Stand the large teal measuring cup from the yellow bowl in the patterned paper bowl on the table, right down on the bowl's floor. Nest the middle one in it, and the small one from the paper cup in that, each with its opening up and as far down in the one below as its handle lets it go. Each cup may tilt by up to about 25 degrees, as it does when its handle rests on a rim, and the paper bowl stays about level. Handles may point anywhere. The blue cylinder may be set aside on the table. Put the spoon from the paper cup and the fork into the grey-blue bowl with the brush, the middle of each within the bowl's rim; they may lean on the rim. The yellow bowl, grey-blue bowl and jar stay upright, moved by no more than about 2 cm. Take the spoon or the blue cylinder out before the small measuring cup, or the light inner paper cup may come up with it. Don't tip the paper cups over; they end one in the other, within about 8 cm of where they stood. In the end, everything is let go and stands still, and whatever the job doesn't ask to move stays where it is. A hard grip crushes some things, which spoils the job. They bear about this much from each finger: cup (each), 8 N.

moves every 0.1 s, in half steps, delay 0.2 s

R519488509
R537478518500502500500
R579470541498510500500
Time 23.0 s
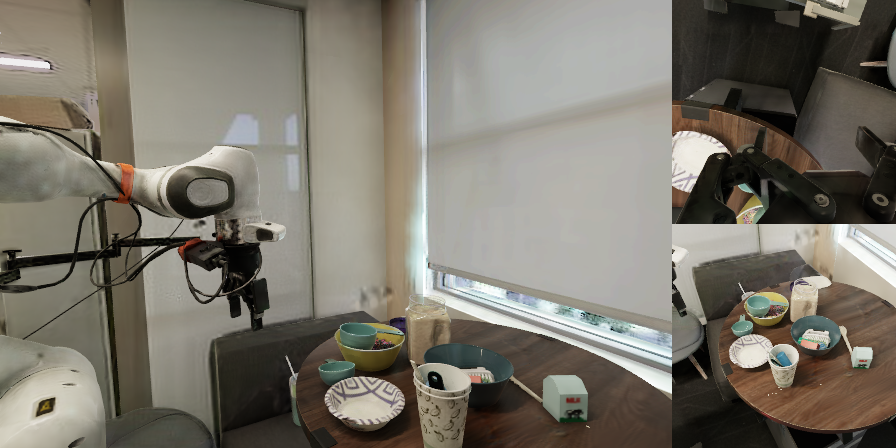C504 R456563418501600507433496575088e370499329

R618466558496518500500
R650480572494528502493
R667498583492534503493
R672514590490538503479
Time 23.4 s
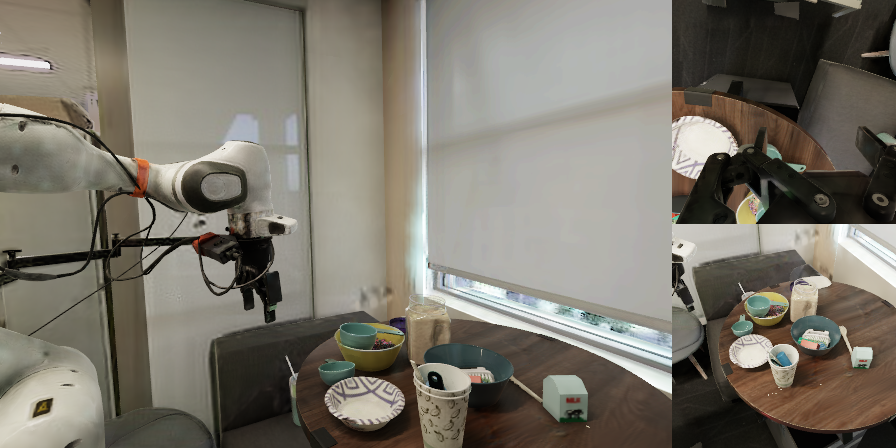C504 R464560423503600508437496577087e375495335

R672524592490540503485
R670526593490540503474
R670526593492542501484
R670526593492542499484
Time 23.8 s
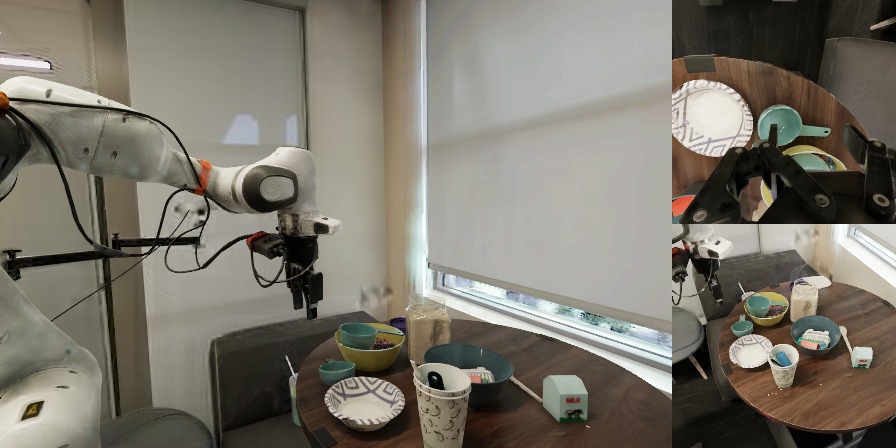C504 R487563434503600505452497588067e394486351

R670528591492540499492
R668532591494538500500
R668536591494536500500
R641538576496528500500
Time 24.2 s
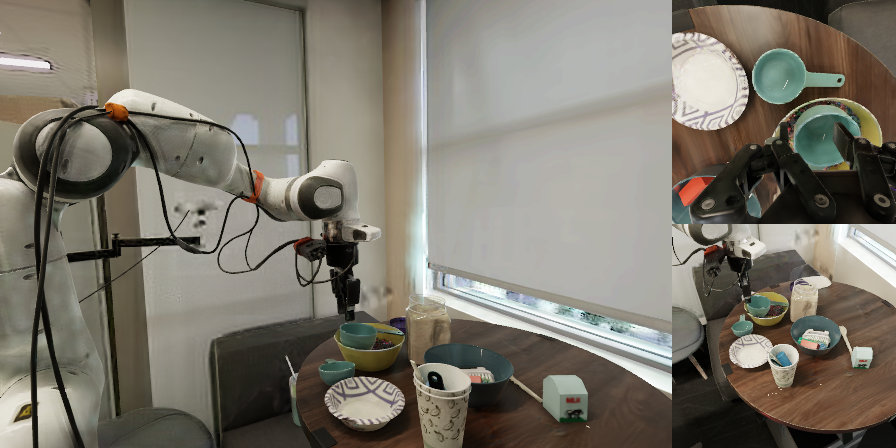C504 R510568445503600501470500596050e417486365

R616542562496522500500
R574526539496514502500
R545506521496508500500
R523490510496506500500
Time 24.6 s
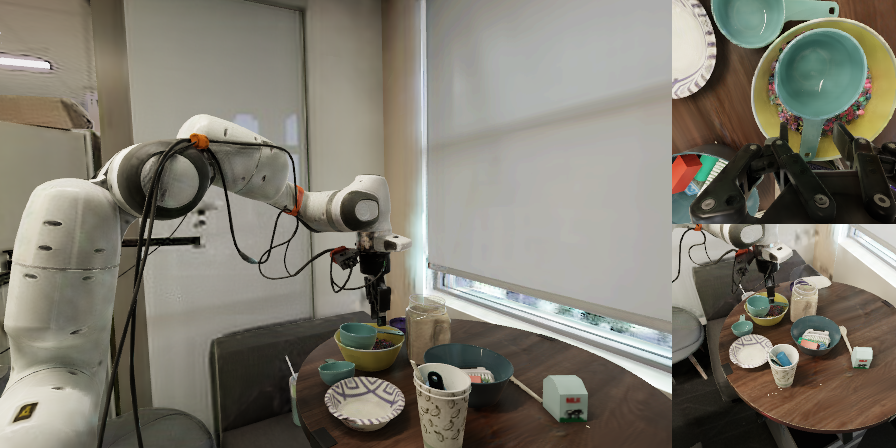C504 R528576456504600499483501599050e435492376

R512482503
R506482500
R504488498
R504494500
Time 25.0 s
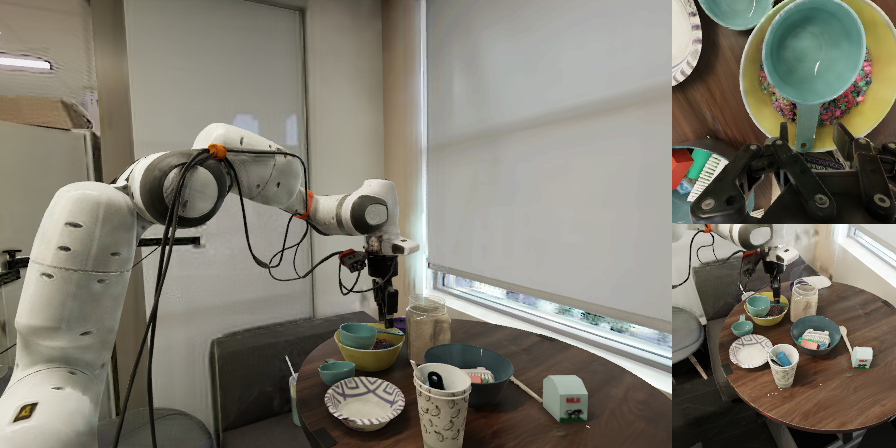C504 R532577458503600499485501599050e440494378

hold
hold
hold
hold
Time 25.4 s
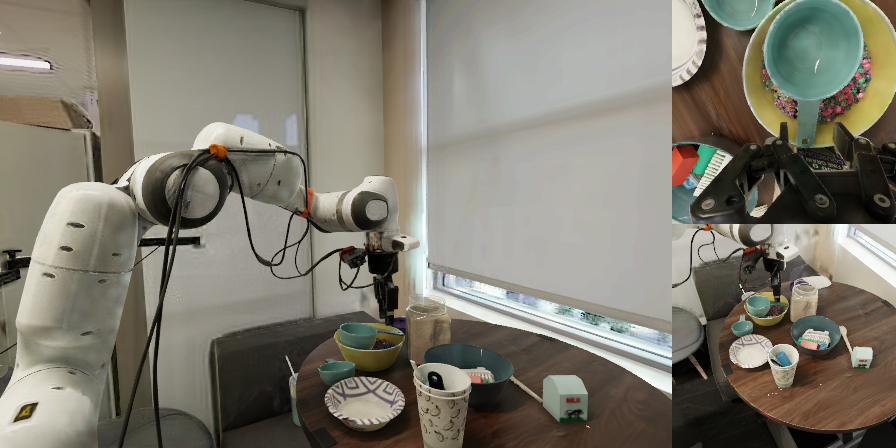C504 R533576457504600498486503599050e440495379

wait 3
R498512498
R498526498500500504500
R498534498
R498538498498500506500
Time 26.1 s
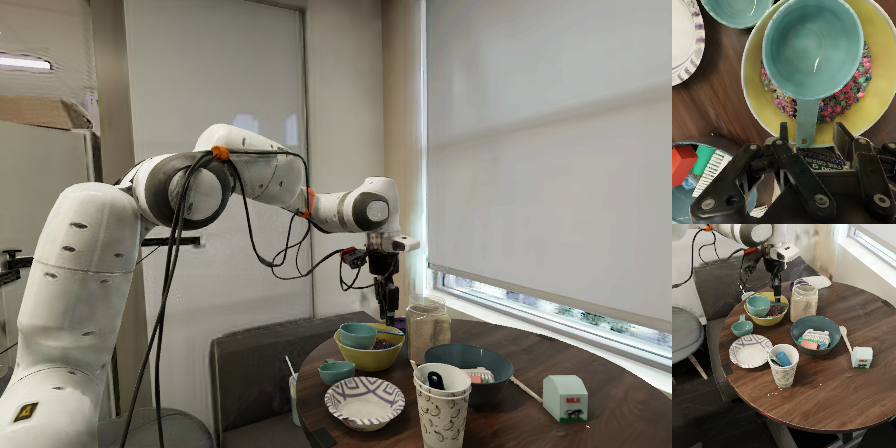C504 R533576458503600497486503599050e441495379

R498536498
R498534498498500504500
R500522498
R500512498
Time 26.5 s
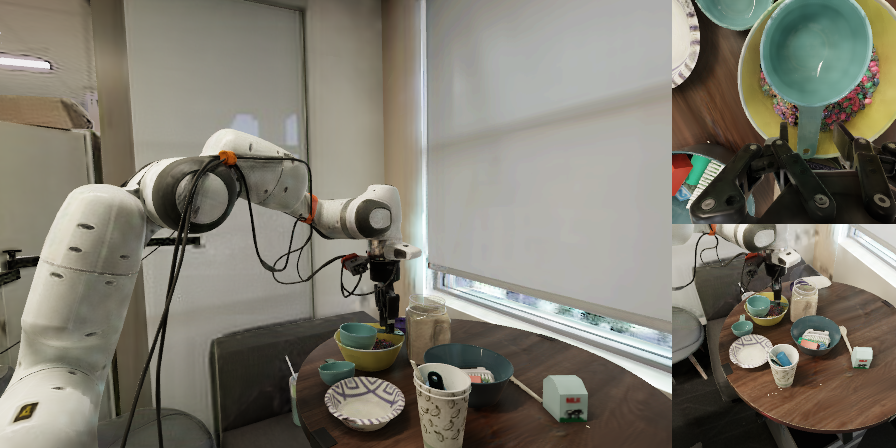C504 R532581458500600496486504599050e443496380

R500506500500500500460
R502502500502500500460
R502500500502500500460
R502500500502500500463
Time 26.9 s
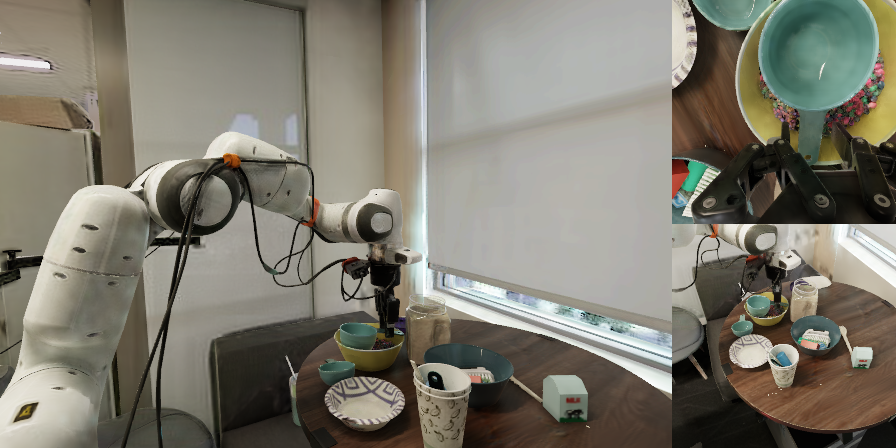C504 R532583457499600495486505599047e444497381

R502500500502500500474
R502500500502500500478
R502500500502500500478
R502500500502500500478
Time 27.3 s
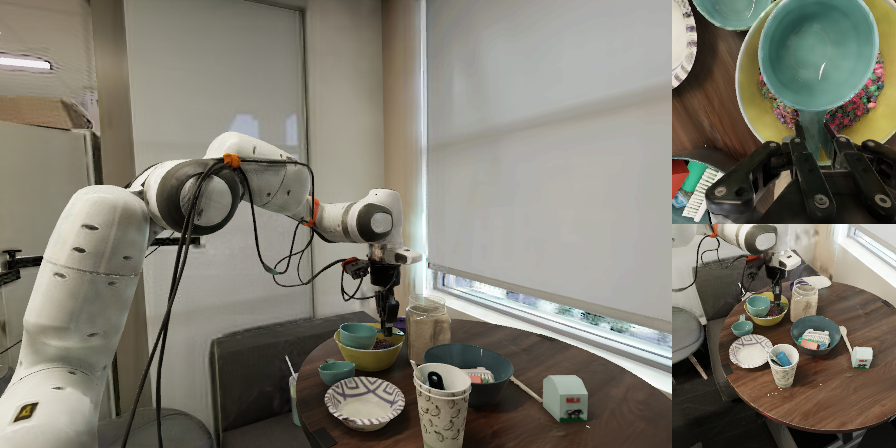C504 R532583457499600495486505599022e444497381

R500500500
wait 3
R496480504502498500490
R494458506502494500490
R489418487504480496490
R482386467506468496490
R474394414506452494490
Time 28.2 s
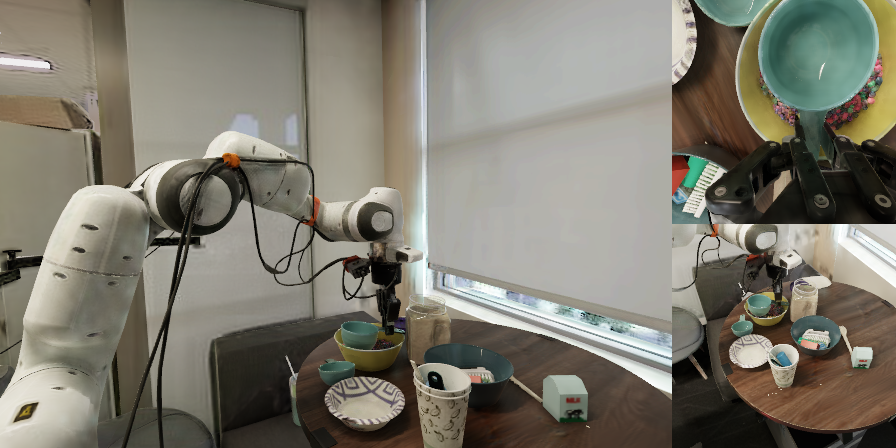C504 R533581458501600497485503599022e443496380

R471416368507442492490
R465460333505436488490
R462494317505434486490
R457538331505438484490
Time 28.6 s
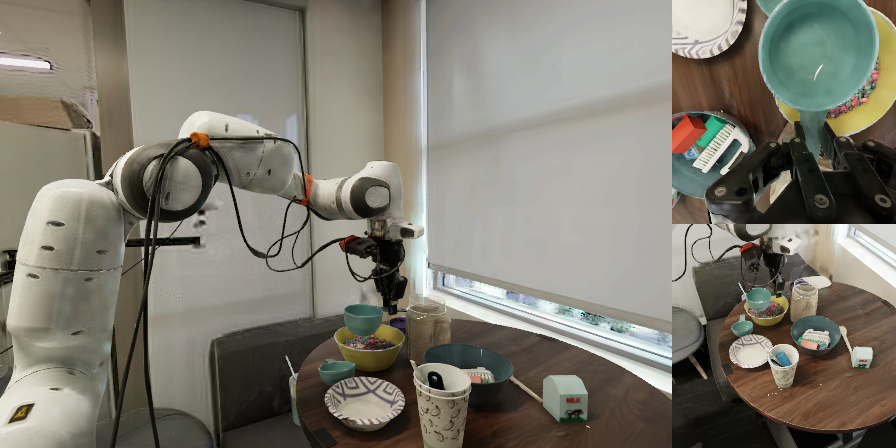C504 R534568452504600501466500594022e437492375

R454570349505440484490
R455586397503454486490
R458592437503466490490
R464564472500480494490
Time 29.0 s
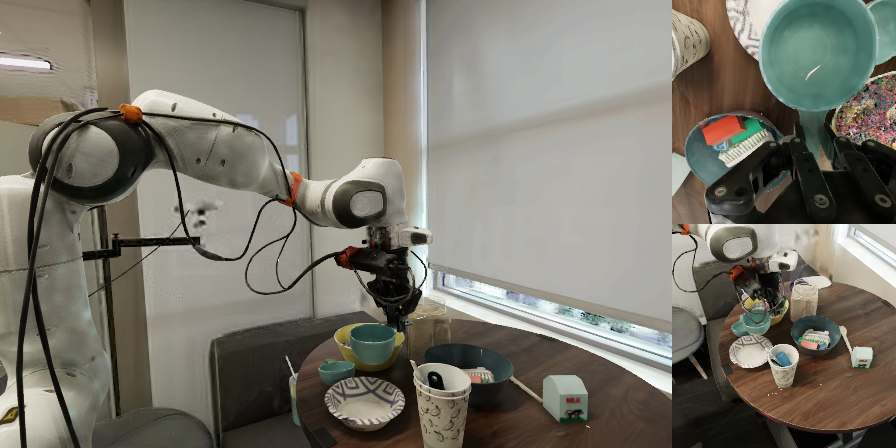C504 R533570425510599507436501577022e422486364

R471534490500488496490
R478508495500492496490
R484496497500494496490
R484492499
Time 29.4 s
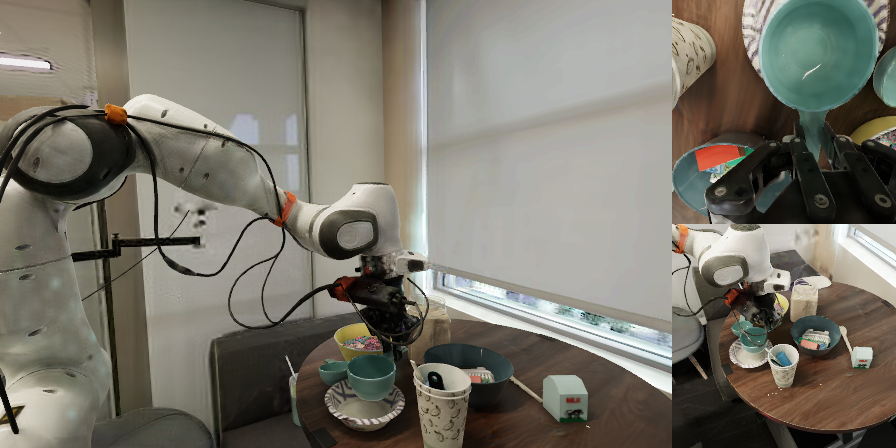C504 R530580420512599509429502570022e418485362

R484494499
R486498499
R490500499
R494502500
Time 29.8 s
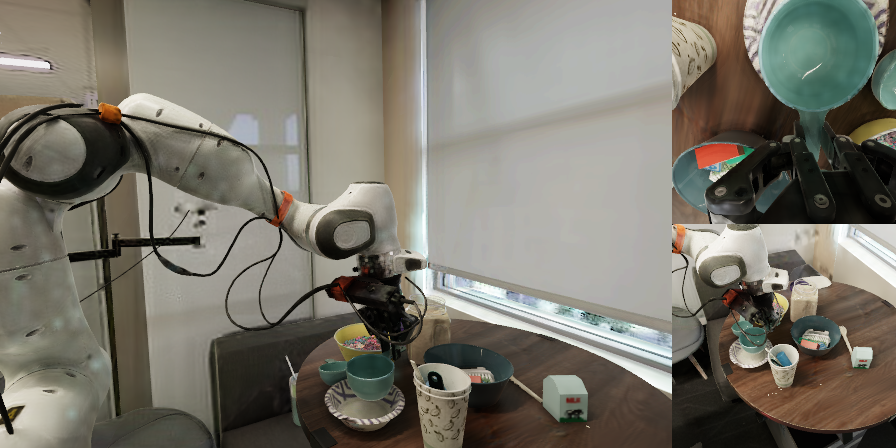C504 R529580419513599509428503569022e416485361

hold
hold
hold
R504500500
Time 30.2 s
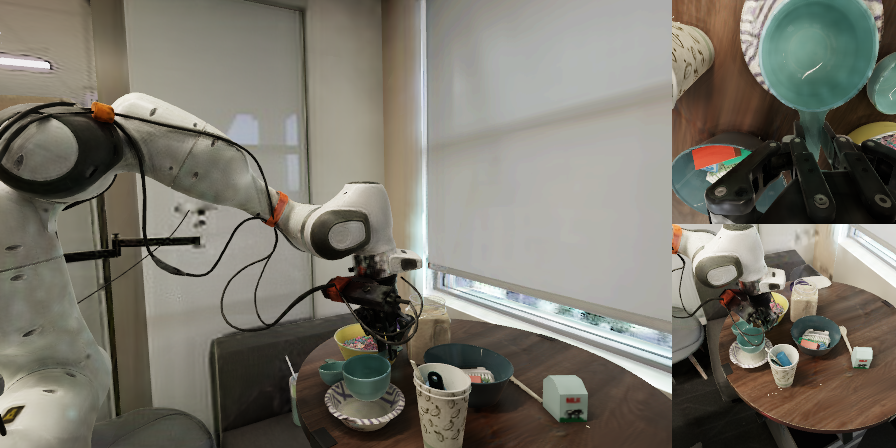C504 R527580419513599509427503568022e415485361

R504500500
R504500500
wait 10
R500520500500500504490
R498542498497500510490
R496550498497500512490
R496552498495500512490
R496544498497500510490
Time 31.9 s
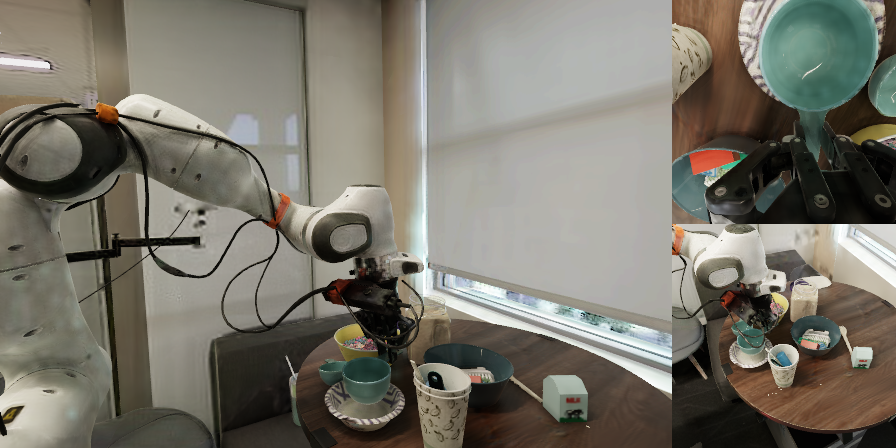C504 R527582419511599509427502569022e416485361

R496536498497500508490
R498522500
R500510500
R500504500498500500518
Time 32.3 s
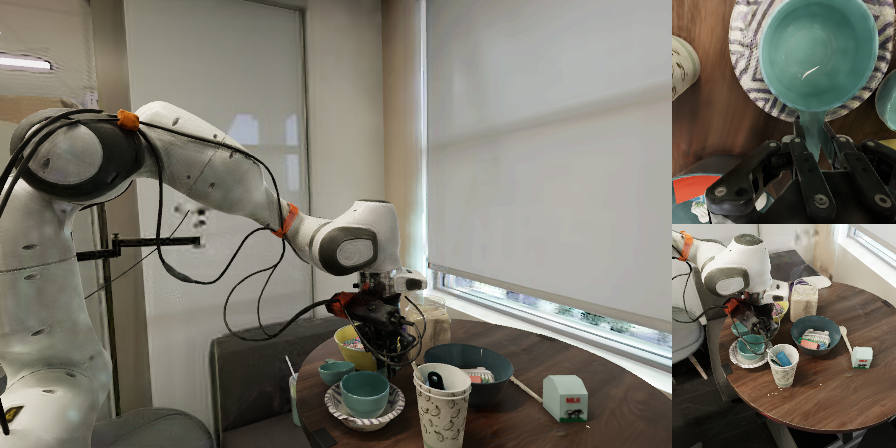C504 R526589419506600507427500569022e420486362

R500502500498500500518
R500502500498500500518
R500502498498502500510
hold
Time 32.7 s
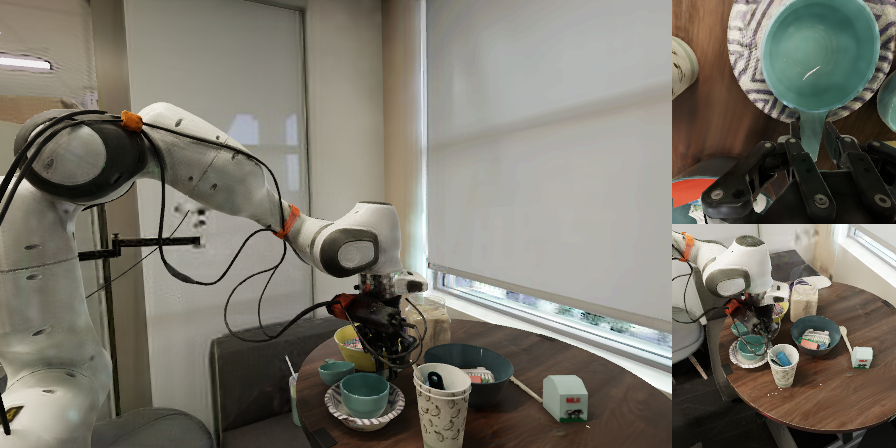C504 R526590419506600507427499568029e421486363

hold
hold
hold
hold
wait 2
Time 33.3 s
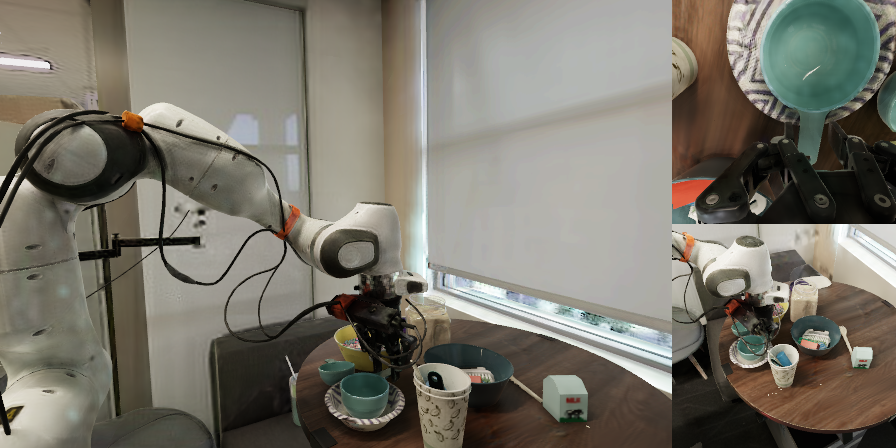C504 R526590419506600507427499569040e421486363

hold
R496478502500498500500
R494458504498496500500
R463436518484480493500
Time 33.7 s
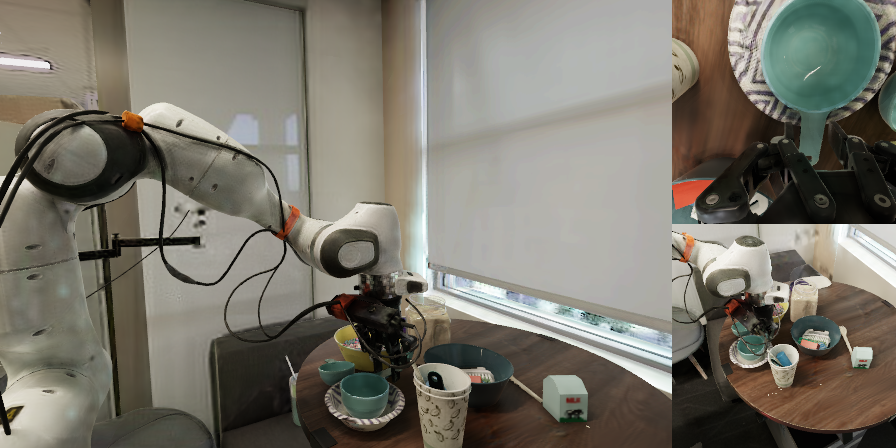C504 R527590419506600507428500569040e421486363

R432420528471466486500
R403428546457452483500
R386442553449446481500
R388466553445442482500
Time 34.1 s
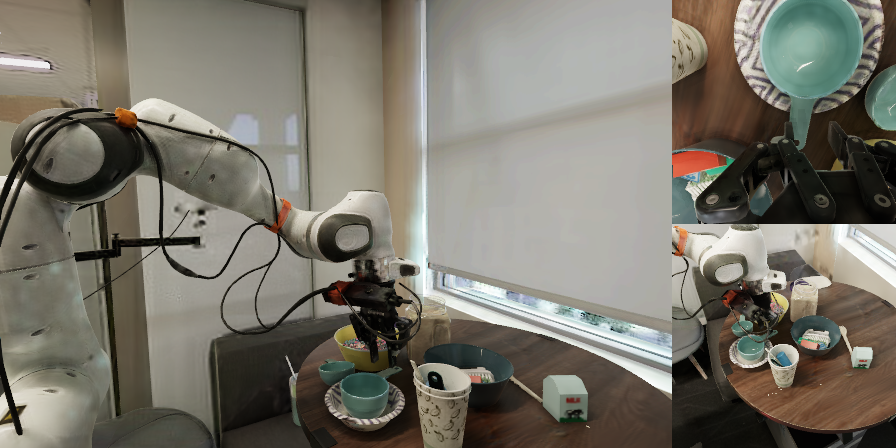C504 R525584421509600501423506563040e419486363

R399484549441442486500
R409498546439444490500
R419504547436446494500
R430508555434448500500
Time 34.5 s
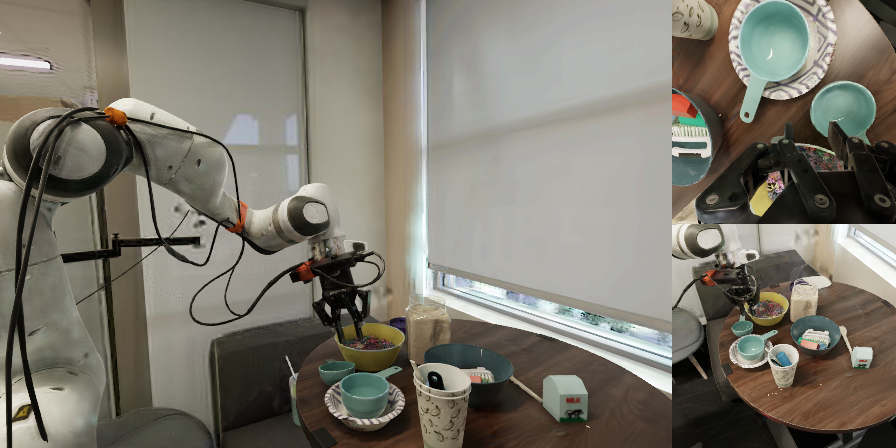C504 R507577433524594476409531528040e411485365

R437512566432450503500
R447520577429452509500
R450524583427454513500
R458534593425458517500
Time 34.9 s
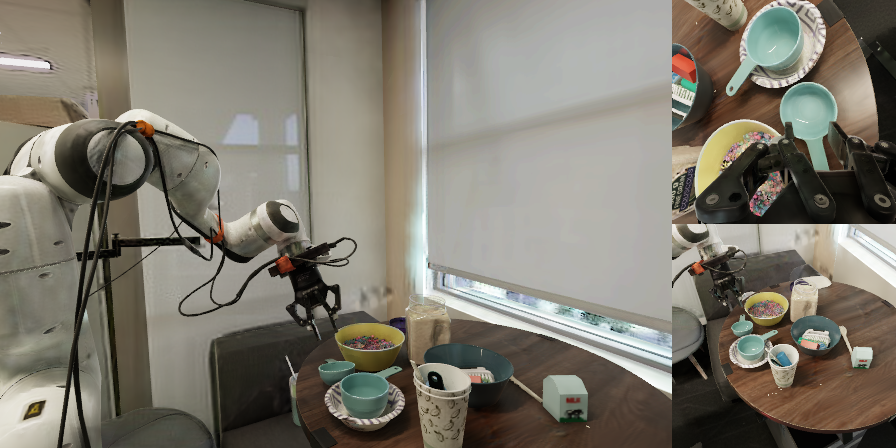C504 R495577441538580454408538490040e415487372

R463542602422462521500
R487566601422466525500
R510588597422472527500
R534592566440482524500
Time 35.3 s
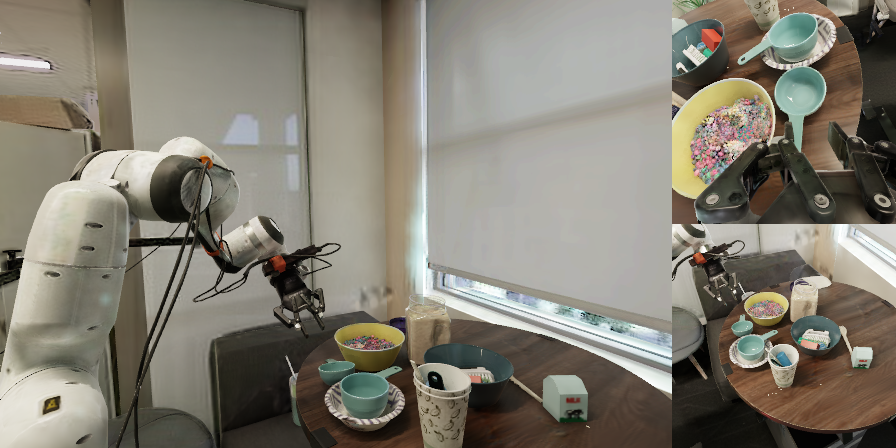C504 R488580451548563439413529461040e426492386

R548586537457492519500
R537552514475500514500
R522516503485502511500
R504492502491502509500
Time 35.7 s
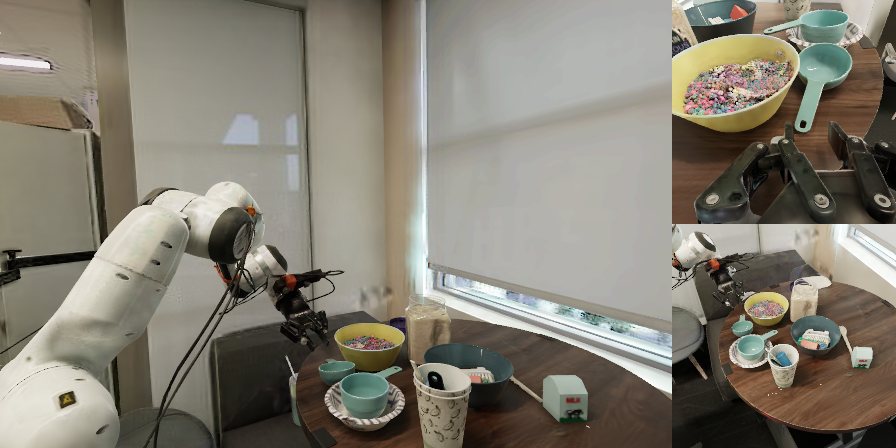C504 R492594463553544428418506443040e438510408

R494482502493500510500
R492484501493498508500
R490488497493498508500
R492494497496500506500
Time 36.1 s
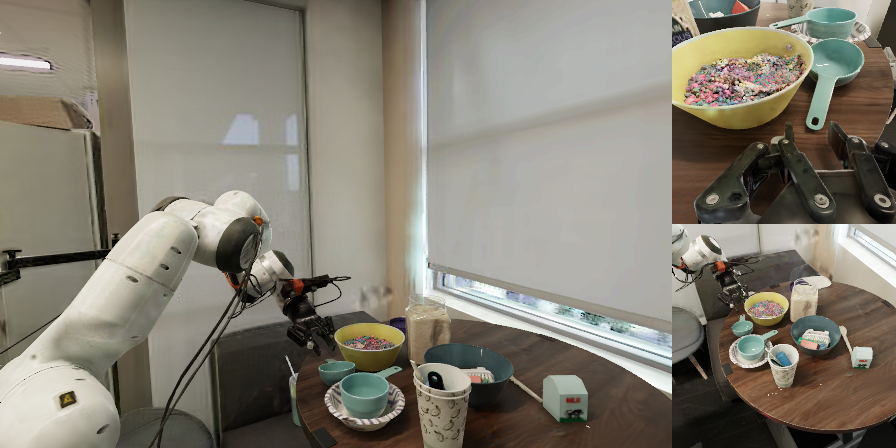C504 R494596463552543426417504444040e440514411

R494498496
R496500496
R496502496
R496502496
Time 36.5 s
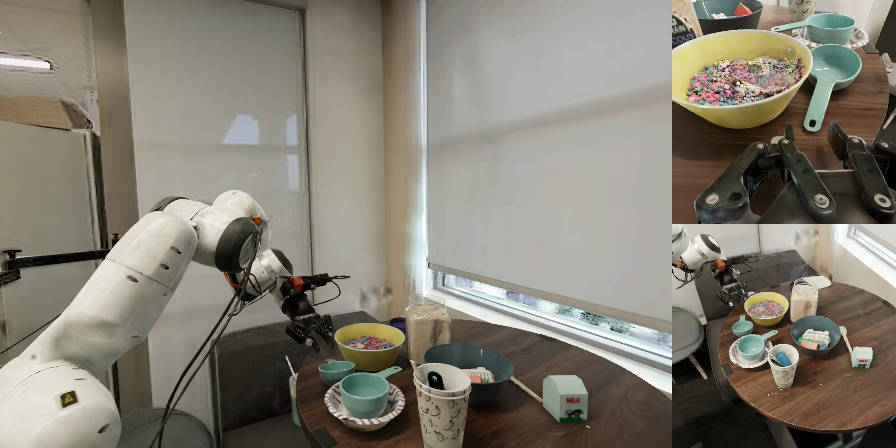C504 R494595463552542426418500443040e439514411

R496500498
hold
hold
hold
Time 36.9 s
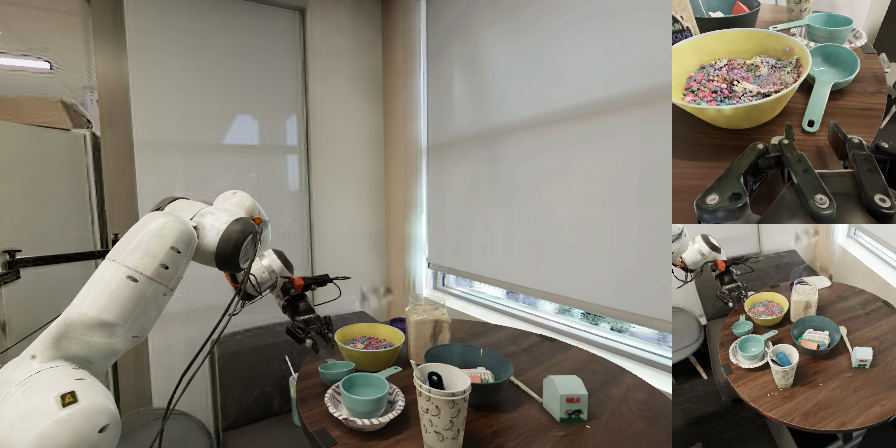C504 R493595463551543425417499444040e439514411

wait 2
R507510484
R512522471
R517526457
R519528449
R516522447
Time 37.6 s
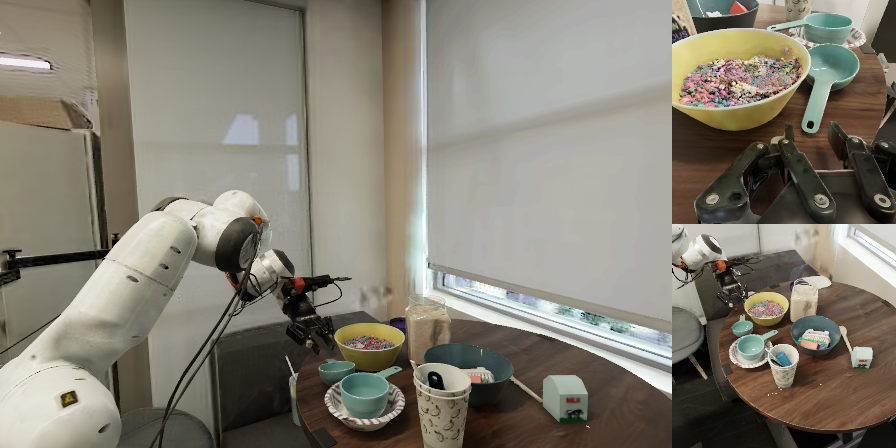C504 R494595462550543425417499444040e439514411

R511514449506496500500
R499508454510494501500
R491504455512490503500
R481502455518488503500
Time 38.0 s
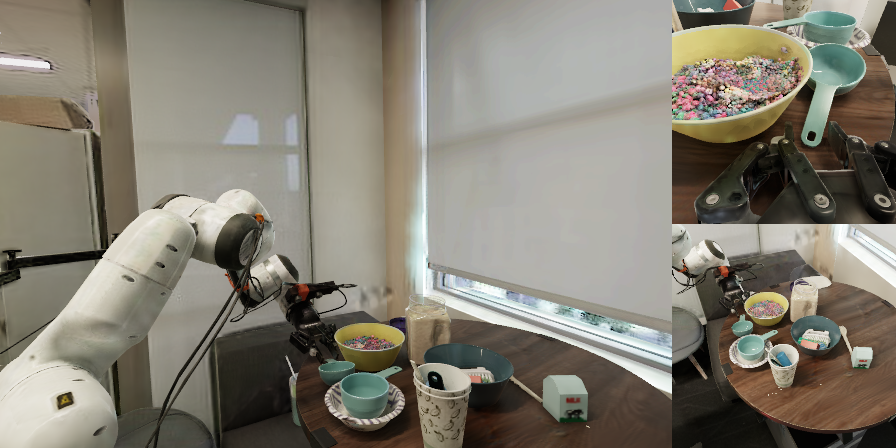C504 R496599456549542424417497445040e441512408

R475502452522484505500
R473500448524482508500
R472498446526480508500
R477496450520484505500
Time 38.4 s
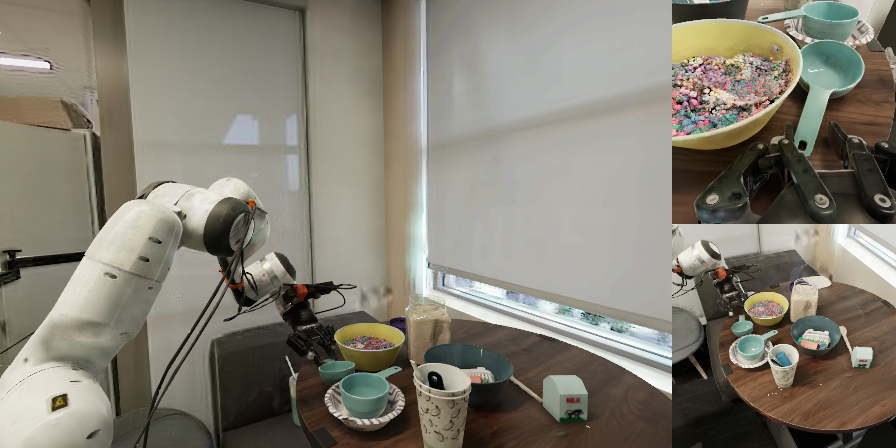C504 R495599452550549429419498441040e438505401

R483496457514486505500
R488500469508490503460
R491506479504492502460
R495508486502492502463
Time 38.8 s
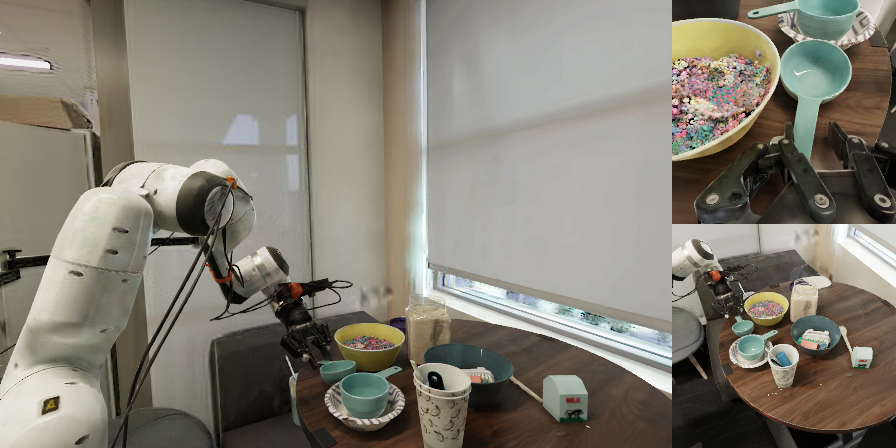C504 R493598447552557437422502437039e433497392

R495510490502494502473
R497510492502494502479
R496510494502494502480
R498510494500496500480
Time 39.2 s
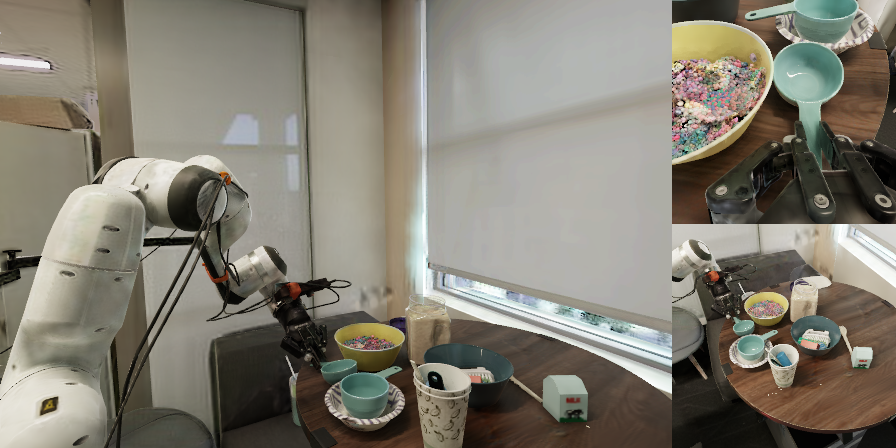C504 R492597446553557438423502436020e431495390

R498510496
R500510498
R502510500
R502510500
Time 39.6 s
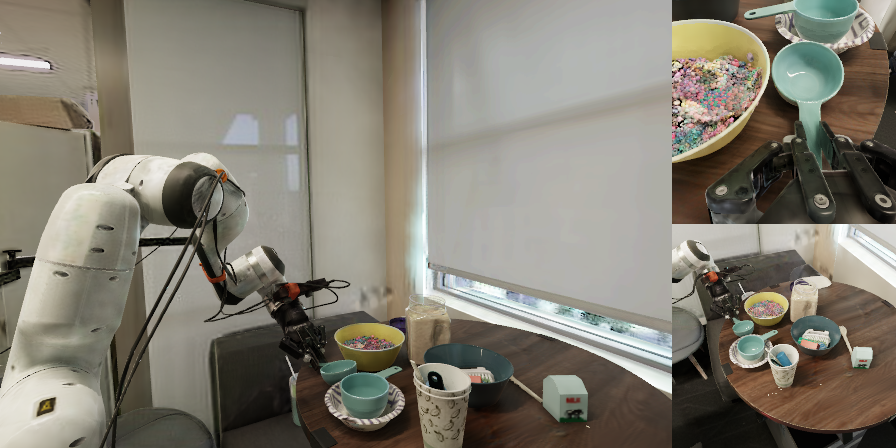C504 R491597445554558439424502435020e430494388

R496490498502500500490
R490470493
R489430481514504505490
R488392471523508510490
R513364451535514512490
R537350432541516513490
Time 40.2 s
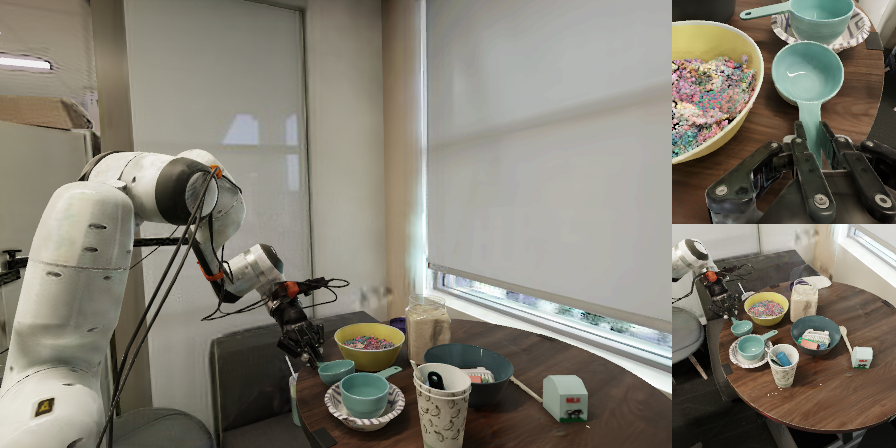C504 R490597444553560440424502435020e429493386

R560362414545518515490
R574378405547520517490
R578422405543520517490
R578460411539518519490
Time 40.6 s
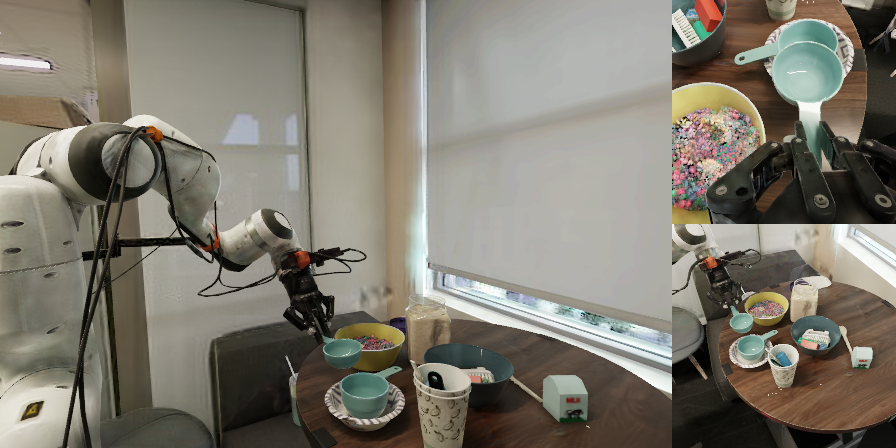C504 R495579437542575449418507443020e414486372

R550510443529514514490
R526544472519508511490
R504540496510504507490
R493524510506500504490
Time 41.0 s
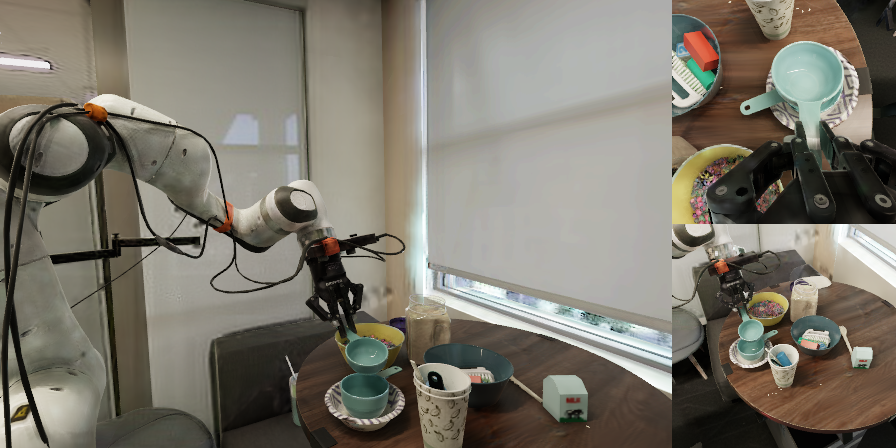C504 R508571421530588463412511455020e406485362

R495504514
R499494512
R499490510
R499490510
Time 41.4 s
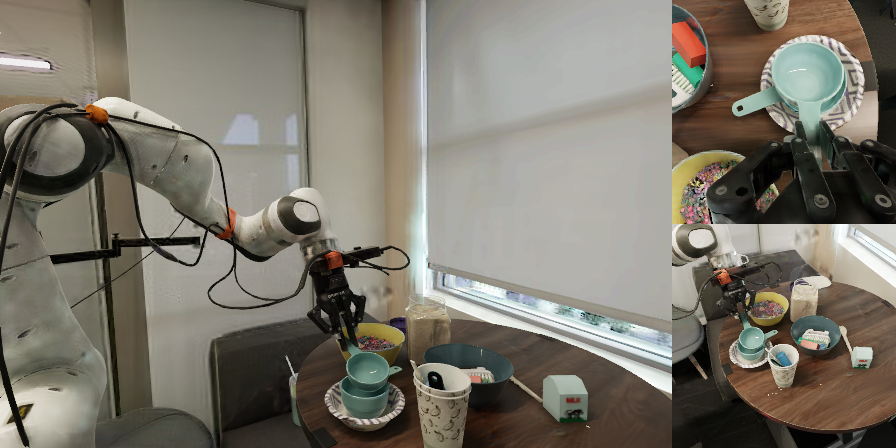C504 R508576420528590466411511455020e406485362

R499490510
R501490508
R502490506
R502494502
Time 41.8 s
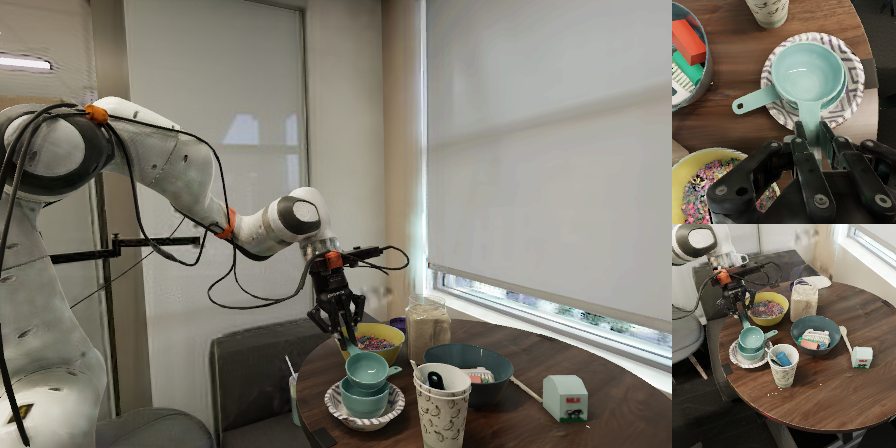C504 R508576421528590467411511455020e406485362

hold
hold
hold
hold
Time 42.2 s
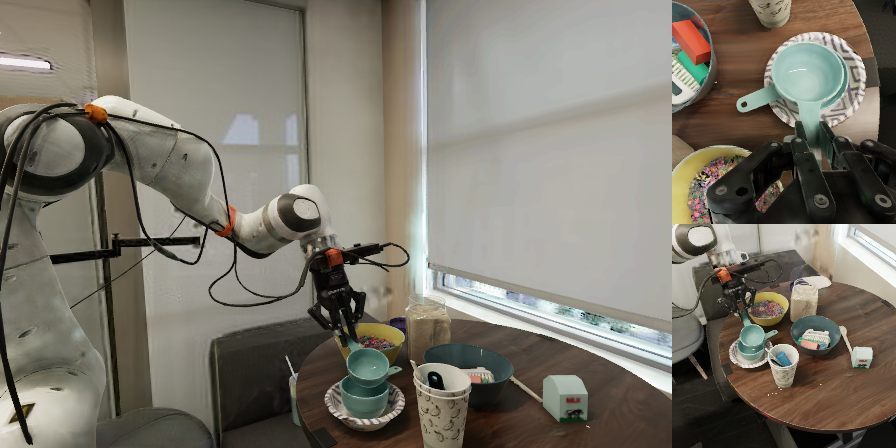C504 R508575422528590467411512456020e406485362

hold
hold
hold
hold
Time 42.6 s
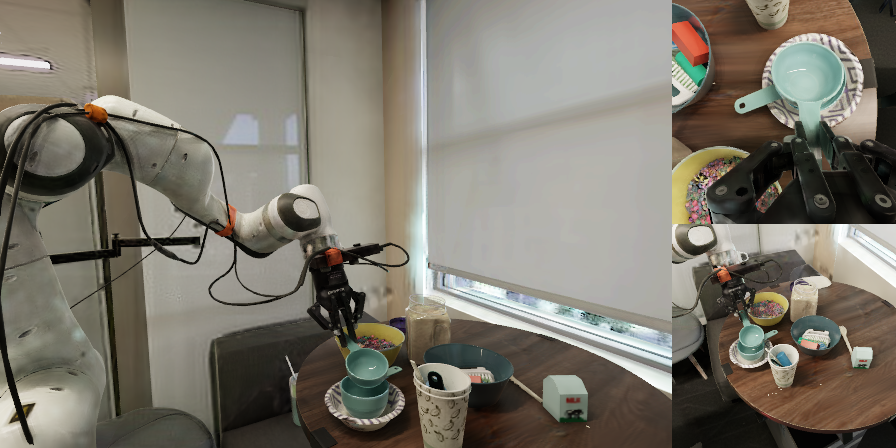C504 R508574421528590466411511456020e406485362

hold
hold
hold
hold
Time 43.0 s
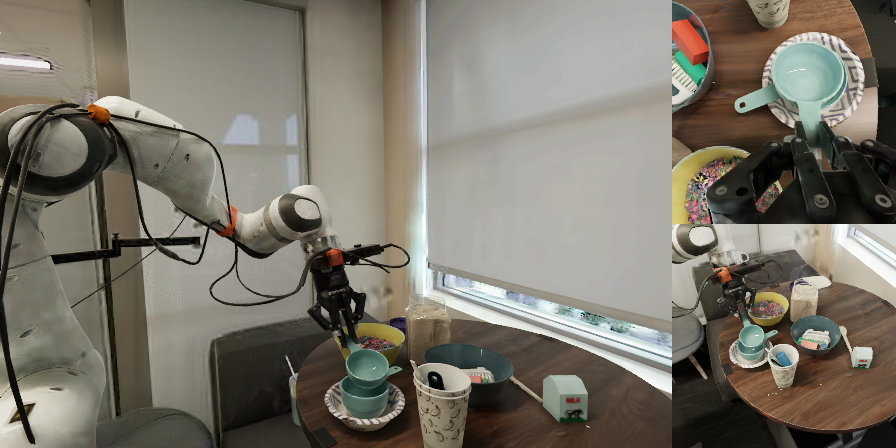C504 R508575422528590466411511456020e407485362

hold
R496522496496500506490
R494546494491498511490
R494556494491498513490
R496558496493498514490
R498548498493498512490
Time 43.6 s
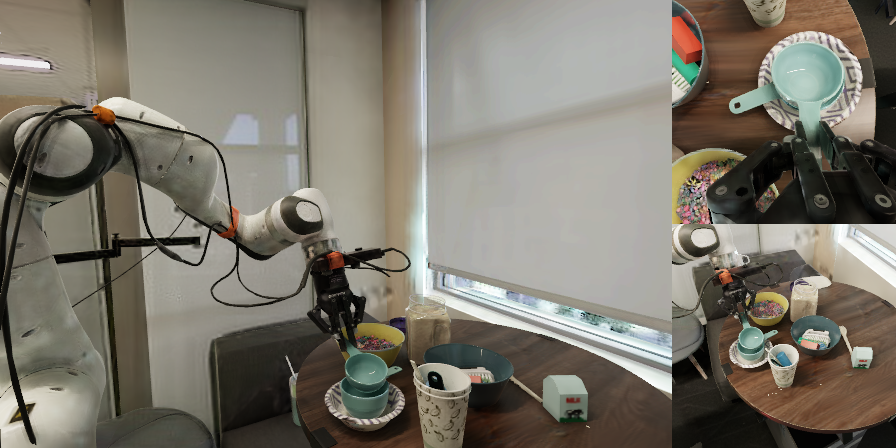C504 R507578421525590465411507455020e409485363

R498540498495498510490
R500522498498498506490
R502510498
R502502498500498500518
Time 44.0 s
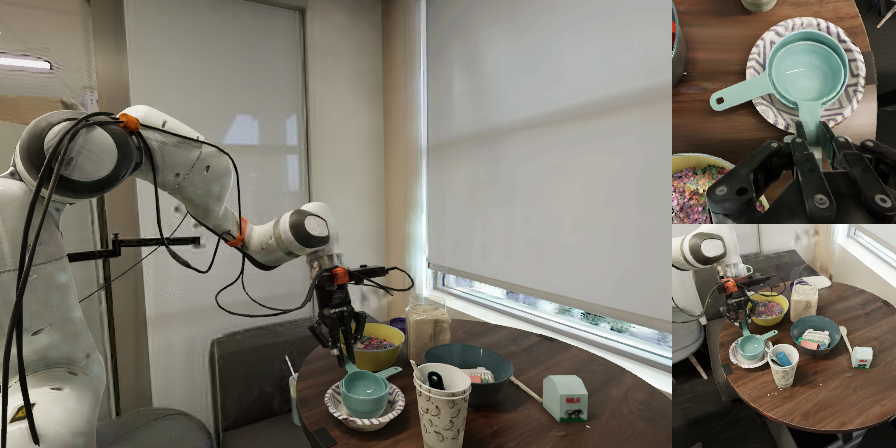C504 R506585420519590462411500455020e413485365

R502500498500500500518
R502500500500500500518
R502500500500500500510
hold
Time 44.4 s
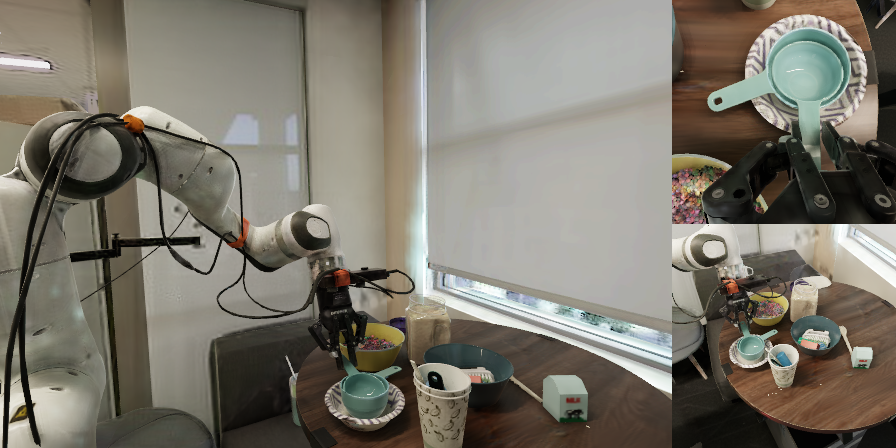C504 R506586420519590462411499455032e414485366

hold
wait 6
R500476500502502498500
R500452502504504498500
R508408507514514497500
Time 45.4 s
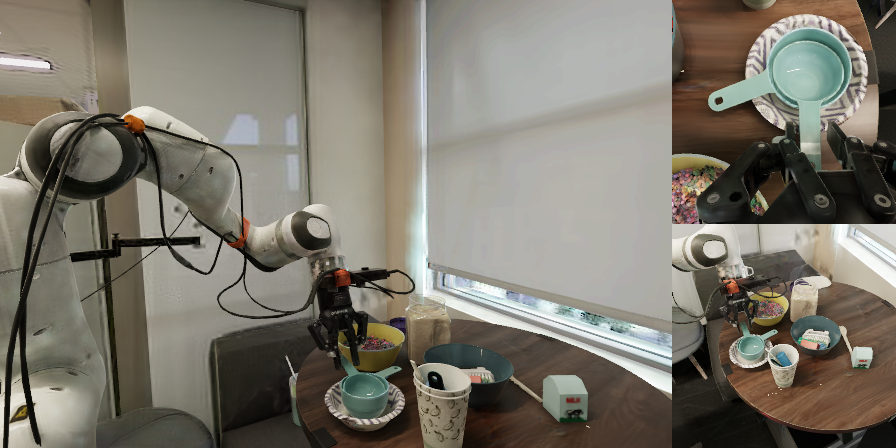C504 R507586420519590462411499455038e414485366

R513370509522522493500
R549358515533532492500
R579364519539538493500
R615406526544544495493
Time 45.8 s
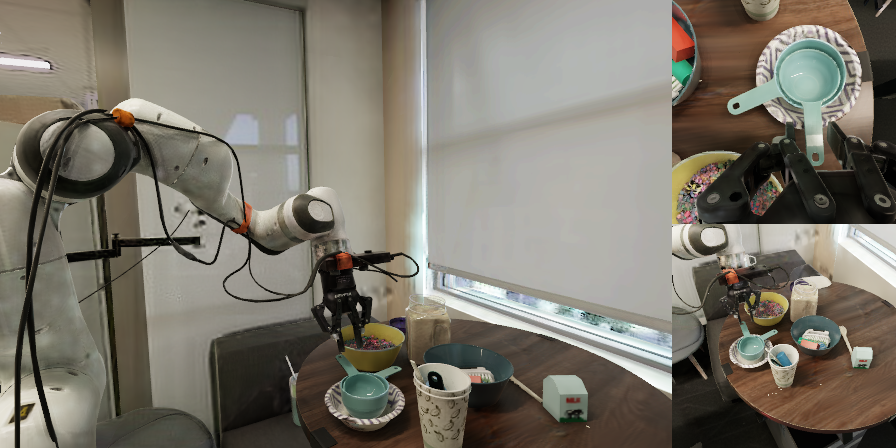C504 R509574422518593467408504461038e413485365

R640446531546550497493
R660488539548556501485
R675514550550560503490
R681530554552562505482
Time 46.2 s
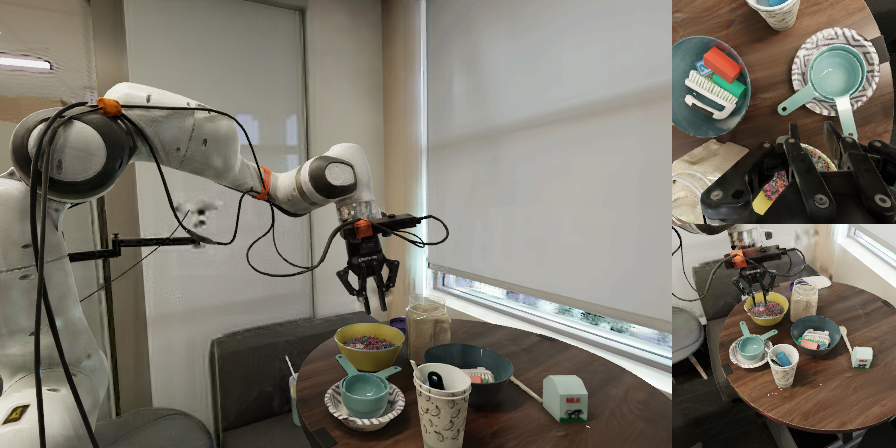C504 R524558424516598485402513484030e417486364

R683534556552564507490
R683534556551564511486
R681534556551562513494
R681538556549560517492
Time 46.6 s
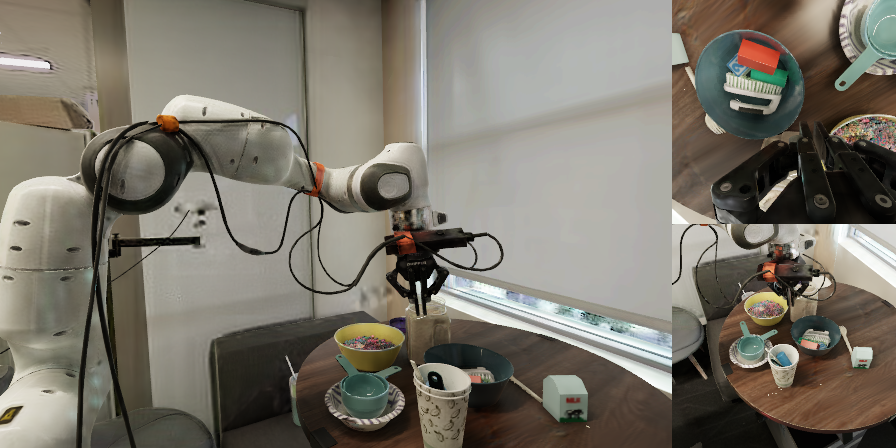C504 R549562429511599507402509517011e436491368

R683542554549560519500
R679558552547556523500
R673570550542552525500
R645598544538546527500
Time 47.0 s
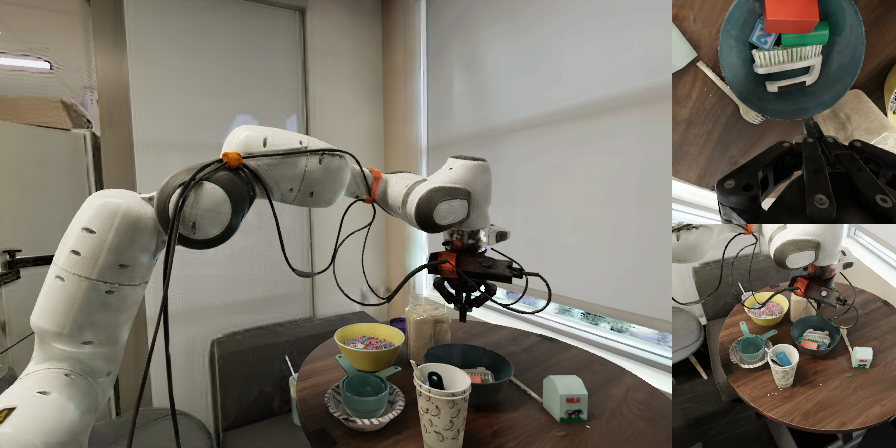C504 R574568435507595529411493545003e456503372

R624616540536544524500
R584608534529534520497
R552594526523526516497
R533550520514518507498
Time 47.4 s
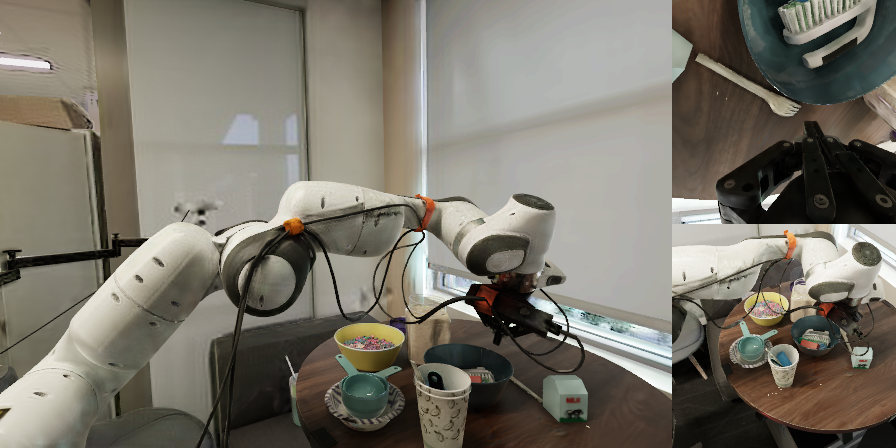C504 R593584439503589545425472560002e475523373

R519514517508514503500
R513490517504510500500
R509484515504508500500
R507488513502508500500
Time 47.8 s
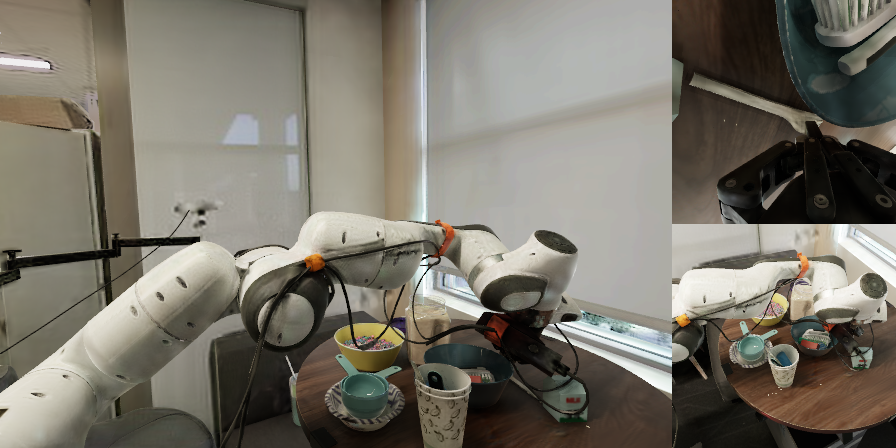C504 R597594440502586551431465563000e480532373

R505496510502506500500
R503500508
R504500504
R502502502
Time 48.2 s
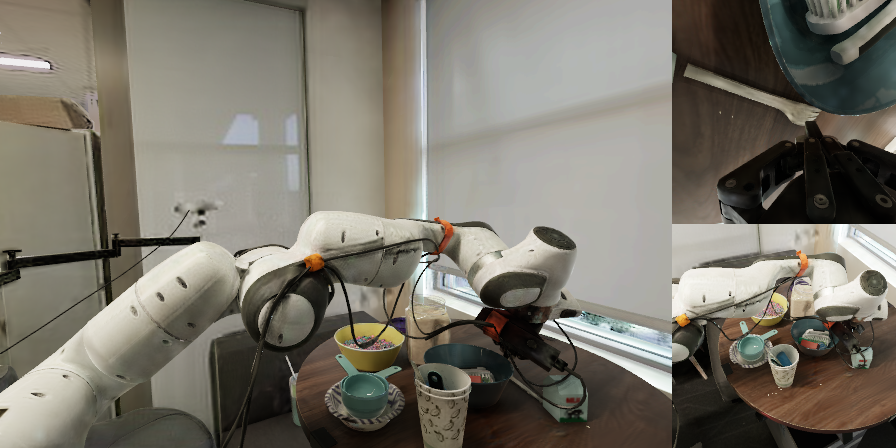C504 R598592441503586551432464564000e480532373

hold
hold
hold
hold
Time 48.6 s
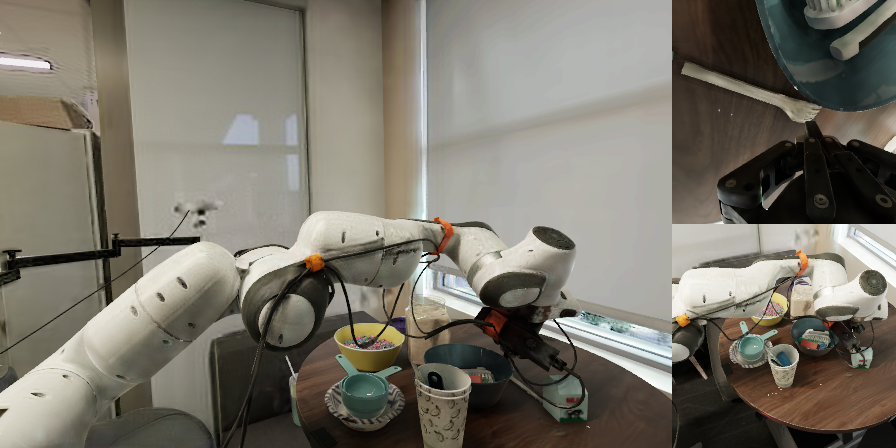C504 R598592441504585552433464564000e480532373

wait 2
R500512502
R500524502500502502500
R498530502
R496534502500502504500
R496522500
R498512500
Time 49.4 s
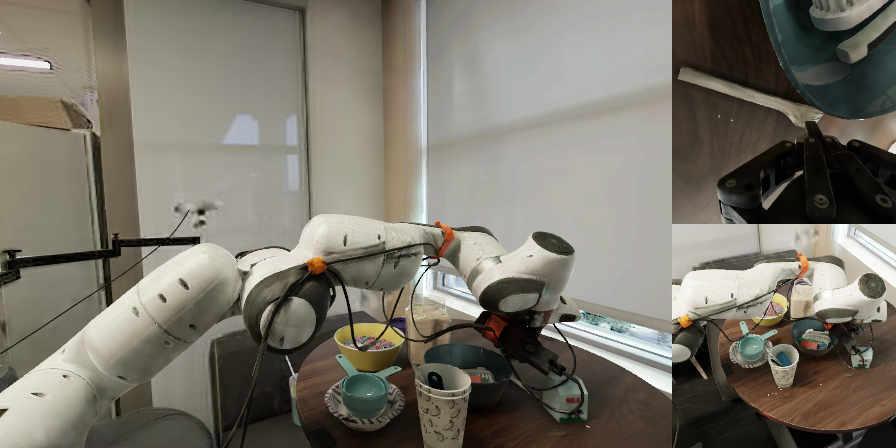C504 R598595442504585552433464565000e480533374

R495510512
R494510526498500500500
R491510544
R490510553500500498500
R492512558
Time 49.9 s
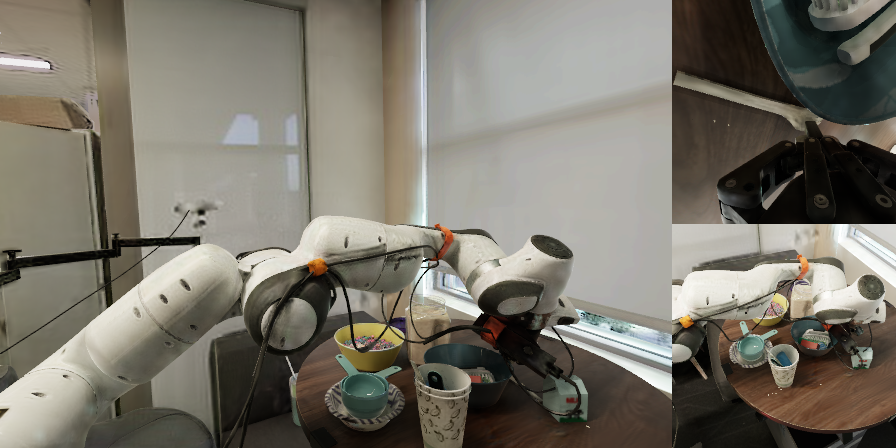C504 R598596443503585552434463565000e480533374

R492512554
R495508552500500498500
R499502550500500496500
R501498550
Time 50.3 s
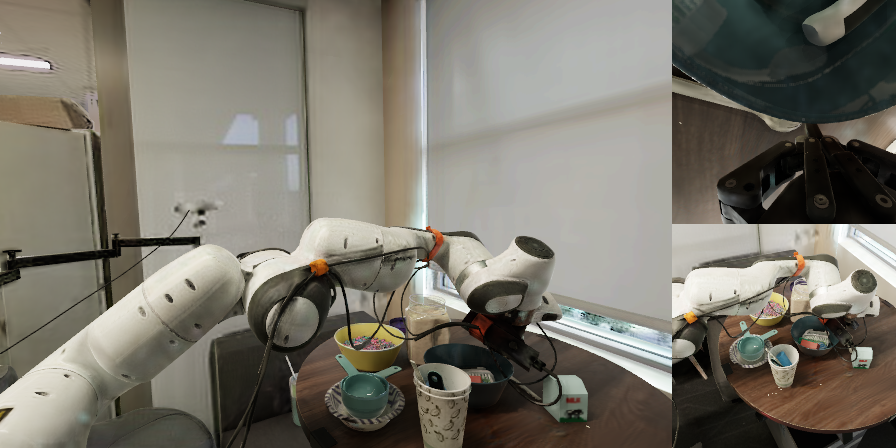C504 R596597453504585552433463565000e480534378

R501496550500502494500
R503498550500502494500e499516522
R501500550
R501500546500502496500
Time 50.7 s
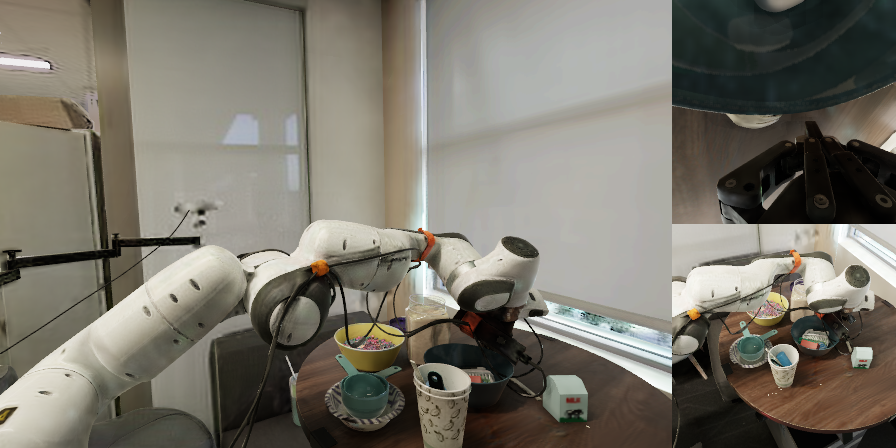C504 R594597461505584553433463564000e479535381

R503500544
R508492529500500494500
R511482515
R512466497497496492500
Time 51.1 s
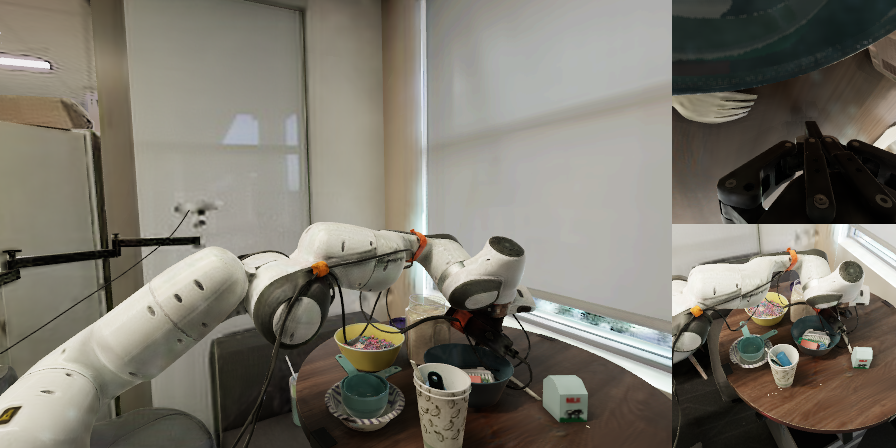C504 R593597469507584555433463564000e478536384

R511452485493492489500
R508452470483472477514
R501454458474454466510
R495474448467440460526
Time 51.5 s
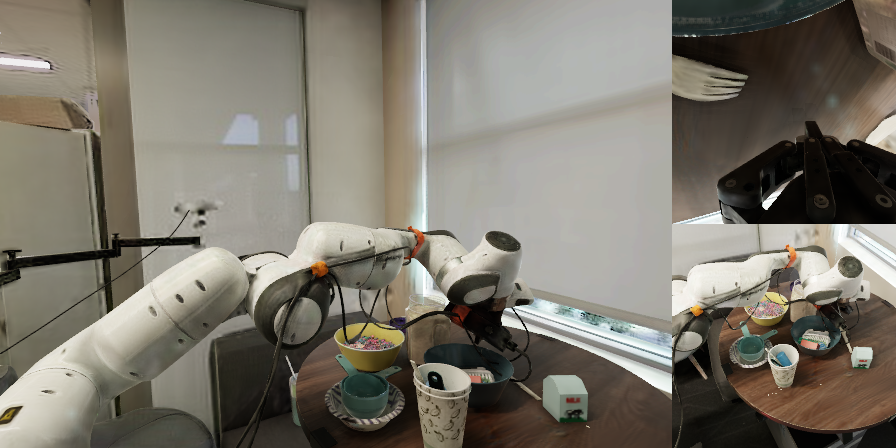C504 R594594471509583555432465564000e478537385

R492492439461432457517
R490514435459428459521
R489528431456426461511
R488536433460436467500
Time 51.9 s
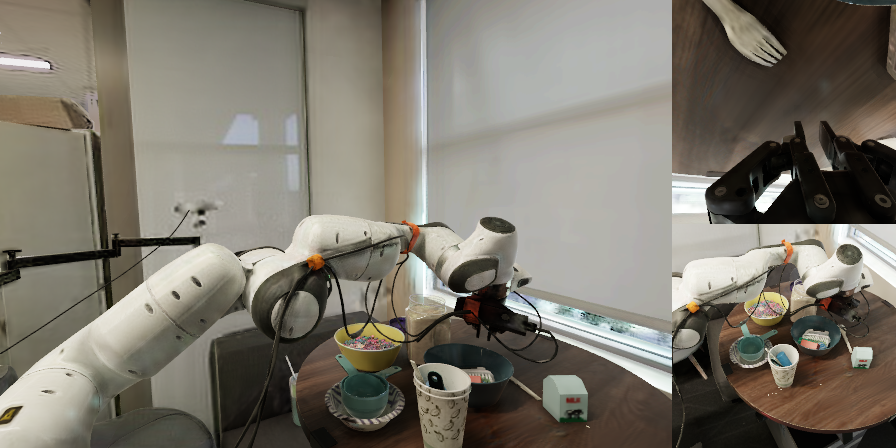C504 R596590466514587547411490545026e477534385

R488536435466446474500
R489524447475464482500
R489510459485478491500
R490498467488488495500
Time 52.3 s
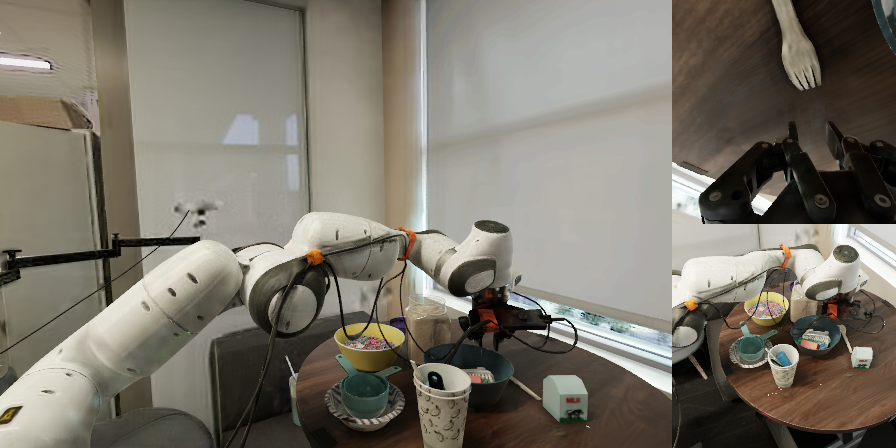C504 R596596460516591538402510517034e477532384

R490494473490492497500
R492492475492494497500
R491494477492494497500
R491496479494496498500
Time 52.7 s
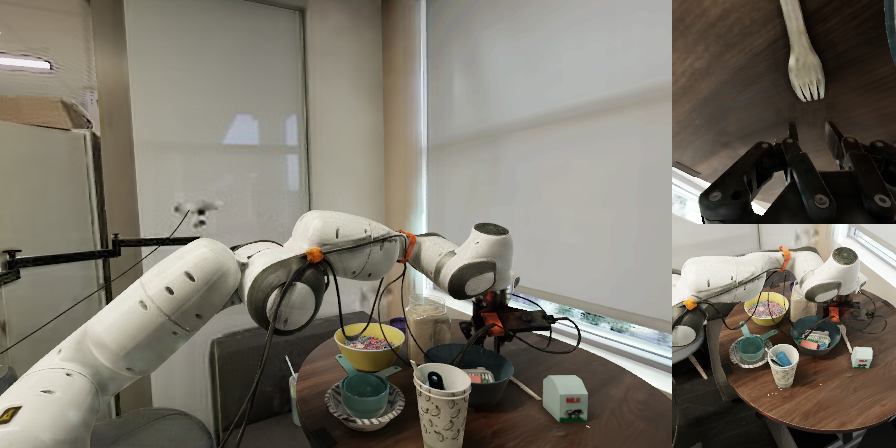C504 R596597458516592536401513512034e476531384

R493498486
R495500492
hold
hold
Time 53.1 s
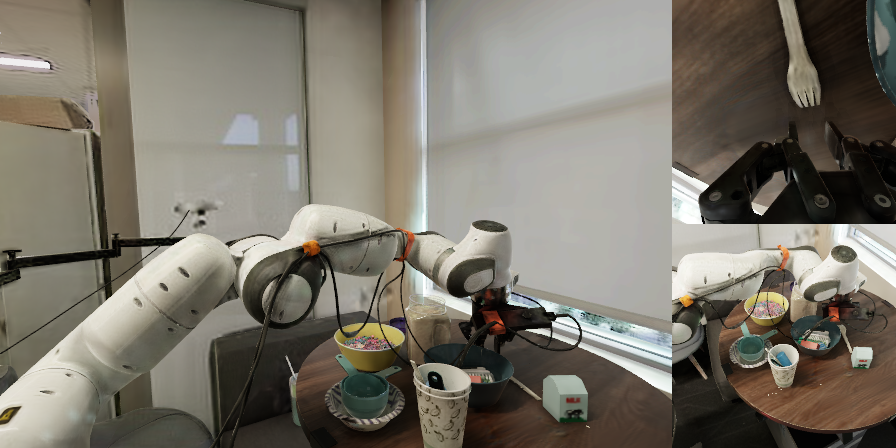C504 R595596455516593534401514509034e475528383

R504502502
R504500502
R504500502
R504500502
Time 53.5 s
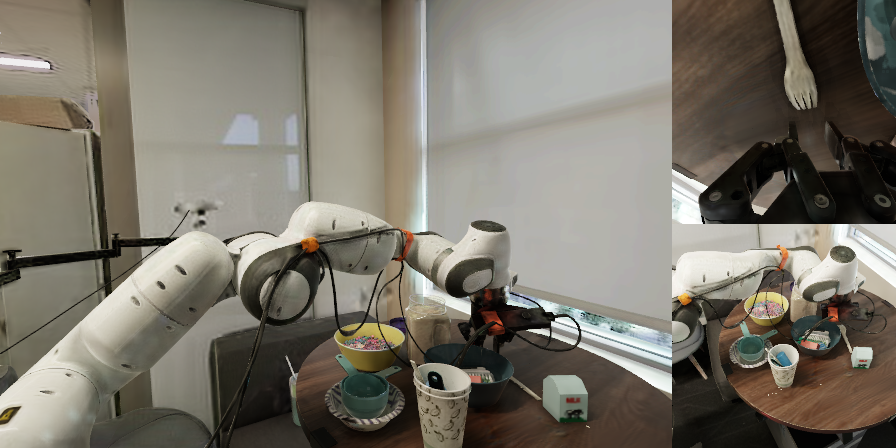C504 R594596455516593533401514509034e475527382

R504500502
R504500502
R504500502
R504500502
R504500502
R504500502
R504500502
R504500502
R504500502
R504500502
R504500502
R502502502
R502502502
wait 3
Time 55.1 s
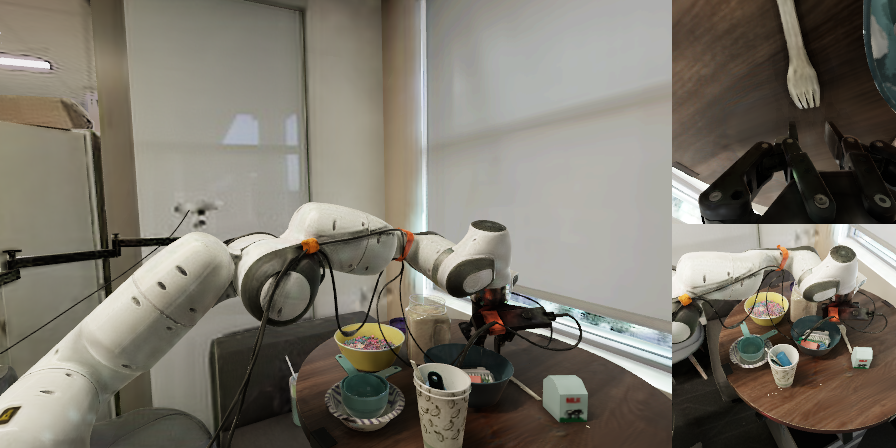C504 R595596455517593534401515509034e475528382

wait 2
R496500502
R499502488490510505506
R502504476479518509506
R506504464471528510513
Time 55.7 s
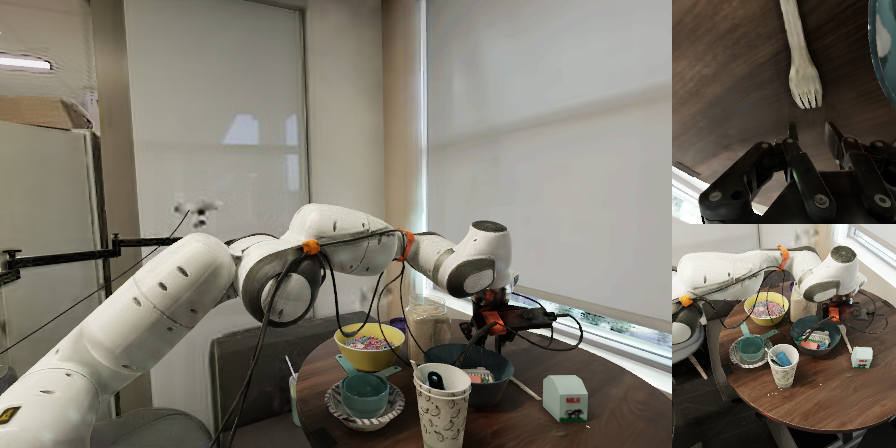C504 R595596455517593533401514509034e475529383

R513504461467532508508
R514512469474528506508
R516520475480522503500
R517528481488514499500
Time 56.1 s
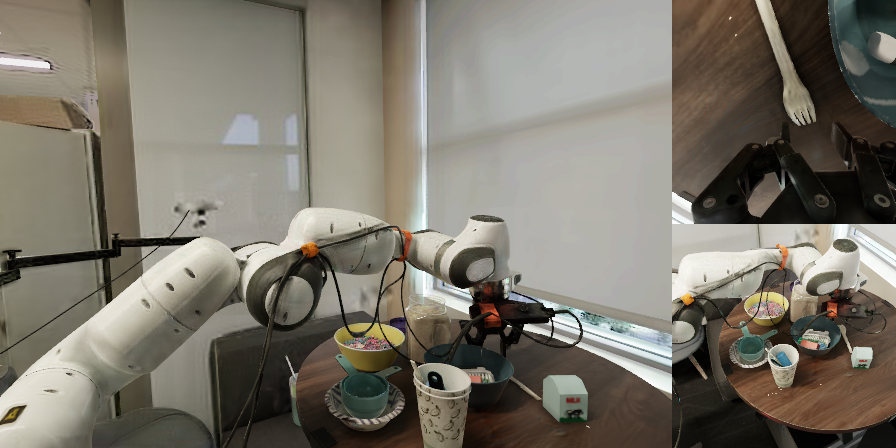C504 R594596450514597521402511517047e476531385

R515530483494508500500
R511522487496506500500
R509510491
R507504492498504498460
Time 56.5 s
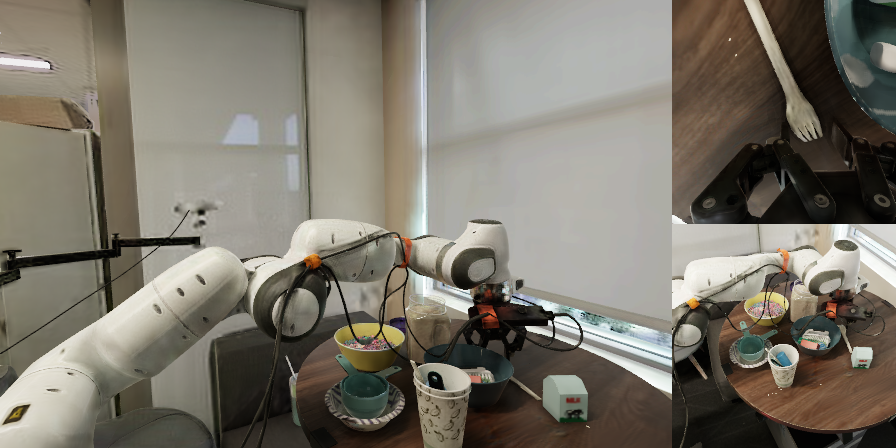C504 R595600448514598513403510523048e477537388

R505504492498504498460
R505504492498504500460
R502506494498502500465
R502506494498502500474
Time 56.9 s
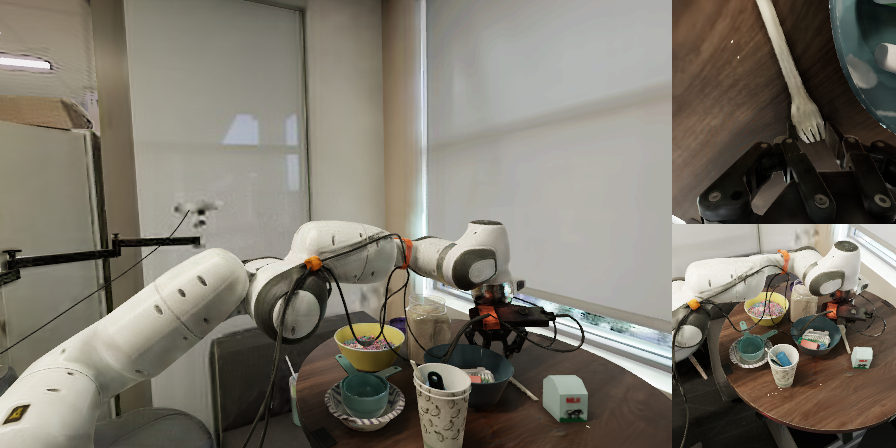C504 R596600447514598512404511524035e478538388

R502506494498502500474
R502506494498502500474
R500506496
R500506496
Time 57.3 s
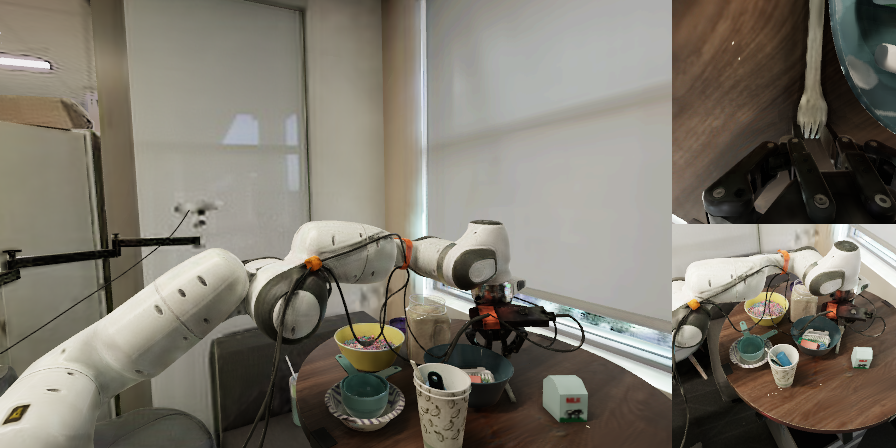C504 R596600447514598512404511525026e478538388

R500506498
R500506498
R504482500500492496490
R506456500502482494490
R510414505507478488490
R509372509511476485490
R505338510513478483490
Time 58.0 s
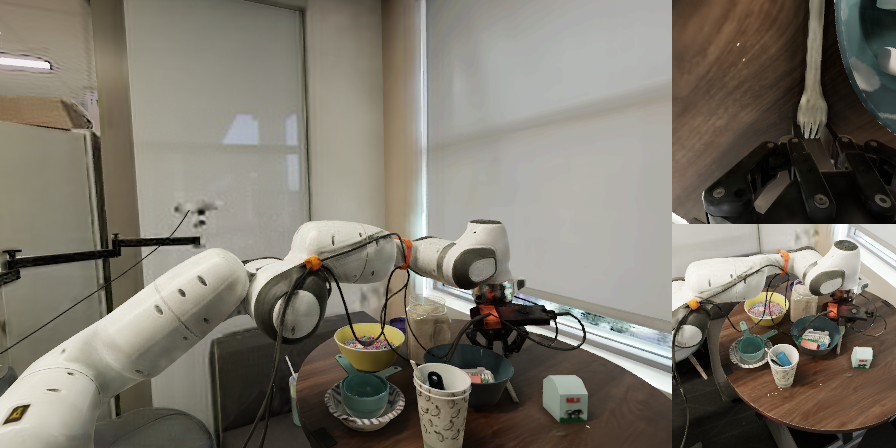C504 R597599446515598511403513523026e478538388

R497322512515482483490
R464350492509508493490
R432386469502532504490
R403440447495554516490
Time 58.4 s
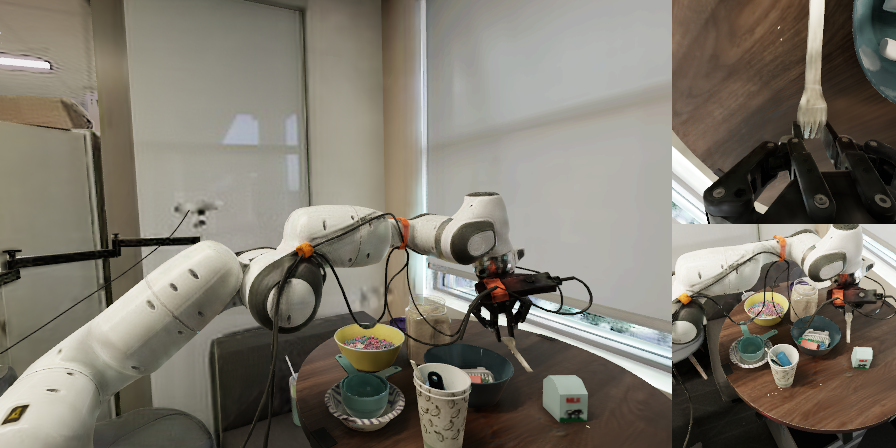C504 R600580446524596516404521517026e475532386

R386478432489568521490
R377514426486574523490
R375538422486576523490
R385546426489568521490
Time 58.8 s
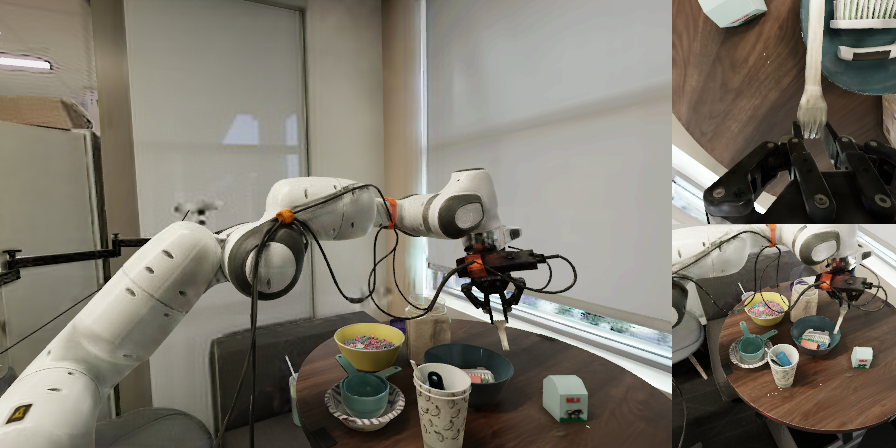C504 R593571440523597507411518542026e469521385

R396546433491560519490
R419526455495540514490
R440506474497522508490
R455490489500508504490
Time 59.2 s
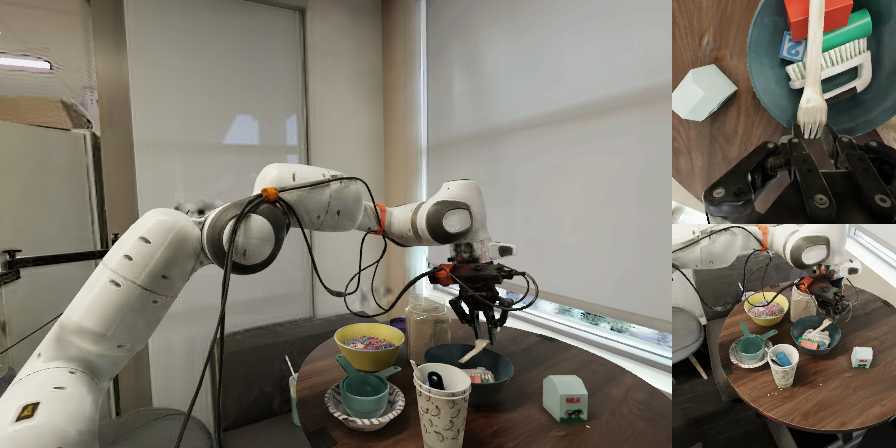C504 R583579432515599494427515567026e463513385

R462484495
R466482500
R468482500
R472486500
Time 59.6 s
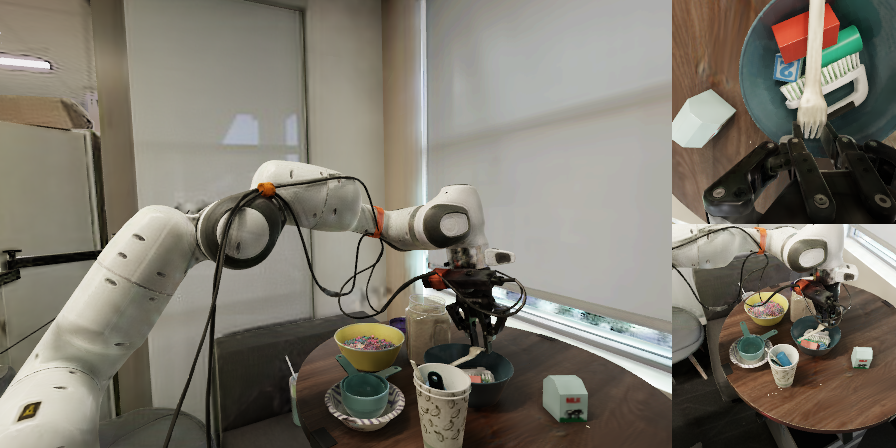C504 R579582429512599491434515573026e462511384

R478492499
R486500499
R494506500
R502508502
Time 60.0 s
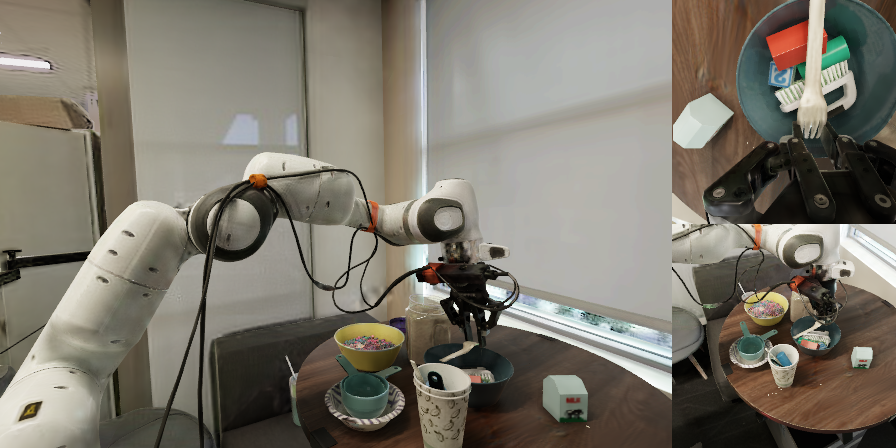C504 R575579428511599492433514573026e459508383

R506506504
R508502505
R510500507
R508500505
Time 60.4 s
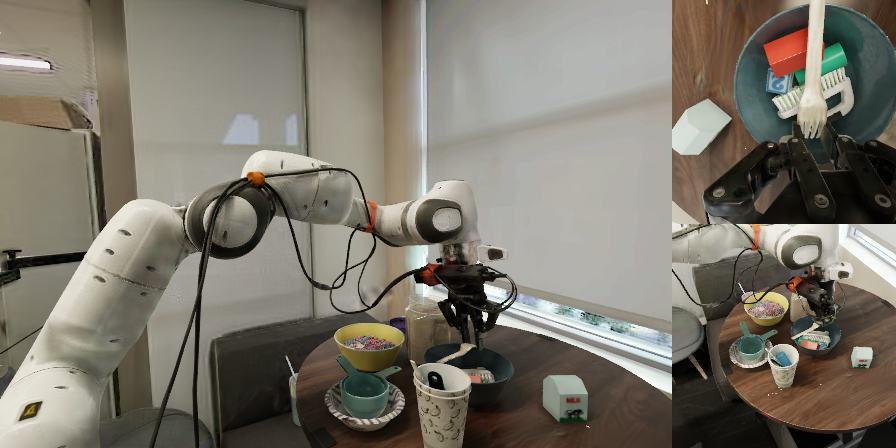C504 R574580428510599491433513573026e458507383

R508500503
R506500502
R506500502
R506500500
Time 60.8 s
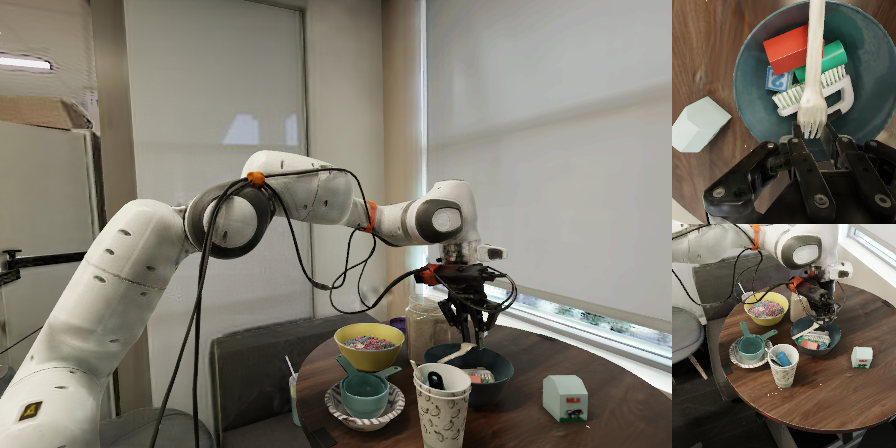C504 R575579428511599492433513573026e458507383

R506500500
R506500500
R506500502
R504500502
R504502502
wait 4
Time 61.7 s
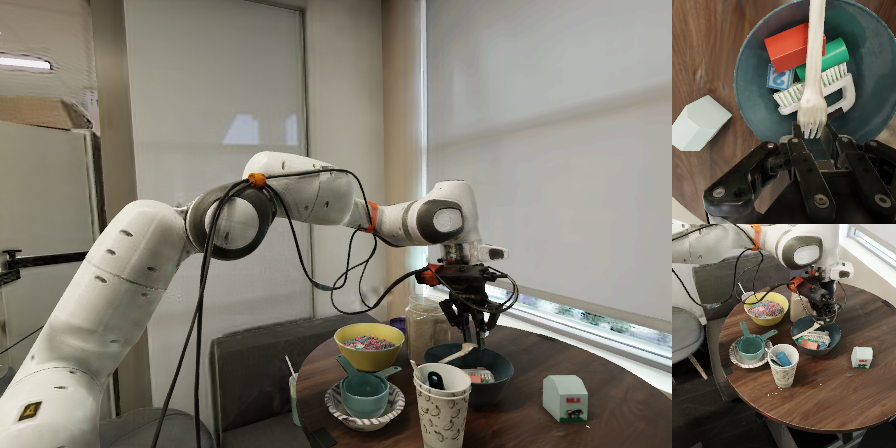C504 R575580428511599492433514573026e458508383

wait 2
R502516504
R507532511502502500490
R507540511
R509542511500502502490
R504538506
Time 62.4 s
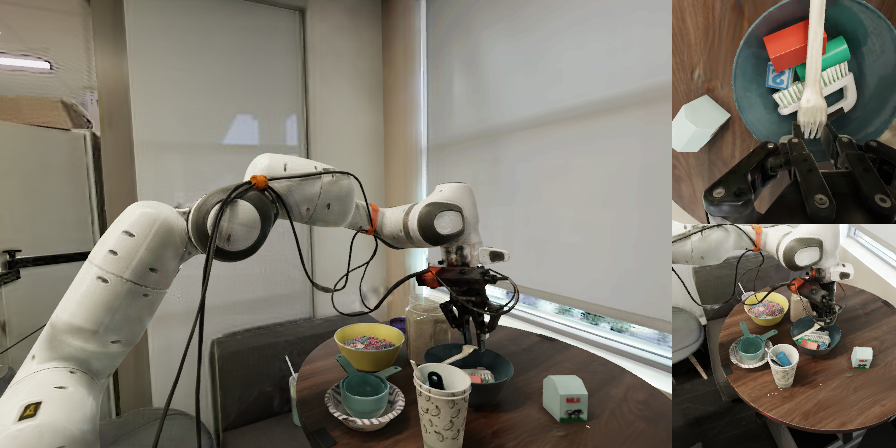C504 R576582429511599492433514573026e459509383

R502532506
R502518504
R500510504
R500502504502502500514
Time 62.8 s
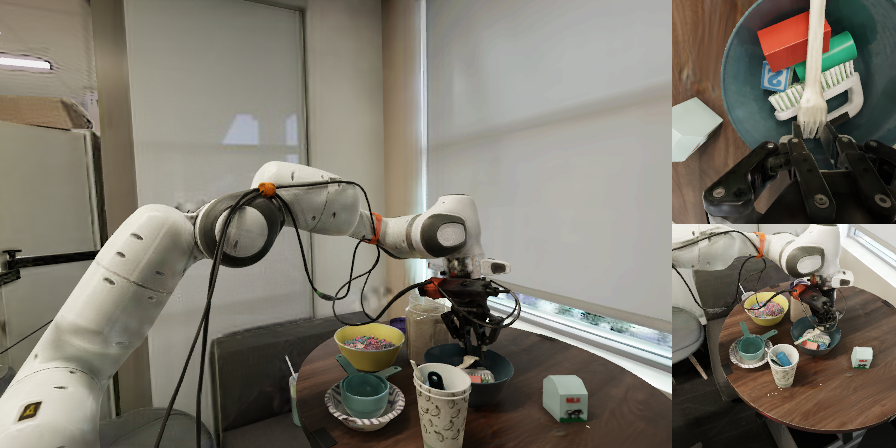C504 R576588429510599491433513573026e461511384

R500500504502502500511
R500500504502502500511
R498500502502502500505
R498502502
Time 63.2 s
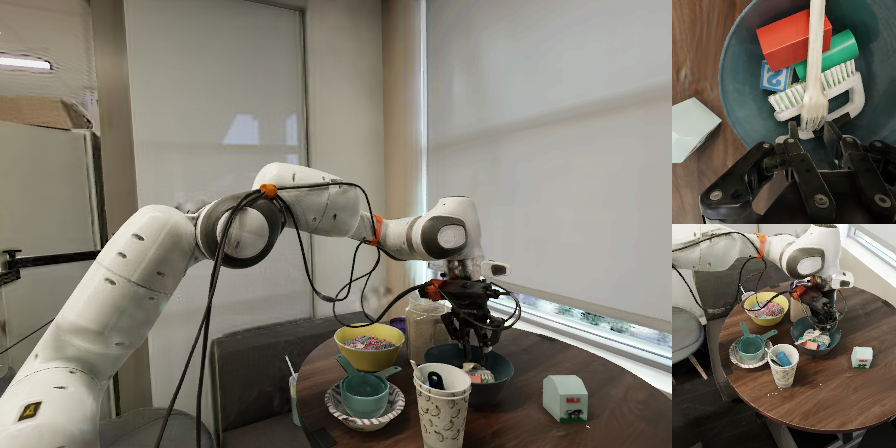C504 R577588430510599491433513573034e461511385

hold
hold
hold
hold
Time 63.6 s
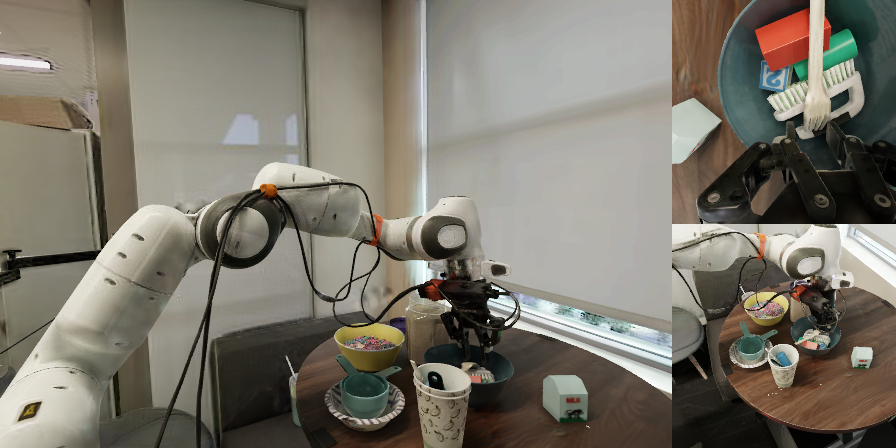C504 R577588430510599491433513573037e461511385

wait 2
R498478500498502502500
R496454500
R490408493495506510500
R483368489493510516500
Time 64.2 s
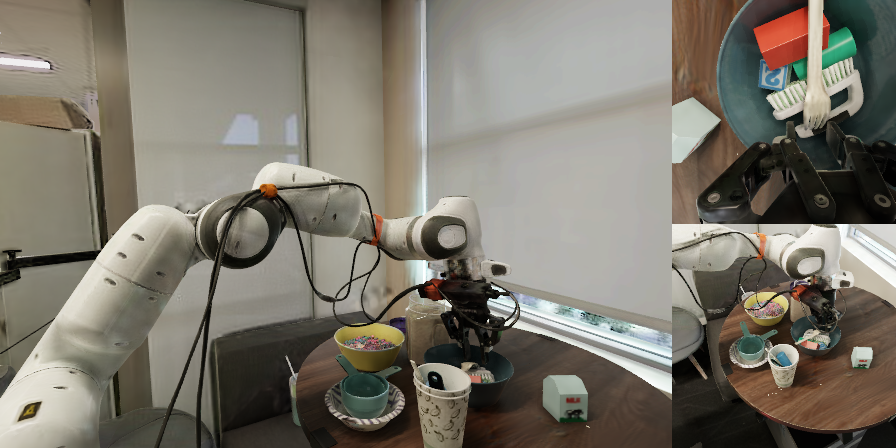C504 R577588430510599492434513574037e461511385

R466350470491514519500
R453352455488518523500
R435386428484520527492
R422418407482522529492
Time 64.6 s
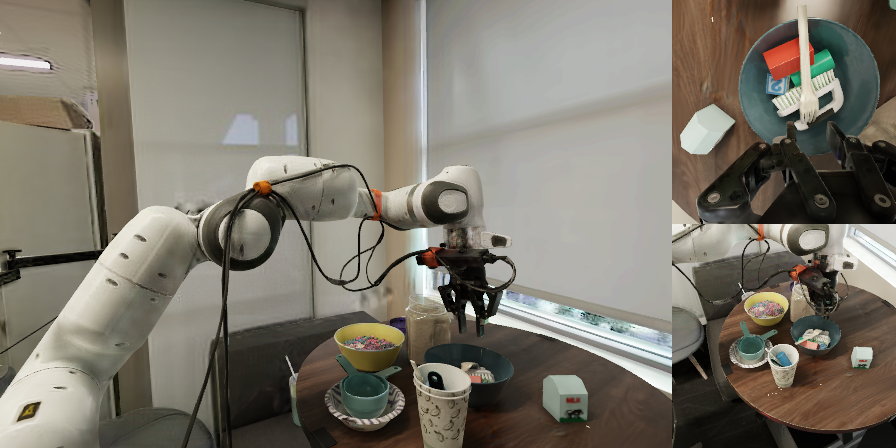C504 R572569427502599488437510577037e462512384

R409454392480524529489
R398474381478524529500
R382484372478524529495
R367490365476524528500
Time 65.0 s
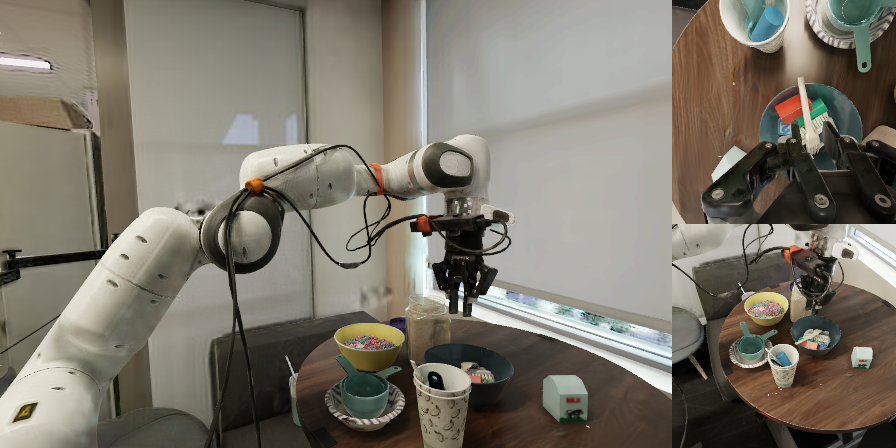C504 R561557414486597482444508582026e463512382

R357496360476522526500
R351500360476518524500
R368512379481514519500
R386522400485510515500
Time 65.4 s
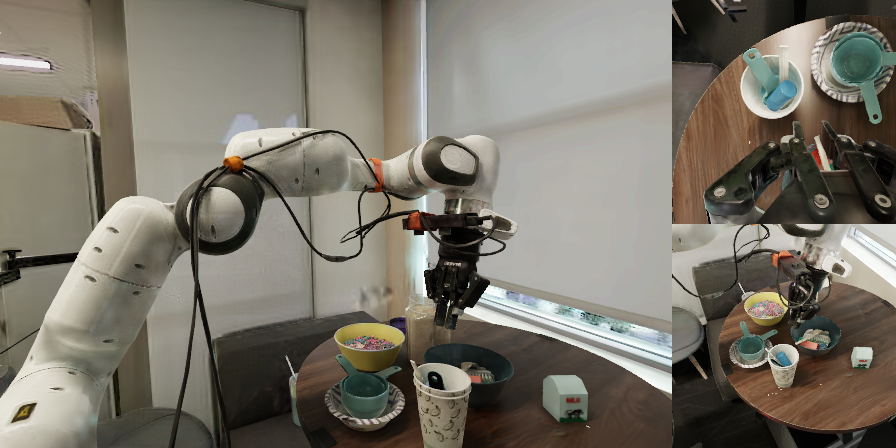C504 R547557396471592475453508588024e457504377

R418518432489506507500
R449512459492502501500
R468502474494500500500
R479496481494498498500
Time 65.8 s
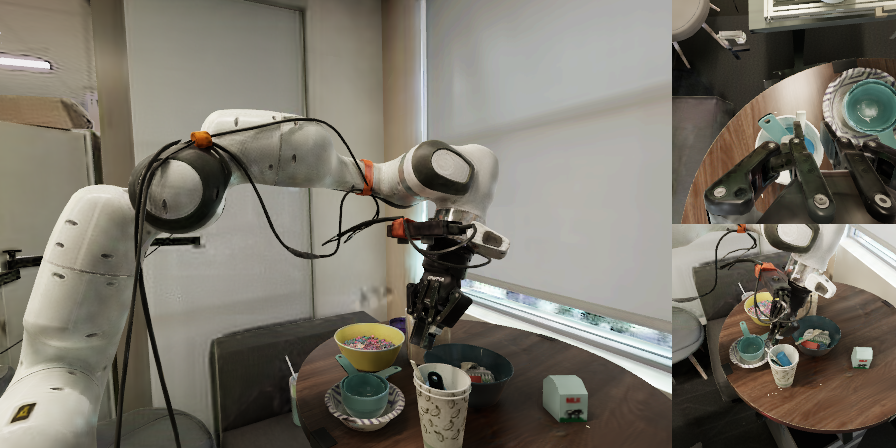C504 R534560384462588473457509590024e448497372

R485494483494498498500
R487492485494498498500
R489492489
R492494493
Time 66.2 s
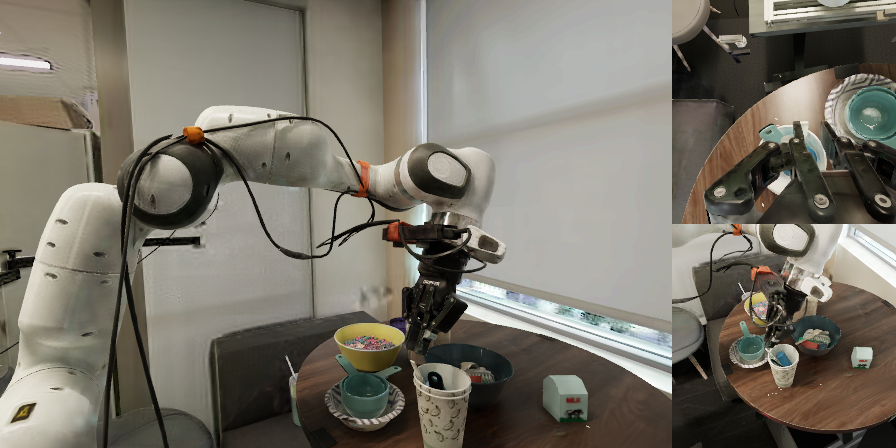C504 R532561383461588472457509590024e446495371

R496496496
hold
hold
R502502498
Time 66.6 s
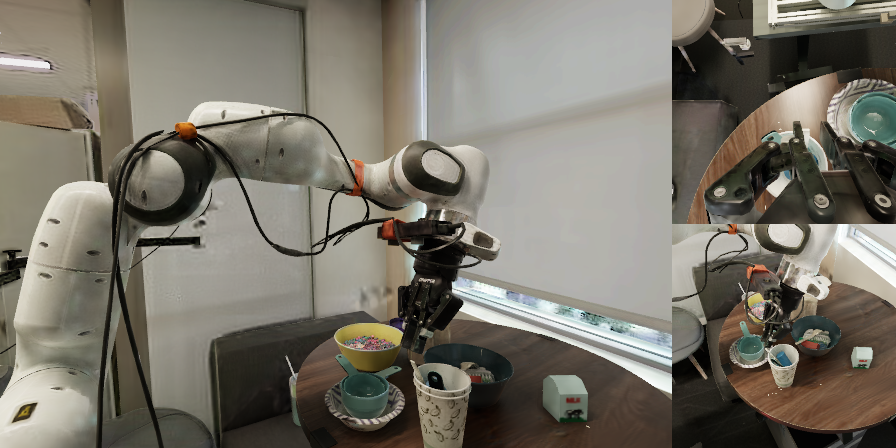C504 R531560382462588470457512589024e444494370

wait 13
R504516498500496504500
R504530494499494510500
R504538494499492512500
R503538492499492512500
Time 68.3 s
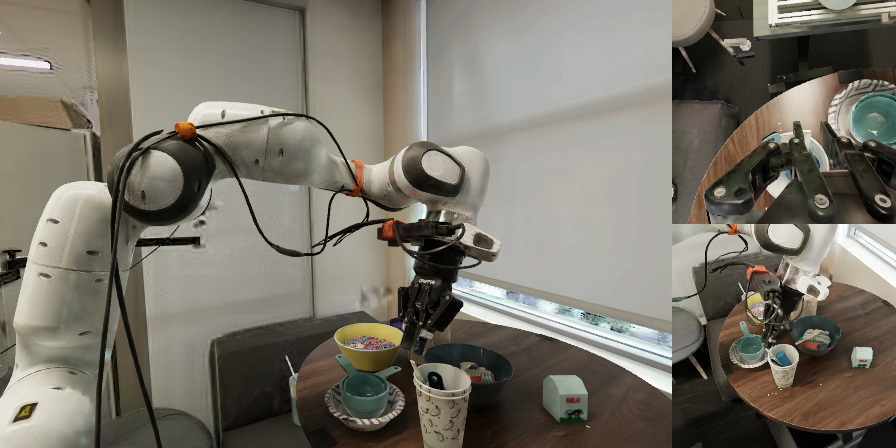C504 R531560381462587470456512589024e444494370

R502534494499494510500
R502528494499496508500
R502518496500498506500
R502508496
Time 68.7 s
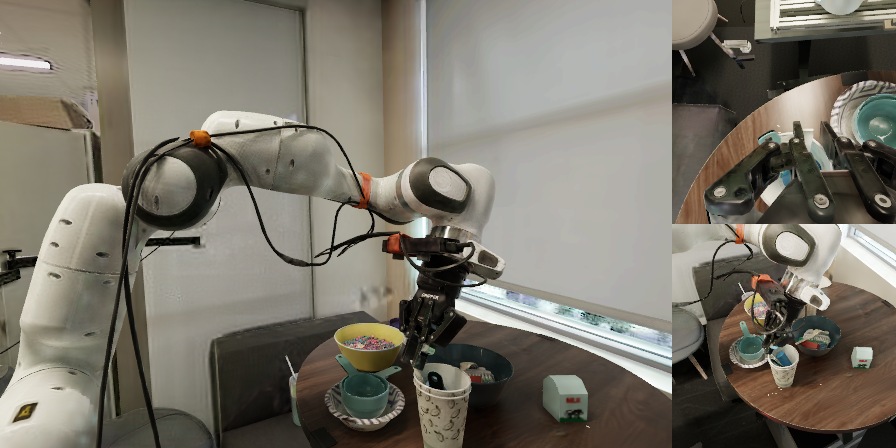C504 R531566381458585468454510588024e447496372

R502502496502498502476
R502498496502498502476
R502496496502498500479
R502496496502498500489
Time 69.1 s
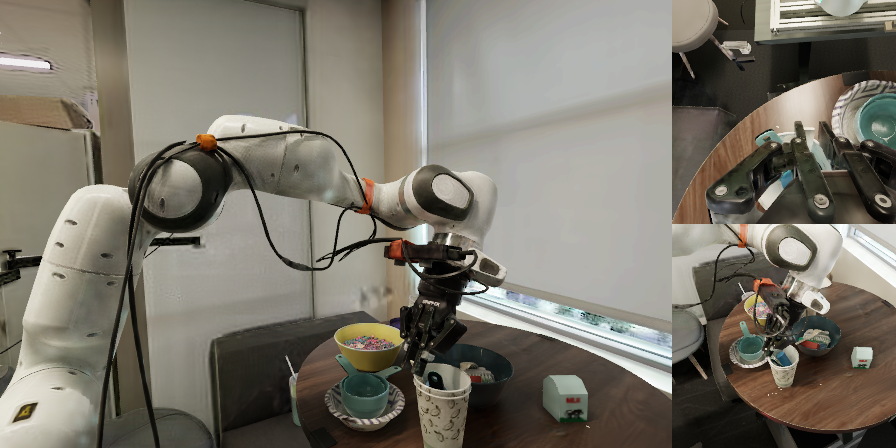C504 R531568381457584467454510588016e448497372

R502496496502498500490
R502496496502498500490
hold
hold
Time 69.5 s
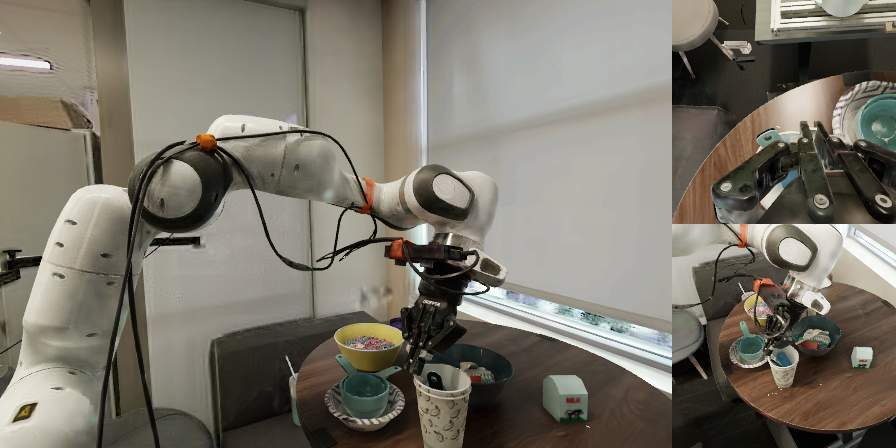C504 R531568381457584467453510588010e448497372

hold
hold
R500480502502490504490
R502462498506480506490
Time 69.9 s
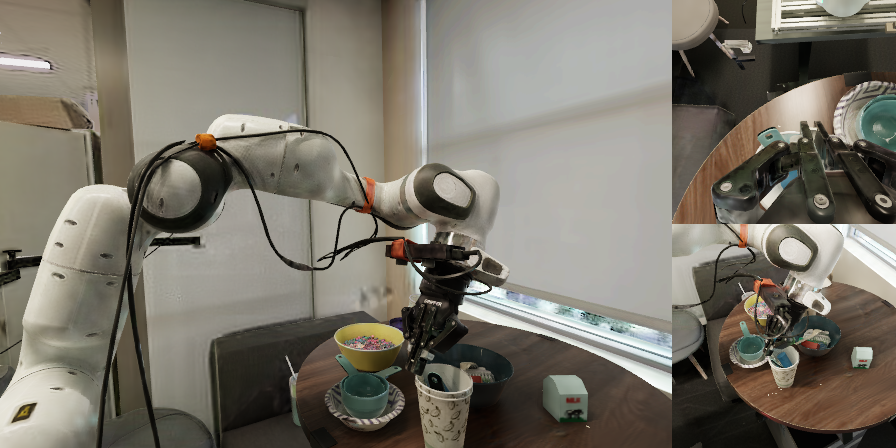C504 R531568380457584468453509588010e448497372

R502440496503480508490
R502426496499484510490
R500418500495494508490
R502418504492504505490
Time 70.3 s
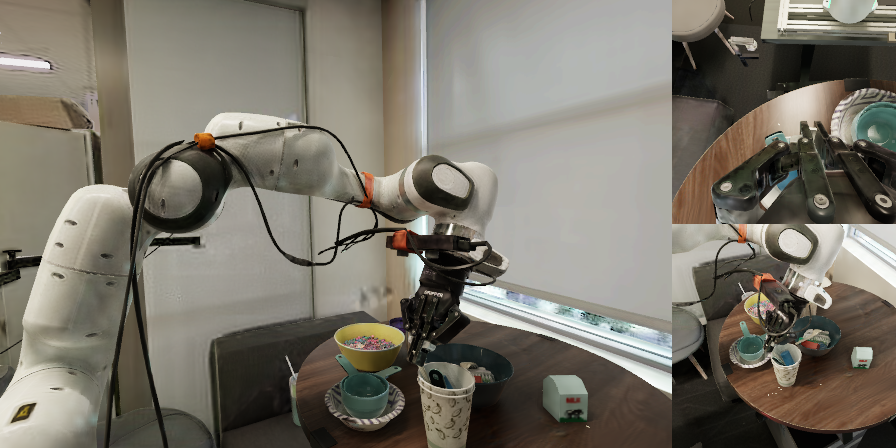C504 R532563380458584466446506584010e448497372

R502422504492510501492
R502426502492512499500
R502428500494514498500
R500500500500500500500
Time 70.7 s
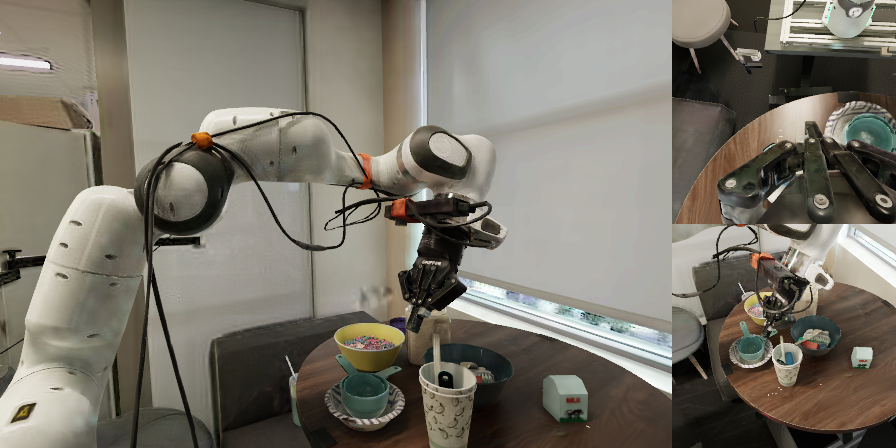C504 R531550380457583465445507583000e449498373

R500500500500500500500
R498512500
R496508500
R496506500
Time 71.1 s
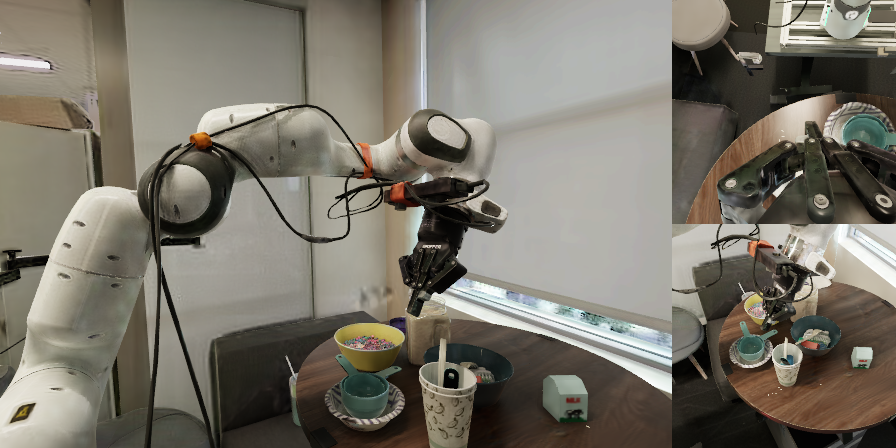C504 R531545380458584466447508584000e450498373

R496506500
R516516507499486508514
R535526512501474512512
R559540520501462518526
R577548525501454522517
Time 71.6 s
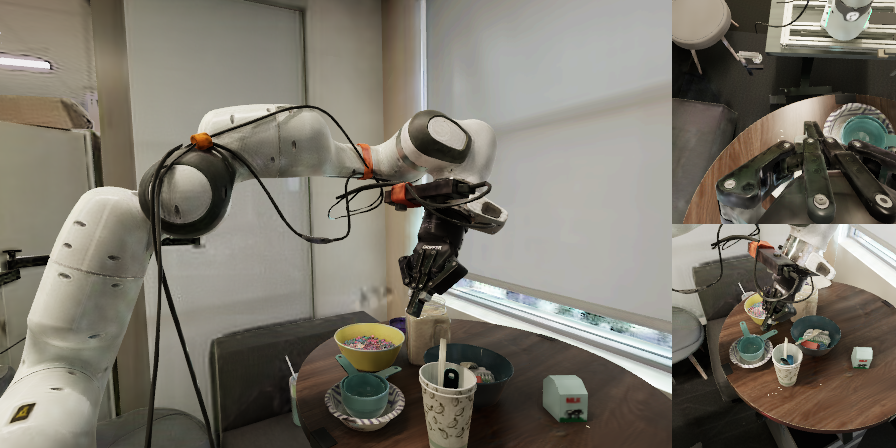C504 R531545380458584465444506583007e451499374

R569562525501464518516
R555572522499476514507
R535566514499488508500
R523556510500494504500
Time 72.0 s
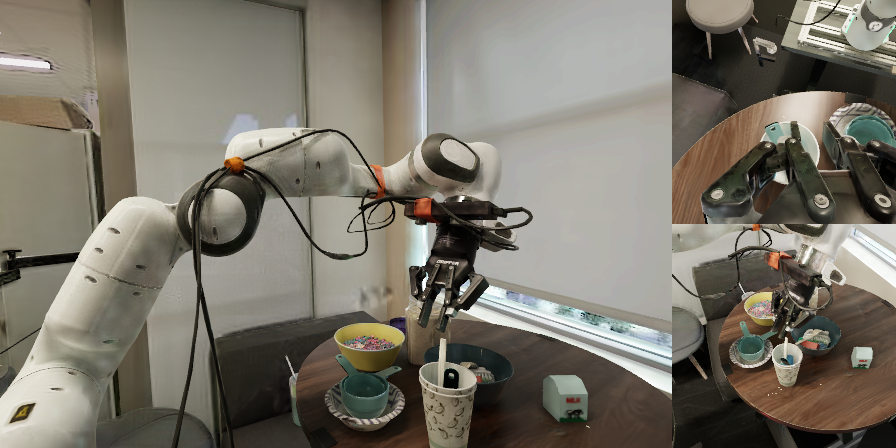C504 R539552383459581458429500570029e458506378

R516544505
R510538503
R504528502
R500518502
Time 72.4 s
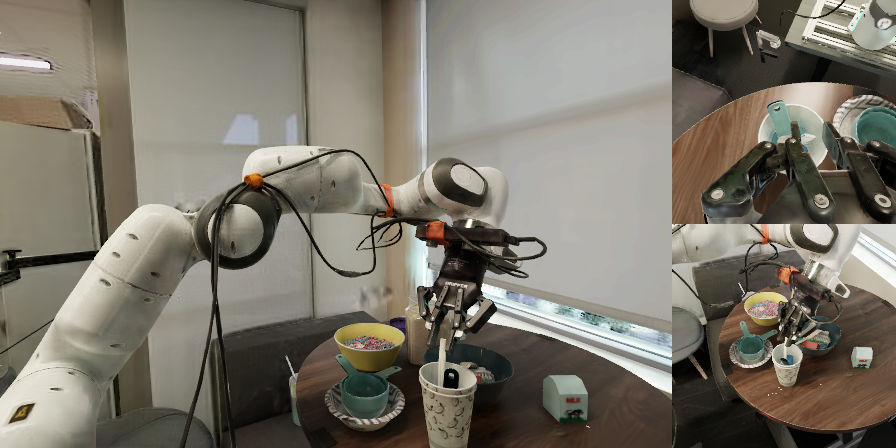C504 R543561385458579456426498567029e463511380

R498512502500500500471
R498508502500500500471
R498508502500500500474
R498508502500500500484
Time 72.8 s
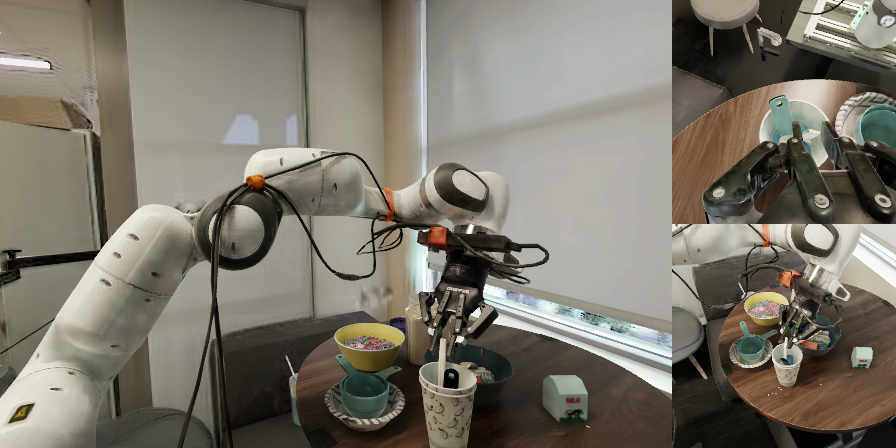C504 R543564385458579456425498567021e463511380

R498508502500500500489
R498506502500500500489
R498502502500500498489
hold
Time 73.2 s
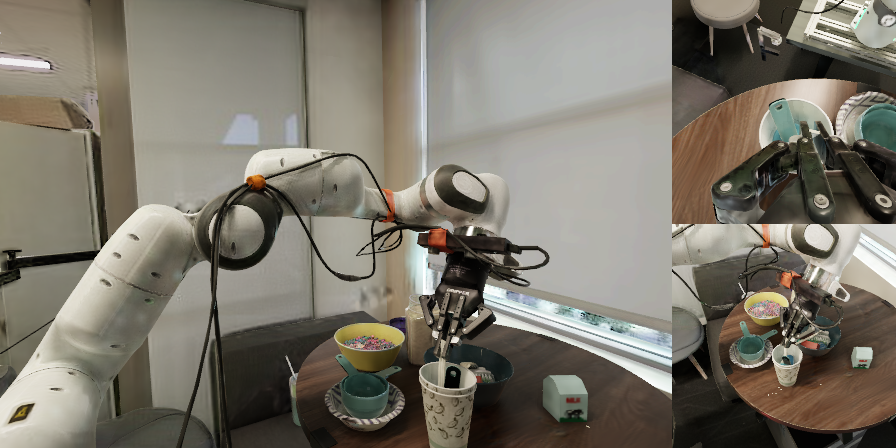C504 R544564385458579456425498566011e463511380

hold
R496498502
R496498502
R498476502
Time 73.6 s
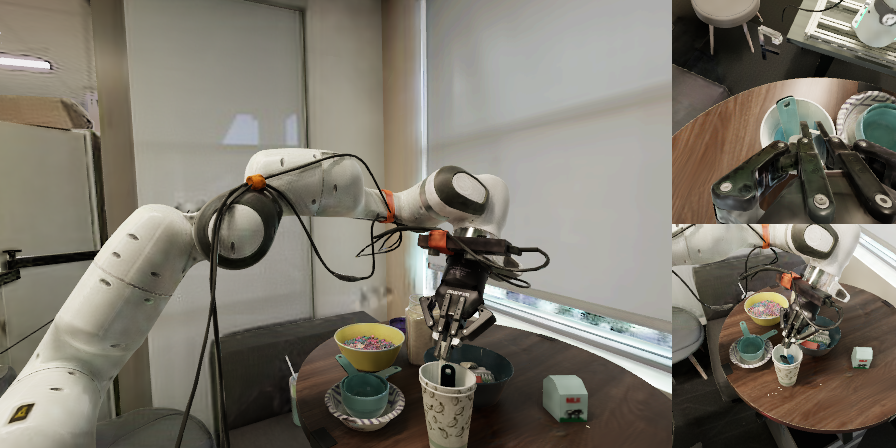C504 R544565385458579456425498566011e463511380

R500456502
R496436498504502496490
R494420496507500492490
R489414489511500487490
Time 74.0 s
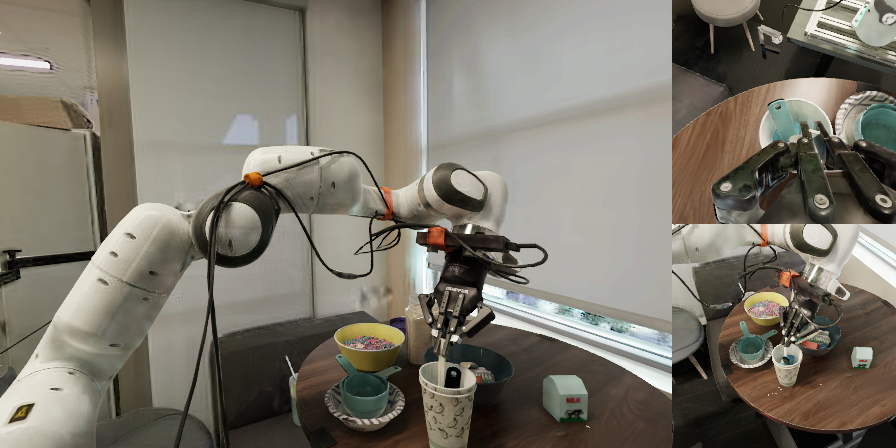C504 R543563385459580456425498566011e462509379

R481412485515500481490
R477414480519500479490
R473422478524500478490
R471426482523500480490
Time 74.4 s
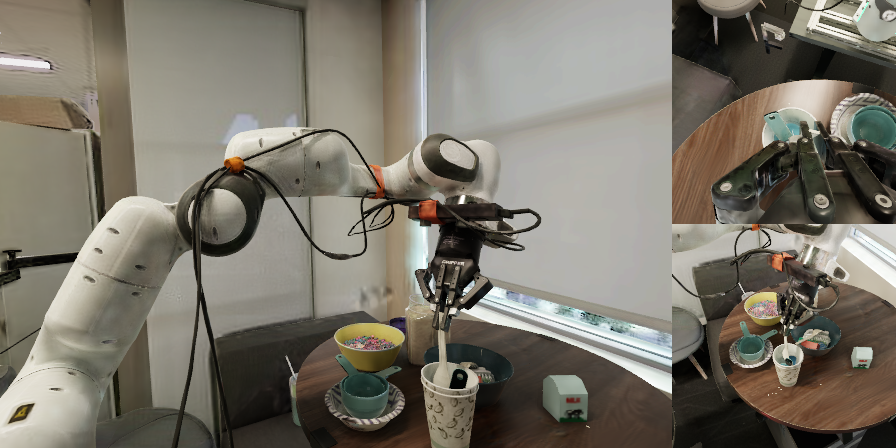C504 R543551384466585460425502566011e457504377

R471426486523500482490
R501460518532502472490
R533492548540502465490
R554548568551506453490
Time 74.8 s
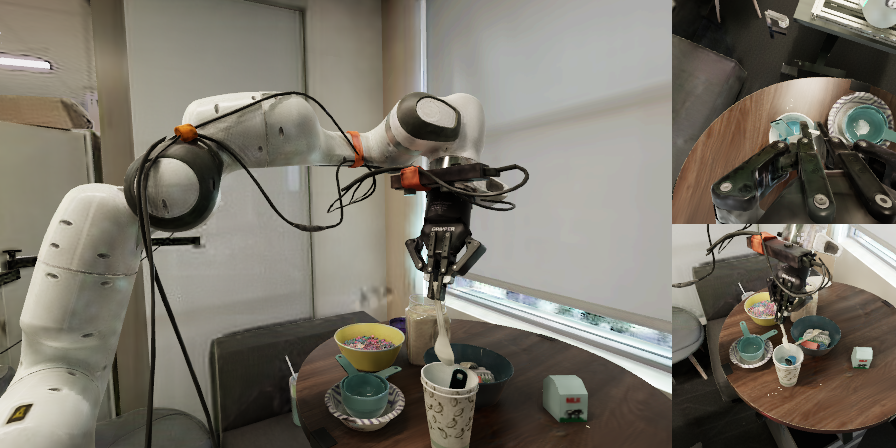C504 R541538382478592469425505566011e446495370

R559590574558508448490
R552618570564508444490
R538626563568508442490
R530630558568508442490
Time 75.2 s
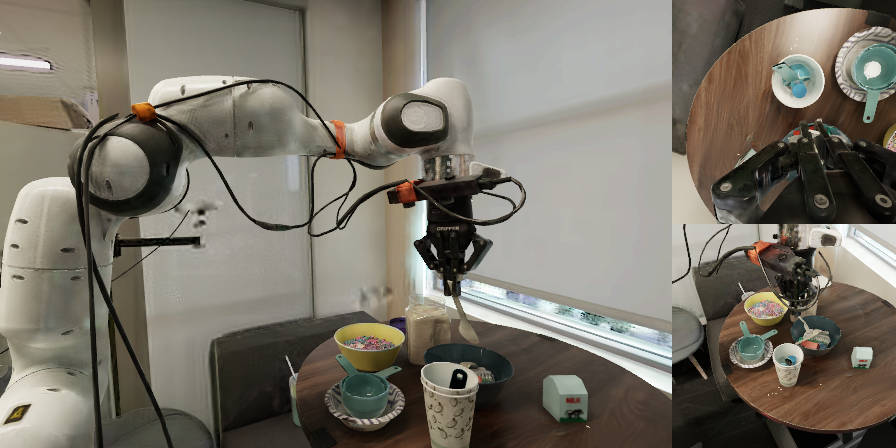C504 R552543393504600494428507569011e435490365

R530632554568508442490
R523618540553506453490
R520604523538504464490
R513560509519502479490
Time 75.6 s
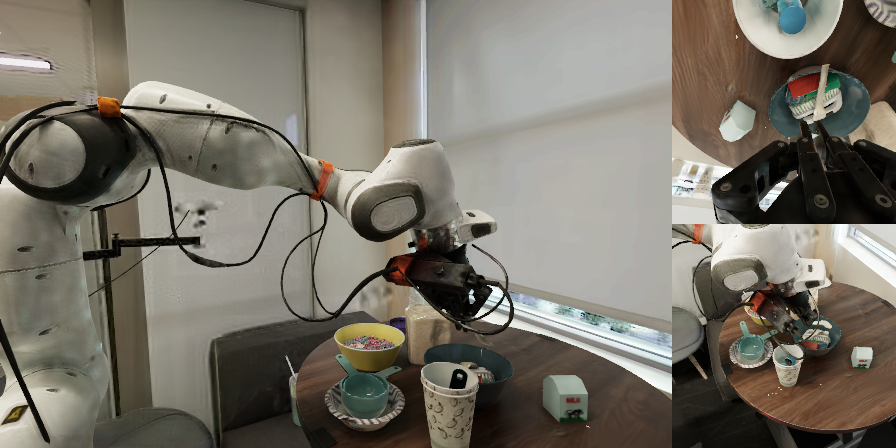C504 R560560404531592525432503573011e424486359

R516522501509498489490
R520498499503498492490
R522488499502496494490
R520490499
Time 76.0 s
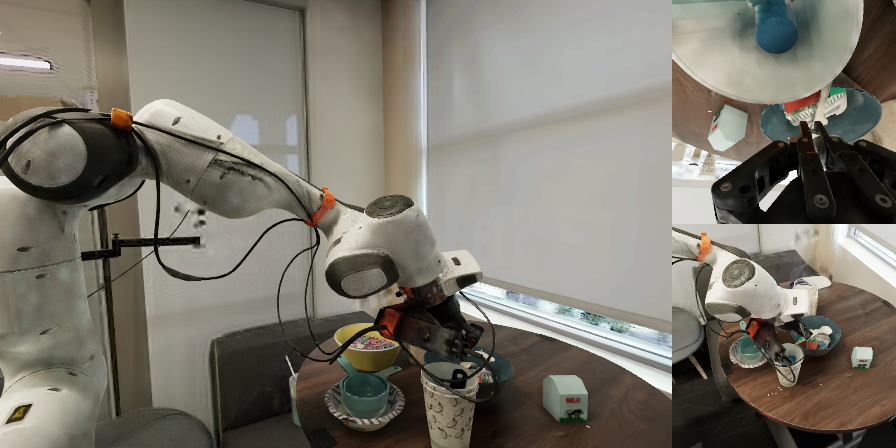C504 R560574407544582537435501576011e424486359

R518492499
R518492499
R516492501
R514496505
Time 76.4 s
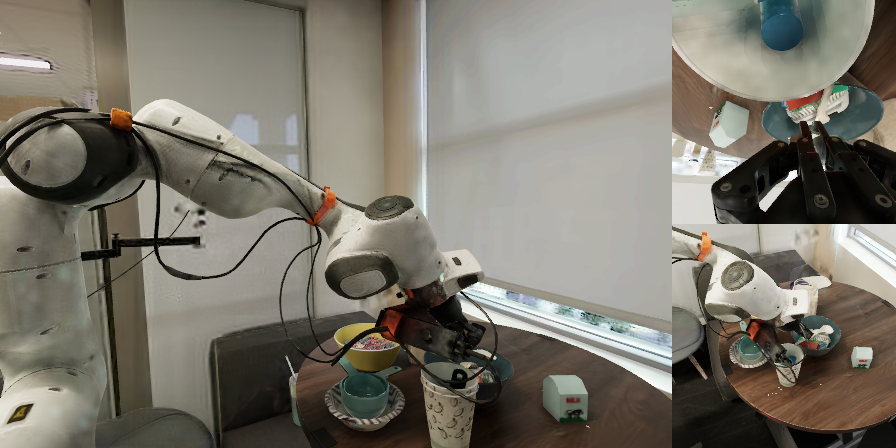C504 R561573407545581538434501575011e424486359

R510500505
R506504504
R504506502
R500504500
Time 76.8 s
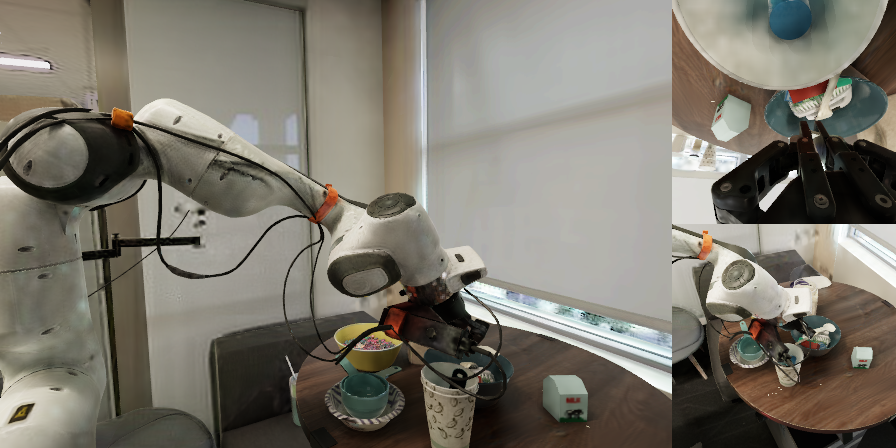C504 R563572407546580538434502575011e424486360

hold
hold
hold
hold
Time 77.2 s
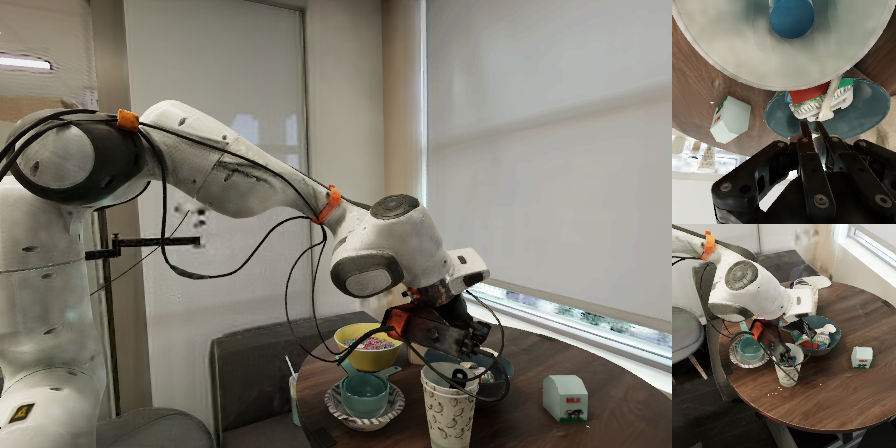C504 R563573407545580538434502575011e425486360

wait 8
R498514504494504502490
R497530508490506501490
R495542508488506503490
R498550506490506503490
R502540502492506501490
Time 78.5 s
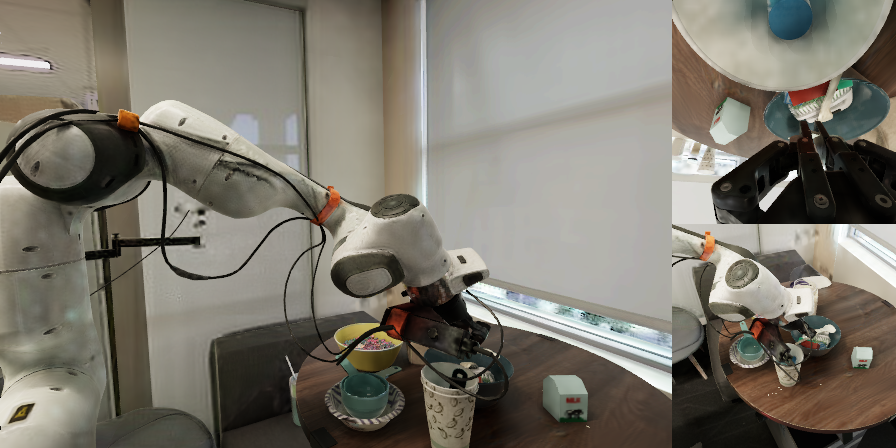C504 R563574408545581537434502575011e426487360

R506528498494506500490
R506518498494504498514
R506512498494504498511
R506510500494504498511
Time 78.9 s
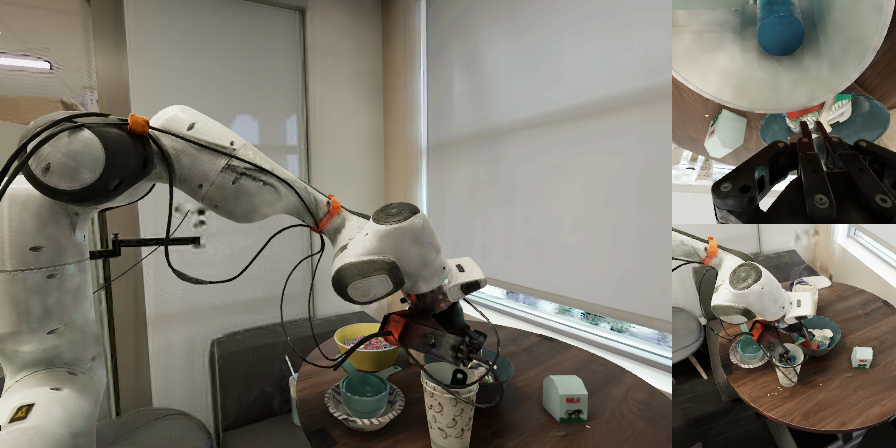C504 R562578408543583535434502575011e427487361

R506510500496504498500
R504510500
R502508500
R500506498
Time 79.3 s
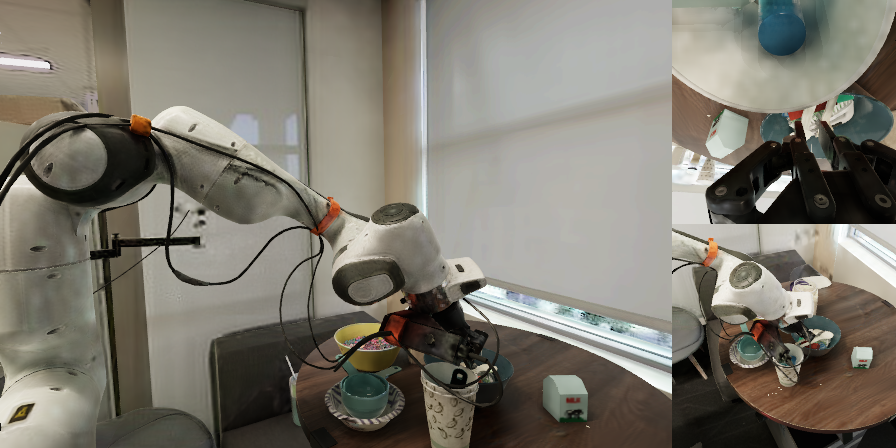C504 R562578408544583534435503576021e427487361

hold
hold
hold
hold
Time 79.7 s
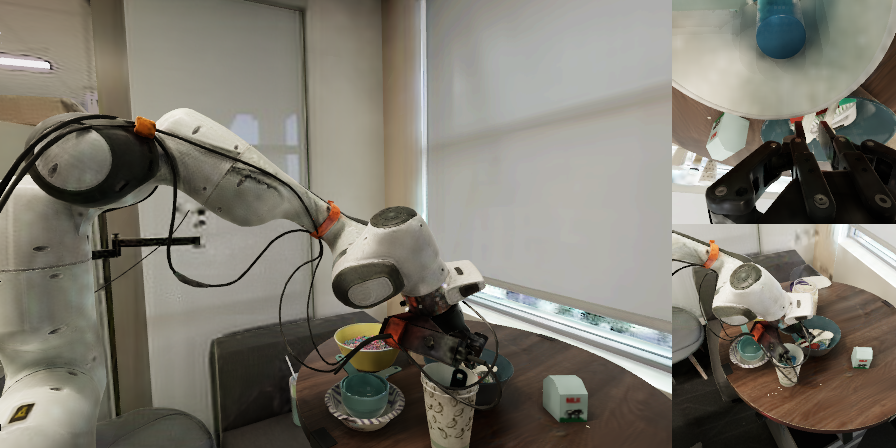C504 R563580408544583533435504576021e428487362

R498476498496498500500
R496456496494498502500
R487414489479490513500
R479378483466480524500
R467366454454472535513
R460370431445470540513
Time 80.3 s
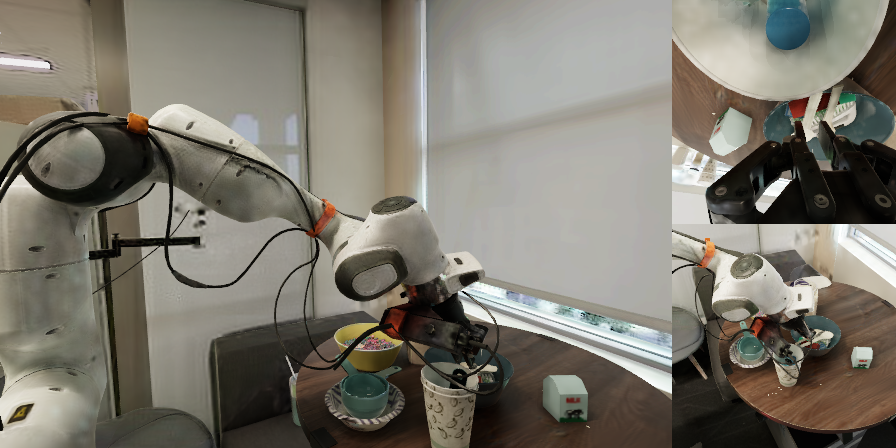C504 R562575407541587528433508574021e426487361

R454410405443466546519
R451446393443464550510
R452482385446460555509
R454502379448460557500
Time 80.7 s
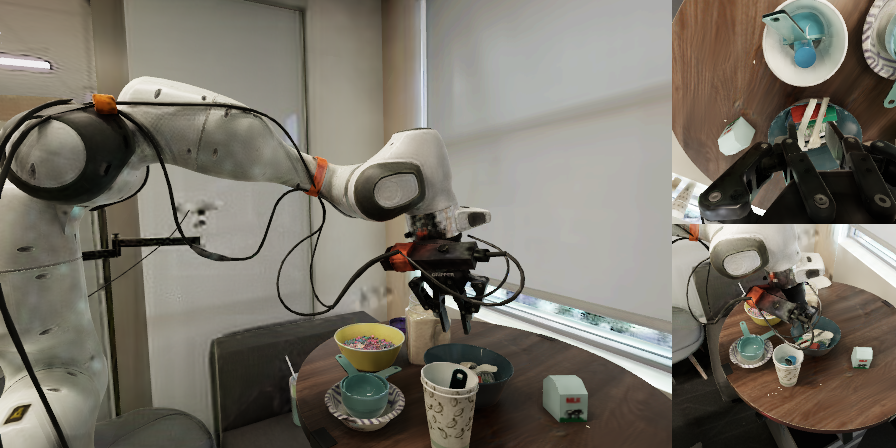C504 R553558396520598506420512559039e425486360

R467520400461466548500
R475526422474474536500
R487518457486482523500
R493504480493488516500
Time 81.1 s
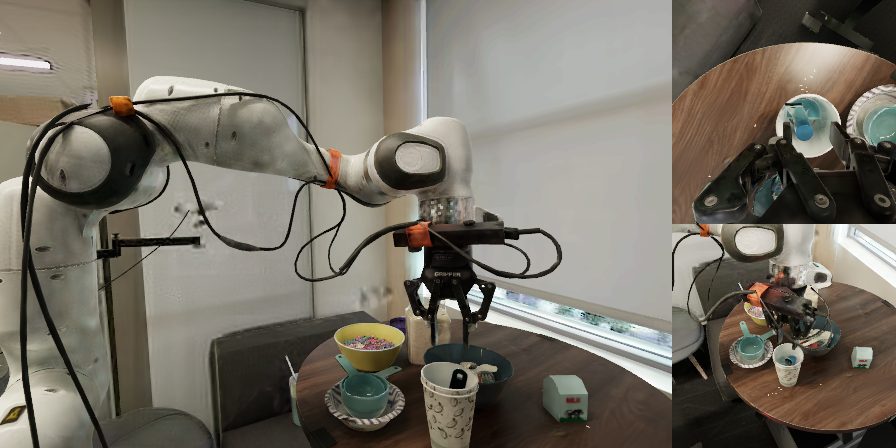C504 R545558378497598482410505543044e431488361

R496492496499492510500
R498488502500494506500
R500488504502494506500
R500488504502494506500
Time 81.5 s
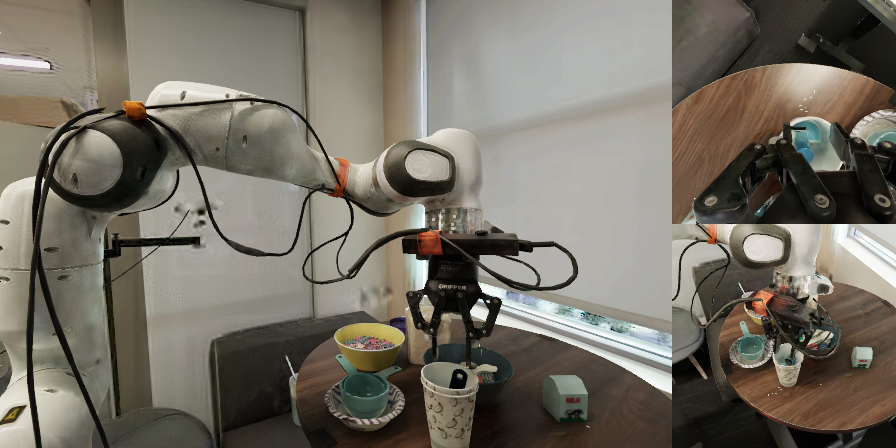C504 R544561373492597477408501540044e433489362

R500492504502496504500
R502496504
R502500506
R500502506
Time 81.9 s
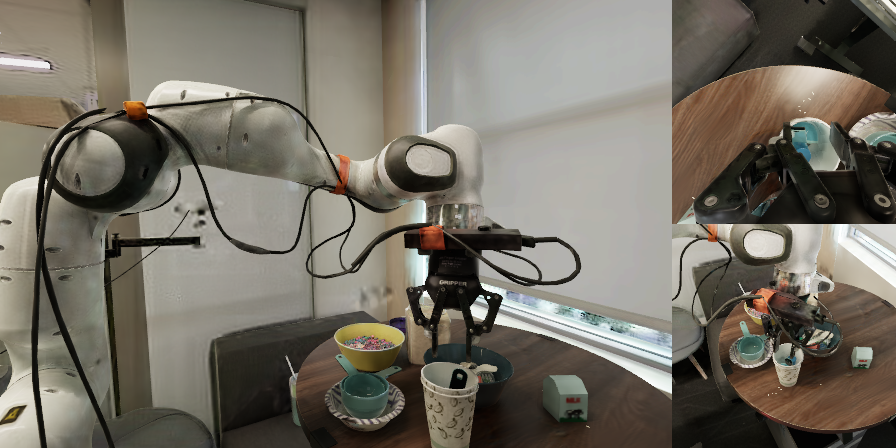C504 R544560373491597477407500538044e434489362

R500502506
R498502506
R498500504
hold
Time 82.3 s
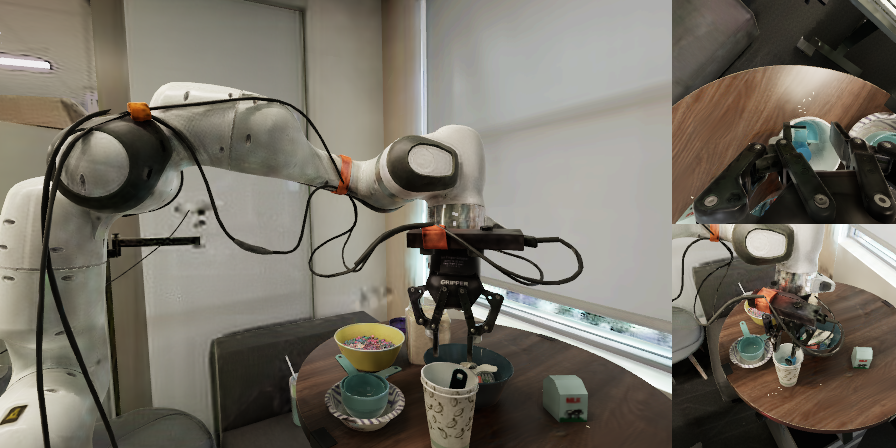C504 R544560373490597477407499537044e434489363

hold
hold
hold
hold
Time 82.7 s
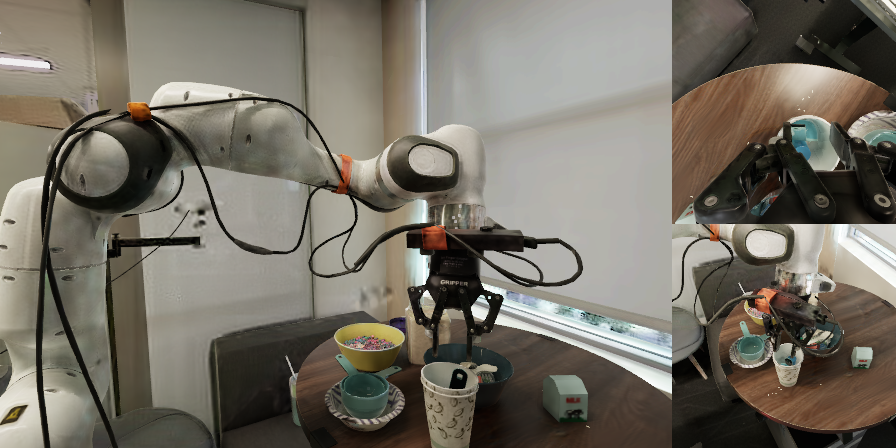C504 R544560374490597478407499538044e435489363

R506502496504500506500
R516506493507500514500
R516516493507500514500
R520528493505500514500
R516538495501500512494
R512540497499500510494
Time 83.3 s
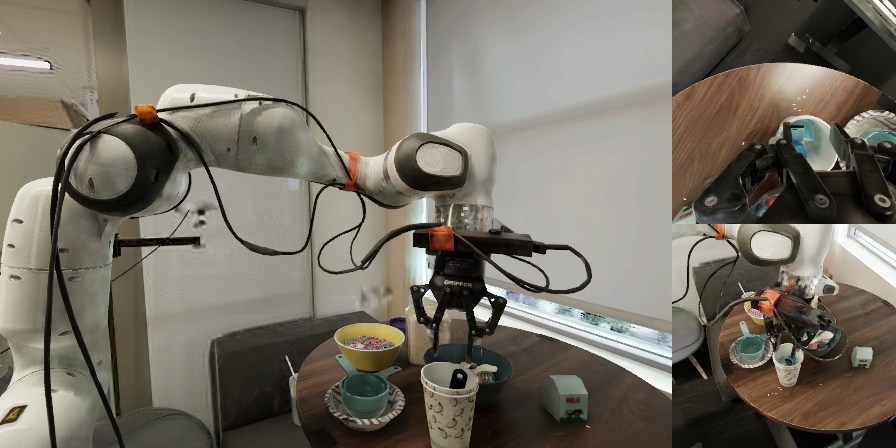C504 R544560373485597481408493537044e437490363

R510536499497500508495
R506536500497500508500
R504534500497500508500
R504528500498500506500
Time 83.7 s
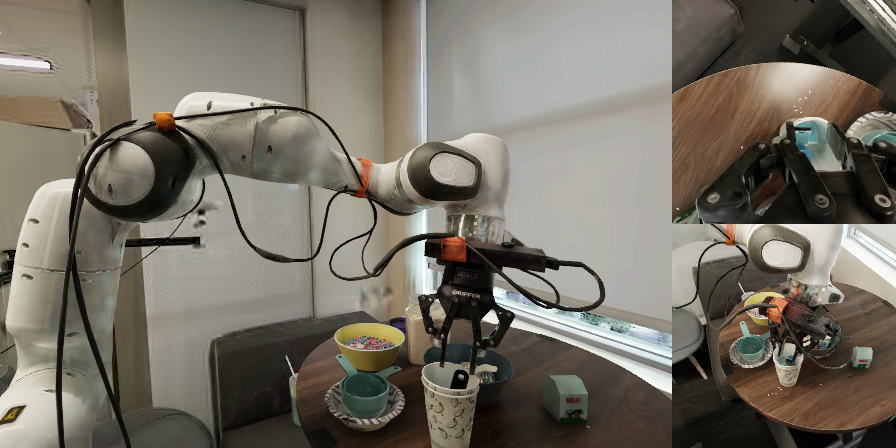C504 R546564373481596481408489537038e442492365

R504514498500500504462
R504504498500500500462
R504498498500500500465
R502498498500500500475
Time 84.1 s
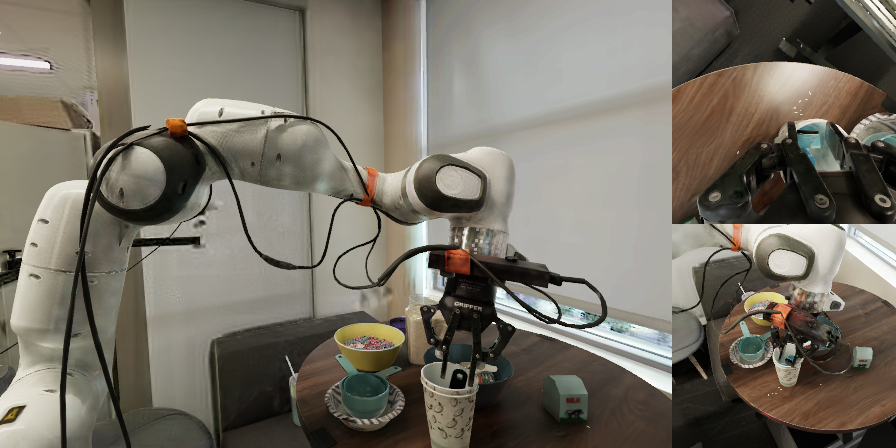C504 R546568373478595480408487537030e444493365

R502500498500500500478
R502502498500500500478
R502502498500500500478
hold
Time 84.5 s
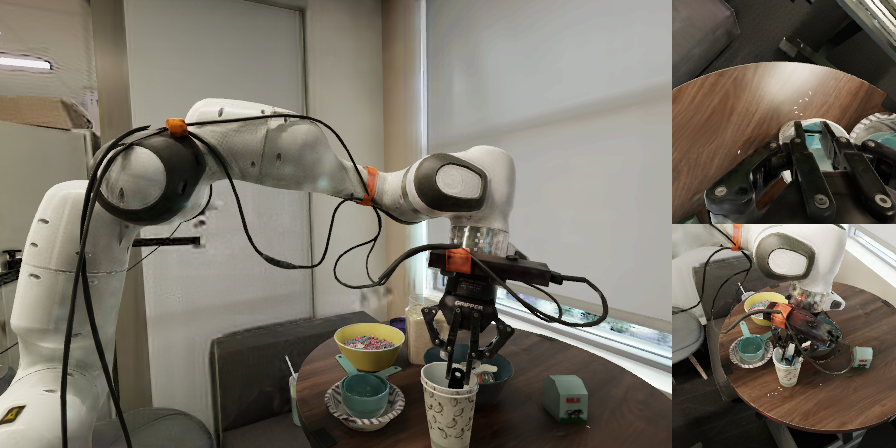C504 R546568373478596480408487537022e444493365

hold
hold
hold
R494498496509500493490
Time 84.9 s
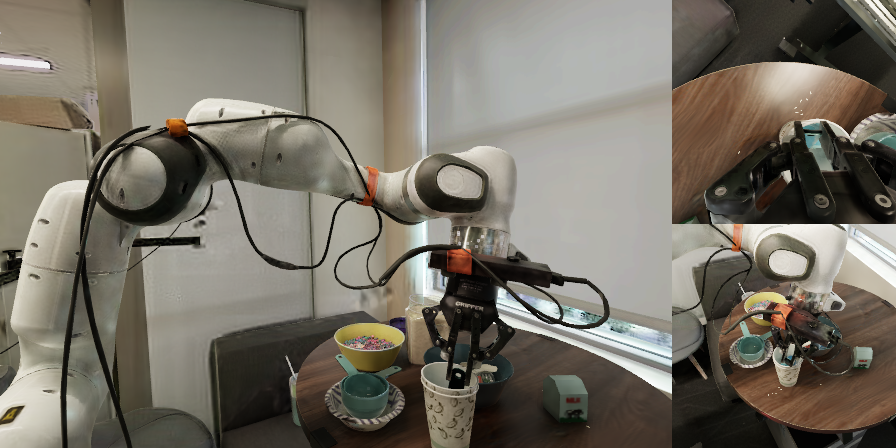C504 R546568373478596480408487537022e444494365

R487494491519500487490
R477492486530502476490
R463488480536504468490
R449486479538506464490
R439486480539508462490
R437490484541510463490
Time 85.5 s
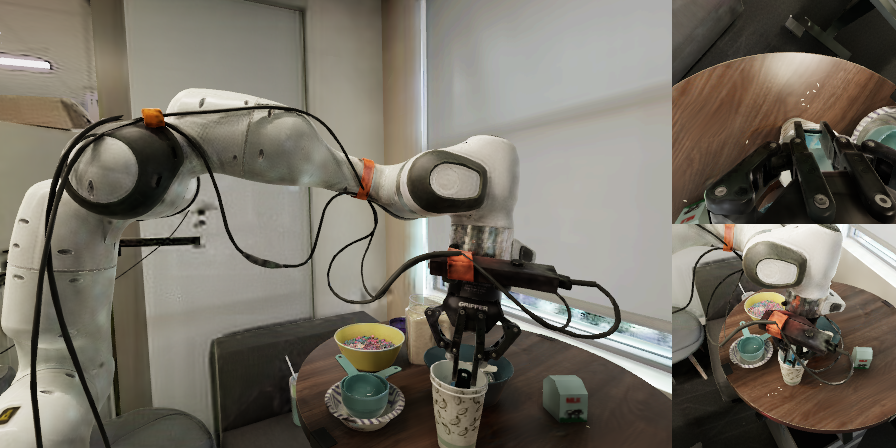C504 R548567371487599492408491537022e438491361

R439496488543508463490
R445502488546506467490
R451506487548504469490
R457506487548504471490
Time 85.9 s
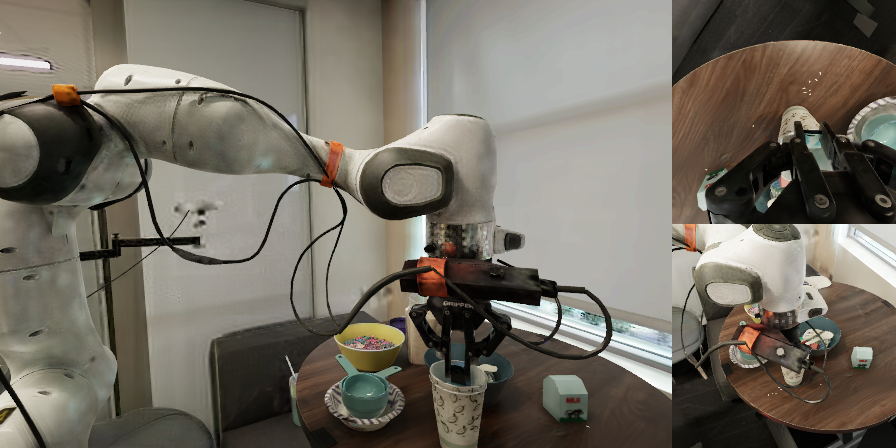C504 R544563368505599512408499540022e422486354

R463504488548502473490
R465488490546502475490
R467472490544502475490
R470444494536500478490
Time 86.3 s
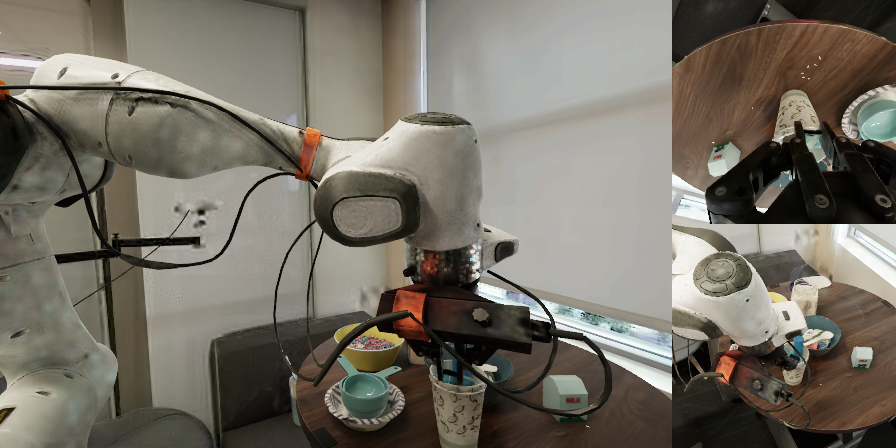C504 R541562365517592535409501541022e411485349

R472424498527498484490
R452426527515480487490
R432432554509462491490
R415492577505446488490
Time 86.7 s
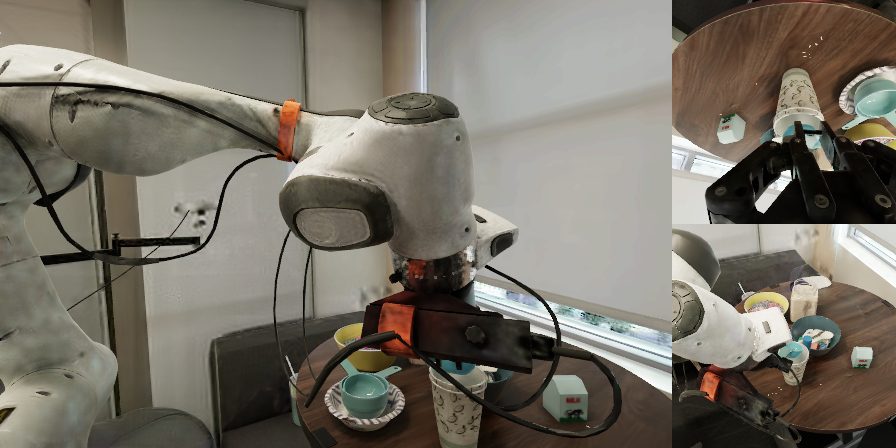C504 R539554363525583550409503541022e405485346

R406550588505436488490
R404604586505434488490
R402634582507436488490
R420628561509452491490
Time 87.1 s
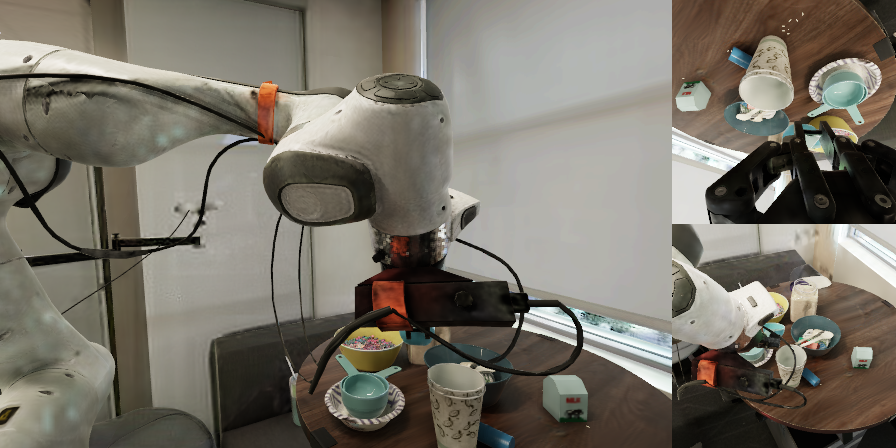C504 R529550373516581556402508515022e400486344

R441612540509468491490
R466574522509484493490
R479544511506492494490
R487522507504498496490
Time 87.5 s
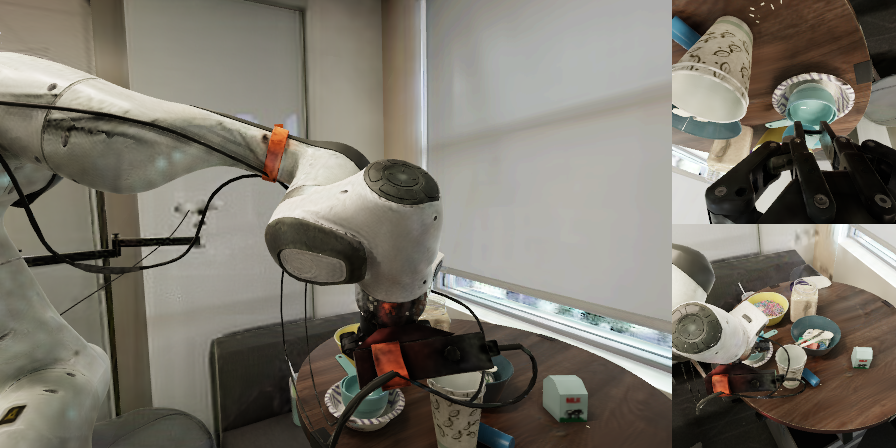C504 R519567381503580560401512490022e401486343

R491514507
R491512507
R491512507
R491510507
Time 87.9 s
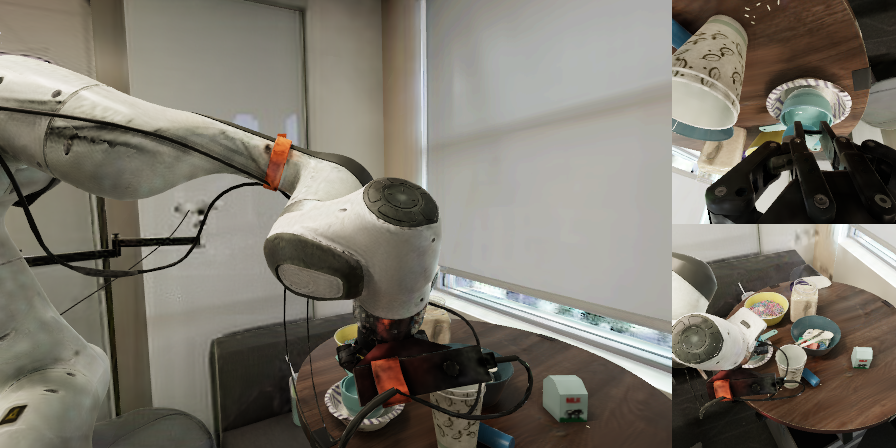C504 R518570381502579561402513487022e401486343

R490506505
R492500503
R494496502
R496496500
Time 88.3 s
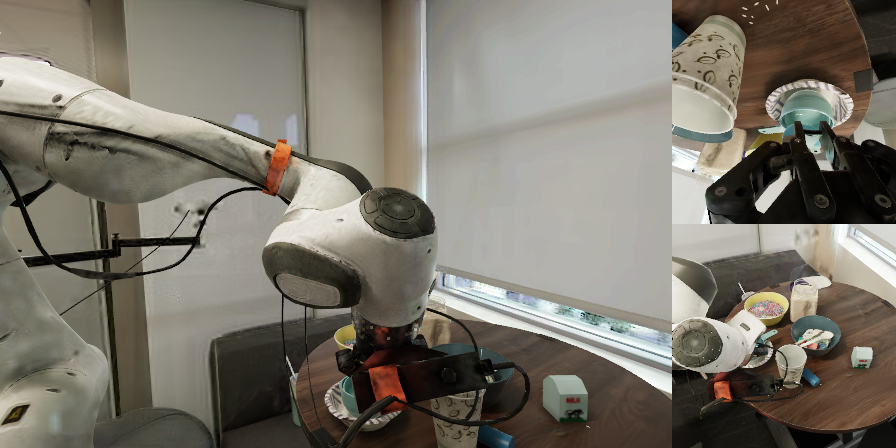C504 R518572382503579562402513488022e401486342

hold
hold
hold
hold
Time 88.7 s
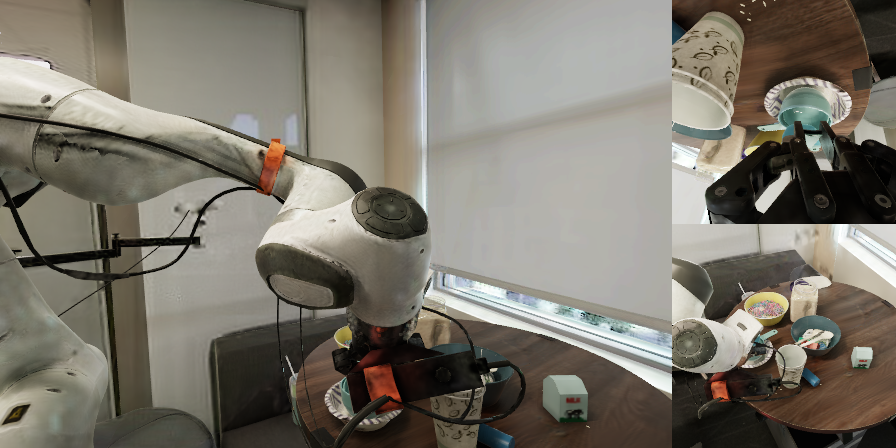C504 R517571382504578562402514488022e400486341

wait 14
R502520502498500506490
R500544502495502512490
R500556502493502516490
R498560502493502516490
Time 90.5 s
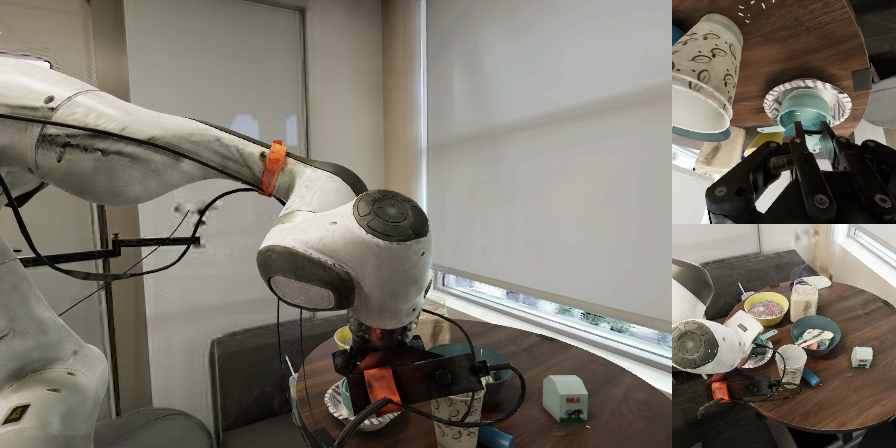C504 R517573382503578562402513488022e401486342

R498552502493500514490
R498542502495500512490
R500524502497500508490
R502510502
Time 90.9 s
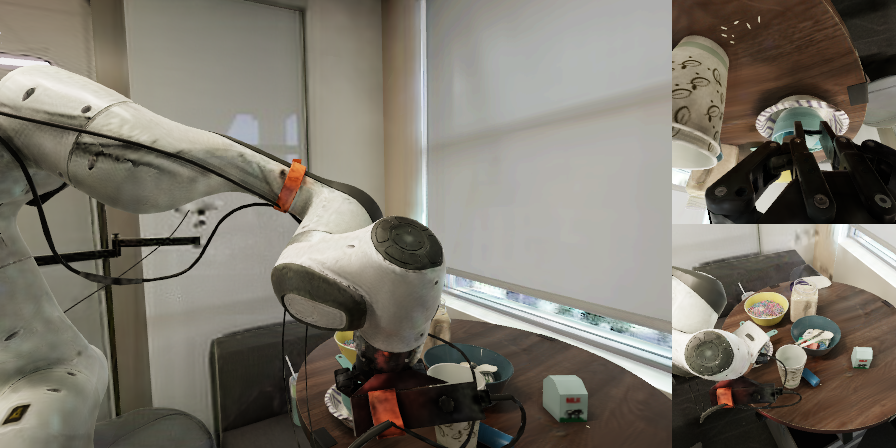C504 R516581382497580559401506488022e406486344

R504500502500502502514
R502496502500502500512
R502496502500502500512
R502496502500500500505
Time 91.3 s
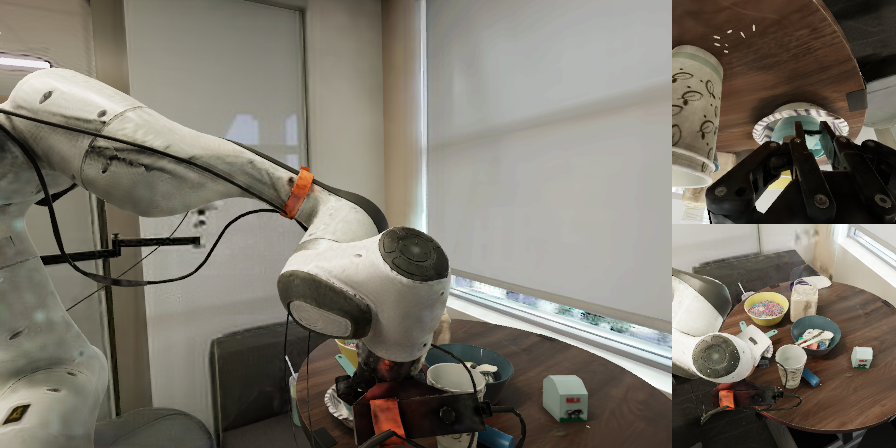C504 R516584382496581559401503488022e408485345

hold
hold
hold
hold
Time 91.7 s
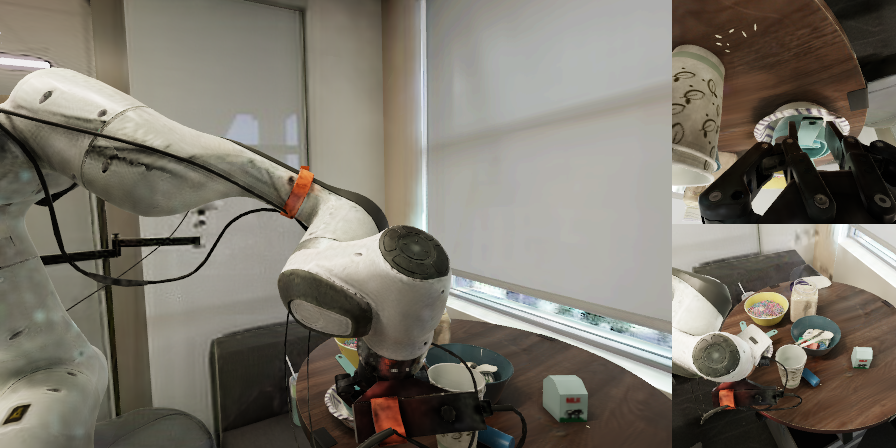C504 R516583382496581558401503488034e408485345

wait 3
R500476500502500494500
R502452500503500488500
R478416497503500486500
R451390491503500484500
R413378480503500488500
R382380470501500492500
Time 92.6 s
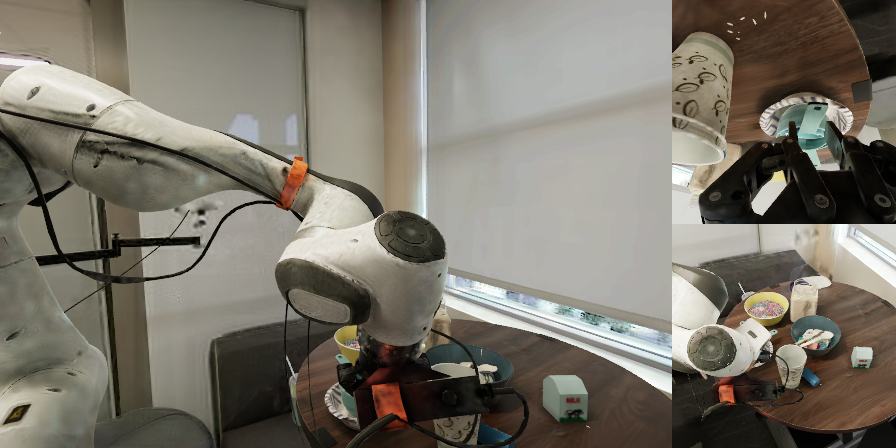C504 R518579383498581559401507488034e406485344

R376400468
R382422470
R413460480
R443490488
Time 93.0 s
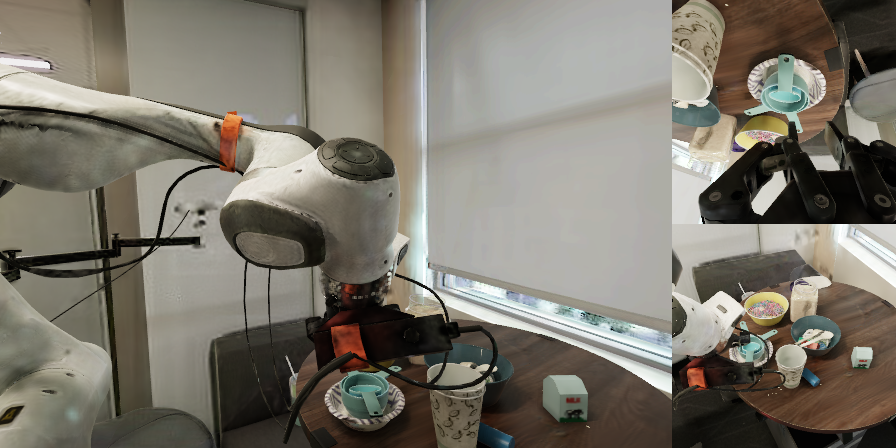C504 R508560380502579561401511489034e388489339

R464510492
R476520492
R482520493
R486512493
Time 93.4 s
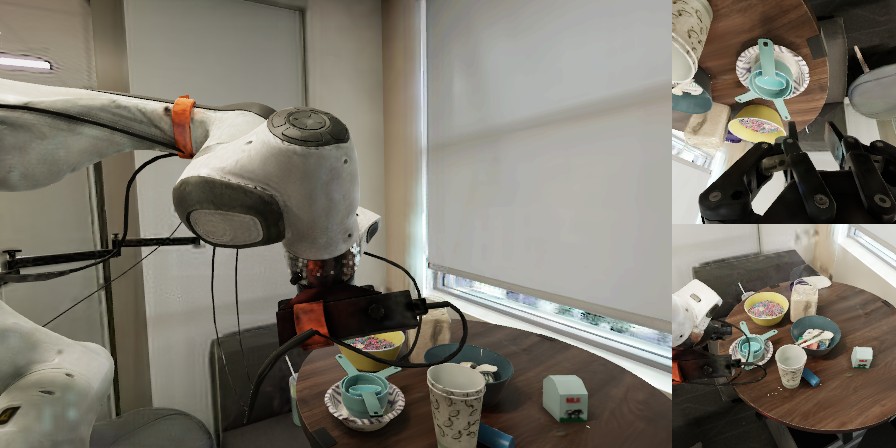C504 R499553379503579562401513489034e377493337

R490504495
R494498496
R496496498
R498496498
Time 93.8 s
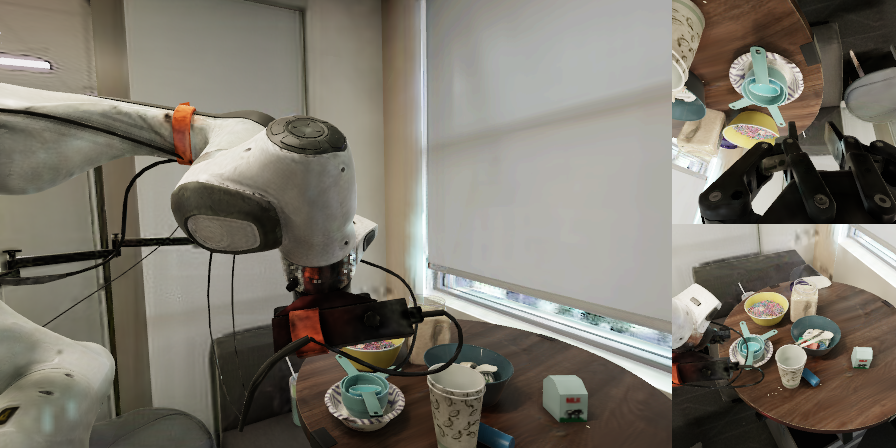C504 R497556378502580560401511489034e377493337

hold
hold
hold
hold
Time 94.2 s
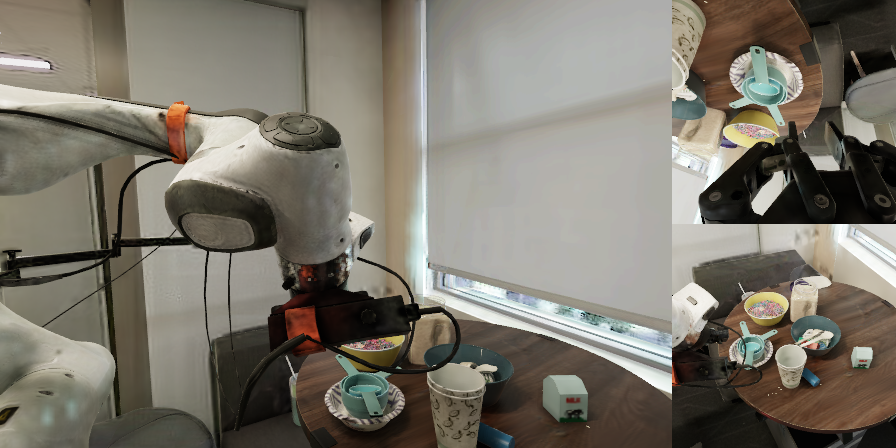C504 R497555378503580560401512489034e375494337

hold
hold
hold
hold
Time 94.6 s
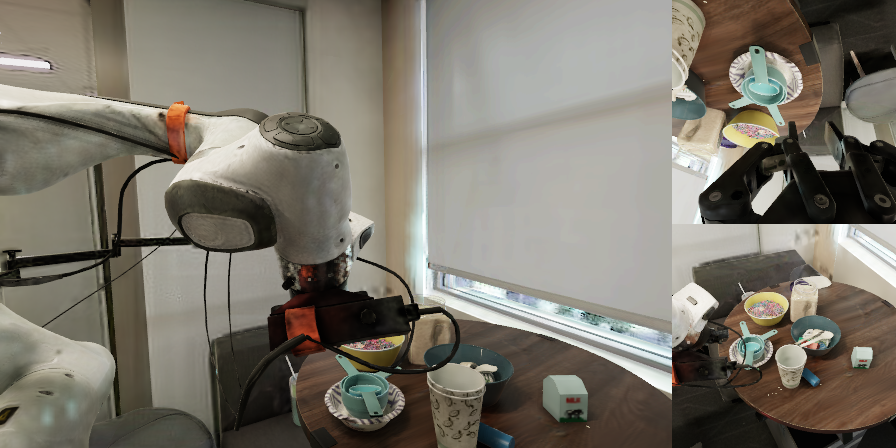C504 R497555378503580560401512489034e375494337

hold
hold
hold
hold
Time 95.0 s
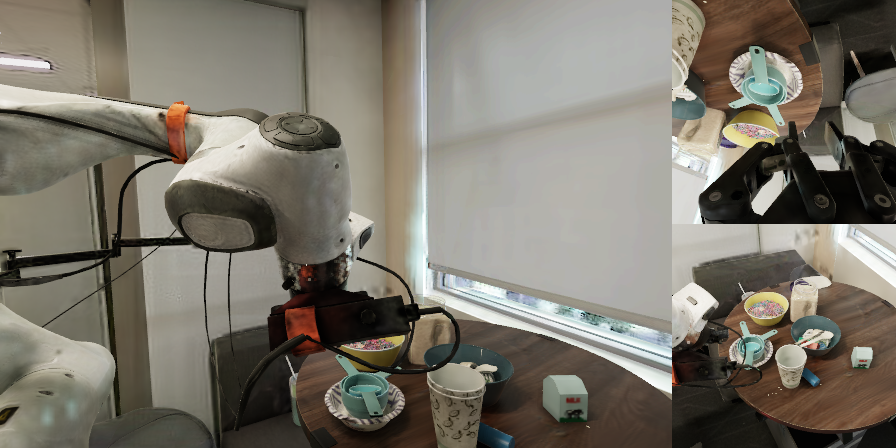C504 R497555378503580560401512489034e375494337

hold
hold
hold
hold
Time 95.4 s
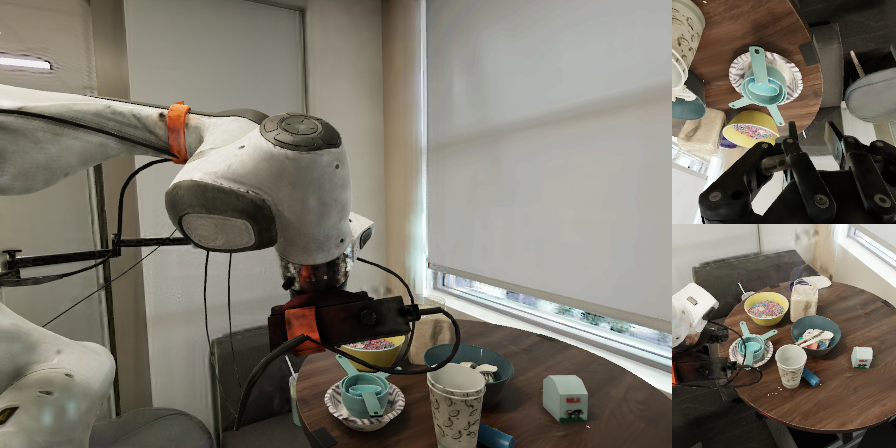C504 R497555378503580560401512489034e376494337

done
